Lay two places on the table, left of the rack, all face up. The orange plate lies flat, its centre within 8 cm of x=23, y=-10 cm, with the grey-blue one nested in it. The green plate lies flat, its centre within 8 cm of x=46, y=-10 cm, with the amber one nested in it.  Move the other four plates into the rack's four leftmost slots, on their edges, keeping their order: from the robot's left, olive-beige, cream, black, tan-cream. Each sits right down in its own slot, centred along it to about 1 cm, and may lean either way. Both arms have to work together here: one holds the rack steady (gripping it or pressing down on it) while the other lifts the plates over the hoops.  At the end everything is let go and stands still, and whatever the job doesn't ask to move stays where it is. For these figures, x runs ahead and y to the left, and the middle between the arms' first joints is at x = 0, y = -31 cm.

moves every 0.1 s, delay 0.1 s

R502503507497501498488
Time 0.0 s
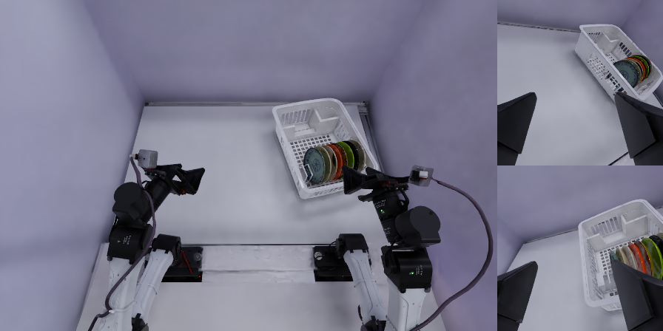C560 R576645333484492598588543518091 L458658340541504591583457464091

R503507514494502496488
R508517533487504491478
R512526548481506485486
R517535558476507480478
R520538559474507476487
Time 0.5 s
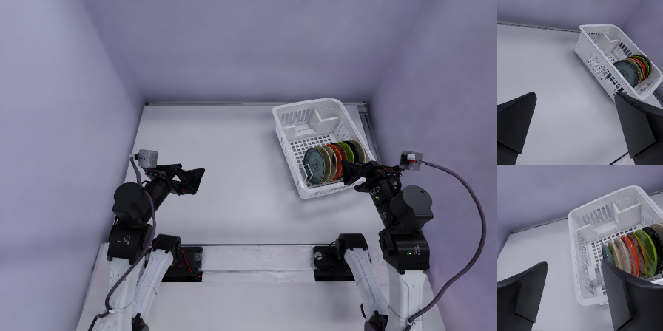C560 R577652343486509599591540510065 L458658340541504591583457464091

R520539553476505473478
R519539547477503471486
R518540541478501470478
R518539537479499470487
R517539533479497469478
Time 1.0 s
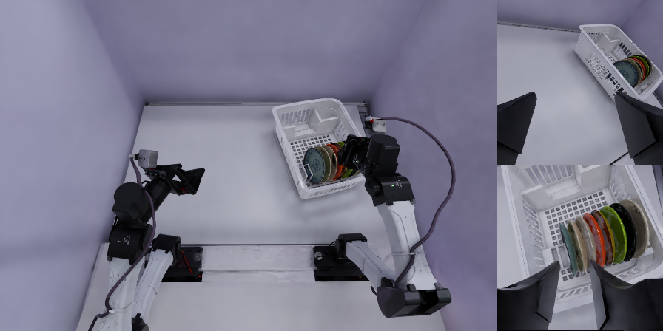C560 R582675365498550586599512496034 L458658340541504591583457464091

R516539530479496469486
R513534524481494470490
R512530522483494471500
R511519515488494476500
R509509511492495480500
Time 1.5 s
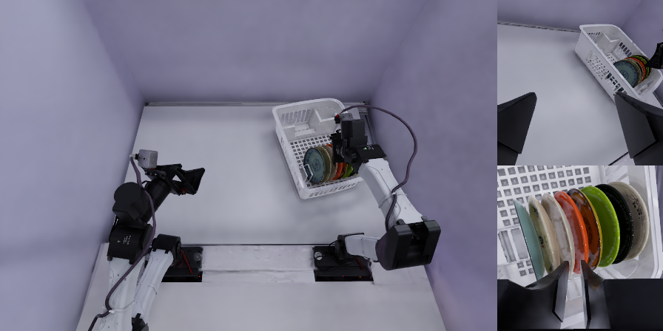C560 R586696375513574566598479505017 L458658340541504591583457464091

R508495507498497487500
R505487506502498491500
R503485504503499494500
R503485504503500495500
R503486504503500496500
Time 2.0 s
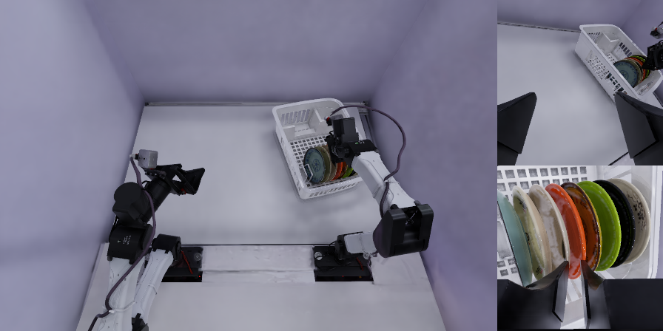C560 R587700376519577561595469510017 L458658340541504591583457464091

R502486504503500496500
R501489503503500497500
R500493501
R500497499
R500498499
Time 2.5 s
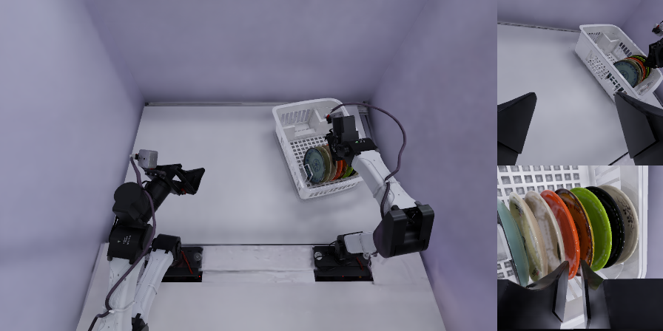C560 R588697378522575563593465509017 L458658340541504591583457464091

hold
hold
hold
hold
hold
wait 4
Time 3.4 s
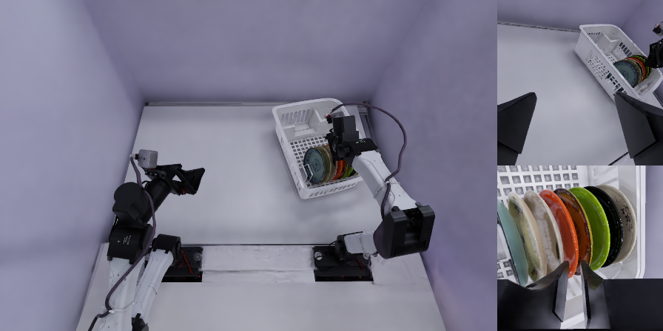C560 R588697377522574563593465509017 L458658340541504591583457464091

hold
R500502501
R501502502
R503505503500500499500
R504507504
R507513506
R509518507500501499500
R510525507
R509531506498501498500
R508529505498501497500
R506526505498501497500
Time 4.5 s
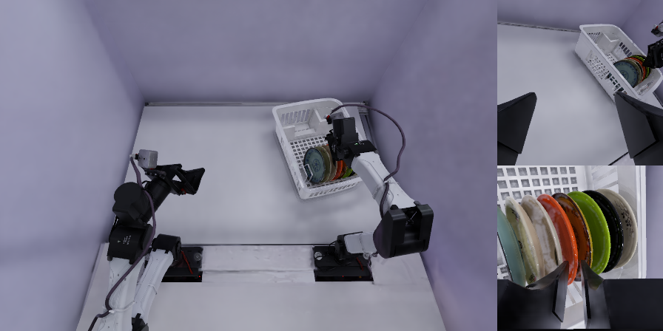C560 R589699379522573565593464509017 L458658340541504591583457464091

R506519504
R507516502
R507516501498501498494
R507516500498501498494
R507517499497501498495
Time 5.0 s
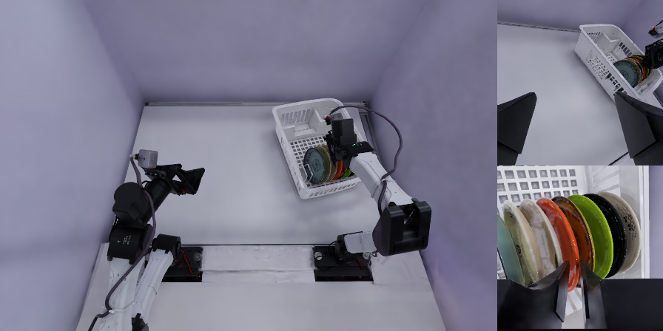C560 R589701380523572566593463508013 L458658340541504591583457464091

R507516498497502498500
R506514498497501499500
R504510499
R502505499499501500490
R499501500500500500490
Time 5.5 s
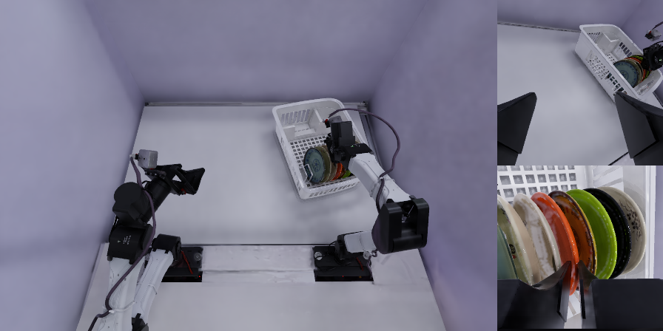C560 R590705380525573564592461508008 L458658340541505591583457464091

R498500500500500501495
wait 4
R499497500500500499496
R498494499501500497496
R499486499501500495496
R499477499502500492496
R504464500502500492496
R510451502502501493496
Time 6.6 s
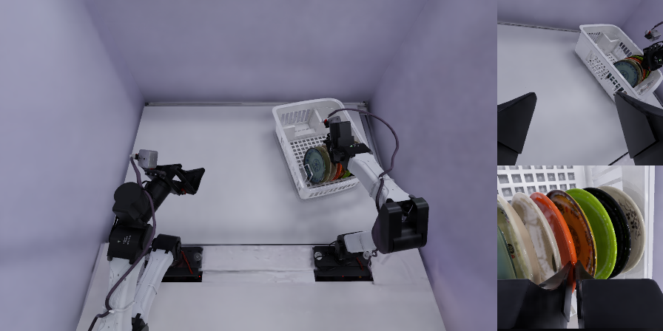C560 R590704380527573563591459509005 L458658340541505591583457464091

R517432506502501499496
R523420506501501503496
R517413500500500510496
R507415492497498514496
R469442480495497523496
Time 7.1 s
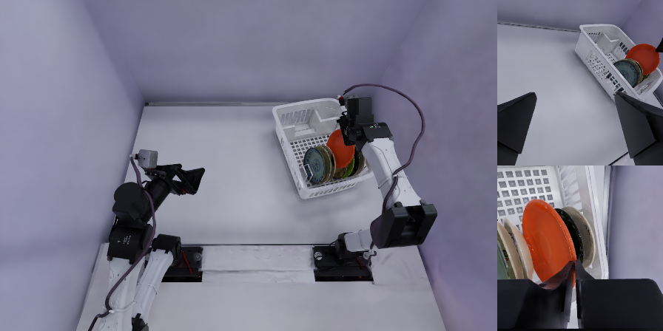C560 R596677385526569567592462503003 L458658340541505591583457464091

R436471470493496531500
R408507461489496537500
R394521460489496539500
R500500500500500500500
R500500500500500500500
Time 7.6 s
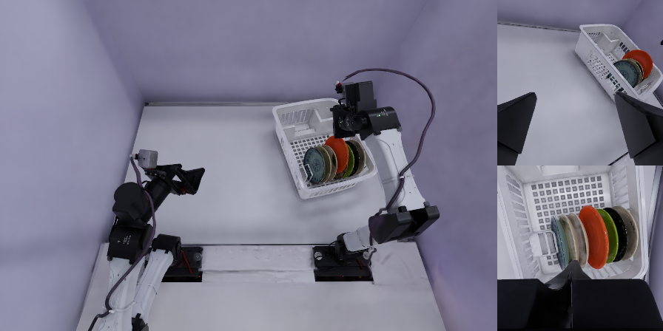C560 R573669379498577564599493511000 L458658340541505591583457464091

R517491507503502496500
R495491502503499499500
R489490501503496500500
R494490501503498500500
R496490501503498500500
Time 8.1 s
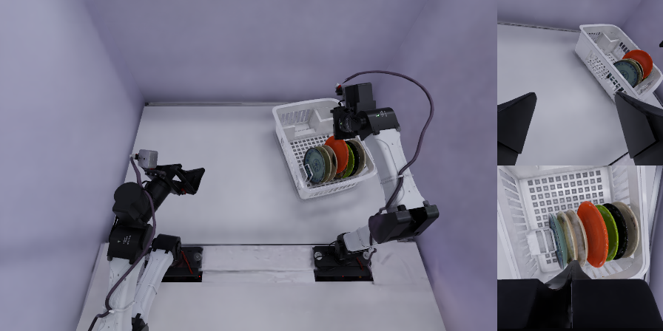C560 R577670379502577563599491508000 L458658340541505591583457464091

R496490501503499500500
R496491501503499500500
R497492501
R500496500
R501498500
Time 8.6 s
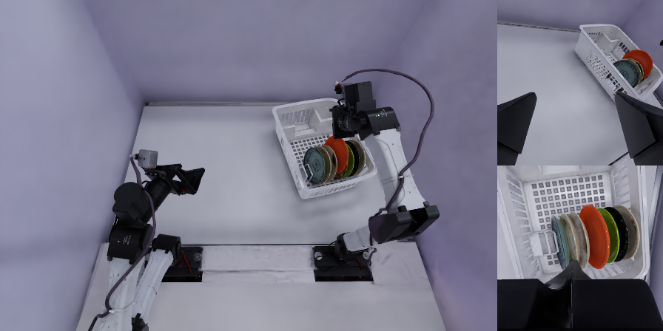C560 R576668380501576565599491509000 L458658340541505591583457464091

hold
hold
R506504500500500497514
R511509500500500494509
R523521499499499487513
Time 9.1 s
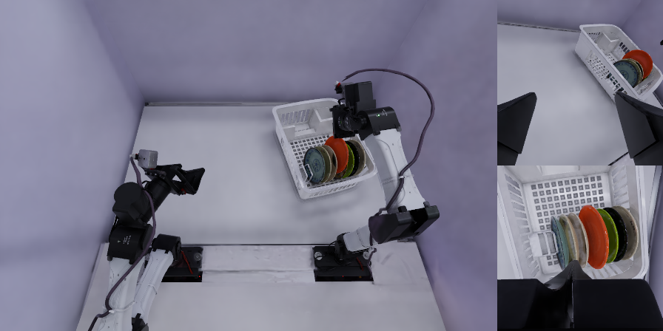C560 R576668380502576565599490509006 L458658340541505591583457464091

R533534498498499481500
R537541499498499481511
R536541504499499483508
R529529508502500489505
R520520508503500493500
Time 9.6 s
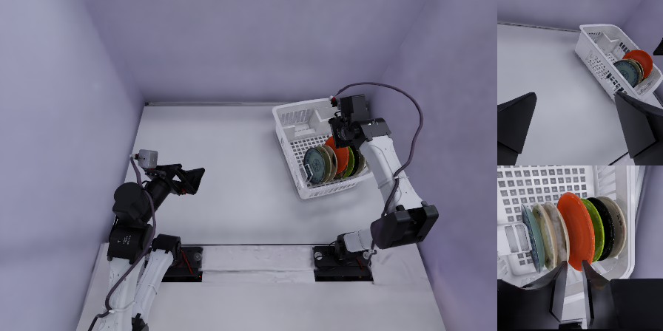C560 R583680379512578562596475512020 L458658340541505591583457464091

R512508506504500496500
R509503503503500498500
R508501500
R508503498
R507504497
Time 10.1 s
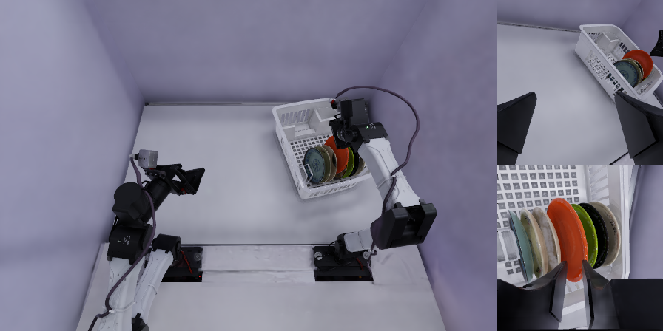C560 R587684382516575564595470512021 L458658340541505591583457464091

R507504496
R506504496
R503503497
R501502499
hold
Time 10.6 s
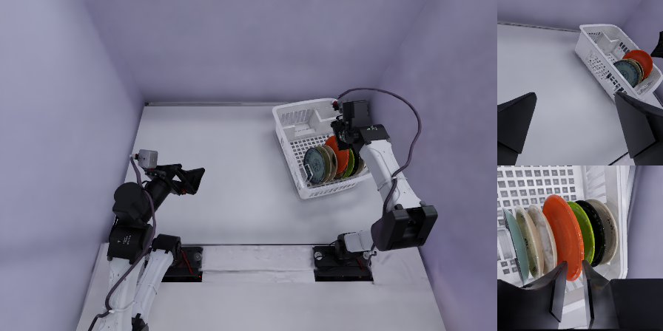C560 R588685381517575564594469511021 L458658340541505591583457464091

hold
R502502500
R503503500499501500500
R508507500499503499500
R511509501498504499500
R512516503498504499500
R511520505499503499500
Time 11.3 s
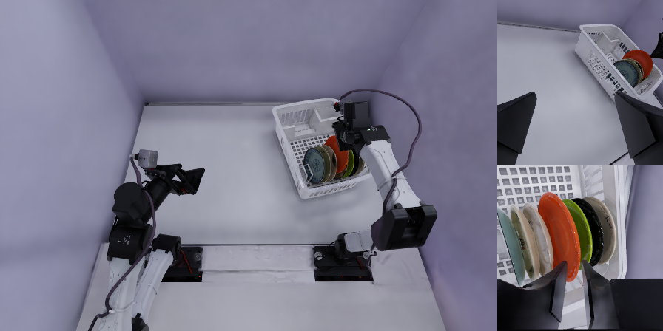C560 R591686381519575563594469509021 L458658340541505591583457464091

R508523507
R506523507
R504516508
R502512508
R499507507
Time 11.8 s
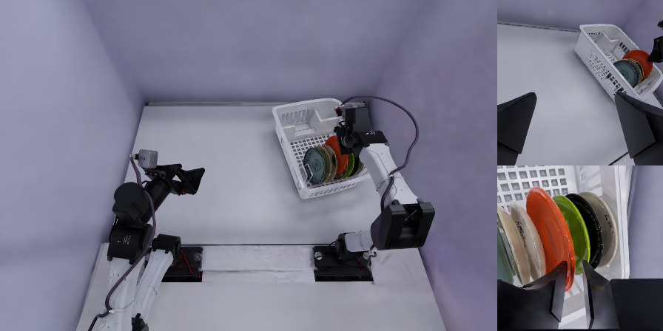C560 R594693381521576562594468507021 L458658340541505591583457464091

R498506506
R498506504499499501489
R499506503498499501489
R498507502498499501492
R499507502
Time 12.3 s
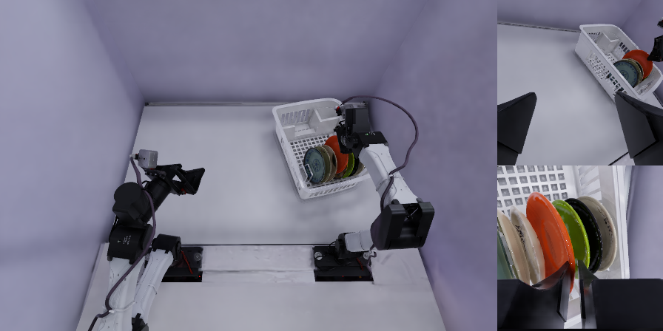C560 R594693382521574563594468507010 L458658340541505591583457465091

R499506502
R499505501
R498502500499500500490
R498500500500500501490
R499500500500500500495
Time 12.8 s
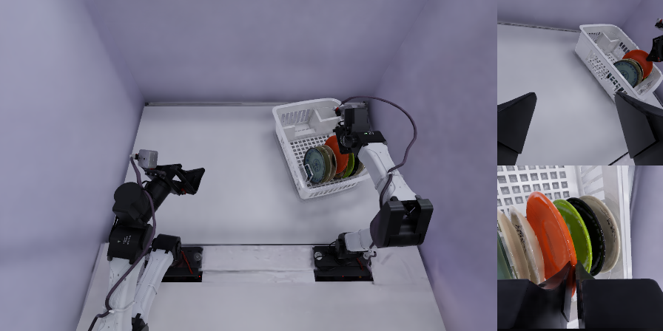C560 R594695383520576562594468508006 L458658340541505591583457465091

R500499500500500500495
R499499500500500500495
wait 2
R500497500500501499495
R501494500500501498495
R502483500501501494495
R503472500502500491495
R509449501502500492495
R514429503503500494495
R502421499502500504495
R489426490500500513495
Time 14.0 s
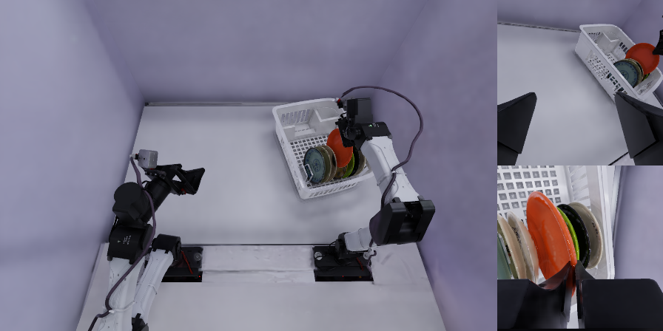C560 R595681385523573565593463507005 L458658340541505591583457465091

R458457478496499523495
R431485470494498531495
R413511466491497534496
R403518466491497535496
R406521468491499534496
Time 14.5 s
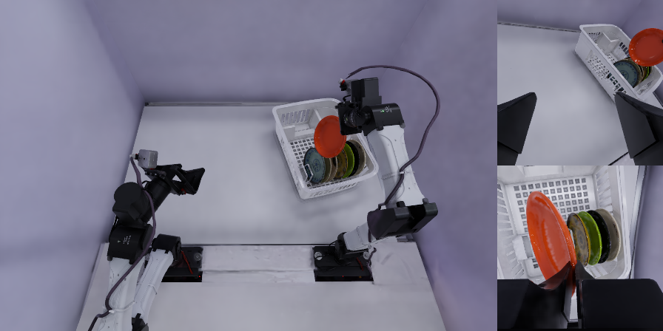C560 R579668381503577564599487510005 L458658340541505591583457465091

R410522468492500533496
R412524471493501531496
R412524475495501530496
R412523478496501529496
R413523481496501529496
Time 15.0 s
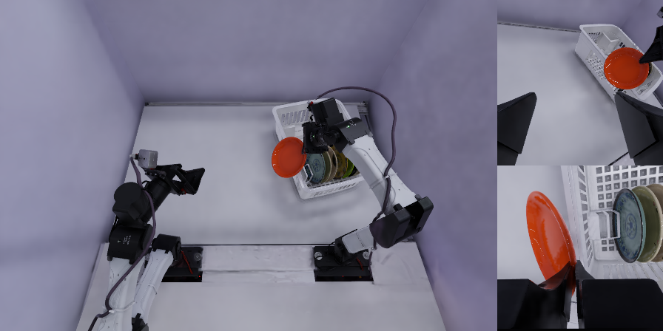C560 R546684368477583550597519513005 L458658340541505591583457465091

R414522483496501528496
R413521484497501528496
R410522485496501528496
R407525486495501527496
R407526486494501527496
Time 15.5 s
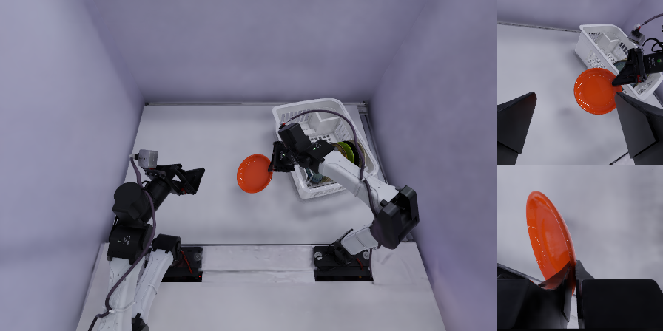C560 R518700359456580542590543511005 L458658340541505591583457465091

R407523486495502527496
R409523484495502527496
R411524483495502527496
R424527486496501524496
R438529489497501522496
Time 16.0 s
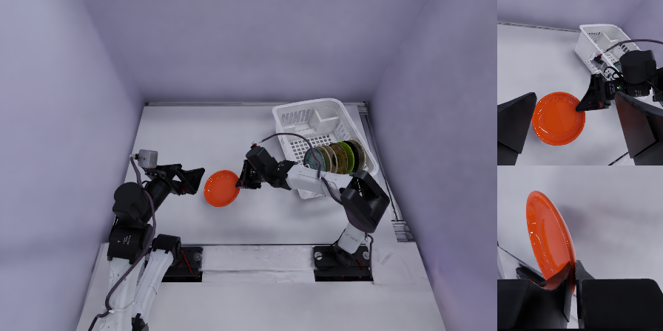C560 R488718350441573535579561506005 L458658340541505591583457465091

R459517495500501517496
R472504499502501514496
R480489501503501512496
R482483501503500511496
R486486498502499508496
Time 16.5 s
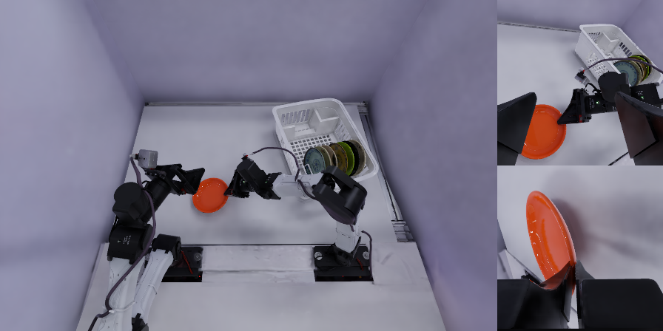C560 R478729349434567534572569502005 L458658340541505591583457465091

R489490496501499506496
R491492494500498505496
R492493494500498504496
R493494494500498504496
R495495496
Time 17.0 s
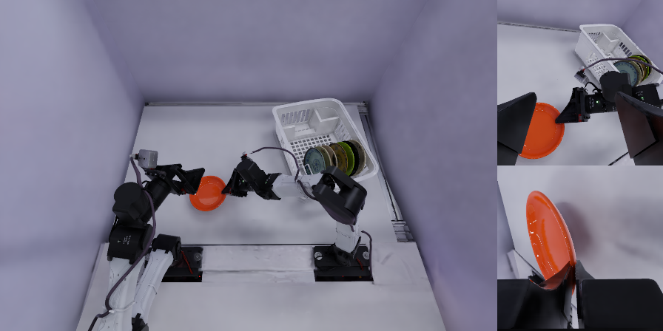C560 R476727349432564535569572503005 L458658340541505591583457465091

R497496498
R499497499
hold
hold
hold
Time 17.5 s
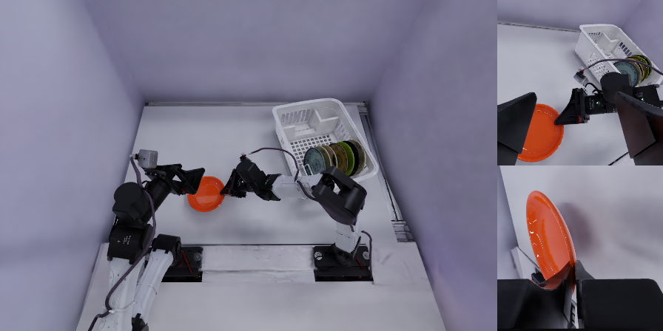C560 R475727348430562534567574504005 L458658340541505591583457465091

R500501501
R500504501
R500511501500499499496
R501518500
R501523500
R502526500
R501522501
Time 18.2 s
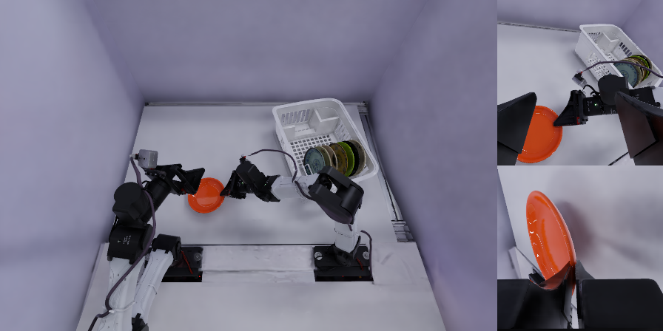C560 R475730348430563534567574504005 L458658340541505591583457465091

R500517502
R499511503
R499508503
R500506502
R501506502
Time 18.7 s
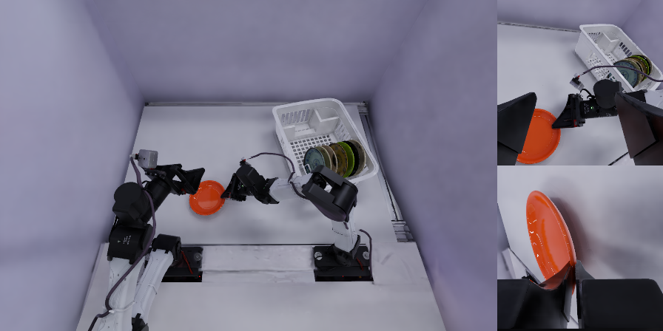C560 R475735348430563533567574504005 L458658340541505591583457465091

R502506501500499498514
R503506501
R505506502500499498519
R507506502500500498508
R513505503500500498505
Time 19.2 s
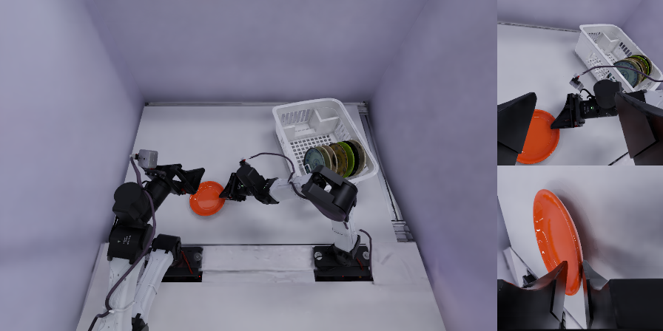C560 R474735348429562533567574504022 L458658340541505591583457465091

R520504504
R532493508501500496500
R540478512503500496500
R554458519508501490500
R565450521510501483500
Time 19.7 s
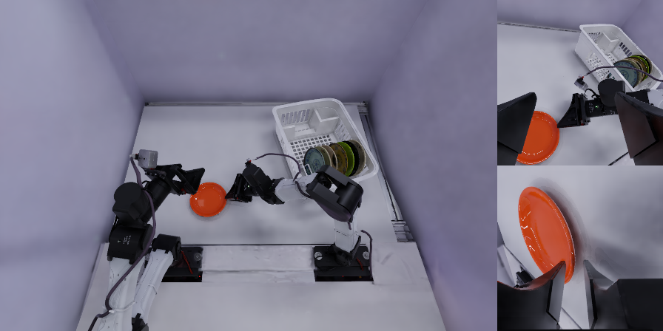C560 R482734348431564532569573503024 L458658340541505591583457465091

R577455519511501474500
R587466517510502465500
R592472518510502460500
R596472517510502457500
R600472516509502456492
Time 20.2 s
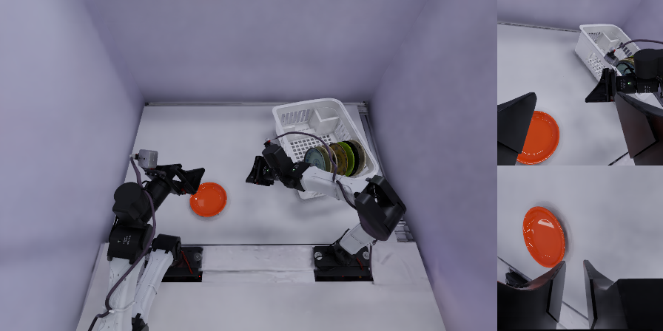C560 R505714357446571545582555511024 L458658340541505591583457465091

R603472515508503456492
R605473516508503455493
R607473516508503455500
R608473517507503455500
R608472517506503455500
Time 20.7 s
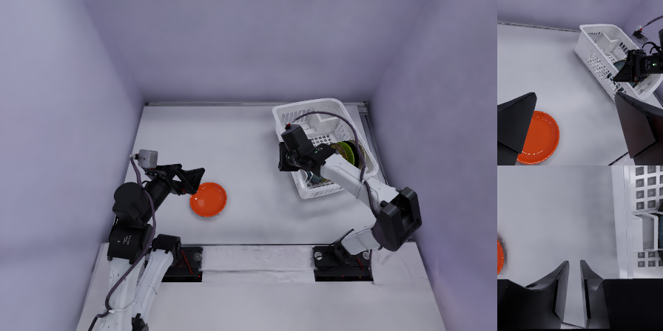C560 R536702367480580557598515512016 L458658340541505591583457465091

R604477516505503456500
R600482514504503456500
R576495507502502465500
R553505501500501474500
R533507496499501483500
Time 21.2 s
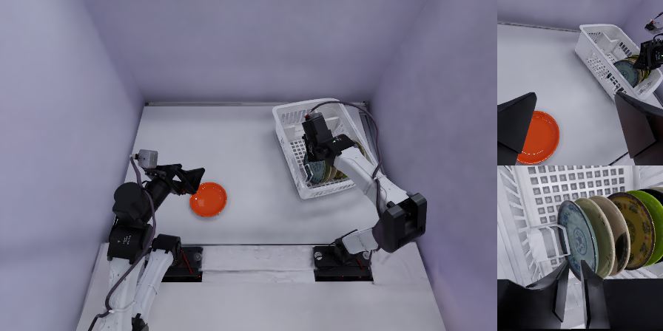C560 R566697375515576563597475507016 L458658340541505591583457465091

R521504496499500489500
R517496498501502492500
R516495498501502493500
R516496496500503493500
R516497496499503494500
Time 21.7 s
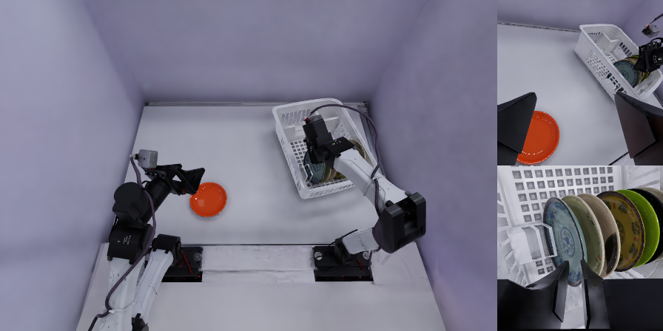C560 R569699375519575564594468509016 L458658340541505591583457465091

R514498495499502494500
R510499495499501496500
R507500495498501497500
R504501496
R501502498
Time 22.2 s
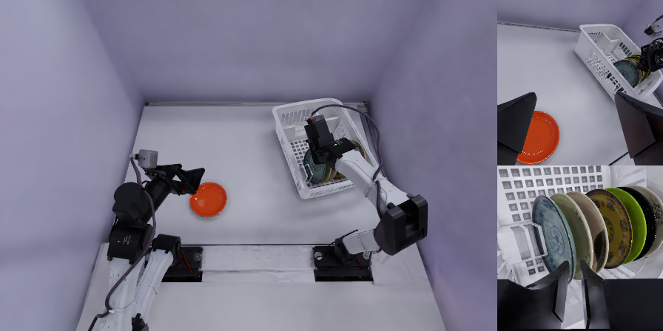C560 R572698375524573564593463508016 L458658340541505591583457465091

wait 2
R498500502
R498500502
R498500502
R498500502
R498500502
R498500502
R498500502
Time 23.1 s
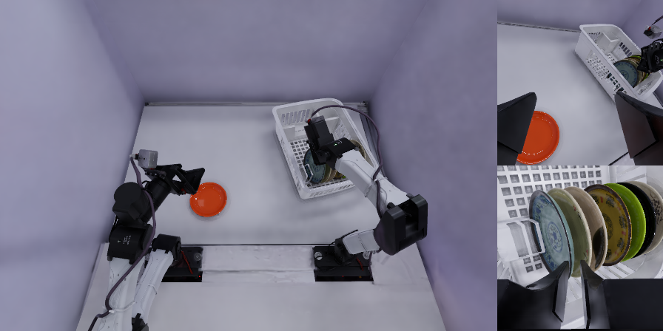C560 R573698374525574563592462508016 L458658340541505591583457465091

R499499502
R499498502
R499498501
R498498501
R498498501
R499500502
R499502502
R501508503
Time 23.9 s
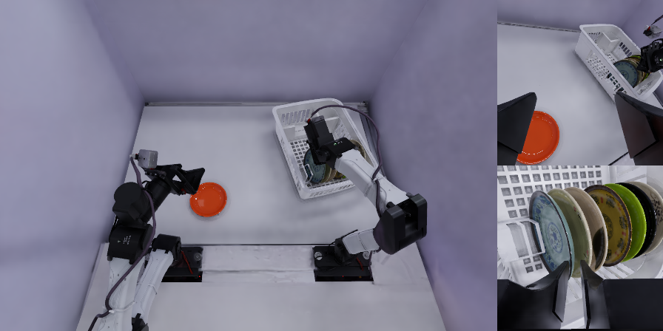C560 R573698374525574562592462508016 L458658340541505591583457465091

R502514504501500500500
R503519505501499499500
R503525503
R503524501499499497500
R501519501499499497500
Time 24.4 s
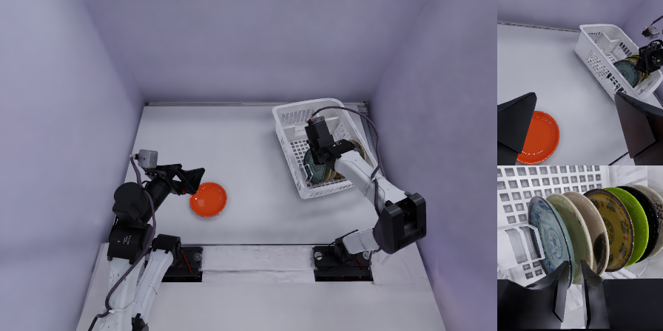C560 R573701376525573564593463506016 L458658340541505591583457465091

R501514500
R502511499
R503511497499500497494
R503511496498500497494
R504511496498500497495
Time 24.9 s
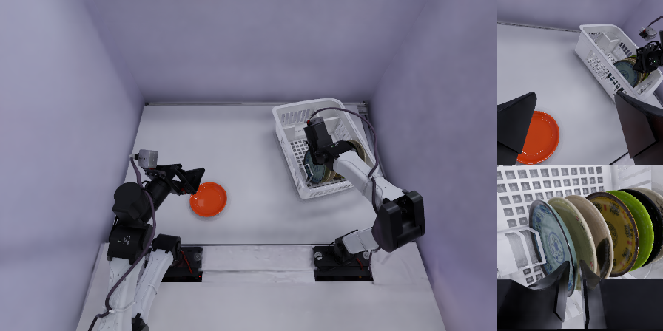C560 R573703377525572565593463506013 L458658340541505591583457465091

R504509496498500497500
R503505498
hold
R501499500501500500490
R500499500500500500490
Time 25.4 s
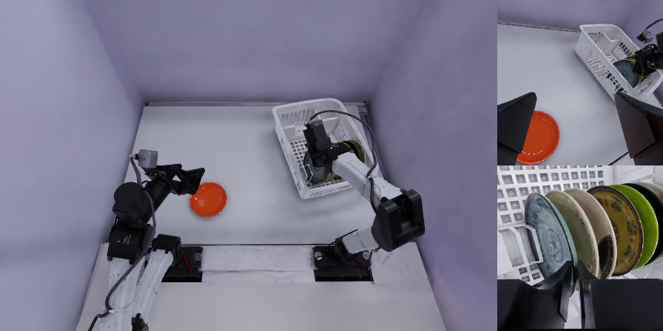C560 R574705376526573563592460507008 L458658340541505591583457465091

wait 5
R500498499500500499496
R499495499501500497496
R499489498501500494496
R498482498502501491496
R502472499502501491496
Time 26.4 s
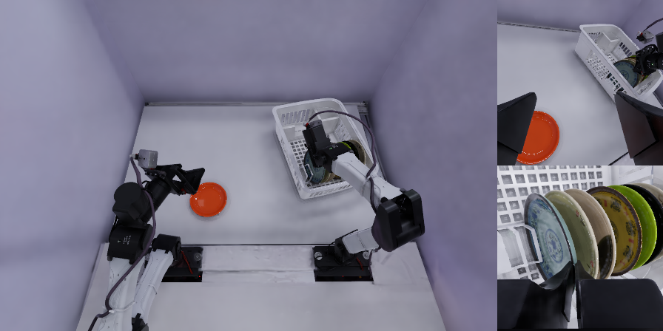C560 R574705376528572564591458508005 L458658340541505591583457465091

R506463501502501493496
R513451504502501498496
R518443505502501501496
R522430504500500505496
R523421502499499508496
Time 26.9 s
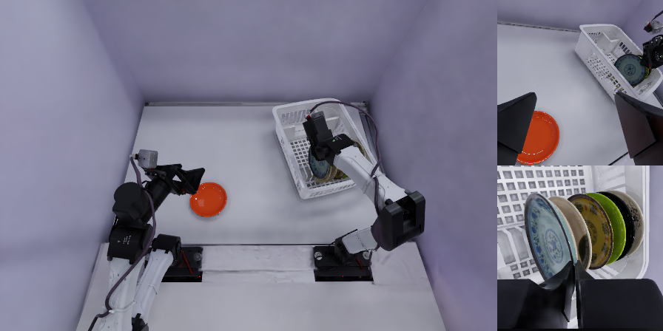C560 R576692377532570564589454505005 L458658340541505591583457465091

R500425492498497516496
R479437483497496522496
R448470472493494528496
R425493467491494534496
R410512465490495536496
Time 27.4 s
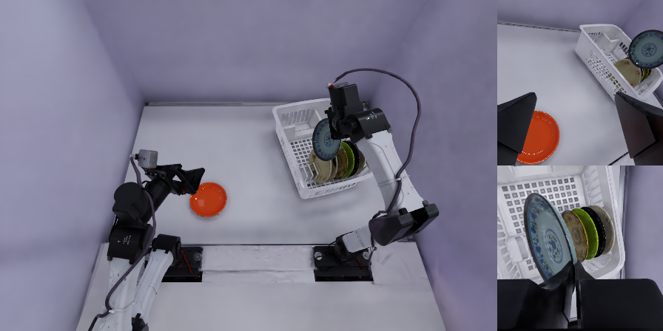C560 R577665378521570568595470502005 L458658340541505591583457465091

R406517467490497538496
R408523472491499536496
R410530474491500535496
R411534478492501533496
R411530481494501533496
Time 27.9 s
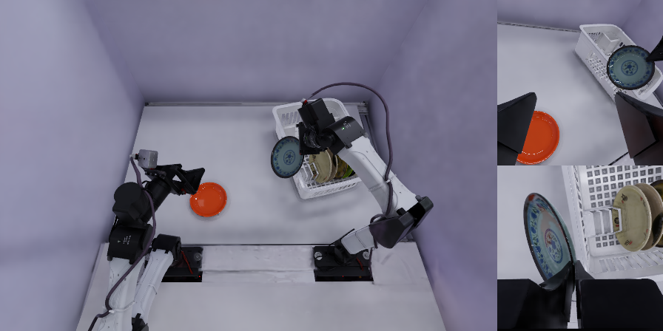C560 R544678365489582556599507509005 L458658340541505591583457465091

R410527484496501533496
R409526486496501532496
R408527487496501532496
R406528488495501531496
R406529487494502531496
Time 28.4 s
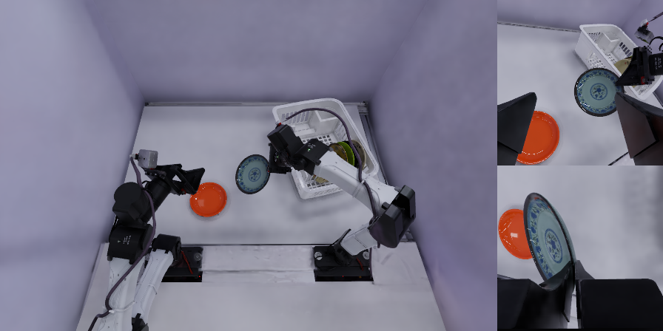C560 R516695356468581549594533507005 L458658340541505591583457465091

R405526486494502531496
R407525484494501531496
R409525483494501531496
R423527486495501527496
R436528489496500524496
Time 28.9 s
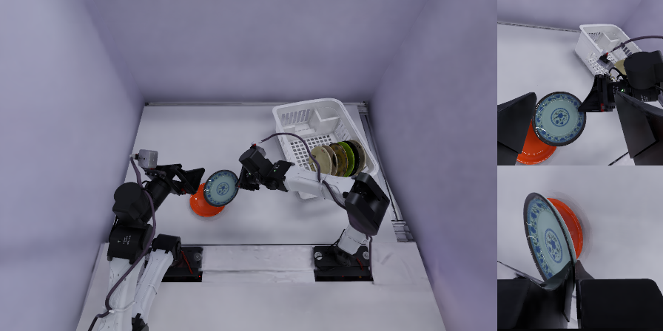C560 R488715349451576542584554500005 L458658340541505591583457465091

R456516494498500520496
R469504497500499516496
R477489498501499514496
R479483498501498512496
R482485496500497510496
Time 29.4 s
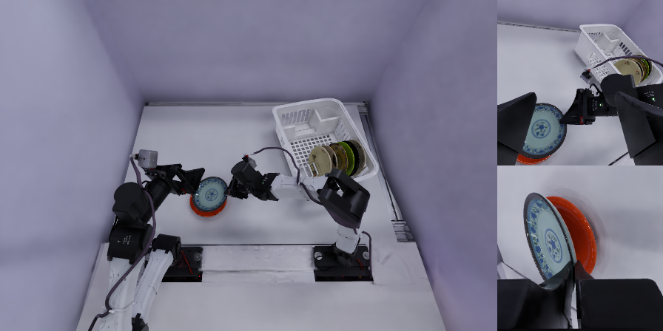C560 R479726348444571542578563496005 L458658340541505591583457465091

R486488494500497508496
R487490493499496507496
R488490493499496506496
R490492493499497505496
R492494495500498504496
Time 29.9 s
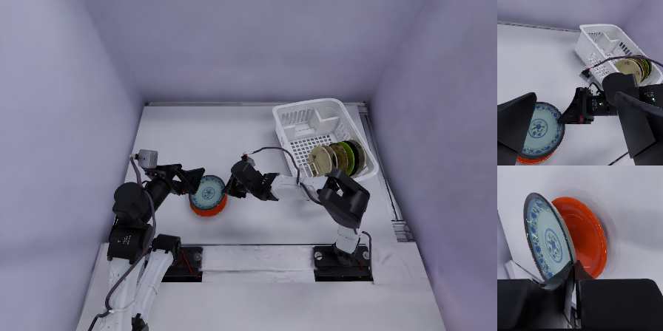C560 R476724348440569541575567497005 L458658340541505591583457465091

R495495497500499503496
R498497500
hold
R502500501
R502501501
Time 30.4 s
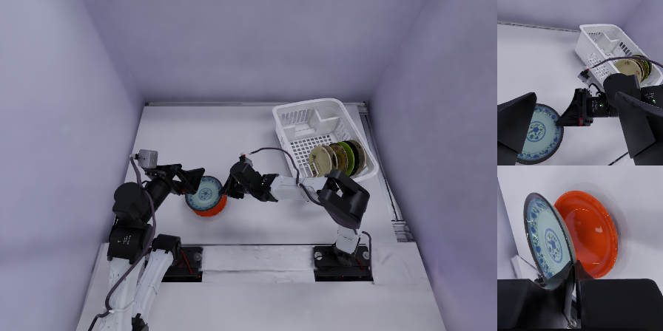C560 R474723346437567540572569498005 L458658340541505591583457465091

R502501501
R502500501
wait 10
R501502501
R501505501500500499496
R502511501501500498496
R501517501501500497496
R501522501501500497496
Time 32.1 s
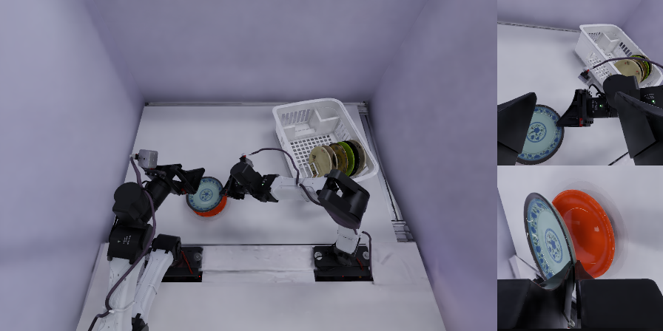C560 R475724346438567540573569498005 L458658340541505591583457465091

R500526501
R499527500
R499525500
R497518501
R496512501
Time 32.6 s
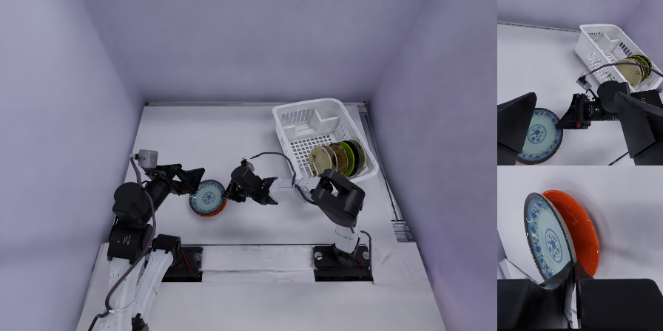C560 R476731346440569540574567497005 L458658340541505591583457465091

R496508502
R497508501
R499509500501499499514
R500510500500499498505
R502510500500499498520
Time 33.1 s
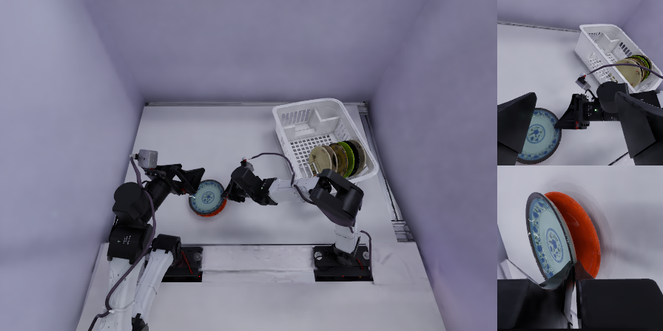C560 R475731346439568541573568497005 L458658340541505591583457465091

R505509499500499498512
R511506500500499498512
R517504500
R528492503501498497500
R536476505502498498500
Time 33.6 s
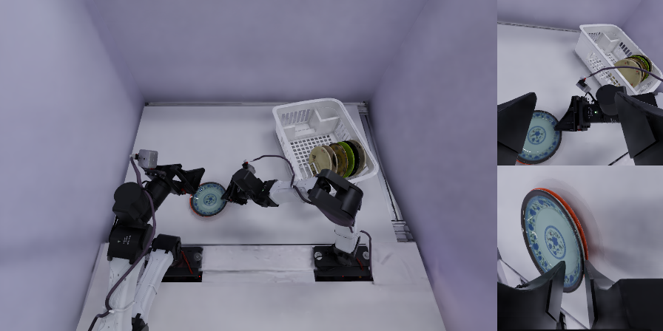C560 R479735345441570540575566496025 L458658340541505591583457465091

R550458513505497494500
R562451515506497489500
R573457515505495482500
R582468512504495475500
R586477510502494471500
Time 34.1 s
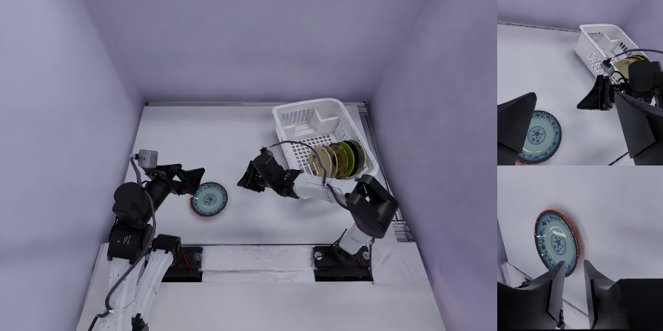C560 R497716354445568548578563500025 L458658340541505591583457465091

R586476509502494469500
R588474510502494469500
R591473509503495469500
R593475510503495468491
R594477510502495467491
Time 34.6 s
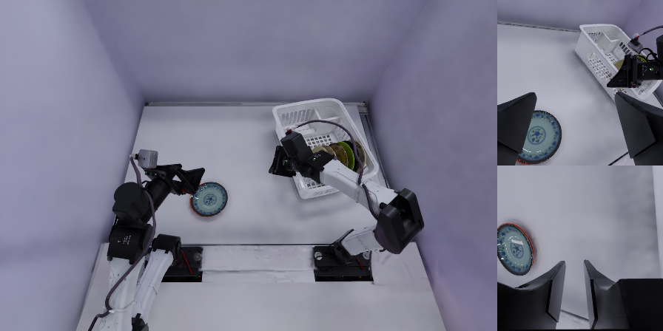C560 R528705363466578553593538503024 L458658340541505591583457465091

R594479512502495467493
R594480513502496467500
R594482514502495468500
R592482516503495468500
R591483518503494469500
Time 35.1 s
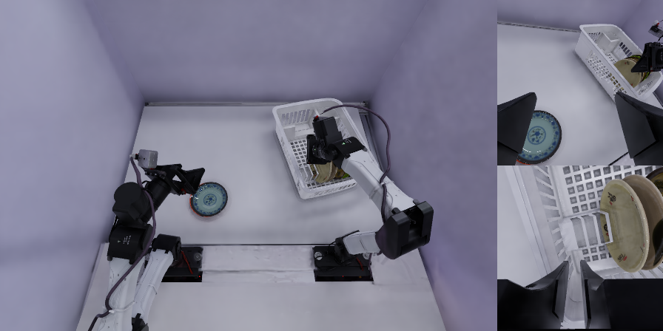C560 R562698372495581558600505502017 L458658340541505591583457465091

R590484519503494469500
R586489518503494470500
R581493520503494471500
R556504516502494478500
R535516510500494485500
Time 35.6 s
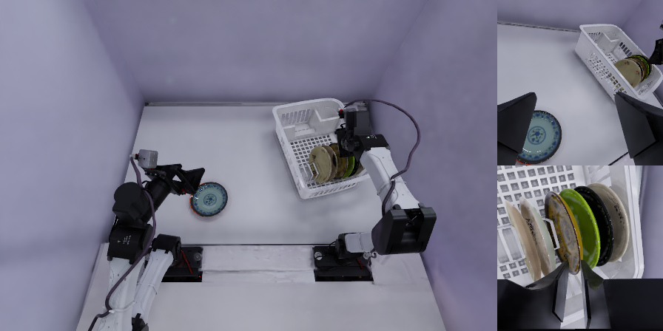C560 R595694379520576562596473502017 L458658340541505591583457465091

R515517505498495491500
R506510504498496495500
R504503504499497496500
R504503503499498497500
R504504501498499498500
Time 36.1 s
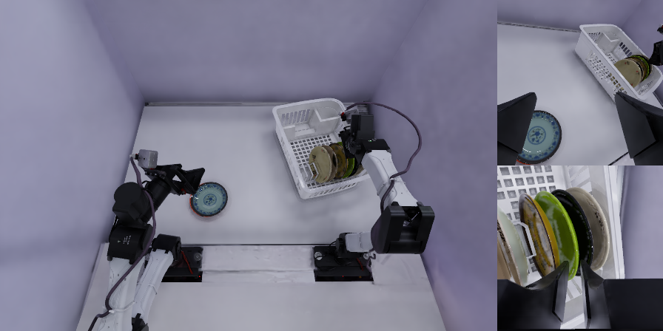C560 R600697381524573564593465506017 L458658340541505591583457465091

R504505499497500498500
R503506499497500499500
R502505499
R501503498
R501501498
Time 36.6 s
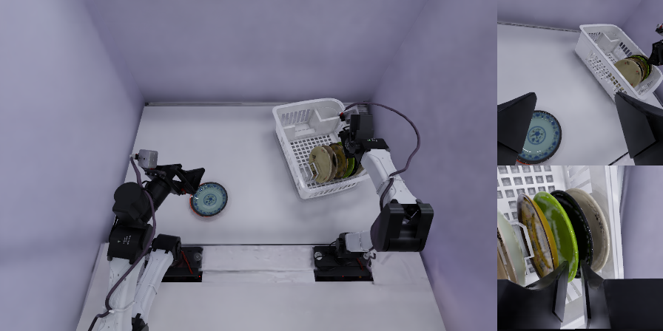C560 R601698381524574563593463507017 L458658340541505591583457465091

R501500498
R501500498
hold
hold
hold
hold
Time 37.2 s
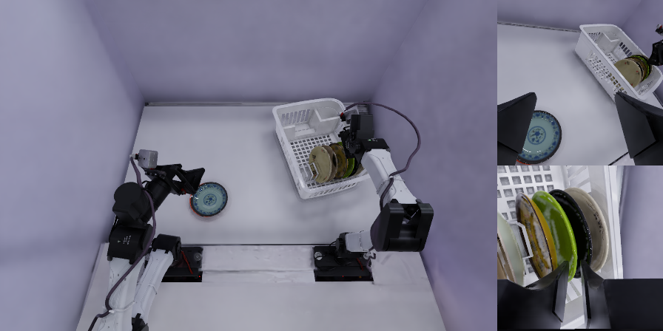C560 R601698381525574563593463507017 L458658340541505591583457465091

hold
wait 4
R500501501
R501502502
R504508504500499501500
R506514506
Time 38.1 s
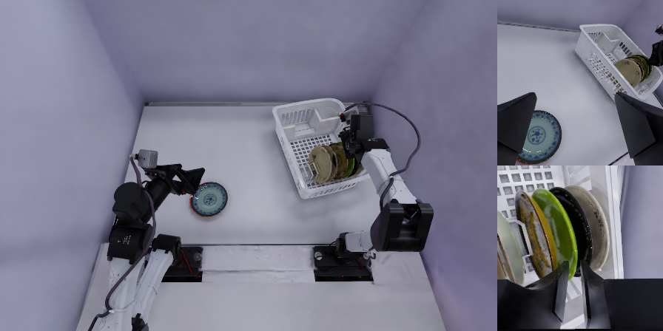C560 R601699381525574562593463507017 L458658340541505591583457465091

R505519507
R502522509
R498517510502497501500
R497511511503497500500
R497505510504498500500
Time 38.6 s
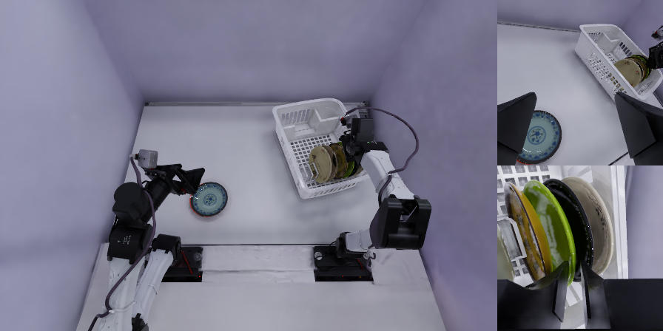C560 R604705381526576560593463507017 L458658340541505591583457465091

R497503509503498500500
R498502507503498500493
R498503506502498500493
R498503505502498500495
R498502505
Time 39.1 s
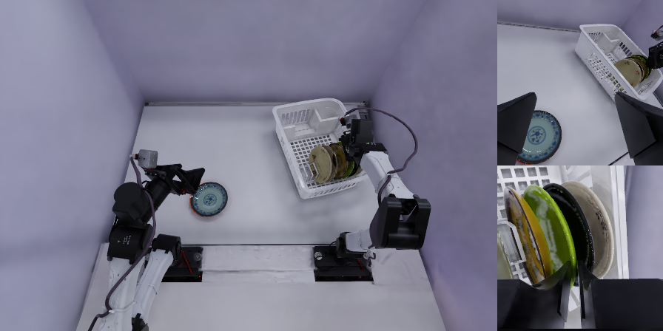C560 R604705382526574562592462507010 L458658340541505591583457465091

R498502505
R498501504
R498501502500499501490
R499502501499500501490
hold
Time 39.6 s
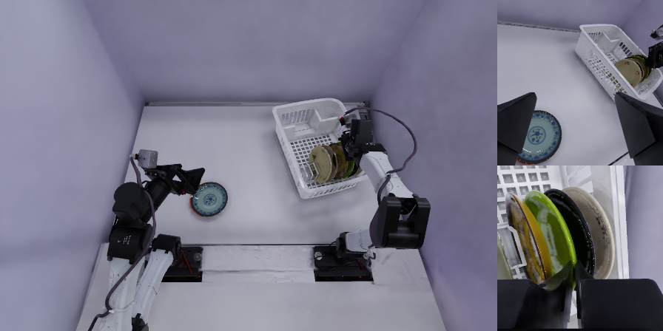C560 R604705383525573564592462507005 L458658340541505591583457465091

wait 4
R498498499500500498496
R497495499500500496496
R497488499501501492496
R496480499502501489496
R502468500502501489496
R508457501503501491496
R517436504502501497496
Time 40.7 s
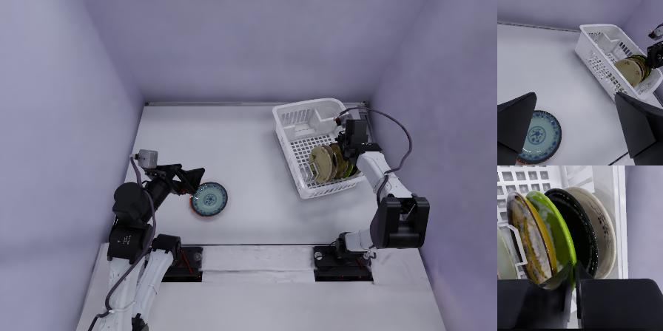C560 R602704383529572563590457509005 L458658340541505591583457465091

R522422505502502501496
R522411504501502506496
R516412500498500510496
R480436501495498518496
R448458502493497525496
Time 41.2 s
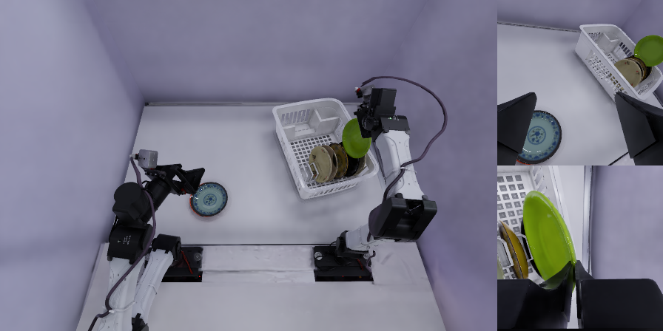C560 R609676389528569567591459504005 L458658340541505591583457465091

R416489502489496531496
R397506503487497535496
R393516502487500534496
R396517501487502533496
R399518501488504531496
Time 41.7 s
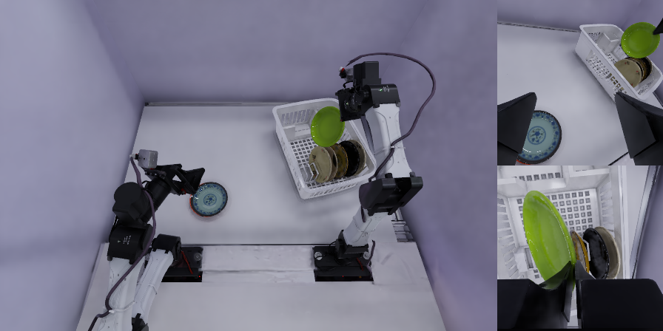C560 R580671397498581559599493513005 L458658340541505591583457465091

R401518503490505529496
R402521505490505528496
R401521508492505527496
R401523513494505526496
R401524515495505526496
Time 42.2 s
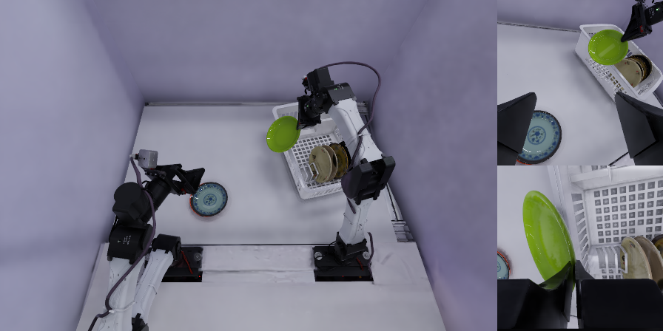C560 R544686398475587543597523509005 L458658340541505591583457465091

R401525516497505526496
R401526515497505526496
R402529514498505526496
R401530514499505526496
R402532511500505526496
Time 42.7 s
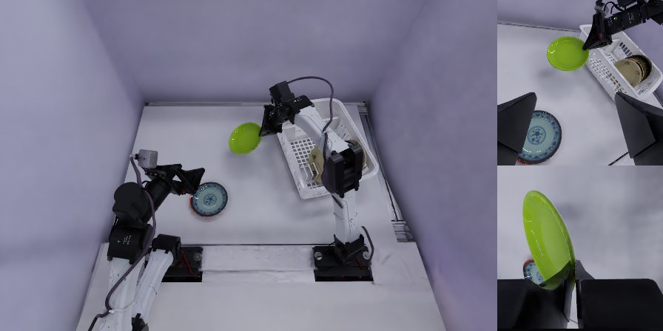C560 R509703402456582537588547503005 L458658340541505591583457465091

R402531510501505527496
R414533508502505525496
R426533507503505523496
R450522507504504518496
R469509508505503514496
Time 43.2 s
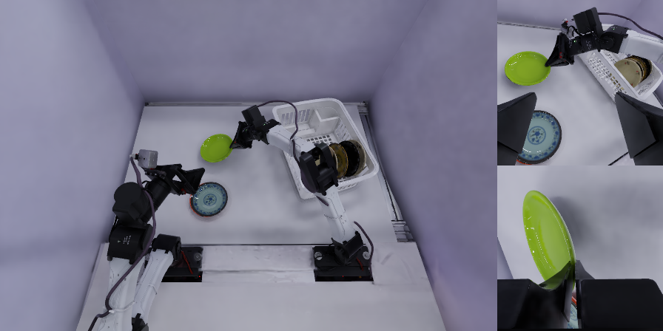C560 R480727402442573536577564496005 L458658340541505591583457465091

R481490509505502511496
R485478508506501510496
R487476506505500508496
R489479503504500507496
R491482501503500505496
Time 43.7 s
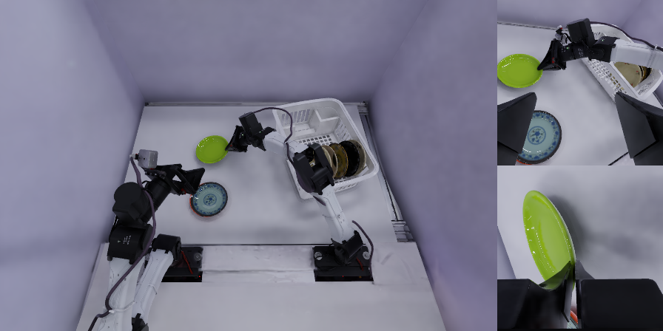C560 R476732404438568539573569496005 L458658340541505591583457465091

R492483501502500505496
R493484500502500504496
R494486499502499503496
R495487499502499502496
R496489499
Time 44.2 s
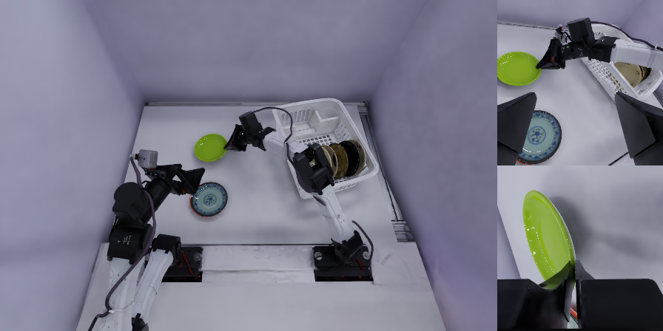C560 R475730404436566540570571496005 L458658340541505591583457465091

R497489499
R498489500
R499490501
R500490501
R500490502
R500491502
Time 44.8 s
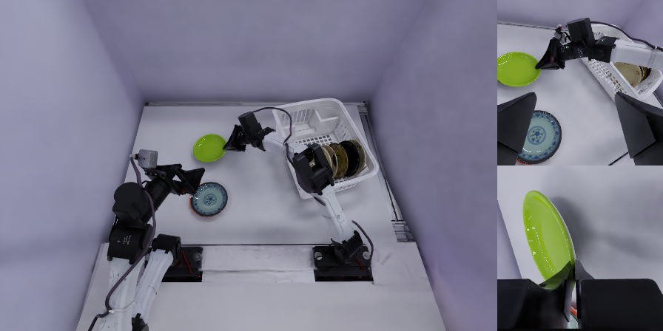C560 R474730404435565539570571497005 L458658340541505591583457465091

R500494501
R500498501
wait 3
R501503501
R501507500
R501514500499499500496
R501521500498498500496
R501527500
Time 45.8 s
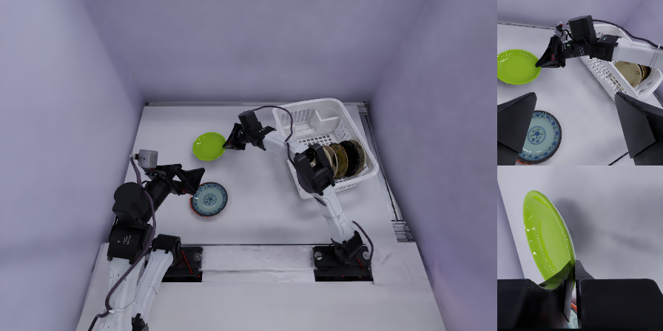C560 R474727404435564540569572498005 L458658340541505591583457465091

R502533501
R503537501
R504543501498499498496
R506546499497499497496
R507549498496499496496
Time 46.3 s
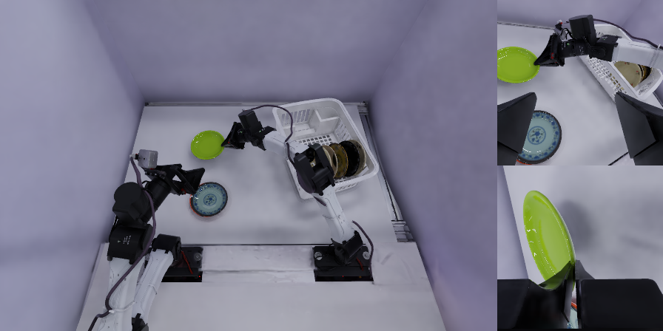C560 R472726405432561541567575500005 L458658340541505591583457465091

R508548497495499496496
R508545497495499496496
R509544497496499496514
R510542497496500496500
R512543498496500495519
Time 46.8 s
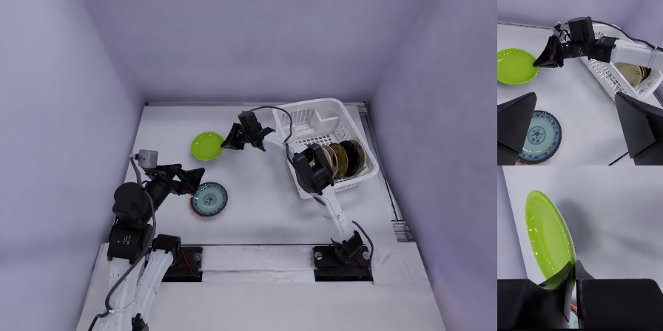C560 R471727405431560540566575501011 L458658340541505591583457465091

R514541497495500495509
R518529498496500496506
R520514500498500497500
R530497501500501496500
R538481501502501495500
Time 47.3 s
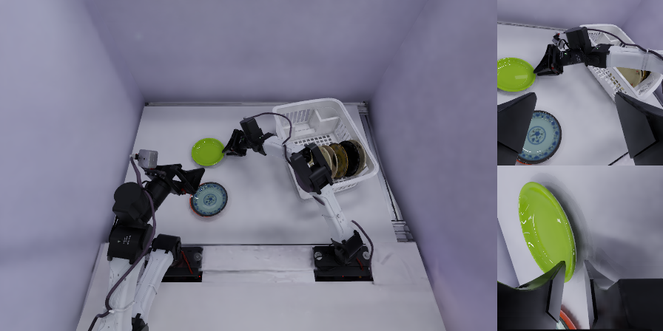C560 R474737402433564536568573499025 L458658340541505591583457465091

R549457494506500489500
R557438489510500483500
R565430483513499476500
R572434478514500470500
R581451472512500465500
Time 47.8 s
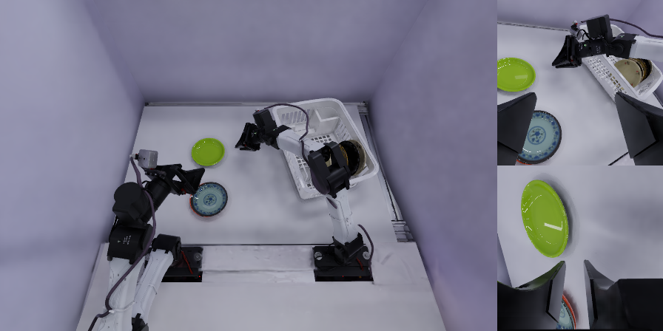C560 R491720401440568542577564505025 L458658340541505591583457465091

R590470469508501462500
R598485469504502461500
R602489470502502463500
R607490474501503465500
R608489475502503467500
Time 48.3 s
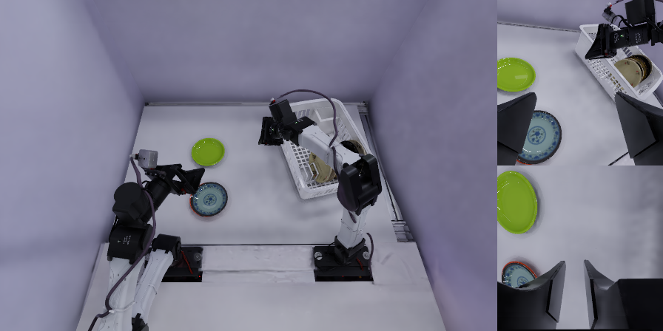C560 R518703393464577553593534513025 L458658340541505591583457465091

R606490476502503469500
R604492476502503470500
R603493477501502470500
R602493479501502470500
R601494478501502469500
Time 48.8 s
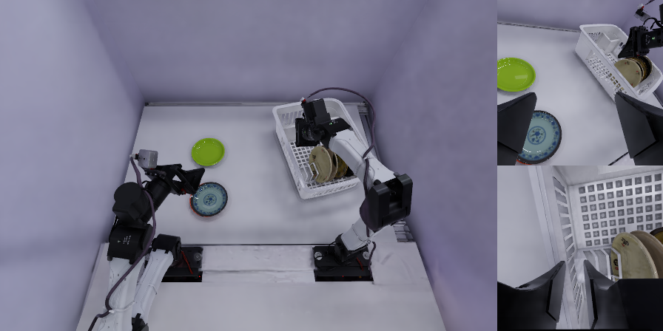C560 R554696388489579560599506511025 L458658340541505591583457465091

R600495477501502468500
R595501476500501468500
R590505477499501469500
R565513484499501476500
R541518491499500483500
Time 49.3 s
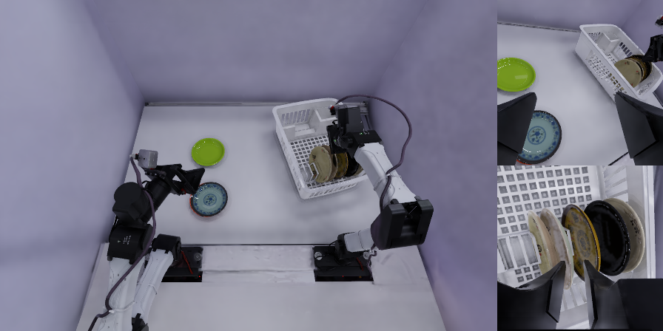C560 R585694382512576563597478507025 L458658340541505591583457465091

R521513496499500489500
R512507498500500493500
R511500499500502494500
R510500497500502495500
R509501495499503495500
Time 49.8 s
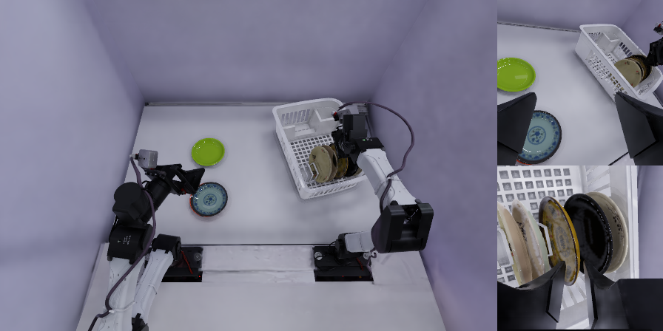C560 R593698381519574564594467509025 L458658340541505591583457465091

R510502494499503496500
R508502494498503497500
R506501496499502498500
R503500498
R502501498
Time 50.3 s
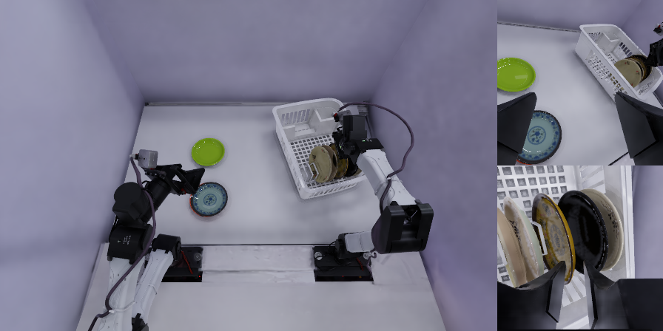C560 R595698381523574563593464508025 L458658340541505591583457465091

R501501498
R500501498
R500501498
R499502499
R499501499
R499502499
R499502499
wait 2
R499501499
R498502499
R498503500500500499500
R498505500500500498500
R501508502
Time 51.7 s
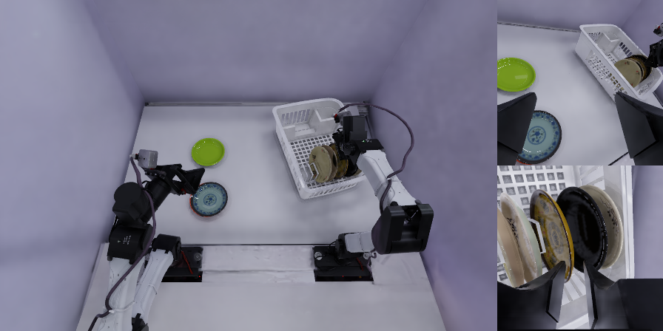C560 R596699380524574562593463508025 L458658340541505591583457465091

R503510505
R503512509503500498500
R504513512504500498500
R503510513504500498500
R502507513504500497500
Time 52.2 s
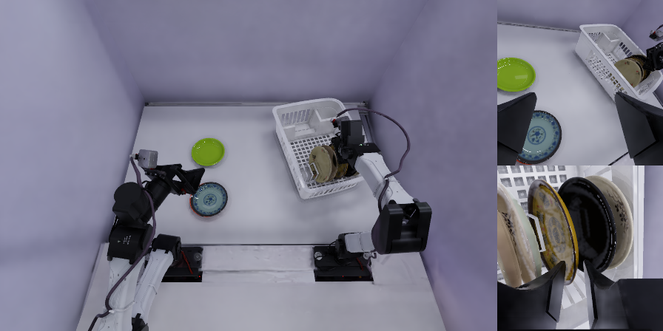C560 R596704378525575561592462509025 L458658340541505591583457465091

R501503512504500498500
R501502510503500498500
R502501508502500498485
R501501508502500499485
R501501507502500499489
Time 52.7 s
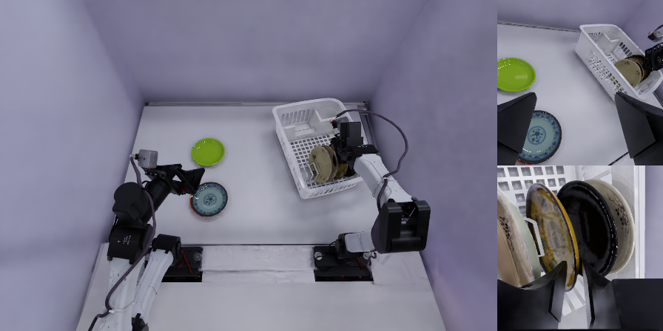C560 R597705380526574562592461508016 L458658340541505591583457465091

R501501507
R501501506
R501501504
R501501502500500499490
R500500501500500500490
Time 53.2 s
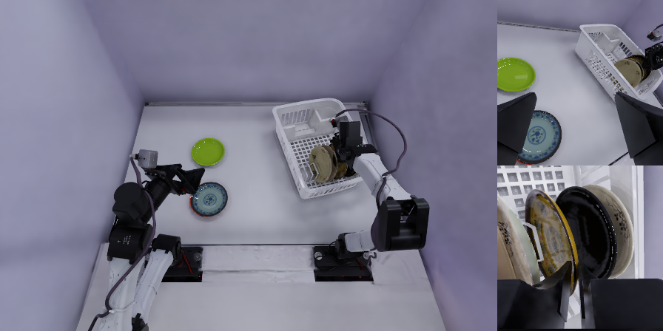C560 R597706381526573564592460508007 L458658340541505591583457465091

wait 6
R499497500500500498497
R499493500501500497497
R500484500501501494497
R501475500502501491497
R507460502502501492497
R513447504502501494497
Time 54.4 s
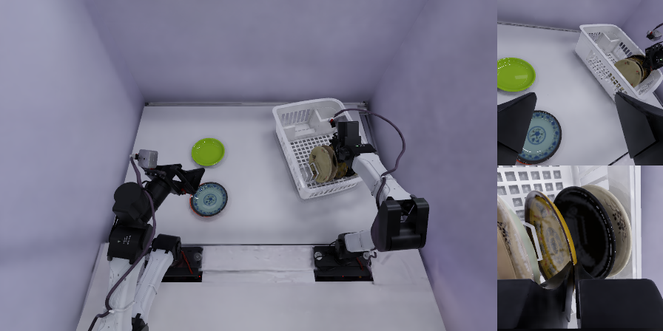C560 R597704381529572563590457508004 L458658340541505591583457465091

R520428506502501500497
R525417505500500504497
R516415504498500510497
R499419503496497514497
R460445507493495520497
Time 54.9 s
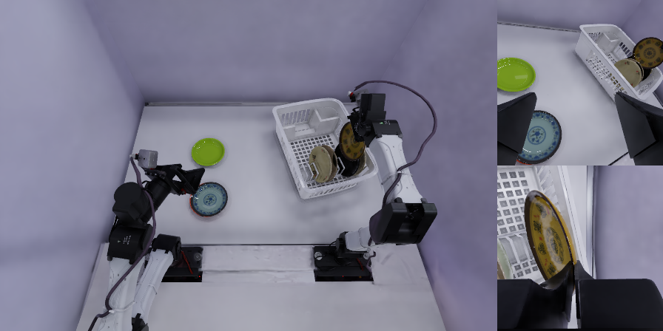C560 R606675388531568567591458501004 L458658340541505591583457465091

R429469510491495526497
R404499509489496530497
R391515508488497533497
R391526502488500533497
R394527502489502533497
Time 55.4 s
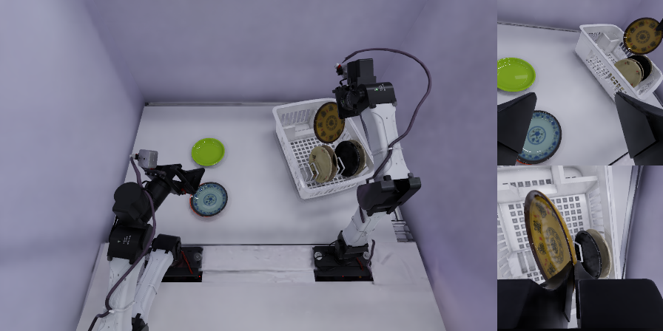C560 R579666397507578563598483510004 L458658340541505591583457465091

R396529501491503532497
R396529503491503532497
R395531506493503533497
R394536508492503533497
R394540509492503532497
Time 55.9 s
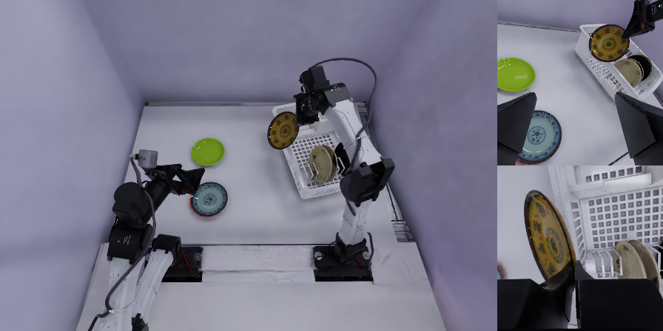C560 R543682398482584551598516510004 L458658340541505591583457465091

R391537511493503532497
R390532513494503532497
R389529513495503532497
R390528512496503531497
R391526512497503531497
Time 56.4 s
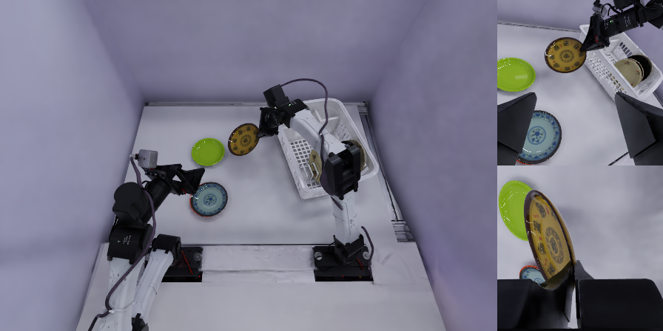C560 R507706401460582541590543502004 L458658340541505591583457465091

R401523511499503529497
R412520511501502528497
R438508510503502523497
R458498509504501518497
R474485507504500514497
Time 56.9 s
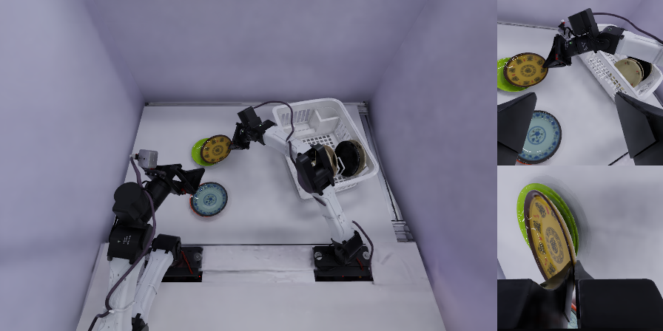C560 R479728403446575538580560495004 L458658340541505591583457465091

R481480503504499511497
R485483499502498509497
R488487496501498507497
R489487495500498506497
R489487495500498506497
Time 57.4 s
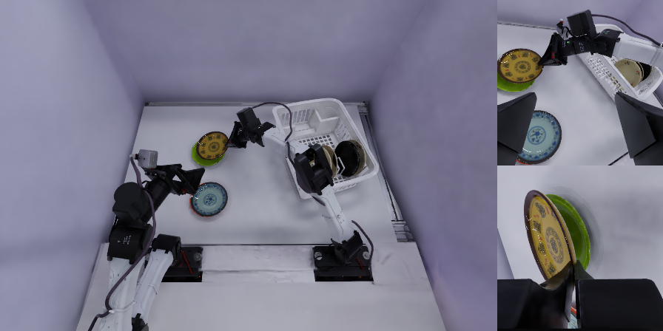C560 R476727405442570541576565496004 L458658340541505591583457465091

R490486496500498505497
R492487496501498504497
R494489497
R496491498
R498492499
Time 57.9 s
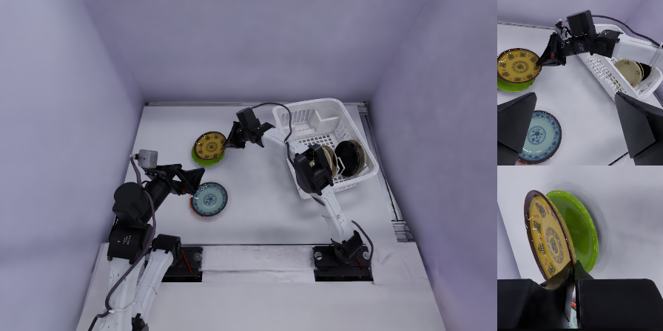C560 R474726404438568540573568497004 L458658340541505591583457465091

R500493500
R501493501
R501493501
R501494501
R501494501
R501494501
R501495501
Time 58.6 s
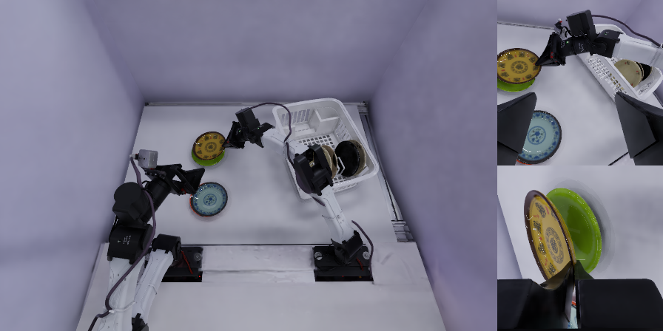C560 R473725404438567540573569497004 L458658340541505591583457465091

R501498501
hold
R501503501
R501503500
R501503500
R501503500
R501503500
R499505500
R498507500499499499497
R494513501498498499497
R490518501498497498497
R488524502498497498497
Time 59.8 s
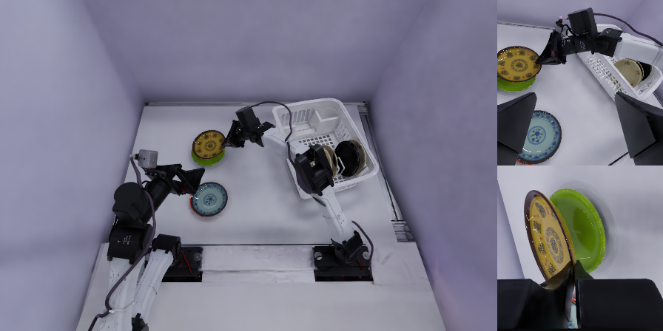C560 R473723404437566540572569498004 L458658340541505591583457465091

R488533501497497497497
R492540497496497496497
R495540496496497496497
R498532497497498497497
R498526498498498498497
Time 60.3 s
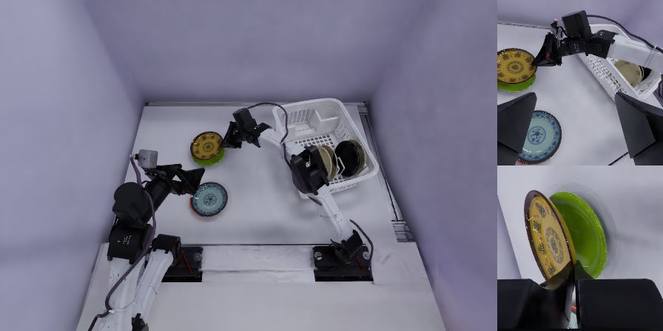C560 R470727405437567539572569498004 L458658340541505591583457465091

R498523498498498498497
R498523498498498498497
R498523498498498498514
R499523498498498498505
R501523498498498498520
R503521498498498498512
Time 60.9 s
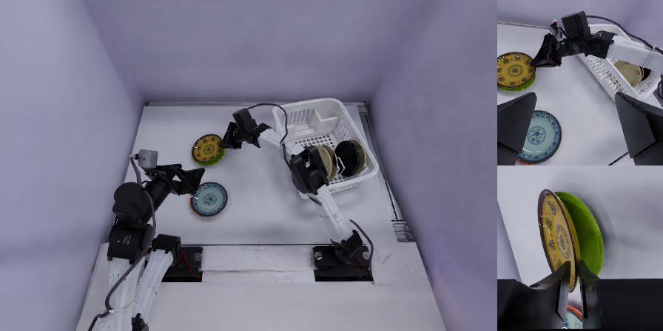C560 R470728405437567539573569498012 L458658340541505591583457465091

R509515498499498499513
R514508499
R528498498499499498500
R538479501501499498500
R555460497504500492500 L505495508500502502487
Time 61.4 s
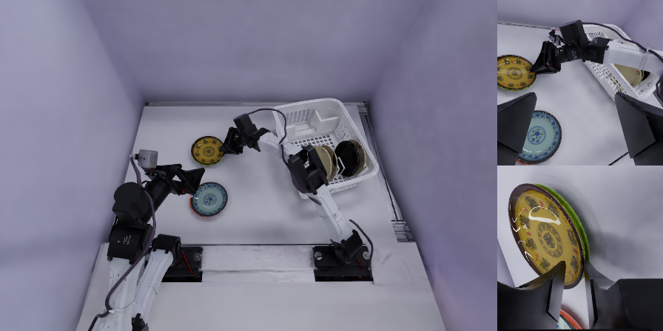C560 R472735402438570535574567498025 L458658340541505591583457465091

R568445495507500488500 L510490516500505503487
R578440488509500481500 L523487536500510507478
R583444481510499476500 L535483552502514510486
R588457475509499471500 L549489560505519511477
R593472470506500468500 L555495561507520511486
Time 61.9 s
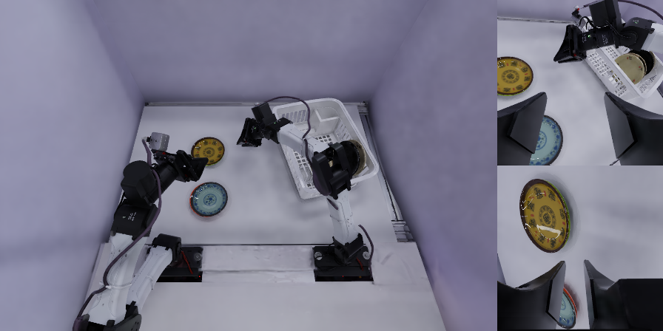C560 R494715400447573543582557505025 L464659352548514587582459461065

R596482467505500466492 L557499558510520510477
R599485467504501466492 L559495555512520509486
R602484468505501466493 L560494555514519508477
R604481471506502467500 L561491554515519507486
R604482471506502467500 L561492556515518506477
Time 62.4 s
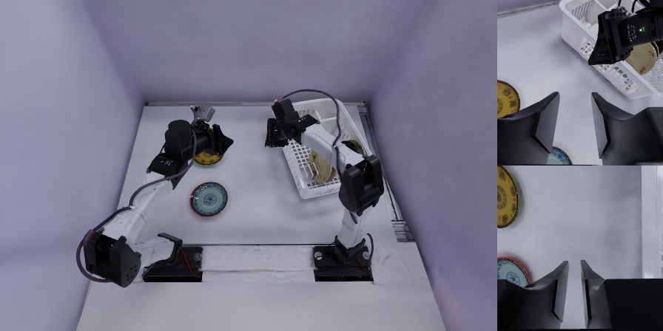C560 R523703390471581551595528511017 L485670377564526573577469444032

R604484472506502466500 L560496557514517505486
R604487472506502465500 L560498557513517505477
R604490471505502464500 L560500556513516504486
R599496471503502464500 L561500555513516504493
R594501472502503465500 L561503553514516503500
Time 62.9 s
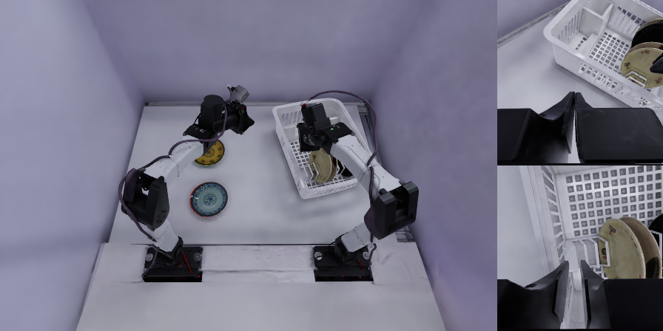C560 R557694382498579562599494511017 L507677402574527562567480429000

R570513479500502472500 L561508551514516503500
R548521486498502479500 L561514548514516503500
R527517495499501487500 L554523539512514503500
R516510499499502492500 L548530530511513503500
R513503500500502494500 L532528513507510502500
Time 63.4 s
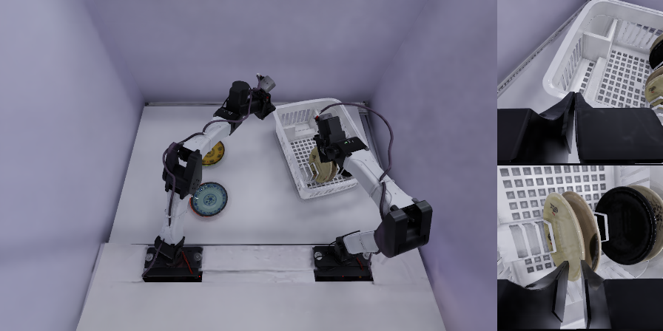C560 R576698376516576563595471511017 L528686425582522553556493417000

R513501500500503495500 L520520504506507501500
R513502499500503495500 L511503498505505500500
R513503498499504496500 L508489497506504498500
R510503497499503496500 L507489496505504498500
R508503497499502497500 L507491495504503499500
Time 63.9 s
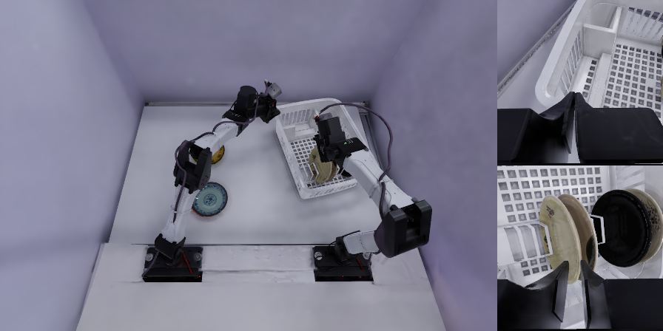C560 R577698376518575564594468510017 L533695428583523550552497415000

R505503497 L507492495503503499500
R503502497 L506493495502503499500
L506494495502503499500
L505494496
L502495498
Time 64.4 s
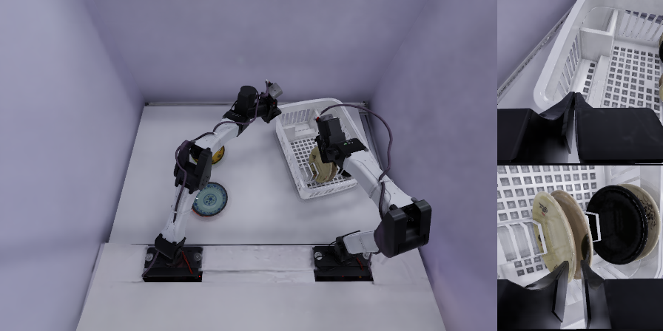C560 R579698376521575563594466509017 L534694428584522549551498414000

L501496499
L499497500
L499497500
L499497500
L499497500
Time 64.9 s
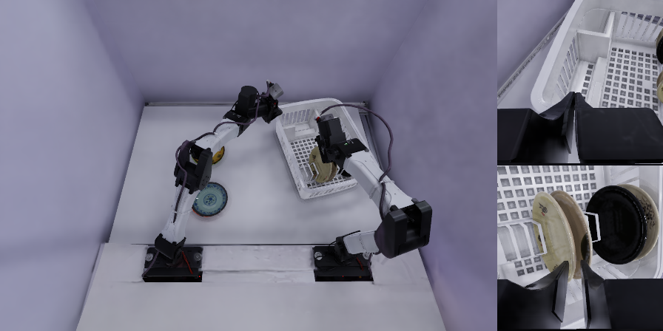C560 R579698376521575563594466509017 L535693427585521548549499413000

L499498500
L499498500
L499498500
L499498500
L499498500
L499498500
L499498500
L499498500
L499498500
L499498500
L499498500
L499501500
L499506500
L499514500
L499520500
L499517500
L500516501
L500515502
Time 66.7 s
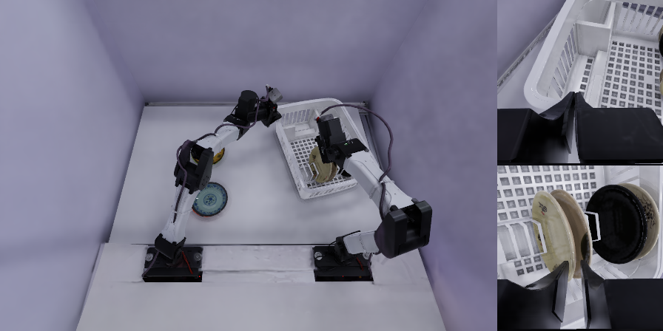C560 R579698376521575563594466509017 L534699426585522548549498413000

L500516503
L500520502
L501522502
L500526502
L501526502
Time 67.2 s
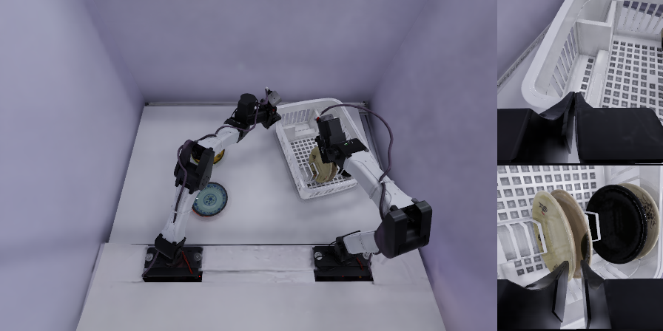C560 R579698376521575563594466509017 L534701426585519548549500413000

L501528502
L500530502
L500531502497499502500
L500532502496499502500
L500533502496499502500
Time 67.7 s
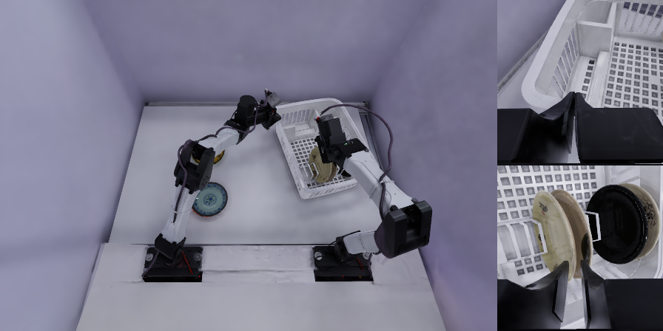C560 R579698376521575563594466509017 L534701426586517549549501413000

L500535502496499503500
L500537502495499503500
L500538502495499503500
L500540502495499503500
L500541502495499503500
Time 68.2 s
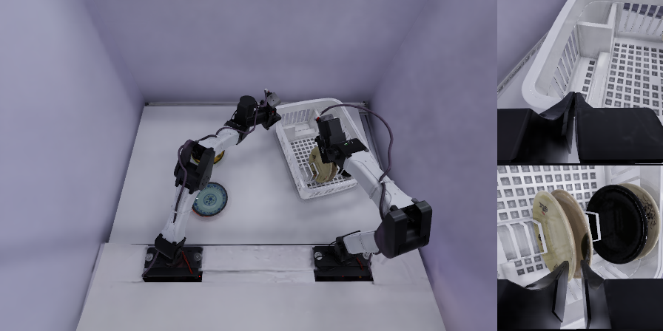C560 R579698376521575563594466509017 L535701426586516549549502413000

L500543502495499503500
L500544501494499503500
L499546501494499504500
L499547501493499504500
L499549501493499504500
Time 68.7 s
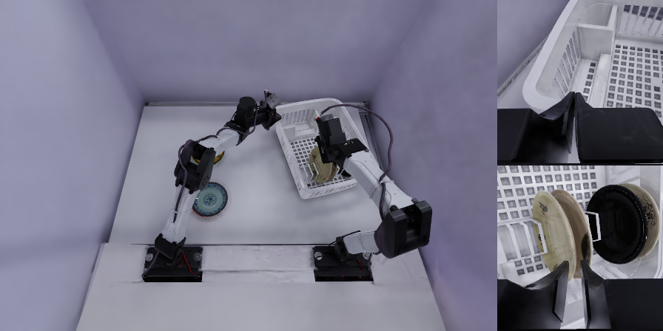C560 R579698376521575563594466509017 L535701427586514549549503413000

L499549501492499504500
L499549500492499505500
L499549500491499505500
L499549499491499505500
L499549499491499505500
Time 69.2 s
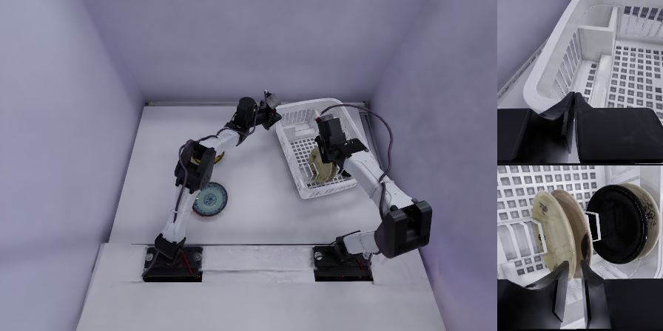C560 R579698376521575563594466509017 L535701427586513549549504413000

L499549499491499505500
L498549499491499505500
L497548498490499506500
L497547496489500507500
L496547495488500507500
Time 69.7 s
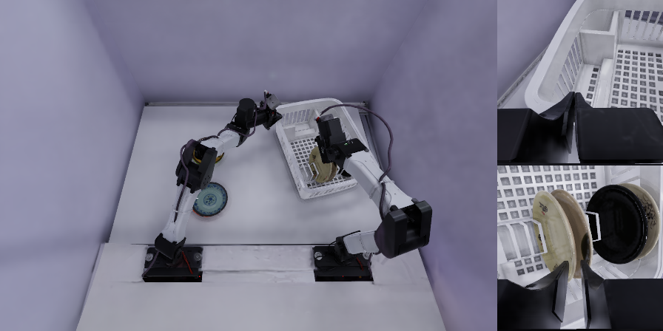C560 R579698376521575563594466509017 L536701428586509549549506413000

L496545495487499507500
L496546495487499507500
L496546495487499507500
R501502501 L496546495487499507500
R501504502 L495546495487499508500
R503510503499500501500 L495546494487499508500
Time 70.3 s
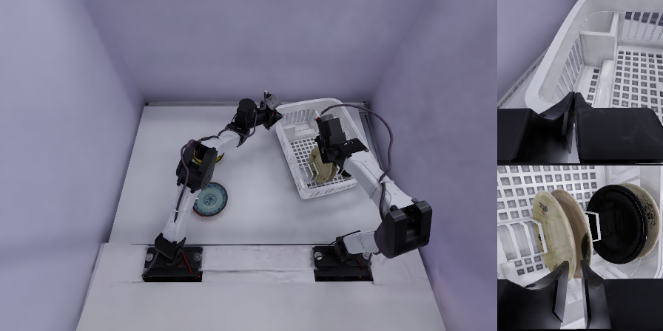C560 R579698375521575563594466509017 L536701428587508549549506413000

R504515505 L495546495487499508500
R504517508 L495546494487499508500
R502518510502499500500 L495546495487499508500
R499513511 L495546495487499508500
R498509510503499499500 L495546494487499508500
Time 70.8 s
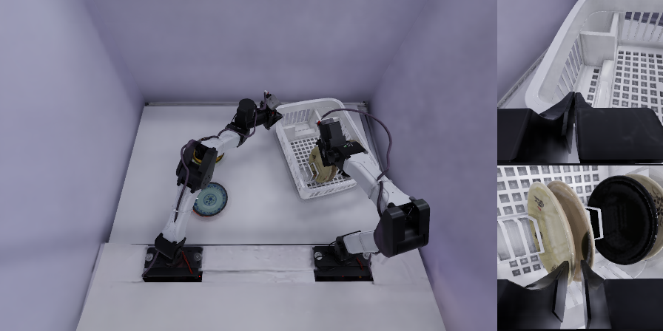C560 R581704375521577561594467509017 L536701428587508549549506413000

R497503510503499499500 L495546494487499508500
R498501509503500499500 L495546494487499508500
R500500507502500499493 L495546494487499508500
R500501506502500499493 L496546494487499508500
R501501506502500499495 L496546494487499508500
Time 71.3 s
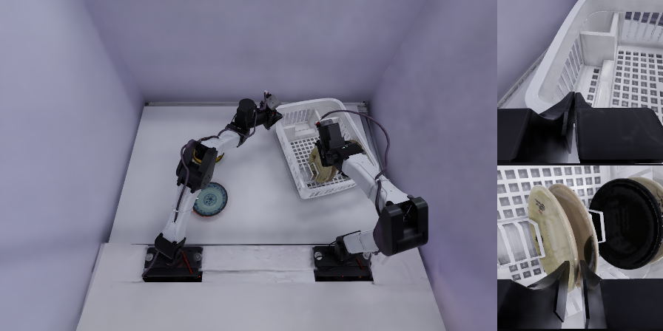C560 R580706376521576562594467509013 L536701428587508549549506413000

R500501506 L495546495487499508500
R501500505 L495546495487499508500
R501500503 L495546495487499508500
R502499502501501499490 L495546494487499508500
R502499501500501499490 L496546494487499508500
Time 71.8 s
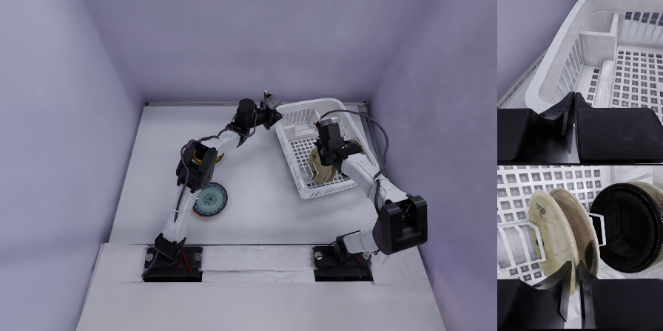C560 R580706377521575563594466509008 L536701428587508549549506413000

R501500500500500499495 L496546494487499508500
L495546495487499508500
L495546495487499508500
L496546494487499508500
L495546494487499508500
R500498500500501498496 L495546495487499508500
R499495499501501496496 L495546495487499508500
R498490499501500493496 L495546495487499508500
R496484498502500490496 L495546495487499508500
R499475499502501491496 L495546495487499508500
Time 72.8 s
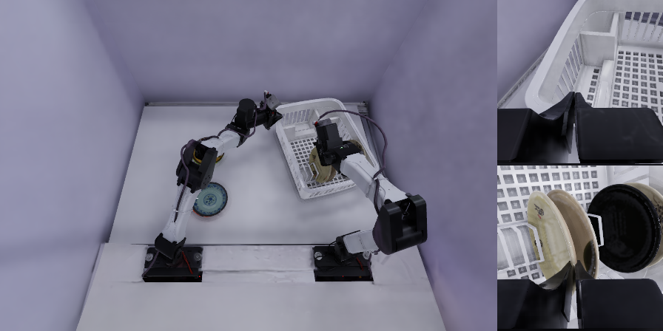C560 R580706377524574563592463509005 L536701428587508549549506413000

R503466500502501491496 L495546495487499508500
R507455502502501495496 L495546494487499508500
R510449503502501497496 L495546495487499508500
R500447499502500497496 L495546495487499508500
R491449494 L495546494487499508500
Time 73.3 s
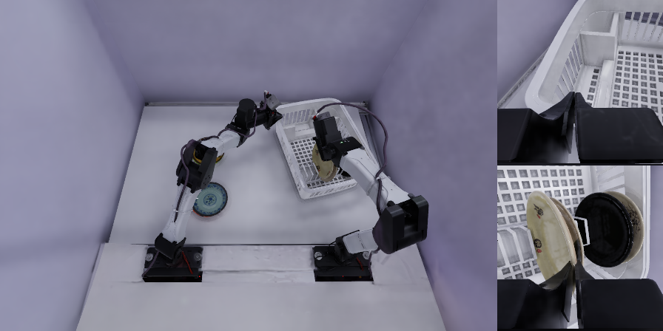C560 R580695379529570565590456508005 L536701428587508549549506413000

R470465487499500496496 L495546494487499508500
R451479482499500495496 L495546495487499508500
R449498480499501494496 L495546495487499508500
R461507481500504495496 L495546494487499508500
R483505486502507496496 L495546494487499508500
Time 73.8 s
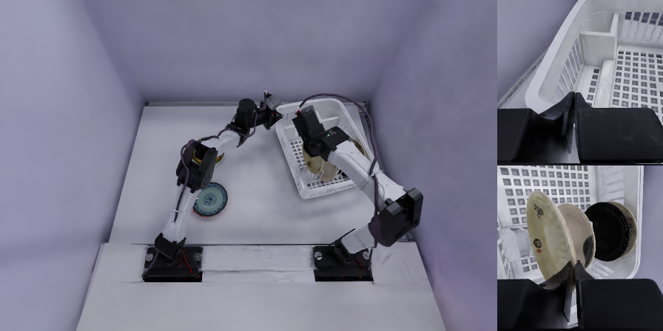C560 R565687376529569566586451513005 L536701428587508549549506413000

R494500492504507497496 L496546494487499508500
R499495495504506499496 L496546494487499508500
R501494496503504500496 L495546494487499508500
R501495496502503500496 L495546495487499508500
R501495495 L495546495487499508500
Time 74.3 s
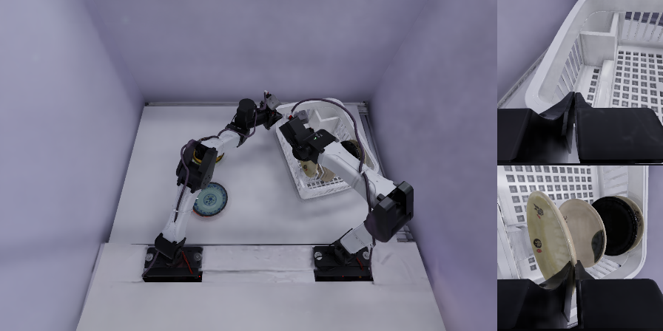C560 R562689374534567566585448509005 L536701428587508549549506413000

R500495495 L495546495487499508500
R500496495 L495546494487499508500
R500496496 L495546495487499508500
R500496497 L495546495487499508500
R501496499 L495546494487499508500
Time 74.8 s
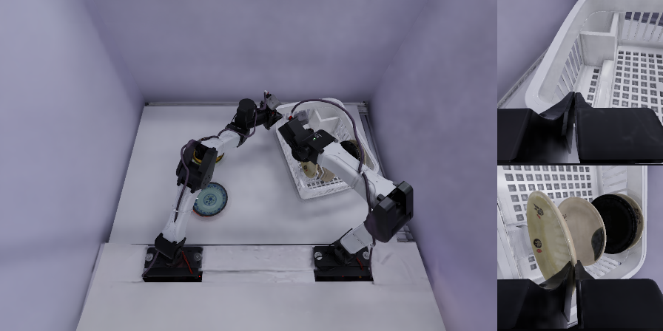C560 R562689373536566566585447507005 L536701428587508549549506413000

R500496500 L495546494487499508500
R499496501 L495546495487499508500
R499496501 L495546494487499508500
R499496501 L495546494487499508500
R499496501 L495546495487499508500
R499496501 L495546495487499508500
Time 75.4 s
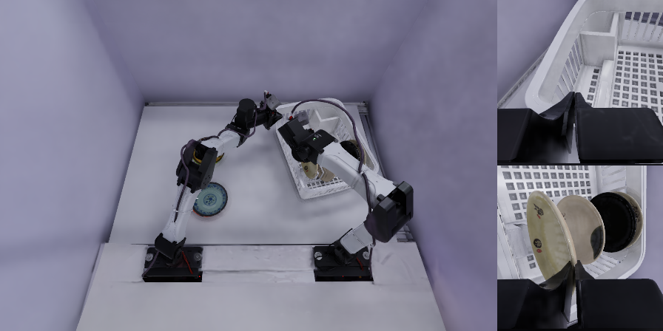C560 R562689373536566566584447507005 L536701428587508549549506413000

R500497501 L495546494487499508500
L495546494487499508500
L495546494487499508500
L495546495487499508500
R500500500 L495546494487499508500
R500501500 L495546494487499508500
R499503500499499499496 L495546495487499508500
R498504500499499498496 L495546495487499508500
R497507500499499497496 L495546494487499508500
R497509500499499496496 L495546494487499508500
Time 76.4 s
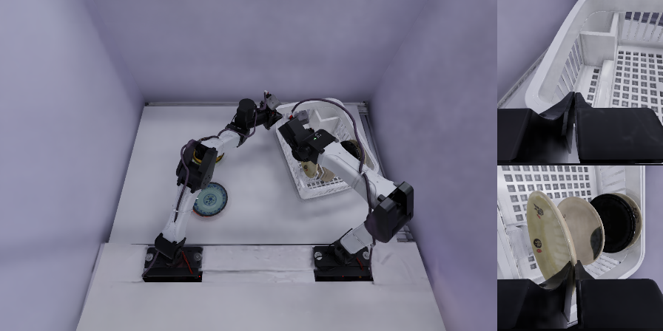C560 R562688373536566566585447507005 L536701428587508549549506413000

R498512501498500496496 L495546495487499508500
R499516501498500496496 L495546495487499508500
R499519501498500496496 L495546494487499508500
R498521501498500497496 L495546494487499508500
R497523500497500496496 L495546494487499508500
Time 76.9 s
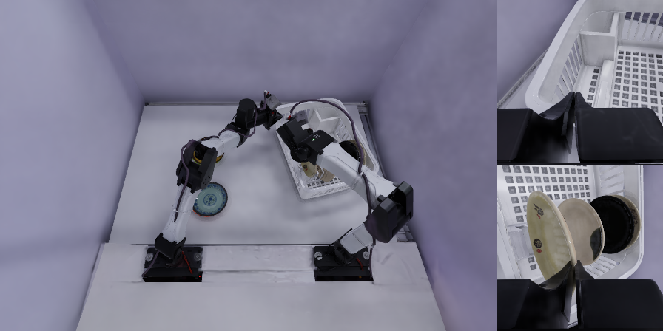C560 R561688373536564567584446506005 L536701428587508549549506413000

R495523500497500496496 L495546495487499508500
R494523499498501496496 L495546494487499508500
R493525499498501496496 L495546494487499508500
R496523499498501497496 L496546494487499508500
R496522499498501497496 L495546495487499508500
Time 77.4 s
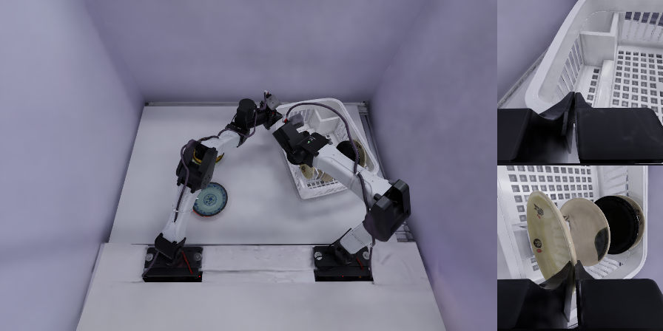C560 R559690373536564568583445507005 L536701428587508549549506413000

R496522499498502497496 L495546494487499508500
R495523499498502496496 L495546494487499508500
R494524498497501496496 L495546494487499508500
R496522498497501496496 L495546495487499508500
R498522498498501497496 L495546494487499508500
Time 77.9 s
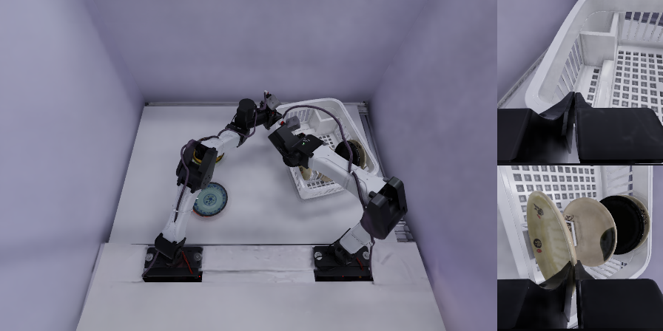C560 R557693372537563568582444507005 L536701428587508549549506413000

R499525498497502498496 L495546495487499508500
R499528498497501498496 L495546494487499508500
R499530498496501499496 L495546494487499508500
R501533498495501500496 L495546494487499508500
R502535497493501502496 L495546494487499508500
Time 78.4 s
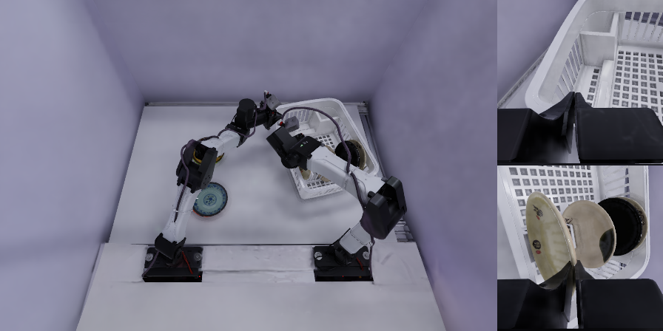C560 R557692373539560570582442504005 L536701428587508549549506413000

R500500500500500500496 L496546494487499508500
R500500500500500500496 L496546494487499508500
L495546495487499508500
R500502500 L495546495487499508500
R500502500 L495546494487499508500
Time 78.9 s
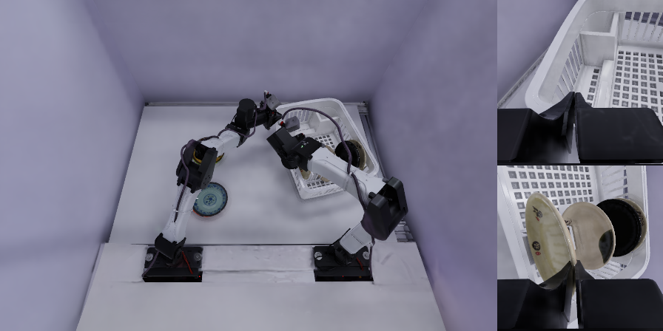C560 R557692373539559571582443503005 L536701428587508549549506413000

R501498500 L495546495487499508500
R501494500 L496546494487499508500
R506490500496500500496 L495546494487499508500
R511488499493500501496 L495546494487499508500
R515491499491500501496 L495546495487499508500
R516496497489499501496 L495546495487499508500
R511502496490499500496 L495546495487499508500
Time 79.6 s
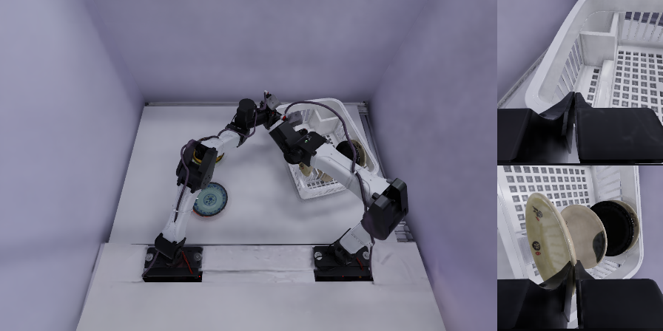C560 R558687374539560570583444503005 L536701428587508549549506413000

R505504495492498500496 L495546494487499508500
R502504496494498501496 L495546494487499508500
R501505497495498501496 L495546494487499508500
R501505498496498501496 L495546495487499508500
R501504499496499501496 L495546494487499508500
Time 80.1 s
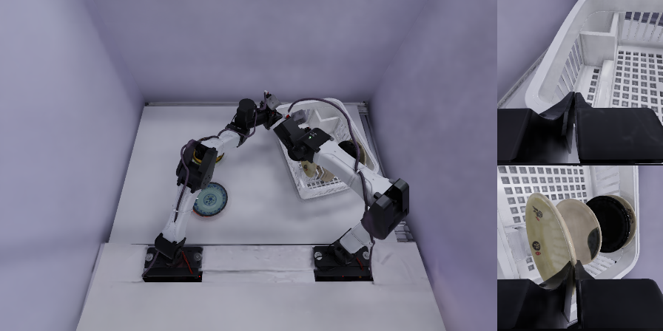C560 R561687373539563567582444505005 L536701428587508549549506413000

R501503499497499501496 L495546494487499508500
R500502499 L495546494487499508500
L495546494487499508500
L495546494487499508500
L495546494487499508500
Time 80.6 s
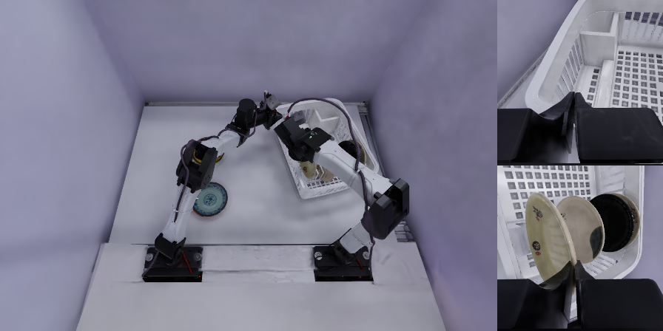C560 R560688373537566565583445509005 L536701428587508549549506413000

L495546494487499508500
L495546494487499508500
R501501500 L495546495487499508500
R501501500501500500496 L495546494487499508500
R502503500503500499496 L495546495487499508500
R502506500504500499496 L495546494487499508500
R503508499505500499496 L495546495487499508500
R505510499505500498496 L495546495487499508500
R504511501505500498496 L495546494487499508500
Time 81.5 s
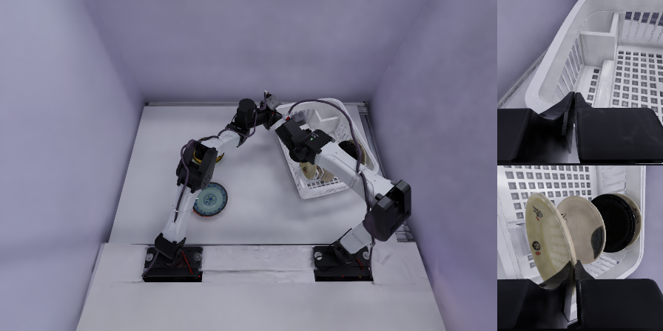C560 R561689372536565566583445508005 L536701428587508549549506413000

R503511502504500497496 L495546494487499508500
R502511503504501497496 L495546494487499508500
R502510502504501497496 L495546494487499508500
R500510501504501497496 L495546495487499508500
R499511500503501496496 L495546494487499508500
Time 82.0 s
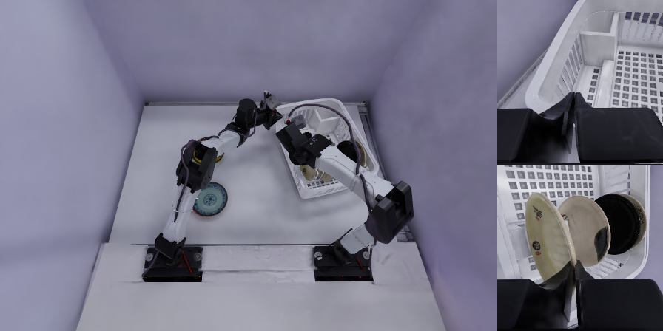C560 R561692373536565567583445508005 L536701428587508549549506413000

R497510499504501496496 L495546494487499508500
R494511499503501496496 L495546494487499508500
R495512498503501496496 L495546495487499508500
R494513499503502496496 L495546494487499508500
R495515499502502496496 L495546494487499508500
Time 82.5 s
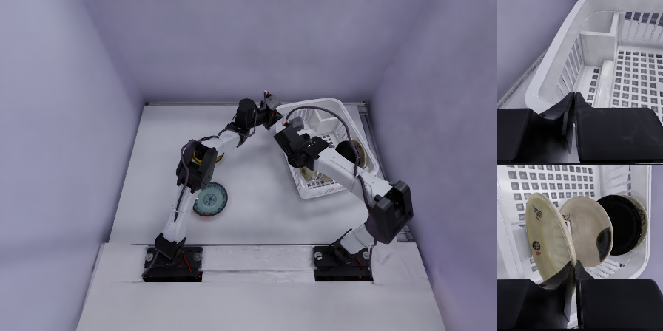C560 R560693372536563569583444508005 L536701428587508549549506413000

R493517499502502496496 L495546494487499508500
R492518498502502496496 L495546494487499508500
R492517498501501497496 L495546495487499508500
R493519498 L495546494487499508500
R494520498 L495546495487499508500
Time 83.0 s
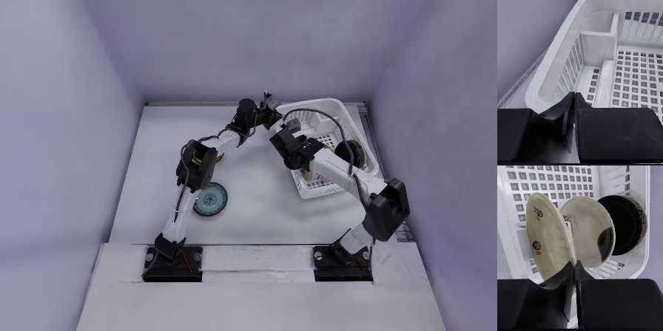C560 R559694372538561569581442507005 L536701428587508549549506413000

R494522498 L495546494487499508500
R494523498 L495546494487499508500
R496522499501501501496 L495546494487499508500
R498522499500501502496 L495546494487499508500
R501521500500501504496 L495546494487499508500
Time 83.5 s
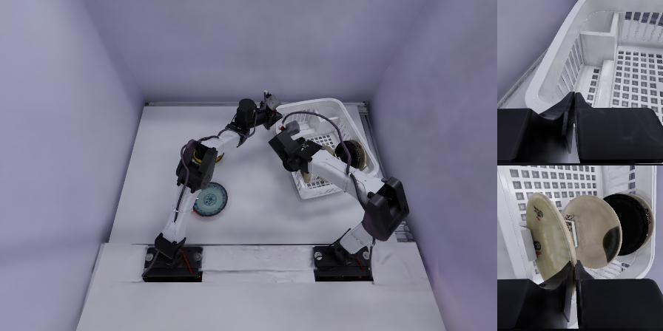C560 R558697372538561569581442507005 L536701428587508549549506413000

R501518500499501504496 L496546494487499508500
R503516500499501506496 L495546494487499508500
R505513501499500507496 L495546494487499508500
R506513500499500508496 L495546494487499508500
R504511500500500506496 L495546494487499508500
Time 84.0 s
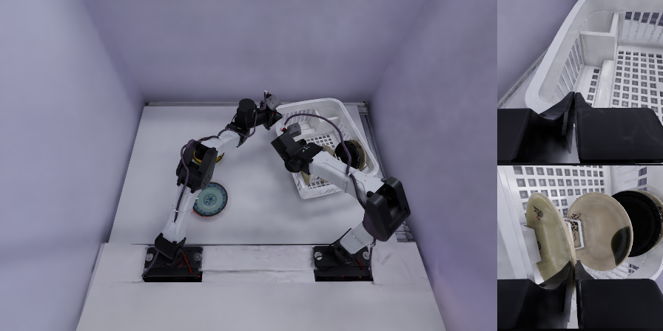C560 R559701372536564568584446507005 L536701428587508549549506413000

R502510500500499505496 L495546494487499508500
R502511500499499504496 L496546494487499508500
R502511499499499503496 L495546494487499508500
R502509499 L495546494487499508500
R500507498 L495546494487499508500
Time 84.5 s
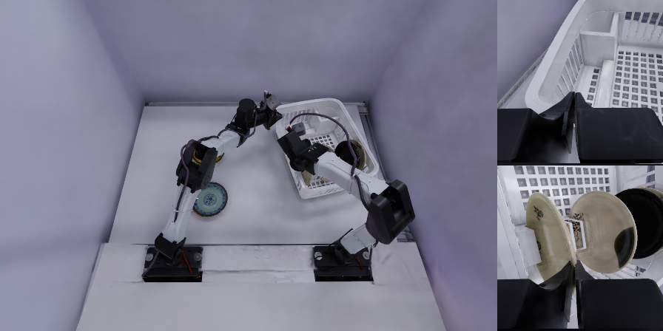C560 R561703373532567567587451507005 L536701428587508549549506413000

R500507498 L495546494487499508500
R500507498 L495546494487499508500
R500507498 L495546494487499508500
R500506498 L495546495487499508500
R500503499 L495546494487499508500
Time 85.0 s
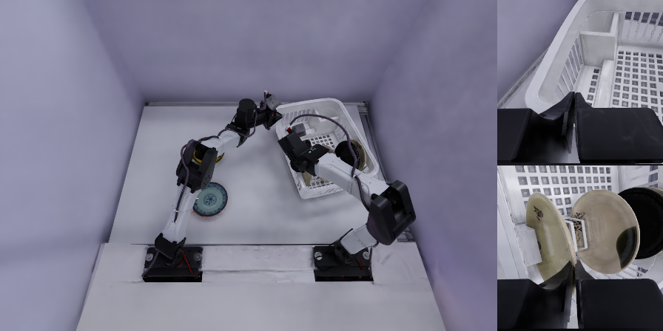C560 R561704372532567567587452508005 L536701428587508549549506413000

L495546494487499508500
L495546494487499508500
L495546495487499508500
L495546495487499508500
L495546495487499508500
R500501500500500500514 L495546494487499508500
R500500500500500500512 L495546494487499508500
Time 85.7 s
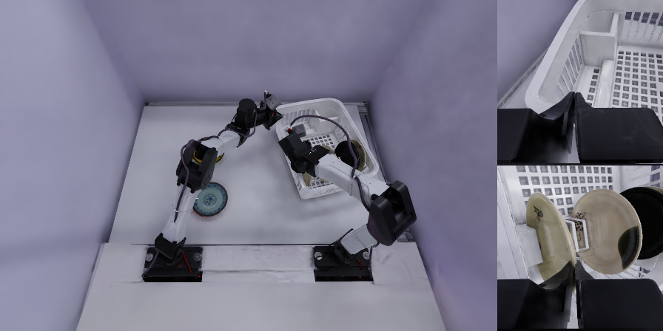C560 R561704372531567567587452507005 L536701428587508549549506413000

R500500500500500500510 L496546494487499508500
L495546494487499508500
L495546495487499508500
L495546494487499508500
L495546494487499508500
L495546494487499508500
R498496498 L495546494487499508500
R495492496 L495546494487499508500
R490479492 L495546494487499508500
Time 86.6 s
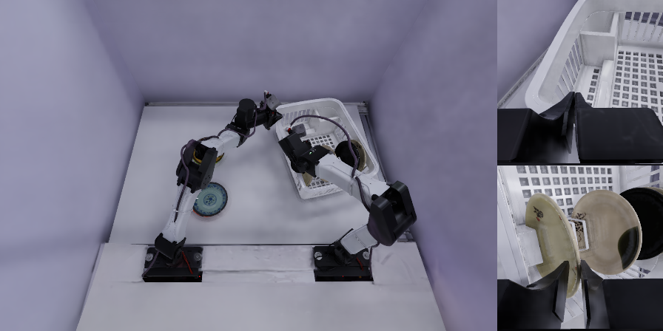C560 R561704372531567567588452507016 L536701428587508549549506413000

R484466489 L495546494487499508500
R499459496500501503500 L495546494487499508500
R521463501499502505500 L495546494487499508500
R550481506496503506500 L495546495487499508500
R564490510495501508500 L495546495487499508500
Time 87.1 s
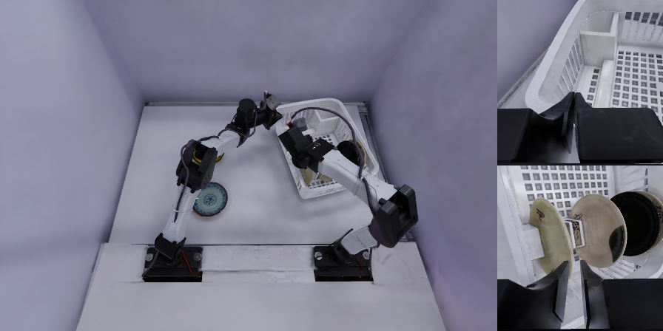C560 R562694372529568567589455506016 L536701428587508549549506413000

R557504511495498509505 L495546494487499508500
R545518511494494509505 L495546494487499508500
R522523512495491508500 L495546494487499508500
R506521512497490507500 L495546494487499508500
R494511510500491505500 L495546494487499508500
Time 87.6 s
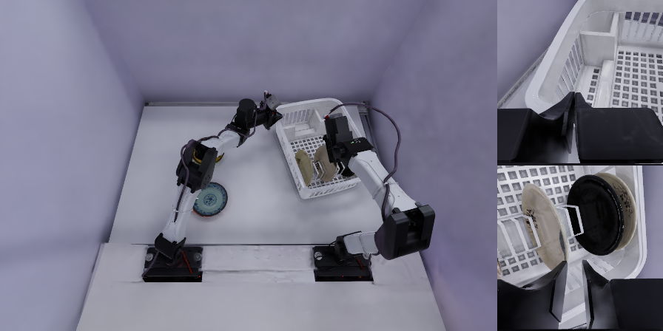C560 R586696374528574561593463502020 L536701428587508549549506413000

R491505509501493504500 L495546494487499508500
R492501507502496503500 L495546494487499508500
R494500506501497503500 L495546494487499508500
R495501505501498502500 L495546495487499508500
R496501504 L495546494487499508500
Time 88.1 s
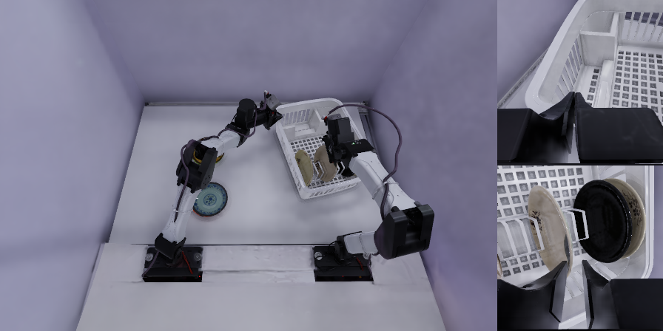C560 R585698376523575562594465507020 L536701428587508549549506413000

R496501503 L495546494487499508500
R497501502 L495546494487499508500
R498502501 L495546495487499508500
L495546494487499508500
L495546494487499508500
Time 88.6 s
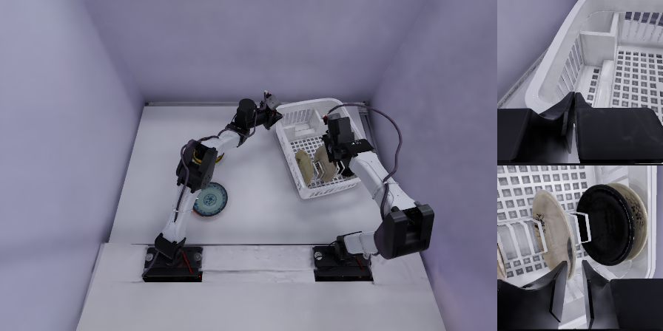C560 R584698377521575563594467508020 L536701428587508549549506413000

L495546494487499508500
R501502500 L495546494487499508500
R501502500 L495546494487499508500
L495546494487499508500
R501504501 L495546495487499508500
R502506502500500501500 L495546494487499508500
R504511504 L495546494487499508500
R505514506500499502500 L495546494487499508500
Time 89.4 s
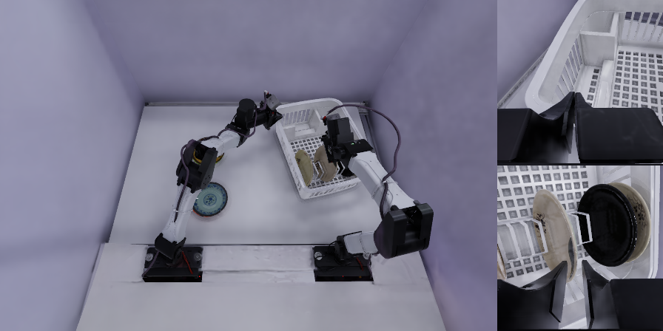C560 R584699377521575563594467508020 L536701428587508549549506413000

R505516507500499501500 L495546495487499508500
R503515508 L495546494487499508500
R500511507502499499500 L495546494487499508500
R498506506502499498500 L495546494487499508500
R499501505503499499500 L495546494487499508500
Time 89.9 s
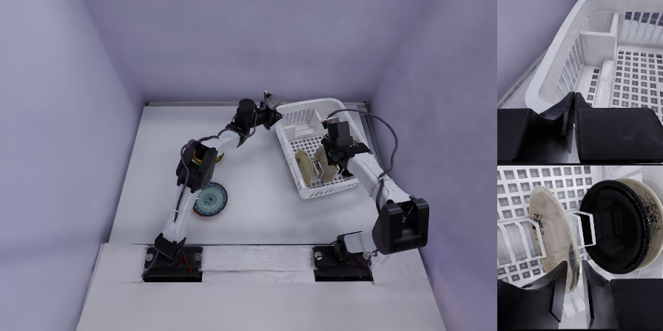C560 R586706378520576561594468509020 L536701428587508549549506413000

R501498505 L495546494487499508500
R501498503502500498490 L495546494487499508500
R501497502501500499490 L495546494487499508500
R502497501501500499492 L495546494487499508500
R501497501 L495546495487499508500
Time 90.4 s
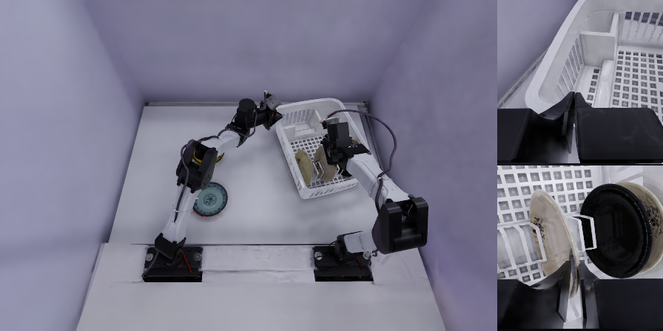C560 R586707379520575563594468509012 L536701428587508549549506413000

R501497501 L495546495487499508500
R501497501 L495546494487499508500
R501498501501501499489 L495546495487499508500
R501498501501501499489 L495546494487499508500
R501498501501501499495 L495546494487499508500
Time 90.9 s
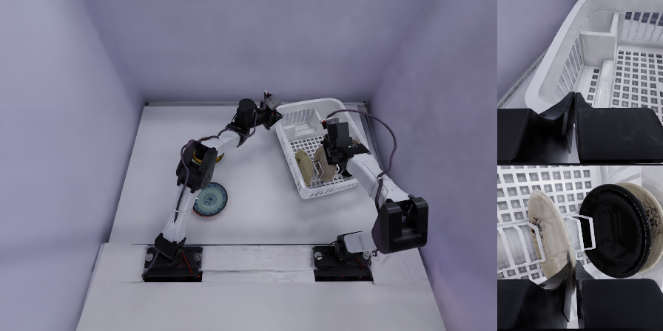C560 R586707379521575563594467509005 L536701428587508549549506413000

R500498501 L495546494487499508500
R500498501 L495546494487499508500
L495546494487499508500
L495546494487499508500
L495546494487499508500
R499496501501500498496 L495546494487499508500
R499494500501500497496 L495546494487499508500
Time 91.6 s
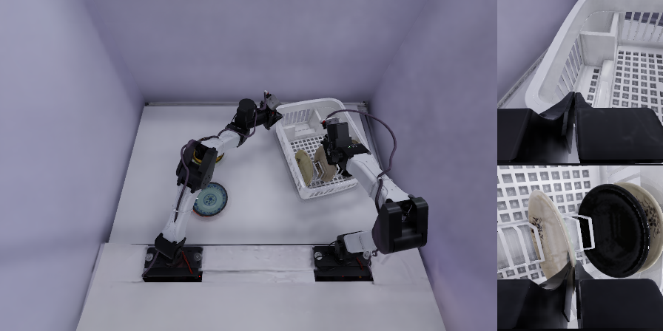C560 R586706379521575563594466509005 L536701428587508549549506413000

R498489500502500494496 L495546494487499508500
R497483500502500492496 L495546495487499508500
R499475501503500491496 L495546495487499508500
R503468501503501492496 L495546494487499508500
R508460502502501495496 L495546494487499508500
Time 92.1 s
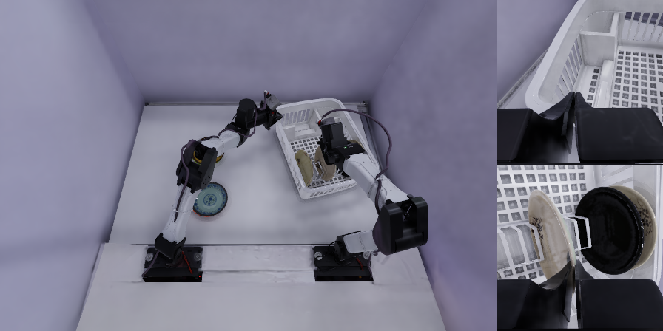C560 R585704379526572564591460509005 L536701428587508549549506413000

R512455501500500497496 L495546494487499508500
R503452497 L495546495487499508500
R495452493 L495546494487499508500
R474469485497500497496 L495546495487499508500
R456485480496500496496 L495546494487499508500
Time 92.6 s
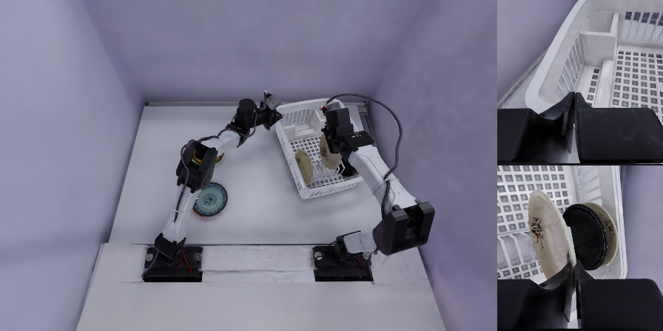C560 R585687381528568568590456506005 L536701428587508549549506413000

R452507478495501495496 L495546494487499508500
R464516480496504494496 L495546494487499508500
R485514486499507495496 L495546494487499508500
R496509491501507496496 L495546494487499508500
R503506493500506497496 L495546494487499508500
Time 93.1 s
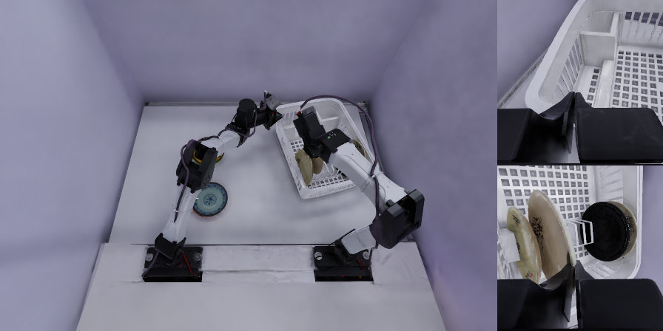C560 R567686376530567568587451511005 L536701428587508549549506413000

R506506494499504498496 L495546494487499508500
R506507494498503498496 L495546494487499508500
R505507494497502498496 L495546494487499508500
R505506495498502498496 L495546494487499508500
R504505495498502498496 L495546494487499508500
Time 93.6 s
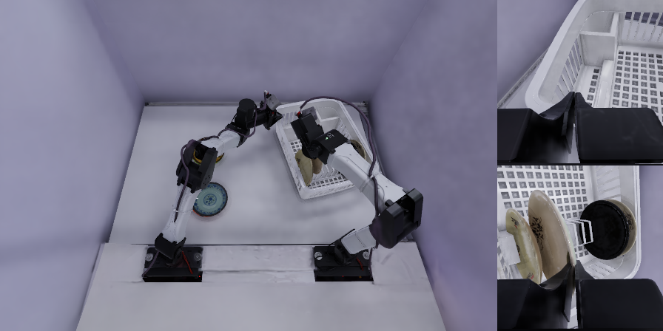C560 R567686376532566568586450507005 L536701428587508549549506413000

R504505495497501498496 L495546494487499508500
R503504496 L495546495487499508500
R502503497 L495546494487499508500
R501502498 L495546494487499508500
L495546494487499508500
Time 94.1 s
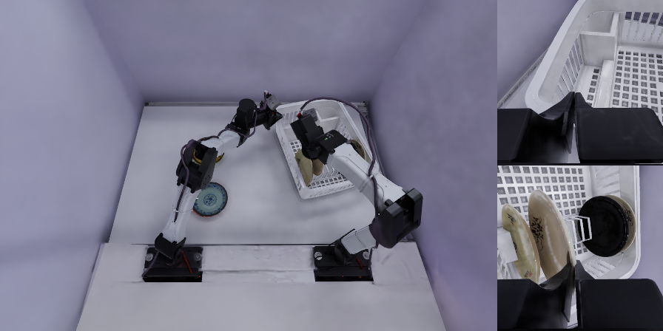C560 R568687375534566567586449507005 L536701428587508549549506413000

L495546495487499508500
L495546494487499508500
L495546494487499508500
L495546494487499508500
R499501500 L495546495487499508500
R499502500 L495546494487499508500
R499504500499501500496 L495546494487499508500
R499505499498501501496 L495546494487499508500
R498506499 L495546494487499508500
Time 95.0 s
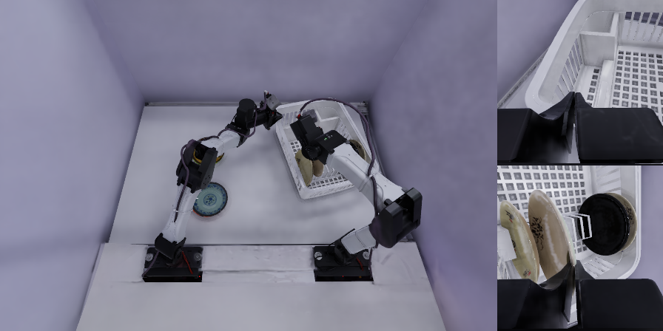C560 R568689374535567566585449508005 L536701428587508549549506413000

R498507498498502501496 L495546494487499508500
R498508499 L495546494487499508500
R498510499 L495546494487499508500
R498511499 L495546494487499508500
R498509500 L495546494487499508500
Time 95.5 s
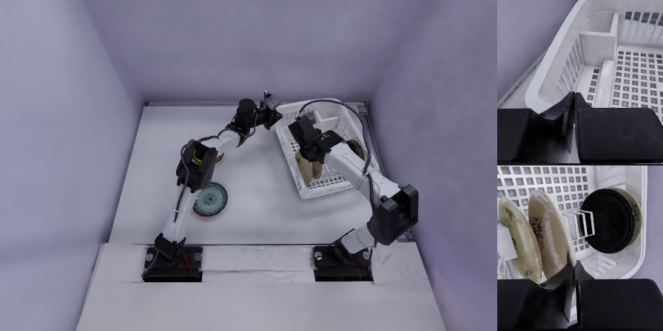C560 R568692374536569563585448507005 L536701428587508549549506413000

R497506501 L495546494487499508500
R493503503 L495546494487499508500
R491503503503499502496 L495546494487499508500
R489503503503499501496 L495546494487499508500
R489505502 L495546494487499508500
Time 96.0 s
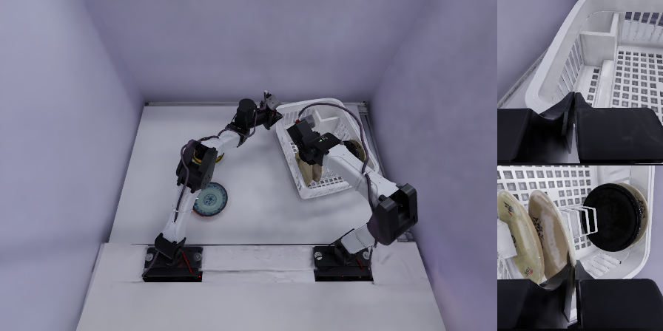C560 R568695373536569562585448508005 L536701428587508549549506413000

R491503503 L495546494487499508500
R492503503 L495546494487499508500
R493503503503501501496 L495546494487499508500
R492504503503501501496 L495546494487499508500
R492506502 L495546494487499508500
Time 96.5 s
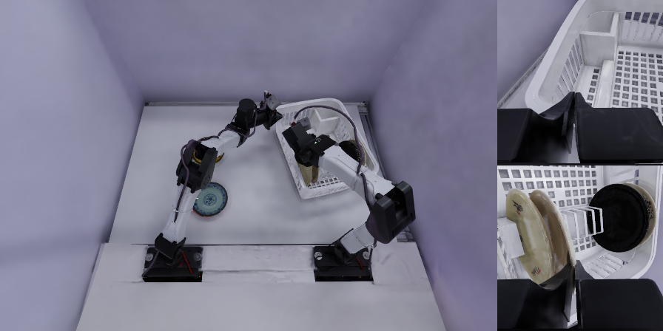C560 R565697372536569562585448509005 L536701428587508549549506413000

R494504503 L495546494487499508500
R495504503502500502496 L495546494487499508500
R497505504502500504496 L495546494487499508500
R498507504502500504496 L495546494487499508500
R498506504502500505496 L495546494487499508500
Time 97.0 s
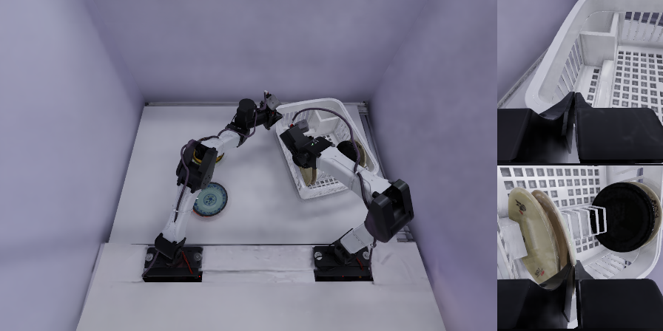C560 R565700372537569562584447509005 L536701428587508549549506413000

R500504505502500507496 L495546494487499508500
R501503506501500509496 L495546494487499508500
R502503505501500510496 L495546494487499508500
R503500505501499510496 L495546494487499508500
R502499505501498511496 L495546495487499508500
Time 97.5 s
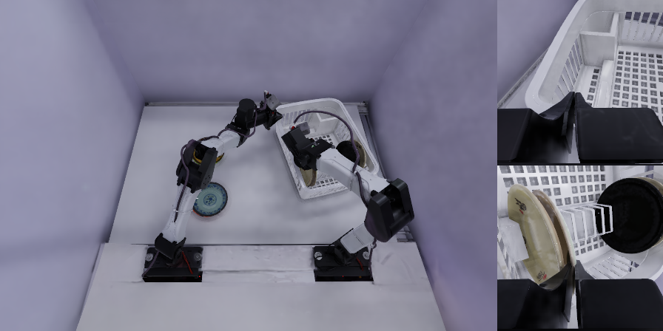C560 R566704372536571561586450508005 L536701428587508549549506413000

R502498505501498511496 L495546494487499508500
R503499505501498511496 L495546494487499508500
R502499505501497509496 L495546494487499508500
R502500504500497508496 L495546494487499508500
R502501503500497507496 L495546494487499508500
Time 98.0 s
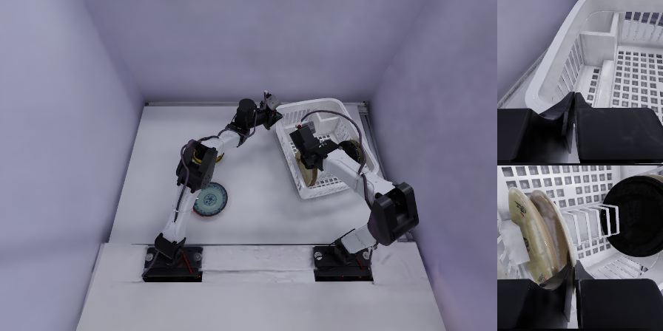C560 R568705373530574560590458507005 L536701428587508549549506413000

R501500502500497506496 L495546494487499508500
R501499501500497505496 L495546494487499508500
R500498500500497504496 L495546495487499508500
R500498500500498503496 L495546494487499508500
R499498500500498503496 L495546494487499508500
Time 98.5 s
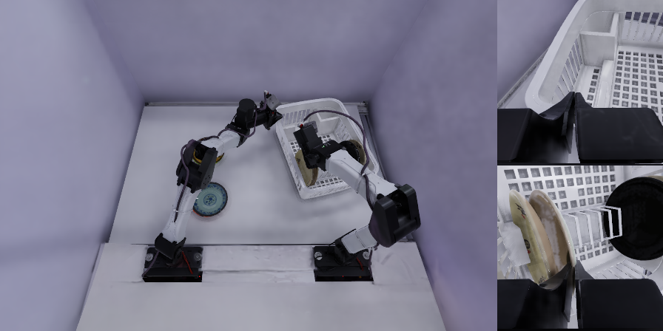C560 R568706374527575560592461507005 L536701428587508549549506413000

R499498500500498503496 L495546494487499508500
R499498500500498503496 L495546495487499508500
R499498500 L495546494487499508500
R498498500 L495546494487499508500
R498498501 L495546494487499508500
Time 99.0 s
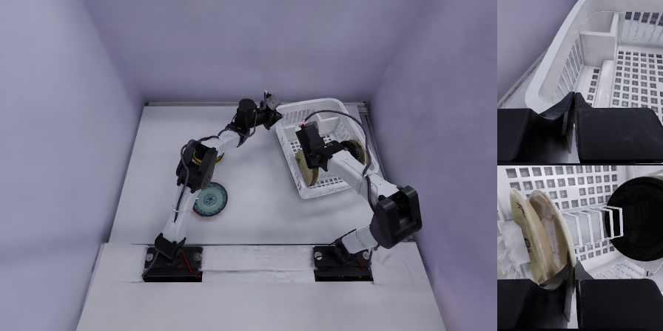C560 R568706373525576560592463509005 L536701428587508549549506413000

R498498501 L495546494487499508500
R498498501 L495546494487499508500
R499499501 L495546494487499508500
R499499501 L495546494487499508500
R499499501 L495546494487499508500
R499499501 L495546494487499508500
R499499501 L495546494487499508500
L495546494487499508500
L495546494487499508500
R500499501 L495546495487499508500
L495546494487499508500
L495546495487499508500
L495546494487499508500
L495546494487499508500
L495546494487499508500
R500499501500500500514 L495546494487499508500
R500499501500500500512 L495546494487499508500
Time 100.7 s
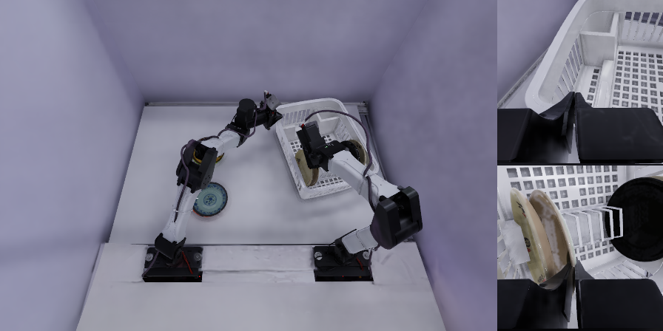C560 R569706373524576560593463509005 L536701428587508549549506413000

R500499501500500500511 L495546494487499508500
L495546494487499508500
L495546494487499508500
L495546494487499508500
L495546495487499508500
L495546494487499508500
R498495498 L495546494487499508500
R496489497 L495546494487499508500
R492475494 L495546494487499508500
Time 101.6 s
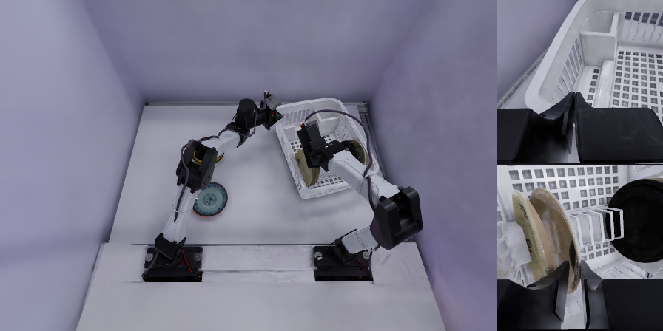C560 R568705374523576561593464509016 L536701428587508549549506413000

R488464492 L495546495487499508500
R508465495 L495546494487499508500
R532471499499501498500 L495546494487499508500
R560487504498501496500 L495546494487499508500
R573493509499500497500 L495546494487499508500
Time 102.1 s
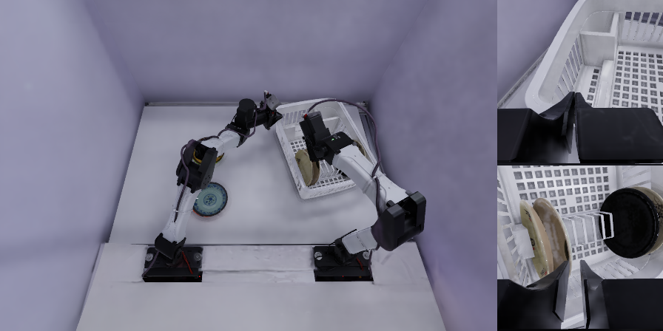C560 R570693375523575562594466507016 L536701428587508549549506413000

R572500512500496498500 L495546494487499508500
R566509515499493498500 L495546494487499508500
R554518517499491499500 L495546494487499508500
R545522519500490499500 L495546494487499508500
R529523517500490500500 L495546494487499508500
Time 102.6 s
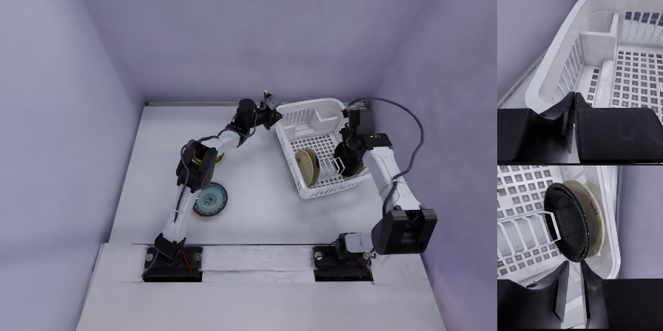C560 R601692378528574561594465500016 L536701428587508549549506413000

R517523516500490500500 L495546494487499508500
R504517513500491500500 L495546494487499508500
R499513510500493500500 L495546494487499508500
R497510507500495500500 L495546494487499508500
R498510505500496500500 L495546494487499508500
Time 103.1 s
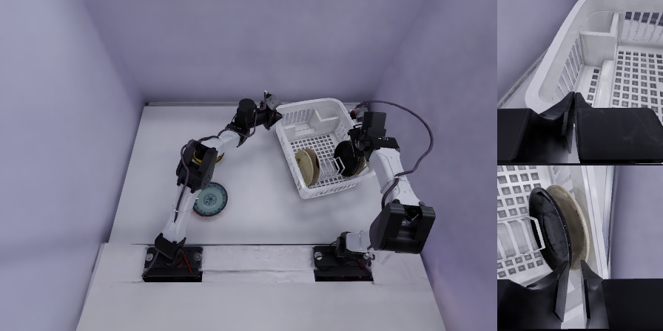C560 R608696381524574563594465505016 L536701428587508549549506413000

R498511504499497500500 L495546494487499508500
R498511503 L495546494487499508500
R498509502 L495546494487499508500
R500507502 L495546494487499508500
R500504501 L495546494487499508500
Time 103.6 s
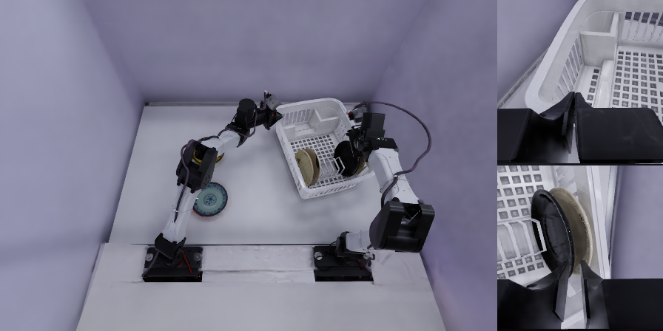C560 R607698382523574563593465507016 L536701428587508549549506413000

L495546494487499508500
L495546495487499508500
L495546494487499508500
L495546494487499508500
R501502500 L495546494487499508500
R501504501 L495546494487499508500
R502509504 L495546494487499508500
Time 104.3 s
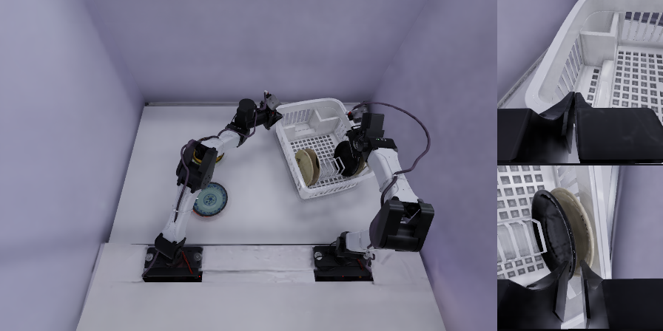C560 R607698382522574563593465508016 L536701428587508549549506413000

R503514505499501499500 L495546494487499508500
R504517506 L495546494487499508500
R505517506501501498500 L495546495487499508500
R504512505502501497500 L495546494487499508500
R504506504502501497500 L495546494487499508500
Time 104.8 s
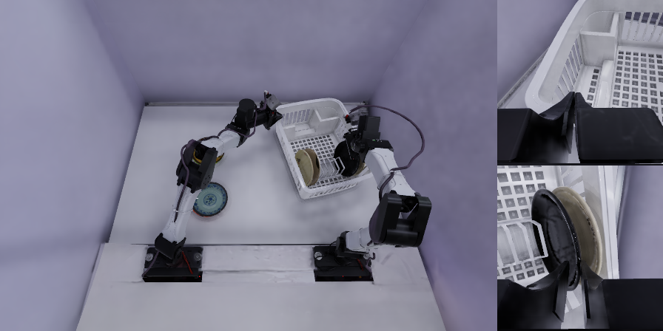C560 R607705384522575562593465509016 L536701428587508549549506413000

R503501503502501497500 L495546494487499508500
R504499502 L495546494487499508500
R504499500501501498494 L495546494487499508500
R504499500500501498494 L495546494487499508500
R503499499500501498495 L495546494487499508500
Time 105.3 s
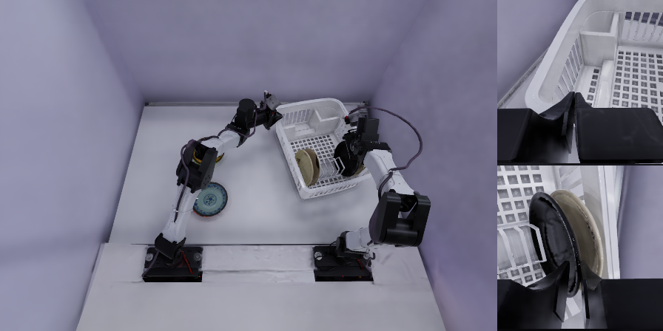C560 R608706385523574564593464508013 L536701428587508549549506413000

R502500499 L495546495487499508500
R502500499 L495546494487499508500
R502500499 L495546494487499508500
R501500499500501500489 L495546494487499508500
R501500499500501500489 L495546494487499508500
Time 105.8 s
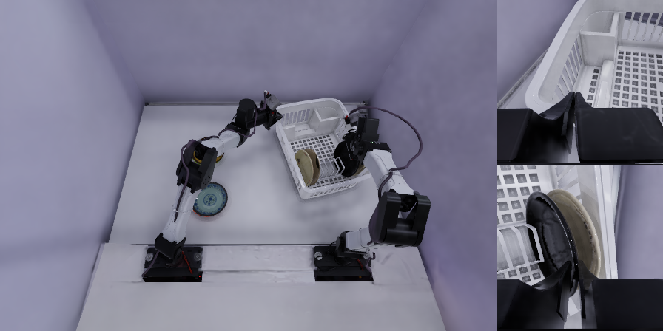C560 R609706385525573563592462507008 L536701428587508549549506413000

R500500499500500501495 L495546494487499508500
R499500500500500501496 L495546494487499508500
L495546494487499508500
L495546494487499508500
L495546494487499508500
R499498500500500499496 L495546495487499508500
R498495500501500498496 L495546494487499508500
R498489500501500495496 L495546494487499508500
R498482500502500492496 L495546494487499508500
R501472500502500491496 L495546494487499508500
R505462501503500491496 L495546494487499508500
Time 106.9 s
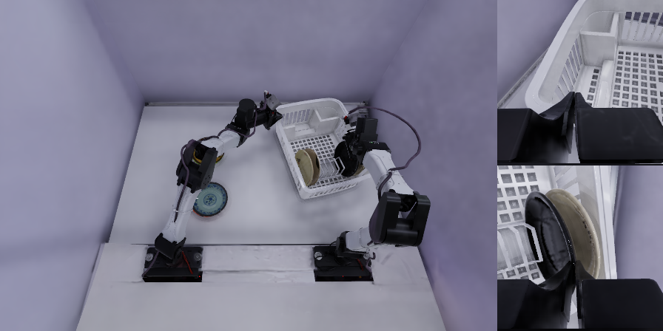C560 R608705385527573563591460507005 L536701428587508549549506413000

R508448502503500493496 L495546494487499508500
R509436504504500495496 L495546494487499508500
R494435500505500496496 L495546494487499508500
R479445493504500496496 L495546494487499508500
R455466483501500496496 L495546494487499508500
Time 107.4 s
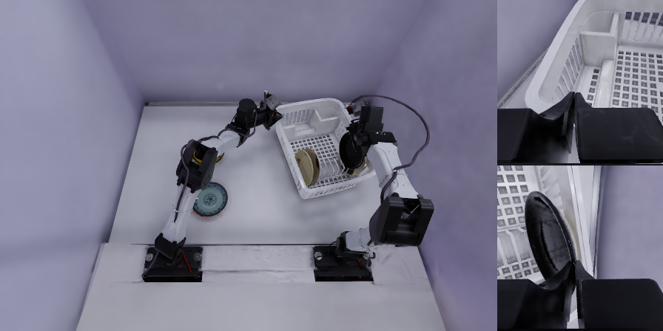C560 R609691386530570565589455507005 L536701428587508549549506413000

R435478478500501497496 L495546494487499508500
R429482477502503497496 L495546494487499508500
R433481477504506497496 L495546494487499508500
R451486481506508496496 L495546494487499508500
R466493486506510496496 L495546494487499508500
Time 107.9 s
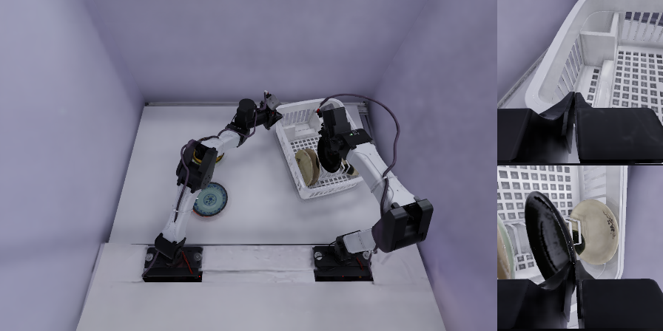C560 R581687379527570566586452516005 L536701428587508549549506413000

R484501491505510495496 L495546494487499508500
R494503495504509495496 L495546494487499508500
R499499497504507496496 L495546494487499508500
R501498497503505497496 L495546494487499508500
R501498498502503498496 L495546494487499508500
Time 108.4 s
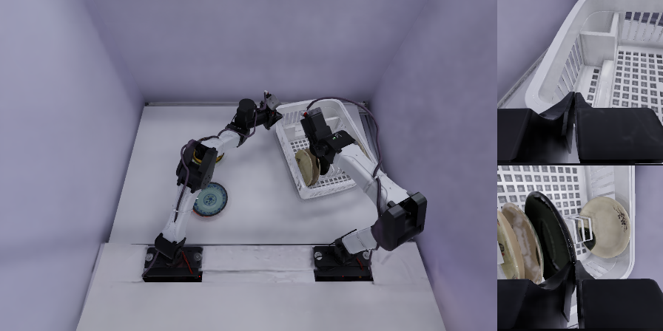C560 R574688377533567566586449509005 L536701428587508549549506413000

R501498498501503498496 L495546494487499508500
R501498498501502498496 L495546494487499508500
R502498498501502497496 L495546494487499508500
R501498498501501497496 L495546494487499508500
R502499499 L495546494487499508500
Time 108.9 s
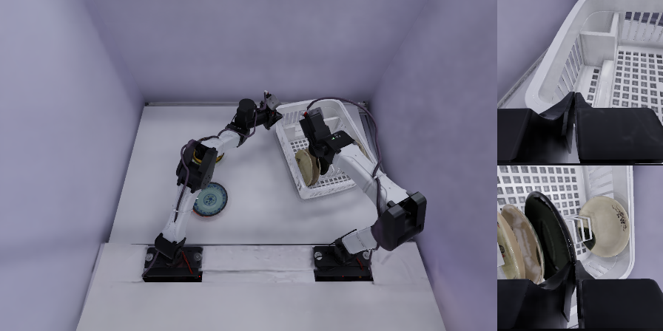C560 R574688377534566567585448507005 L536701428587508549549506413000

R502499499 L495546494487499508500
R502500499 L495546494487499508500
L495546494487499508500
L495546494487499508500
L495546494487499508500
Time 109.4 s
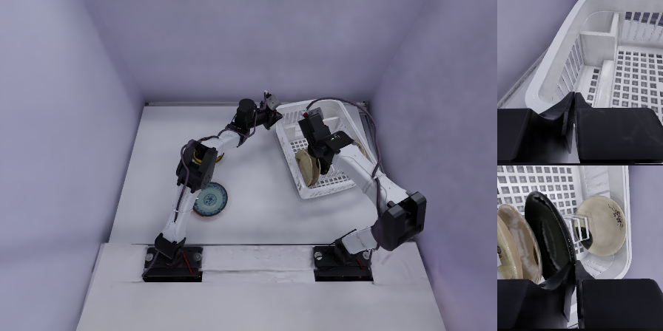C560 R574687376536565567584447506005 L536701428587508549549506413000

L495546494487499508500
R499502500 L495546494487499508500
R499502500 L495546494487499508500
R499504499499501500496 L495546494487499508500
R498505500 L495546494487499508500
R498507499499502499496 L495546494487499508500
R499508499 L495546494487499508500
R499508499 L495546494487499508500
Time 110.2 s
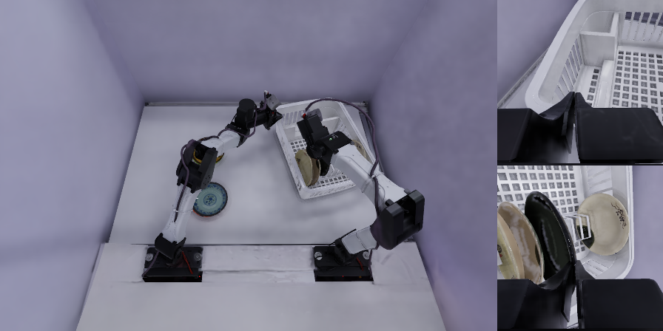C560 R574689376537566566584446506005 L536701428587508549549506413000

R500509499 L495546494487499508500
R499508501 L495546494487499508500
R499507502 L495546494487499508500
R498503504 L495546494487499508500
R495502505503501500496 L495546494487499508500
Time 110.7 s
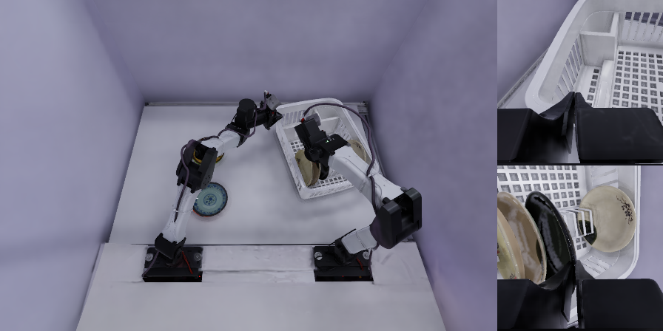C560 R574694374539567563583445507005 L536701428587508549549506413000

R493501504503500500496 L495546494487499508500
R491502504503500500496 L495546494487499508500
R491503503503500500496 L495546494487499508500
R493502503504501500496 L495546494487499508500
R494503503503501500496 L495546494487499508500
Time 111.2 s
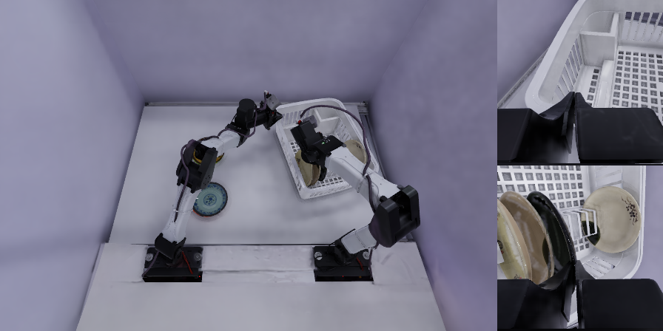C560 R572696374539566564582444508005 L536701428587508549549506413000

R494503503503502501496 L495546494487499508500
R494504503503502501496 L495546494487499508500
R493505503503501501496 L495546494487499508500
R495503503503501501496 L495546494487499508500
R497504503503501502496 L495546494487499508500
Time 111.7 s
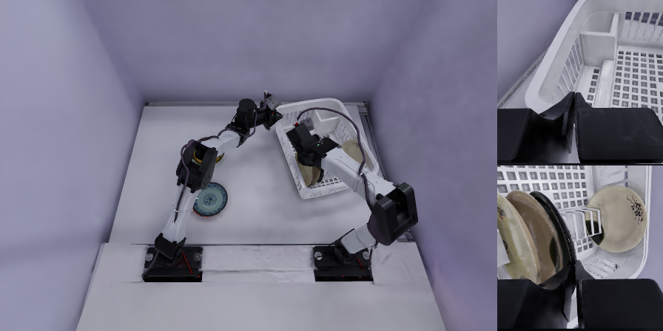C560 R570698374540566564582443507005 L536701428587508549549506413000

R498505504502501503496 L495546494487499508500
R499507504502501504496 L495546494487499508500
R499505505502500505496 L495546494487499508500
R501505505502500506496 L495546494487499508500
R503504506501500508496 L495546494487499508500
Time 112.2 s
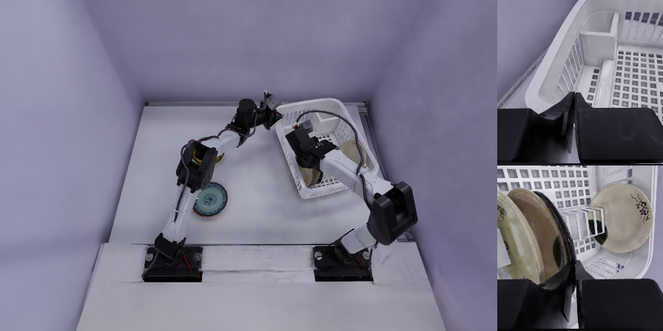C560 R570701374540566564582443507005 L536701428587508549549506413000

R503504506501500510496 L495546494487499508500
R504502506501499511496 L495546494487499508500
R503501506501498511496 L495546494487499508500
R503500505500498511496 L495546494487499508500
R504500505500498510496 L495546494487499508500
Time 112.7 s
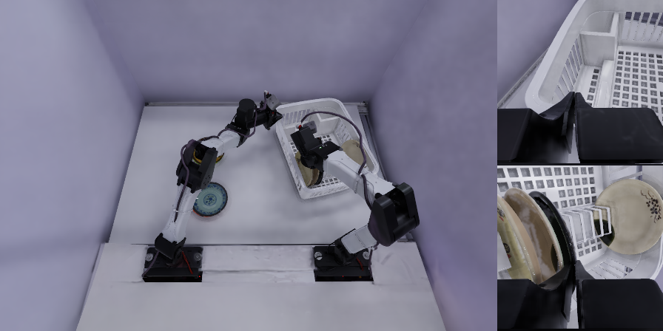C560 R572704374537569562586449506005 L536701428587508549549506413000

R503501504500498509496 L495546494487499508500
R503501504500497508496 L495546494487499508500
R503502503500497507496 L495546494487499508500
R502501502500497506496 L495546494487499508500
R501500501500498504496 L495546494487499508500
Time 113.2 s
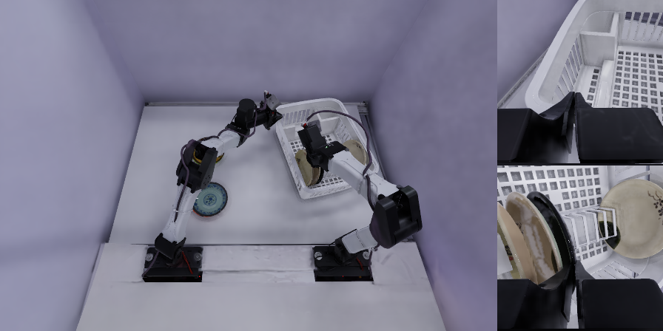C560 R573705375532572562590456505005 L536701428587508549549506413000

R501500501499498503496 L495546494487499508500
R500499501499498503496 L495546494487499508500
R500499501499498503496 L495546494487499508500
R500499501499498503496 L495546494487499508500
R500499501500498503496 L495546494487499508500
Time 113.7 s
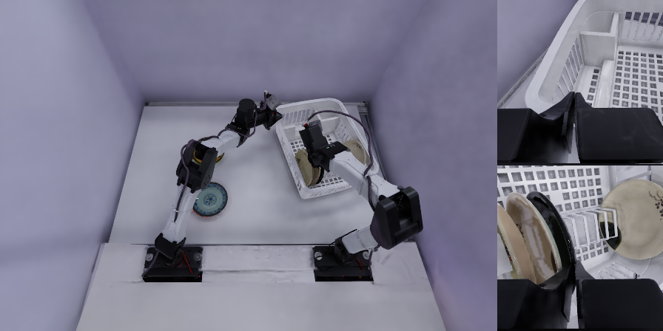C560 R574705376530572562590457506005 L536701428587508549549507413000

L495546494487499508500
L495546494487499508500
L495546494487499508500
R499499500 L495546494487499508500
L495546494487499508500
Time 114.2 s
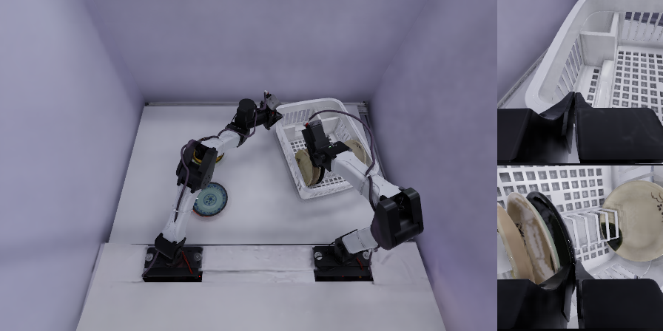C560 R574705376528573562591458507005 L536701428587508549549507413000

L495546494487499508500
L495546494487499508500
L495546494487499508500
L495546494487499508500
R499499500500500500514 L495546494487499508500
R499499500500500500512 L495546494487499508500
R499499500500500500510 L495546494487499508500
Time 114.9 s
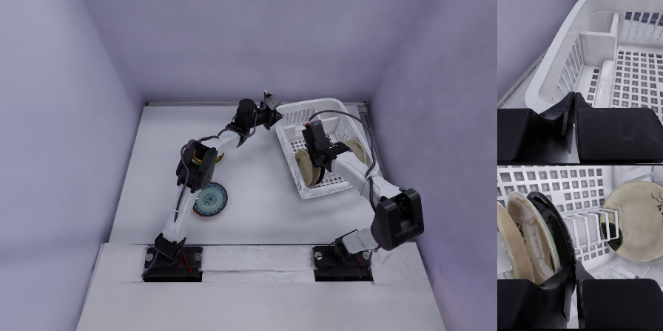C560 R574705376528573562591459508011 L536701428587508549549507413000

L495546494487499508500
L495546494487499508500
L495546494487499508500
L495546494487499508500
L495546494487499508500
R499494499 L495546494487499508500
R496489498 L495546494487499508500
R492475495 L495546494487499508500
R486461493 L495546494487499508500
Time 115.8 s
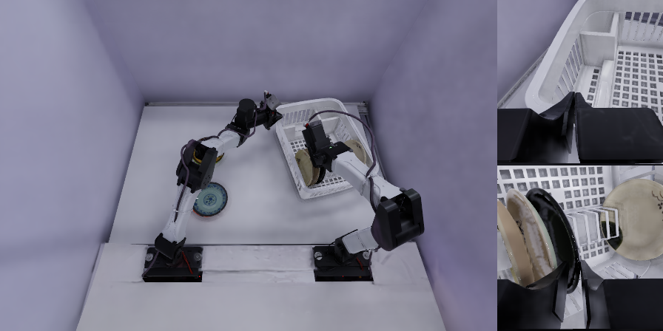C560 R574705375528574562591459508017 L536701428587508549549507413000

R505459498 L495546494487499508500
R530465502501501500500 L495546494487499508500
R559480506499502500500 L495546494487499508500
R572488511499500501500 L495546494487499508500
R570495516499495502500 L495546494487499508500
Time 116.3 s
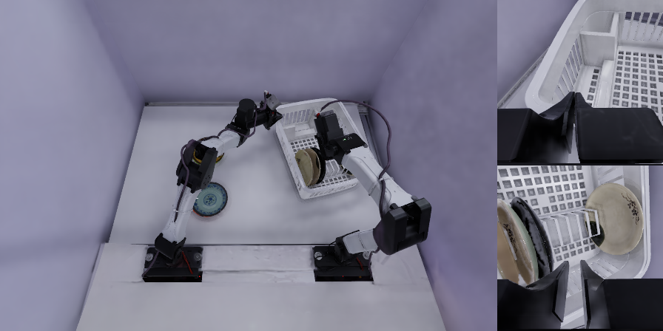C560 R583693376529573562592461502017 L536701428587508549549507413000

R563501521500491502500 L495546494487499508500
R552510522501489502500 L495546494487499508500
R544517523501489502500 L495546494487499508500
R528521520500489501500 L495546494487499508500
R516522518500490501500 L495546494487499508500
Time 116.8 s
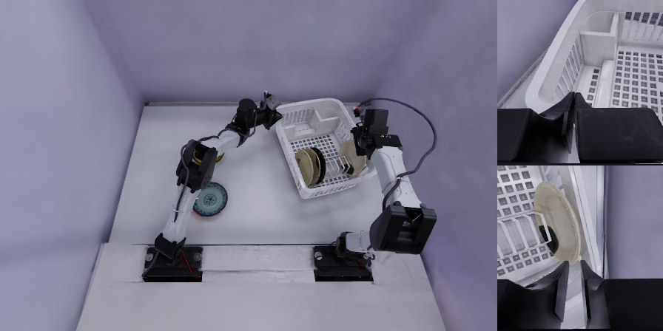C560 R611693380529574561593464500017 L536701428587508549549507413000

R504515514501491501500 L495546494487499508500
R499509512501493500500 L495546494487499508500
R498506510501495500500 L495546494487499508500
R499506508501496500500 L495546494487499508500
R499506507 L495546494487499508500
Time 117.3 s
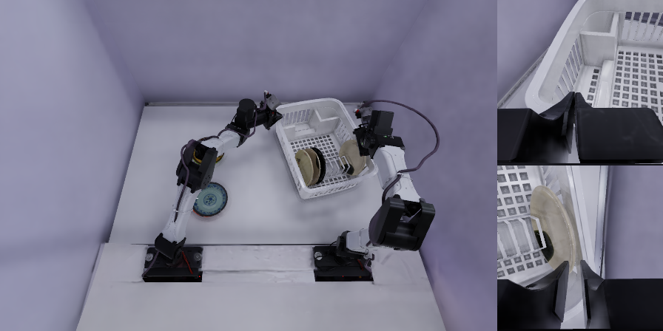C560 R613696382524574562593465506017 L536701428587508549549507413000

R499506506 L495546494487499508500
R500506505 L495546494487499508500
R500505503 L495546494487499508500
R500503501 L495546494487499508500
L495546495487499508500
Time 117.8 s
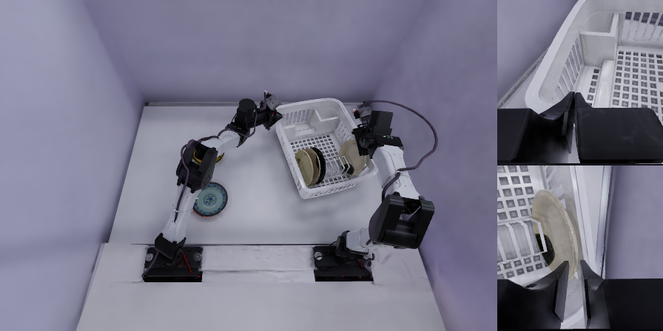C560 R613698384522574563593465508017 L536701428587508549549507413000

L495546494487499508500
L495546494487499508500
L495546494487499508500
R501499500 L495546494487499508500
L495546494487499508500
R503501501499500501500 L495546494487499508500
R504503503499500502500 L495546494487499508500
R505509505 L495546494487499508500
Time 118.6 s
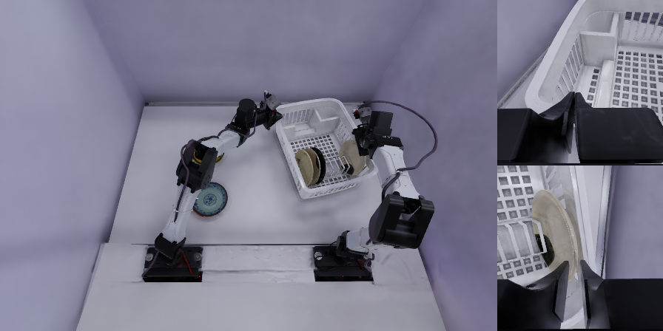C560 R613698384522574563593465508017 L536701428587508549549507413000

R505514507 L495546494487499508500
R502516508501499500500 L495546494487499508500
R501518507501499498500 L495546494487499508500
R499514505501499497500 L495546494487499508500
R498509505502499496500 L495546494487499508500
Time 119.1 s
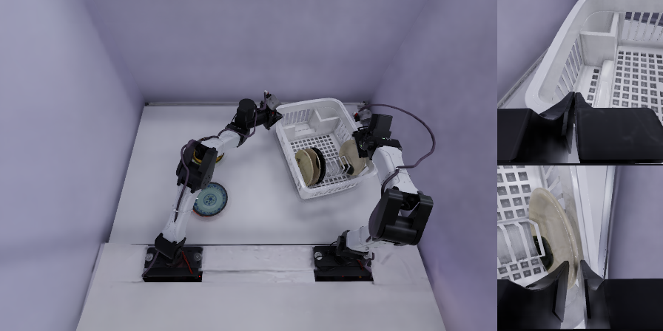C560 R615704385521575562594466508017 L536701428587508549549507413000

R499504504502500496500 L495546494487499508500
R499504502500500496500 L495546495487499508500
R500504500499500497494 L495546494487499508500
R500504498498500498494 L495546494487499508500
R499504498498500498495 L495546494487499508500
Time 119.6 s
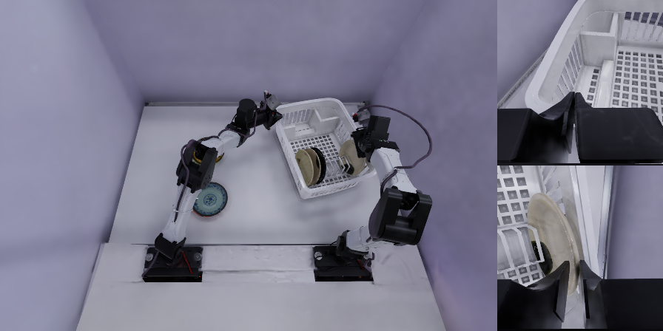C560 R615704387523573565593464508013 L536701428587508550549507413000

R499504498 L495546494487499508500
R499504498 L495546494487499508500
R499503499 L495546494487499508500
R499502499499500500489 L495546494487499508500
R499502499499500500489 L495546494487499508500
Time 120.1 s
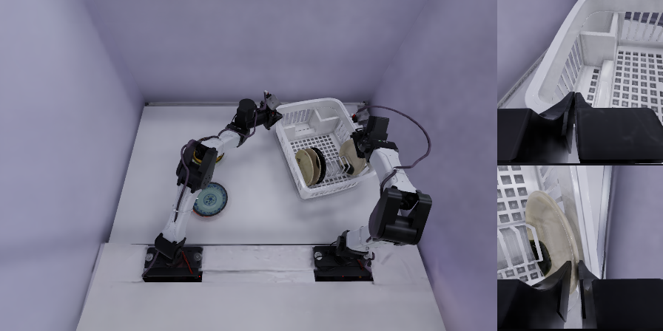C560 R615705386524573564592462508008 L536701428587508550549507413000

R497502500499500501495 L495546494487499508500
R497502499499500501495 L495546494487499508500
R498502499499500501495 L495546494487499508500
R498502499 L495546494487499508500
R498502499 L495546494487499508500
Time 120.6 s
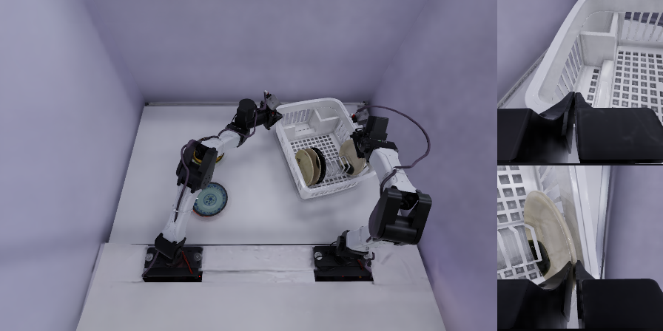C560 R615705386525573564592461507006 L536701428586508550549507413000

R498500499500500500495 L495546494487499508500
R498497499500500498495 L495546494487499508500
R497490499501500495495 L495546494487499508500
R497484499502500492495 L495546494487499508500
R500475499502501491495 L495546494487499508500
R503466499503501491495 L495546494487499508500
R508453500504501494495 L495546494487499508500
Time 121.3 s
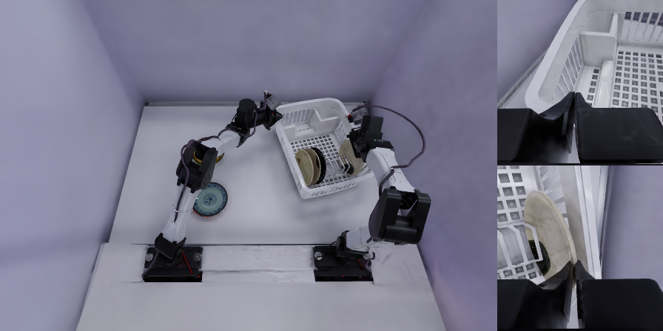C560 R613704386529572563590456509006 L536701428586508550549507413000

R511439501504501496495 L495546494487499508500
R500434501506501497495 L495546494487499508500
R488437498506501499495 L495546494487499508500
R463456488505502498495 L495546494487499508500
R442468481504502498495 L495546494487499508500
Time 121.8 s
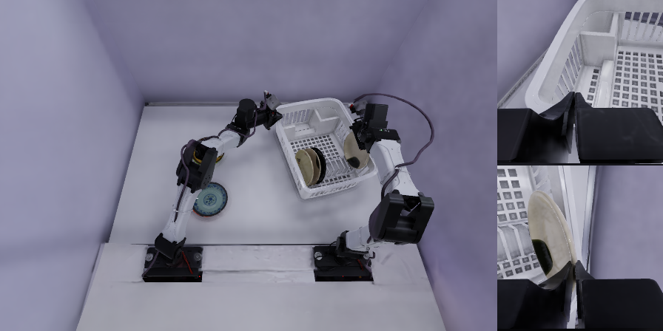C560 R611691387530572563588454511006 L536701428586508550549507413000

R433473477506504497495 L495546494487499508500
R437474477508507497495 L495546494487499508500
R457481481509510496495 L495546494487499508500
R472486485510512496495 L495546494487499508500
R490488492511512496495 L495546494487499508500
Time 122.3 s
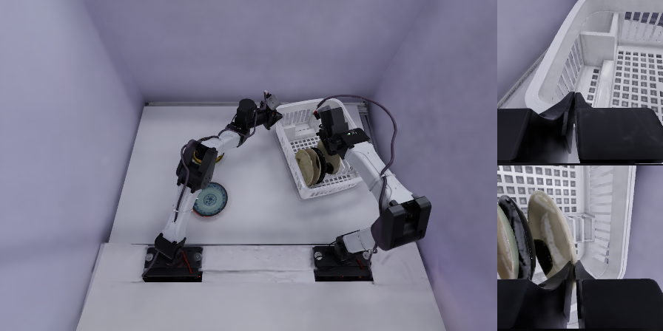C560 R581690379527573563585452519006 L536701428586508550549507413000

R500492496510511496495 L495546494487499508500
R506494499508509497495 L495546494487499508500
R508492501507508498495 L495546494487499508500
R507488504507506499495 L495546494487499508500
R506487504507505499495 L495546494487499508500
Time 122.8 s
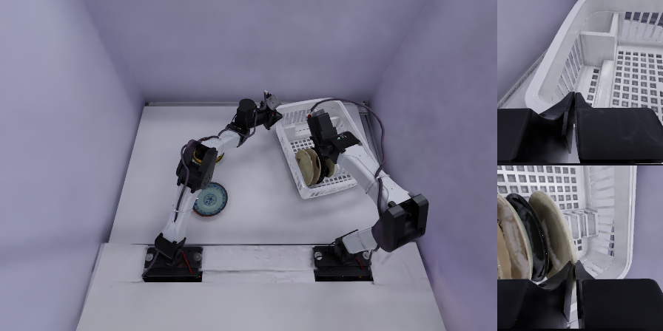C560 R578691377533570564585448513006 L536701428586508550549507413000

R506488504507505499495 L495546494487499508500
R506488504507505499495 L495546494487499508500
R505488504506504500495 L495546494487499508500
R503490504505503500495 L495546494487499508500
R502491503504501501495 L495546494487499508500
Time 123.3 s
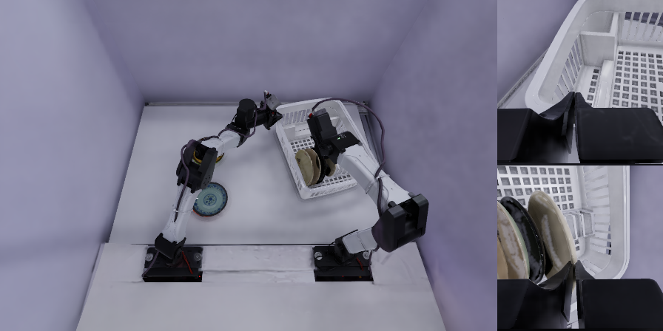C560 R579690377536568564584447509005 L536701428586508550549507413000

R501492503504501501495 L495546494487499508500
R500493502503500501495 L495546494487499508500
R500494501 L495546494487499508500
R500495500 L495546494487499508500
R500497500 L495546494487499508500
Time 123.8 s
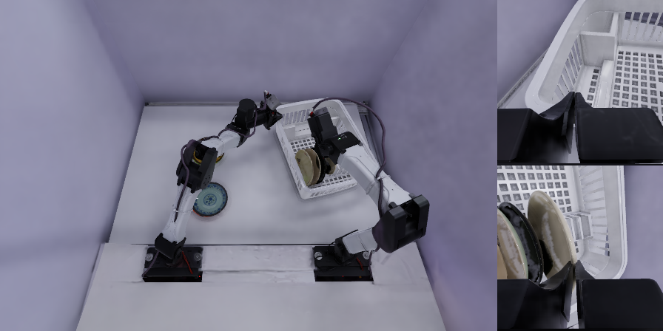C560 R580688378537566566584447506005 L536701428586508550549507413000

L495546494487499508500
L495546494487499508500
L495546494487499508500
L495546494487499508500
R499500501 L495546494487499508500
R499502501499499500495 L495546494487499508500
R498504501 L495546494487499508500
R497506501497499500495 L495546494487499508500
R496508502497499500495 L495546494487499508500
R496511501497499500495 L495546494487499508500
R497516501496499499495 L495546494487499508500
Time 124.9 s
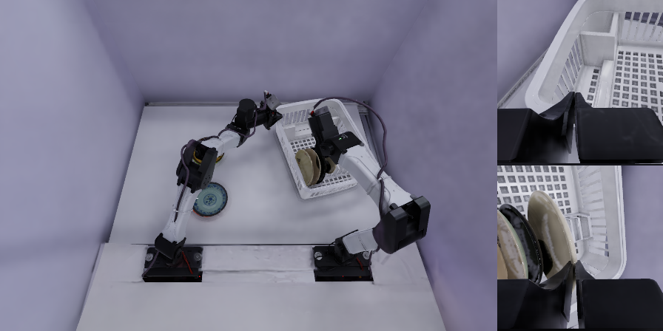C560 R580687378536565567585447505005 L536701428586508550549507413000

R497519500496499499495 L495546494487499508500
R496522500496499499495 L495546494487499508500
R497522499496499499495 L495546494487499508500
R495525497495499498495 L495546494487499508500
R493525496495499498495 L495546494487499508500
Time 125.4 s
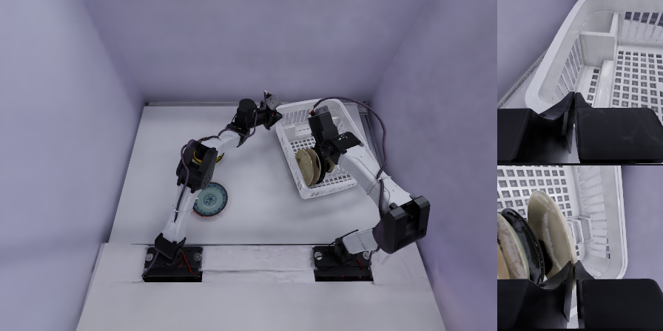C560 R579688379536564568585448505005 L536701428586508550549507413000

R492525495495499498495 L495546494487499508500
R492526495495500497495 L495546494487499508500
R494525495495500497495 L495546494487499508500
R495525495495500497495 L495546494487499508500
R494526495495500498495 L495546494487499508500
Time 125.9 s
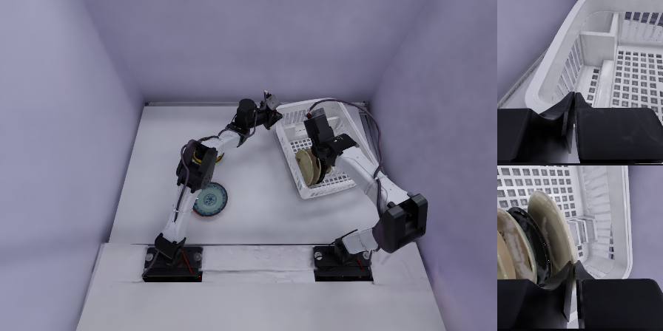C560 R577690378535564568585447506005 L536701428586508550549507413000

R493526495495500498495 L495546494487499508500
R492527495495500498495 L495546494487499508500
R494525495495501498495 L495546494487499508500
R497526495495501499495 L495546494487499508500
R499528495495501500495 L495546494487499508500
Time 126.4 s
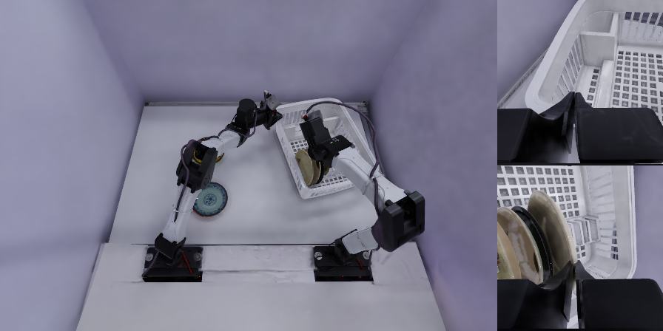C560 R575692378536564568584446506005 L536701428586508550549507413000

R499531495494500501495 L495546494487499508500
R499532494493500502495 L495546494487499508500
R501533494492499504495 L495546494487499508500
R502529496492499506495 L495546494487499508500
R503528497493499508495 L495546494487499508500
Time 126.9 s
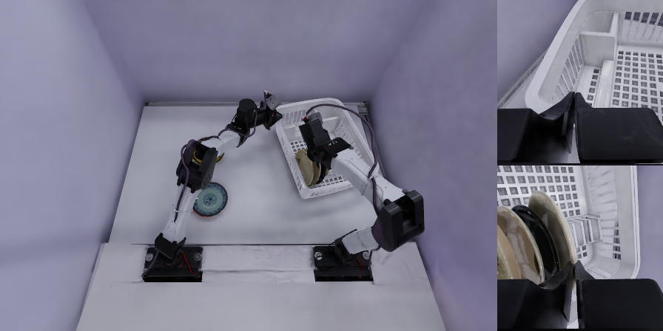C560 R576694378536564568584447505005 L536701428586508550549507413000

R502527497493498508495 L495546494487499508500
R502526496493498508495 L495546494487499508500
R503524495493497507495 L495546494487499508500
R504523496494497508495 L495546494487499508500
R503521495494497507495 L495546494487499508500
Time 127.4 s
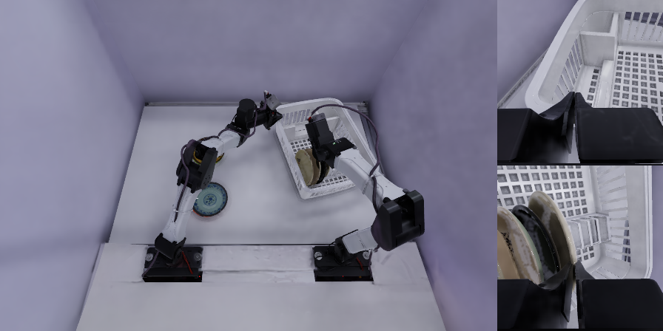C560 R578699379532568566589454505005 L536701428586508550549507413000

R502519495494497506495 L495546494487499508500
R501518495495496506495 L495546494487499508500
R500517494495496504495 L495546494487499508500
R500516494495497503496 L495546494487499508500
R498514494495497502495 L495546494487499508500
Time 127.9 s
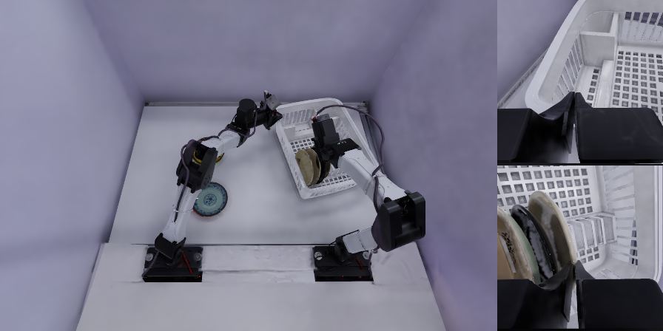C560 R579701379528571565591459506005 L536701428586508550549507413000

R499514494495497501495 L495546494487499508500
R499514494496497501495 L495546494487499508500
R499514494496497501495 L495546494487500508500
R499513494496497501495 L495546494487499508500
R499508496497498501495 L495546494487499508500
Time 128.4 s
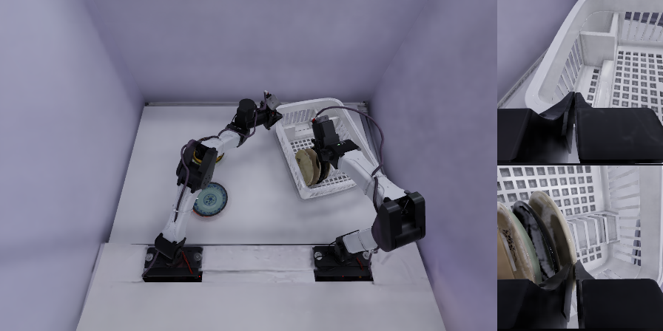C560 R579703378526573563591460508005 L536701428586508550549507413000

R499503499 L495546494487499508500
L495546494487499508500
L495546494487499508500
L495546494487500508500
R500501499500500500514 L495546494487499508500
R500501499500500500511 L495546494487499508500
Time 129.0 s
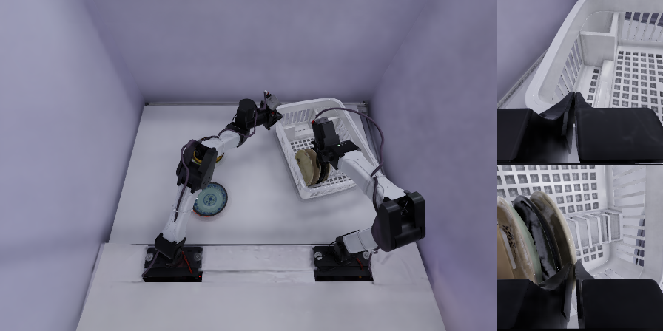C560 R579704378525574563591461510006 L536701428586508550549507413000

R500501499500500500510 L495546494486499508500
L495546494487499508500
L495546494487499508500
L495546494487499508500
L495546494487499508500
L495546494487499508500
R498494498 L495536494487499508500
R496488497 L495526494487499508500
R491473493499501501500 L494504494487499508500
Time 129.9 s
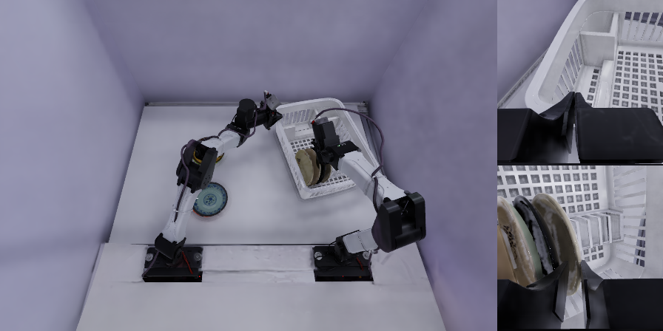C560 R579704378525574563592461510016 L536701428586508550549506413000

R487456489 L494483493487500508500
R492443488498501510513 L483466487488500507533
R502440485496501518513 L472449481491500505533
R511453482493502520531 L467443480495499503540
R511465481492501519522 L468438482500499500519
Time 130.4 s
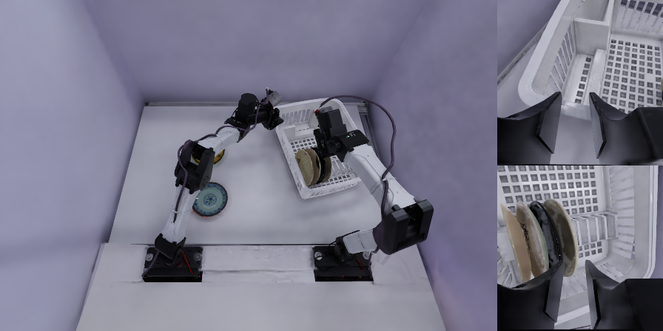C560 R577688377517575563595470510031 L534701425585523547549497413034

R500484483492498513515 L476441491505500498514
R493496487492497508500 L485444496508501496500
R493499491495497504500 L493447497509502495500
R496497495497499502500 L497447497510502495500
R497495499 L498446497511502494500
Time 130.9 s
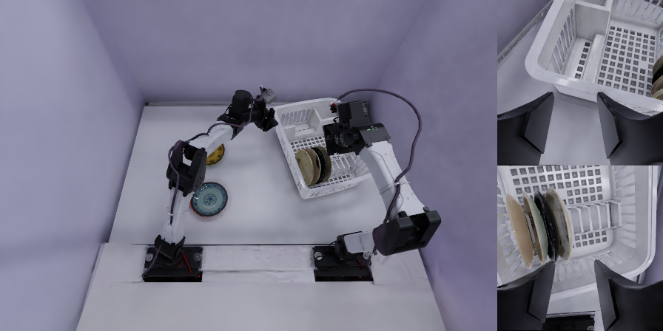C560 R580683373508581558598483510050 L527699422583530547551493414050

R498494499 L498444498511502494500
R498495501 L498445498511502494500
R499498501 L498451499510502494500
R499502501 L498463501508501496500
R499503501 L499479503506500497500
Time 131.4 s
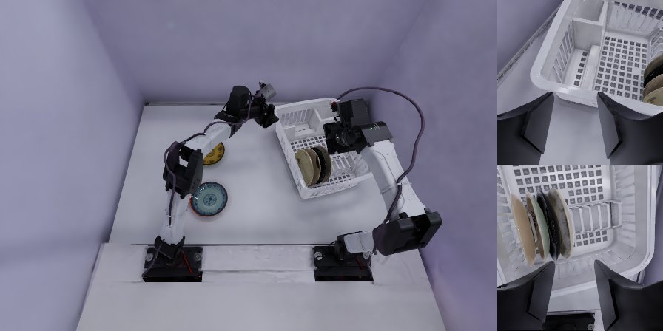C560 R579681372507581558598484511050 L527689420585524547549496413050

R499502501 L500495504
L501503504
L501505503
L501506502
L501506502
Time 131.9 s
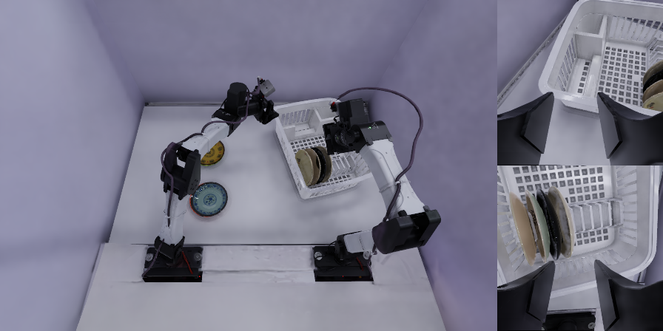C560 R579682372507582557598484510050 L527684421586520548549499413050

L501506502
L501506502
L501506502
L501506502
L501506502
L501506501
L500507501
L500506501
L500504501
L500503500
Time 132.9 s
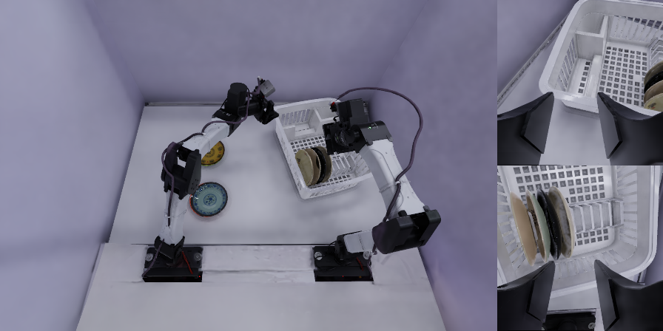C560 R579682372507582557598484510050 L527685421585520548549499413050

hold
hold
hold
hold
hold
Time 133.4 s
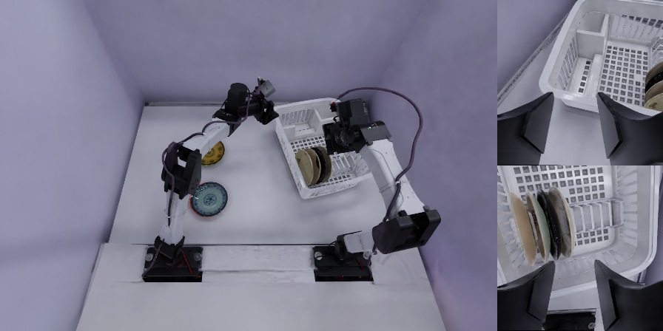C560 R579682372507582557598484510050 L527685422585520548549499413050

hold
hold
hold
hold
hold
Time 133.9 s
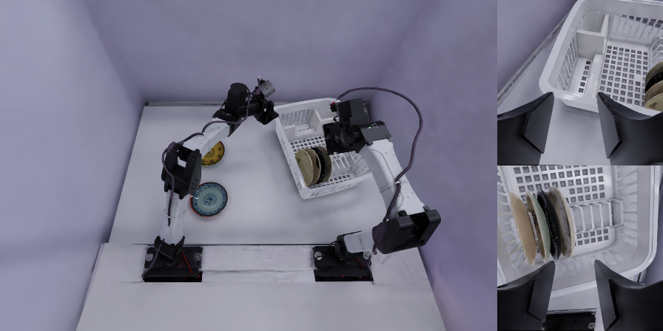C560 R579682372507582557598484511050 L527685422585520548549499413050

hold
hold
hold
hold
hold
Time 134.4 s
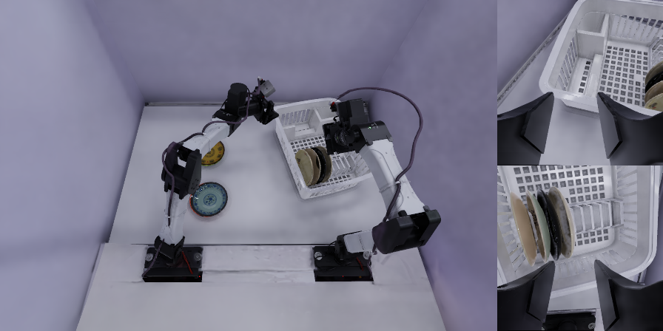C560 R579682372507582557598484510050 L527685422585520548549499413050

done
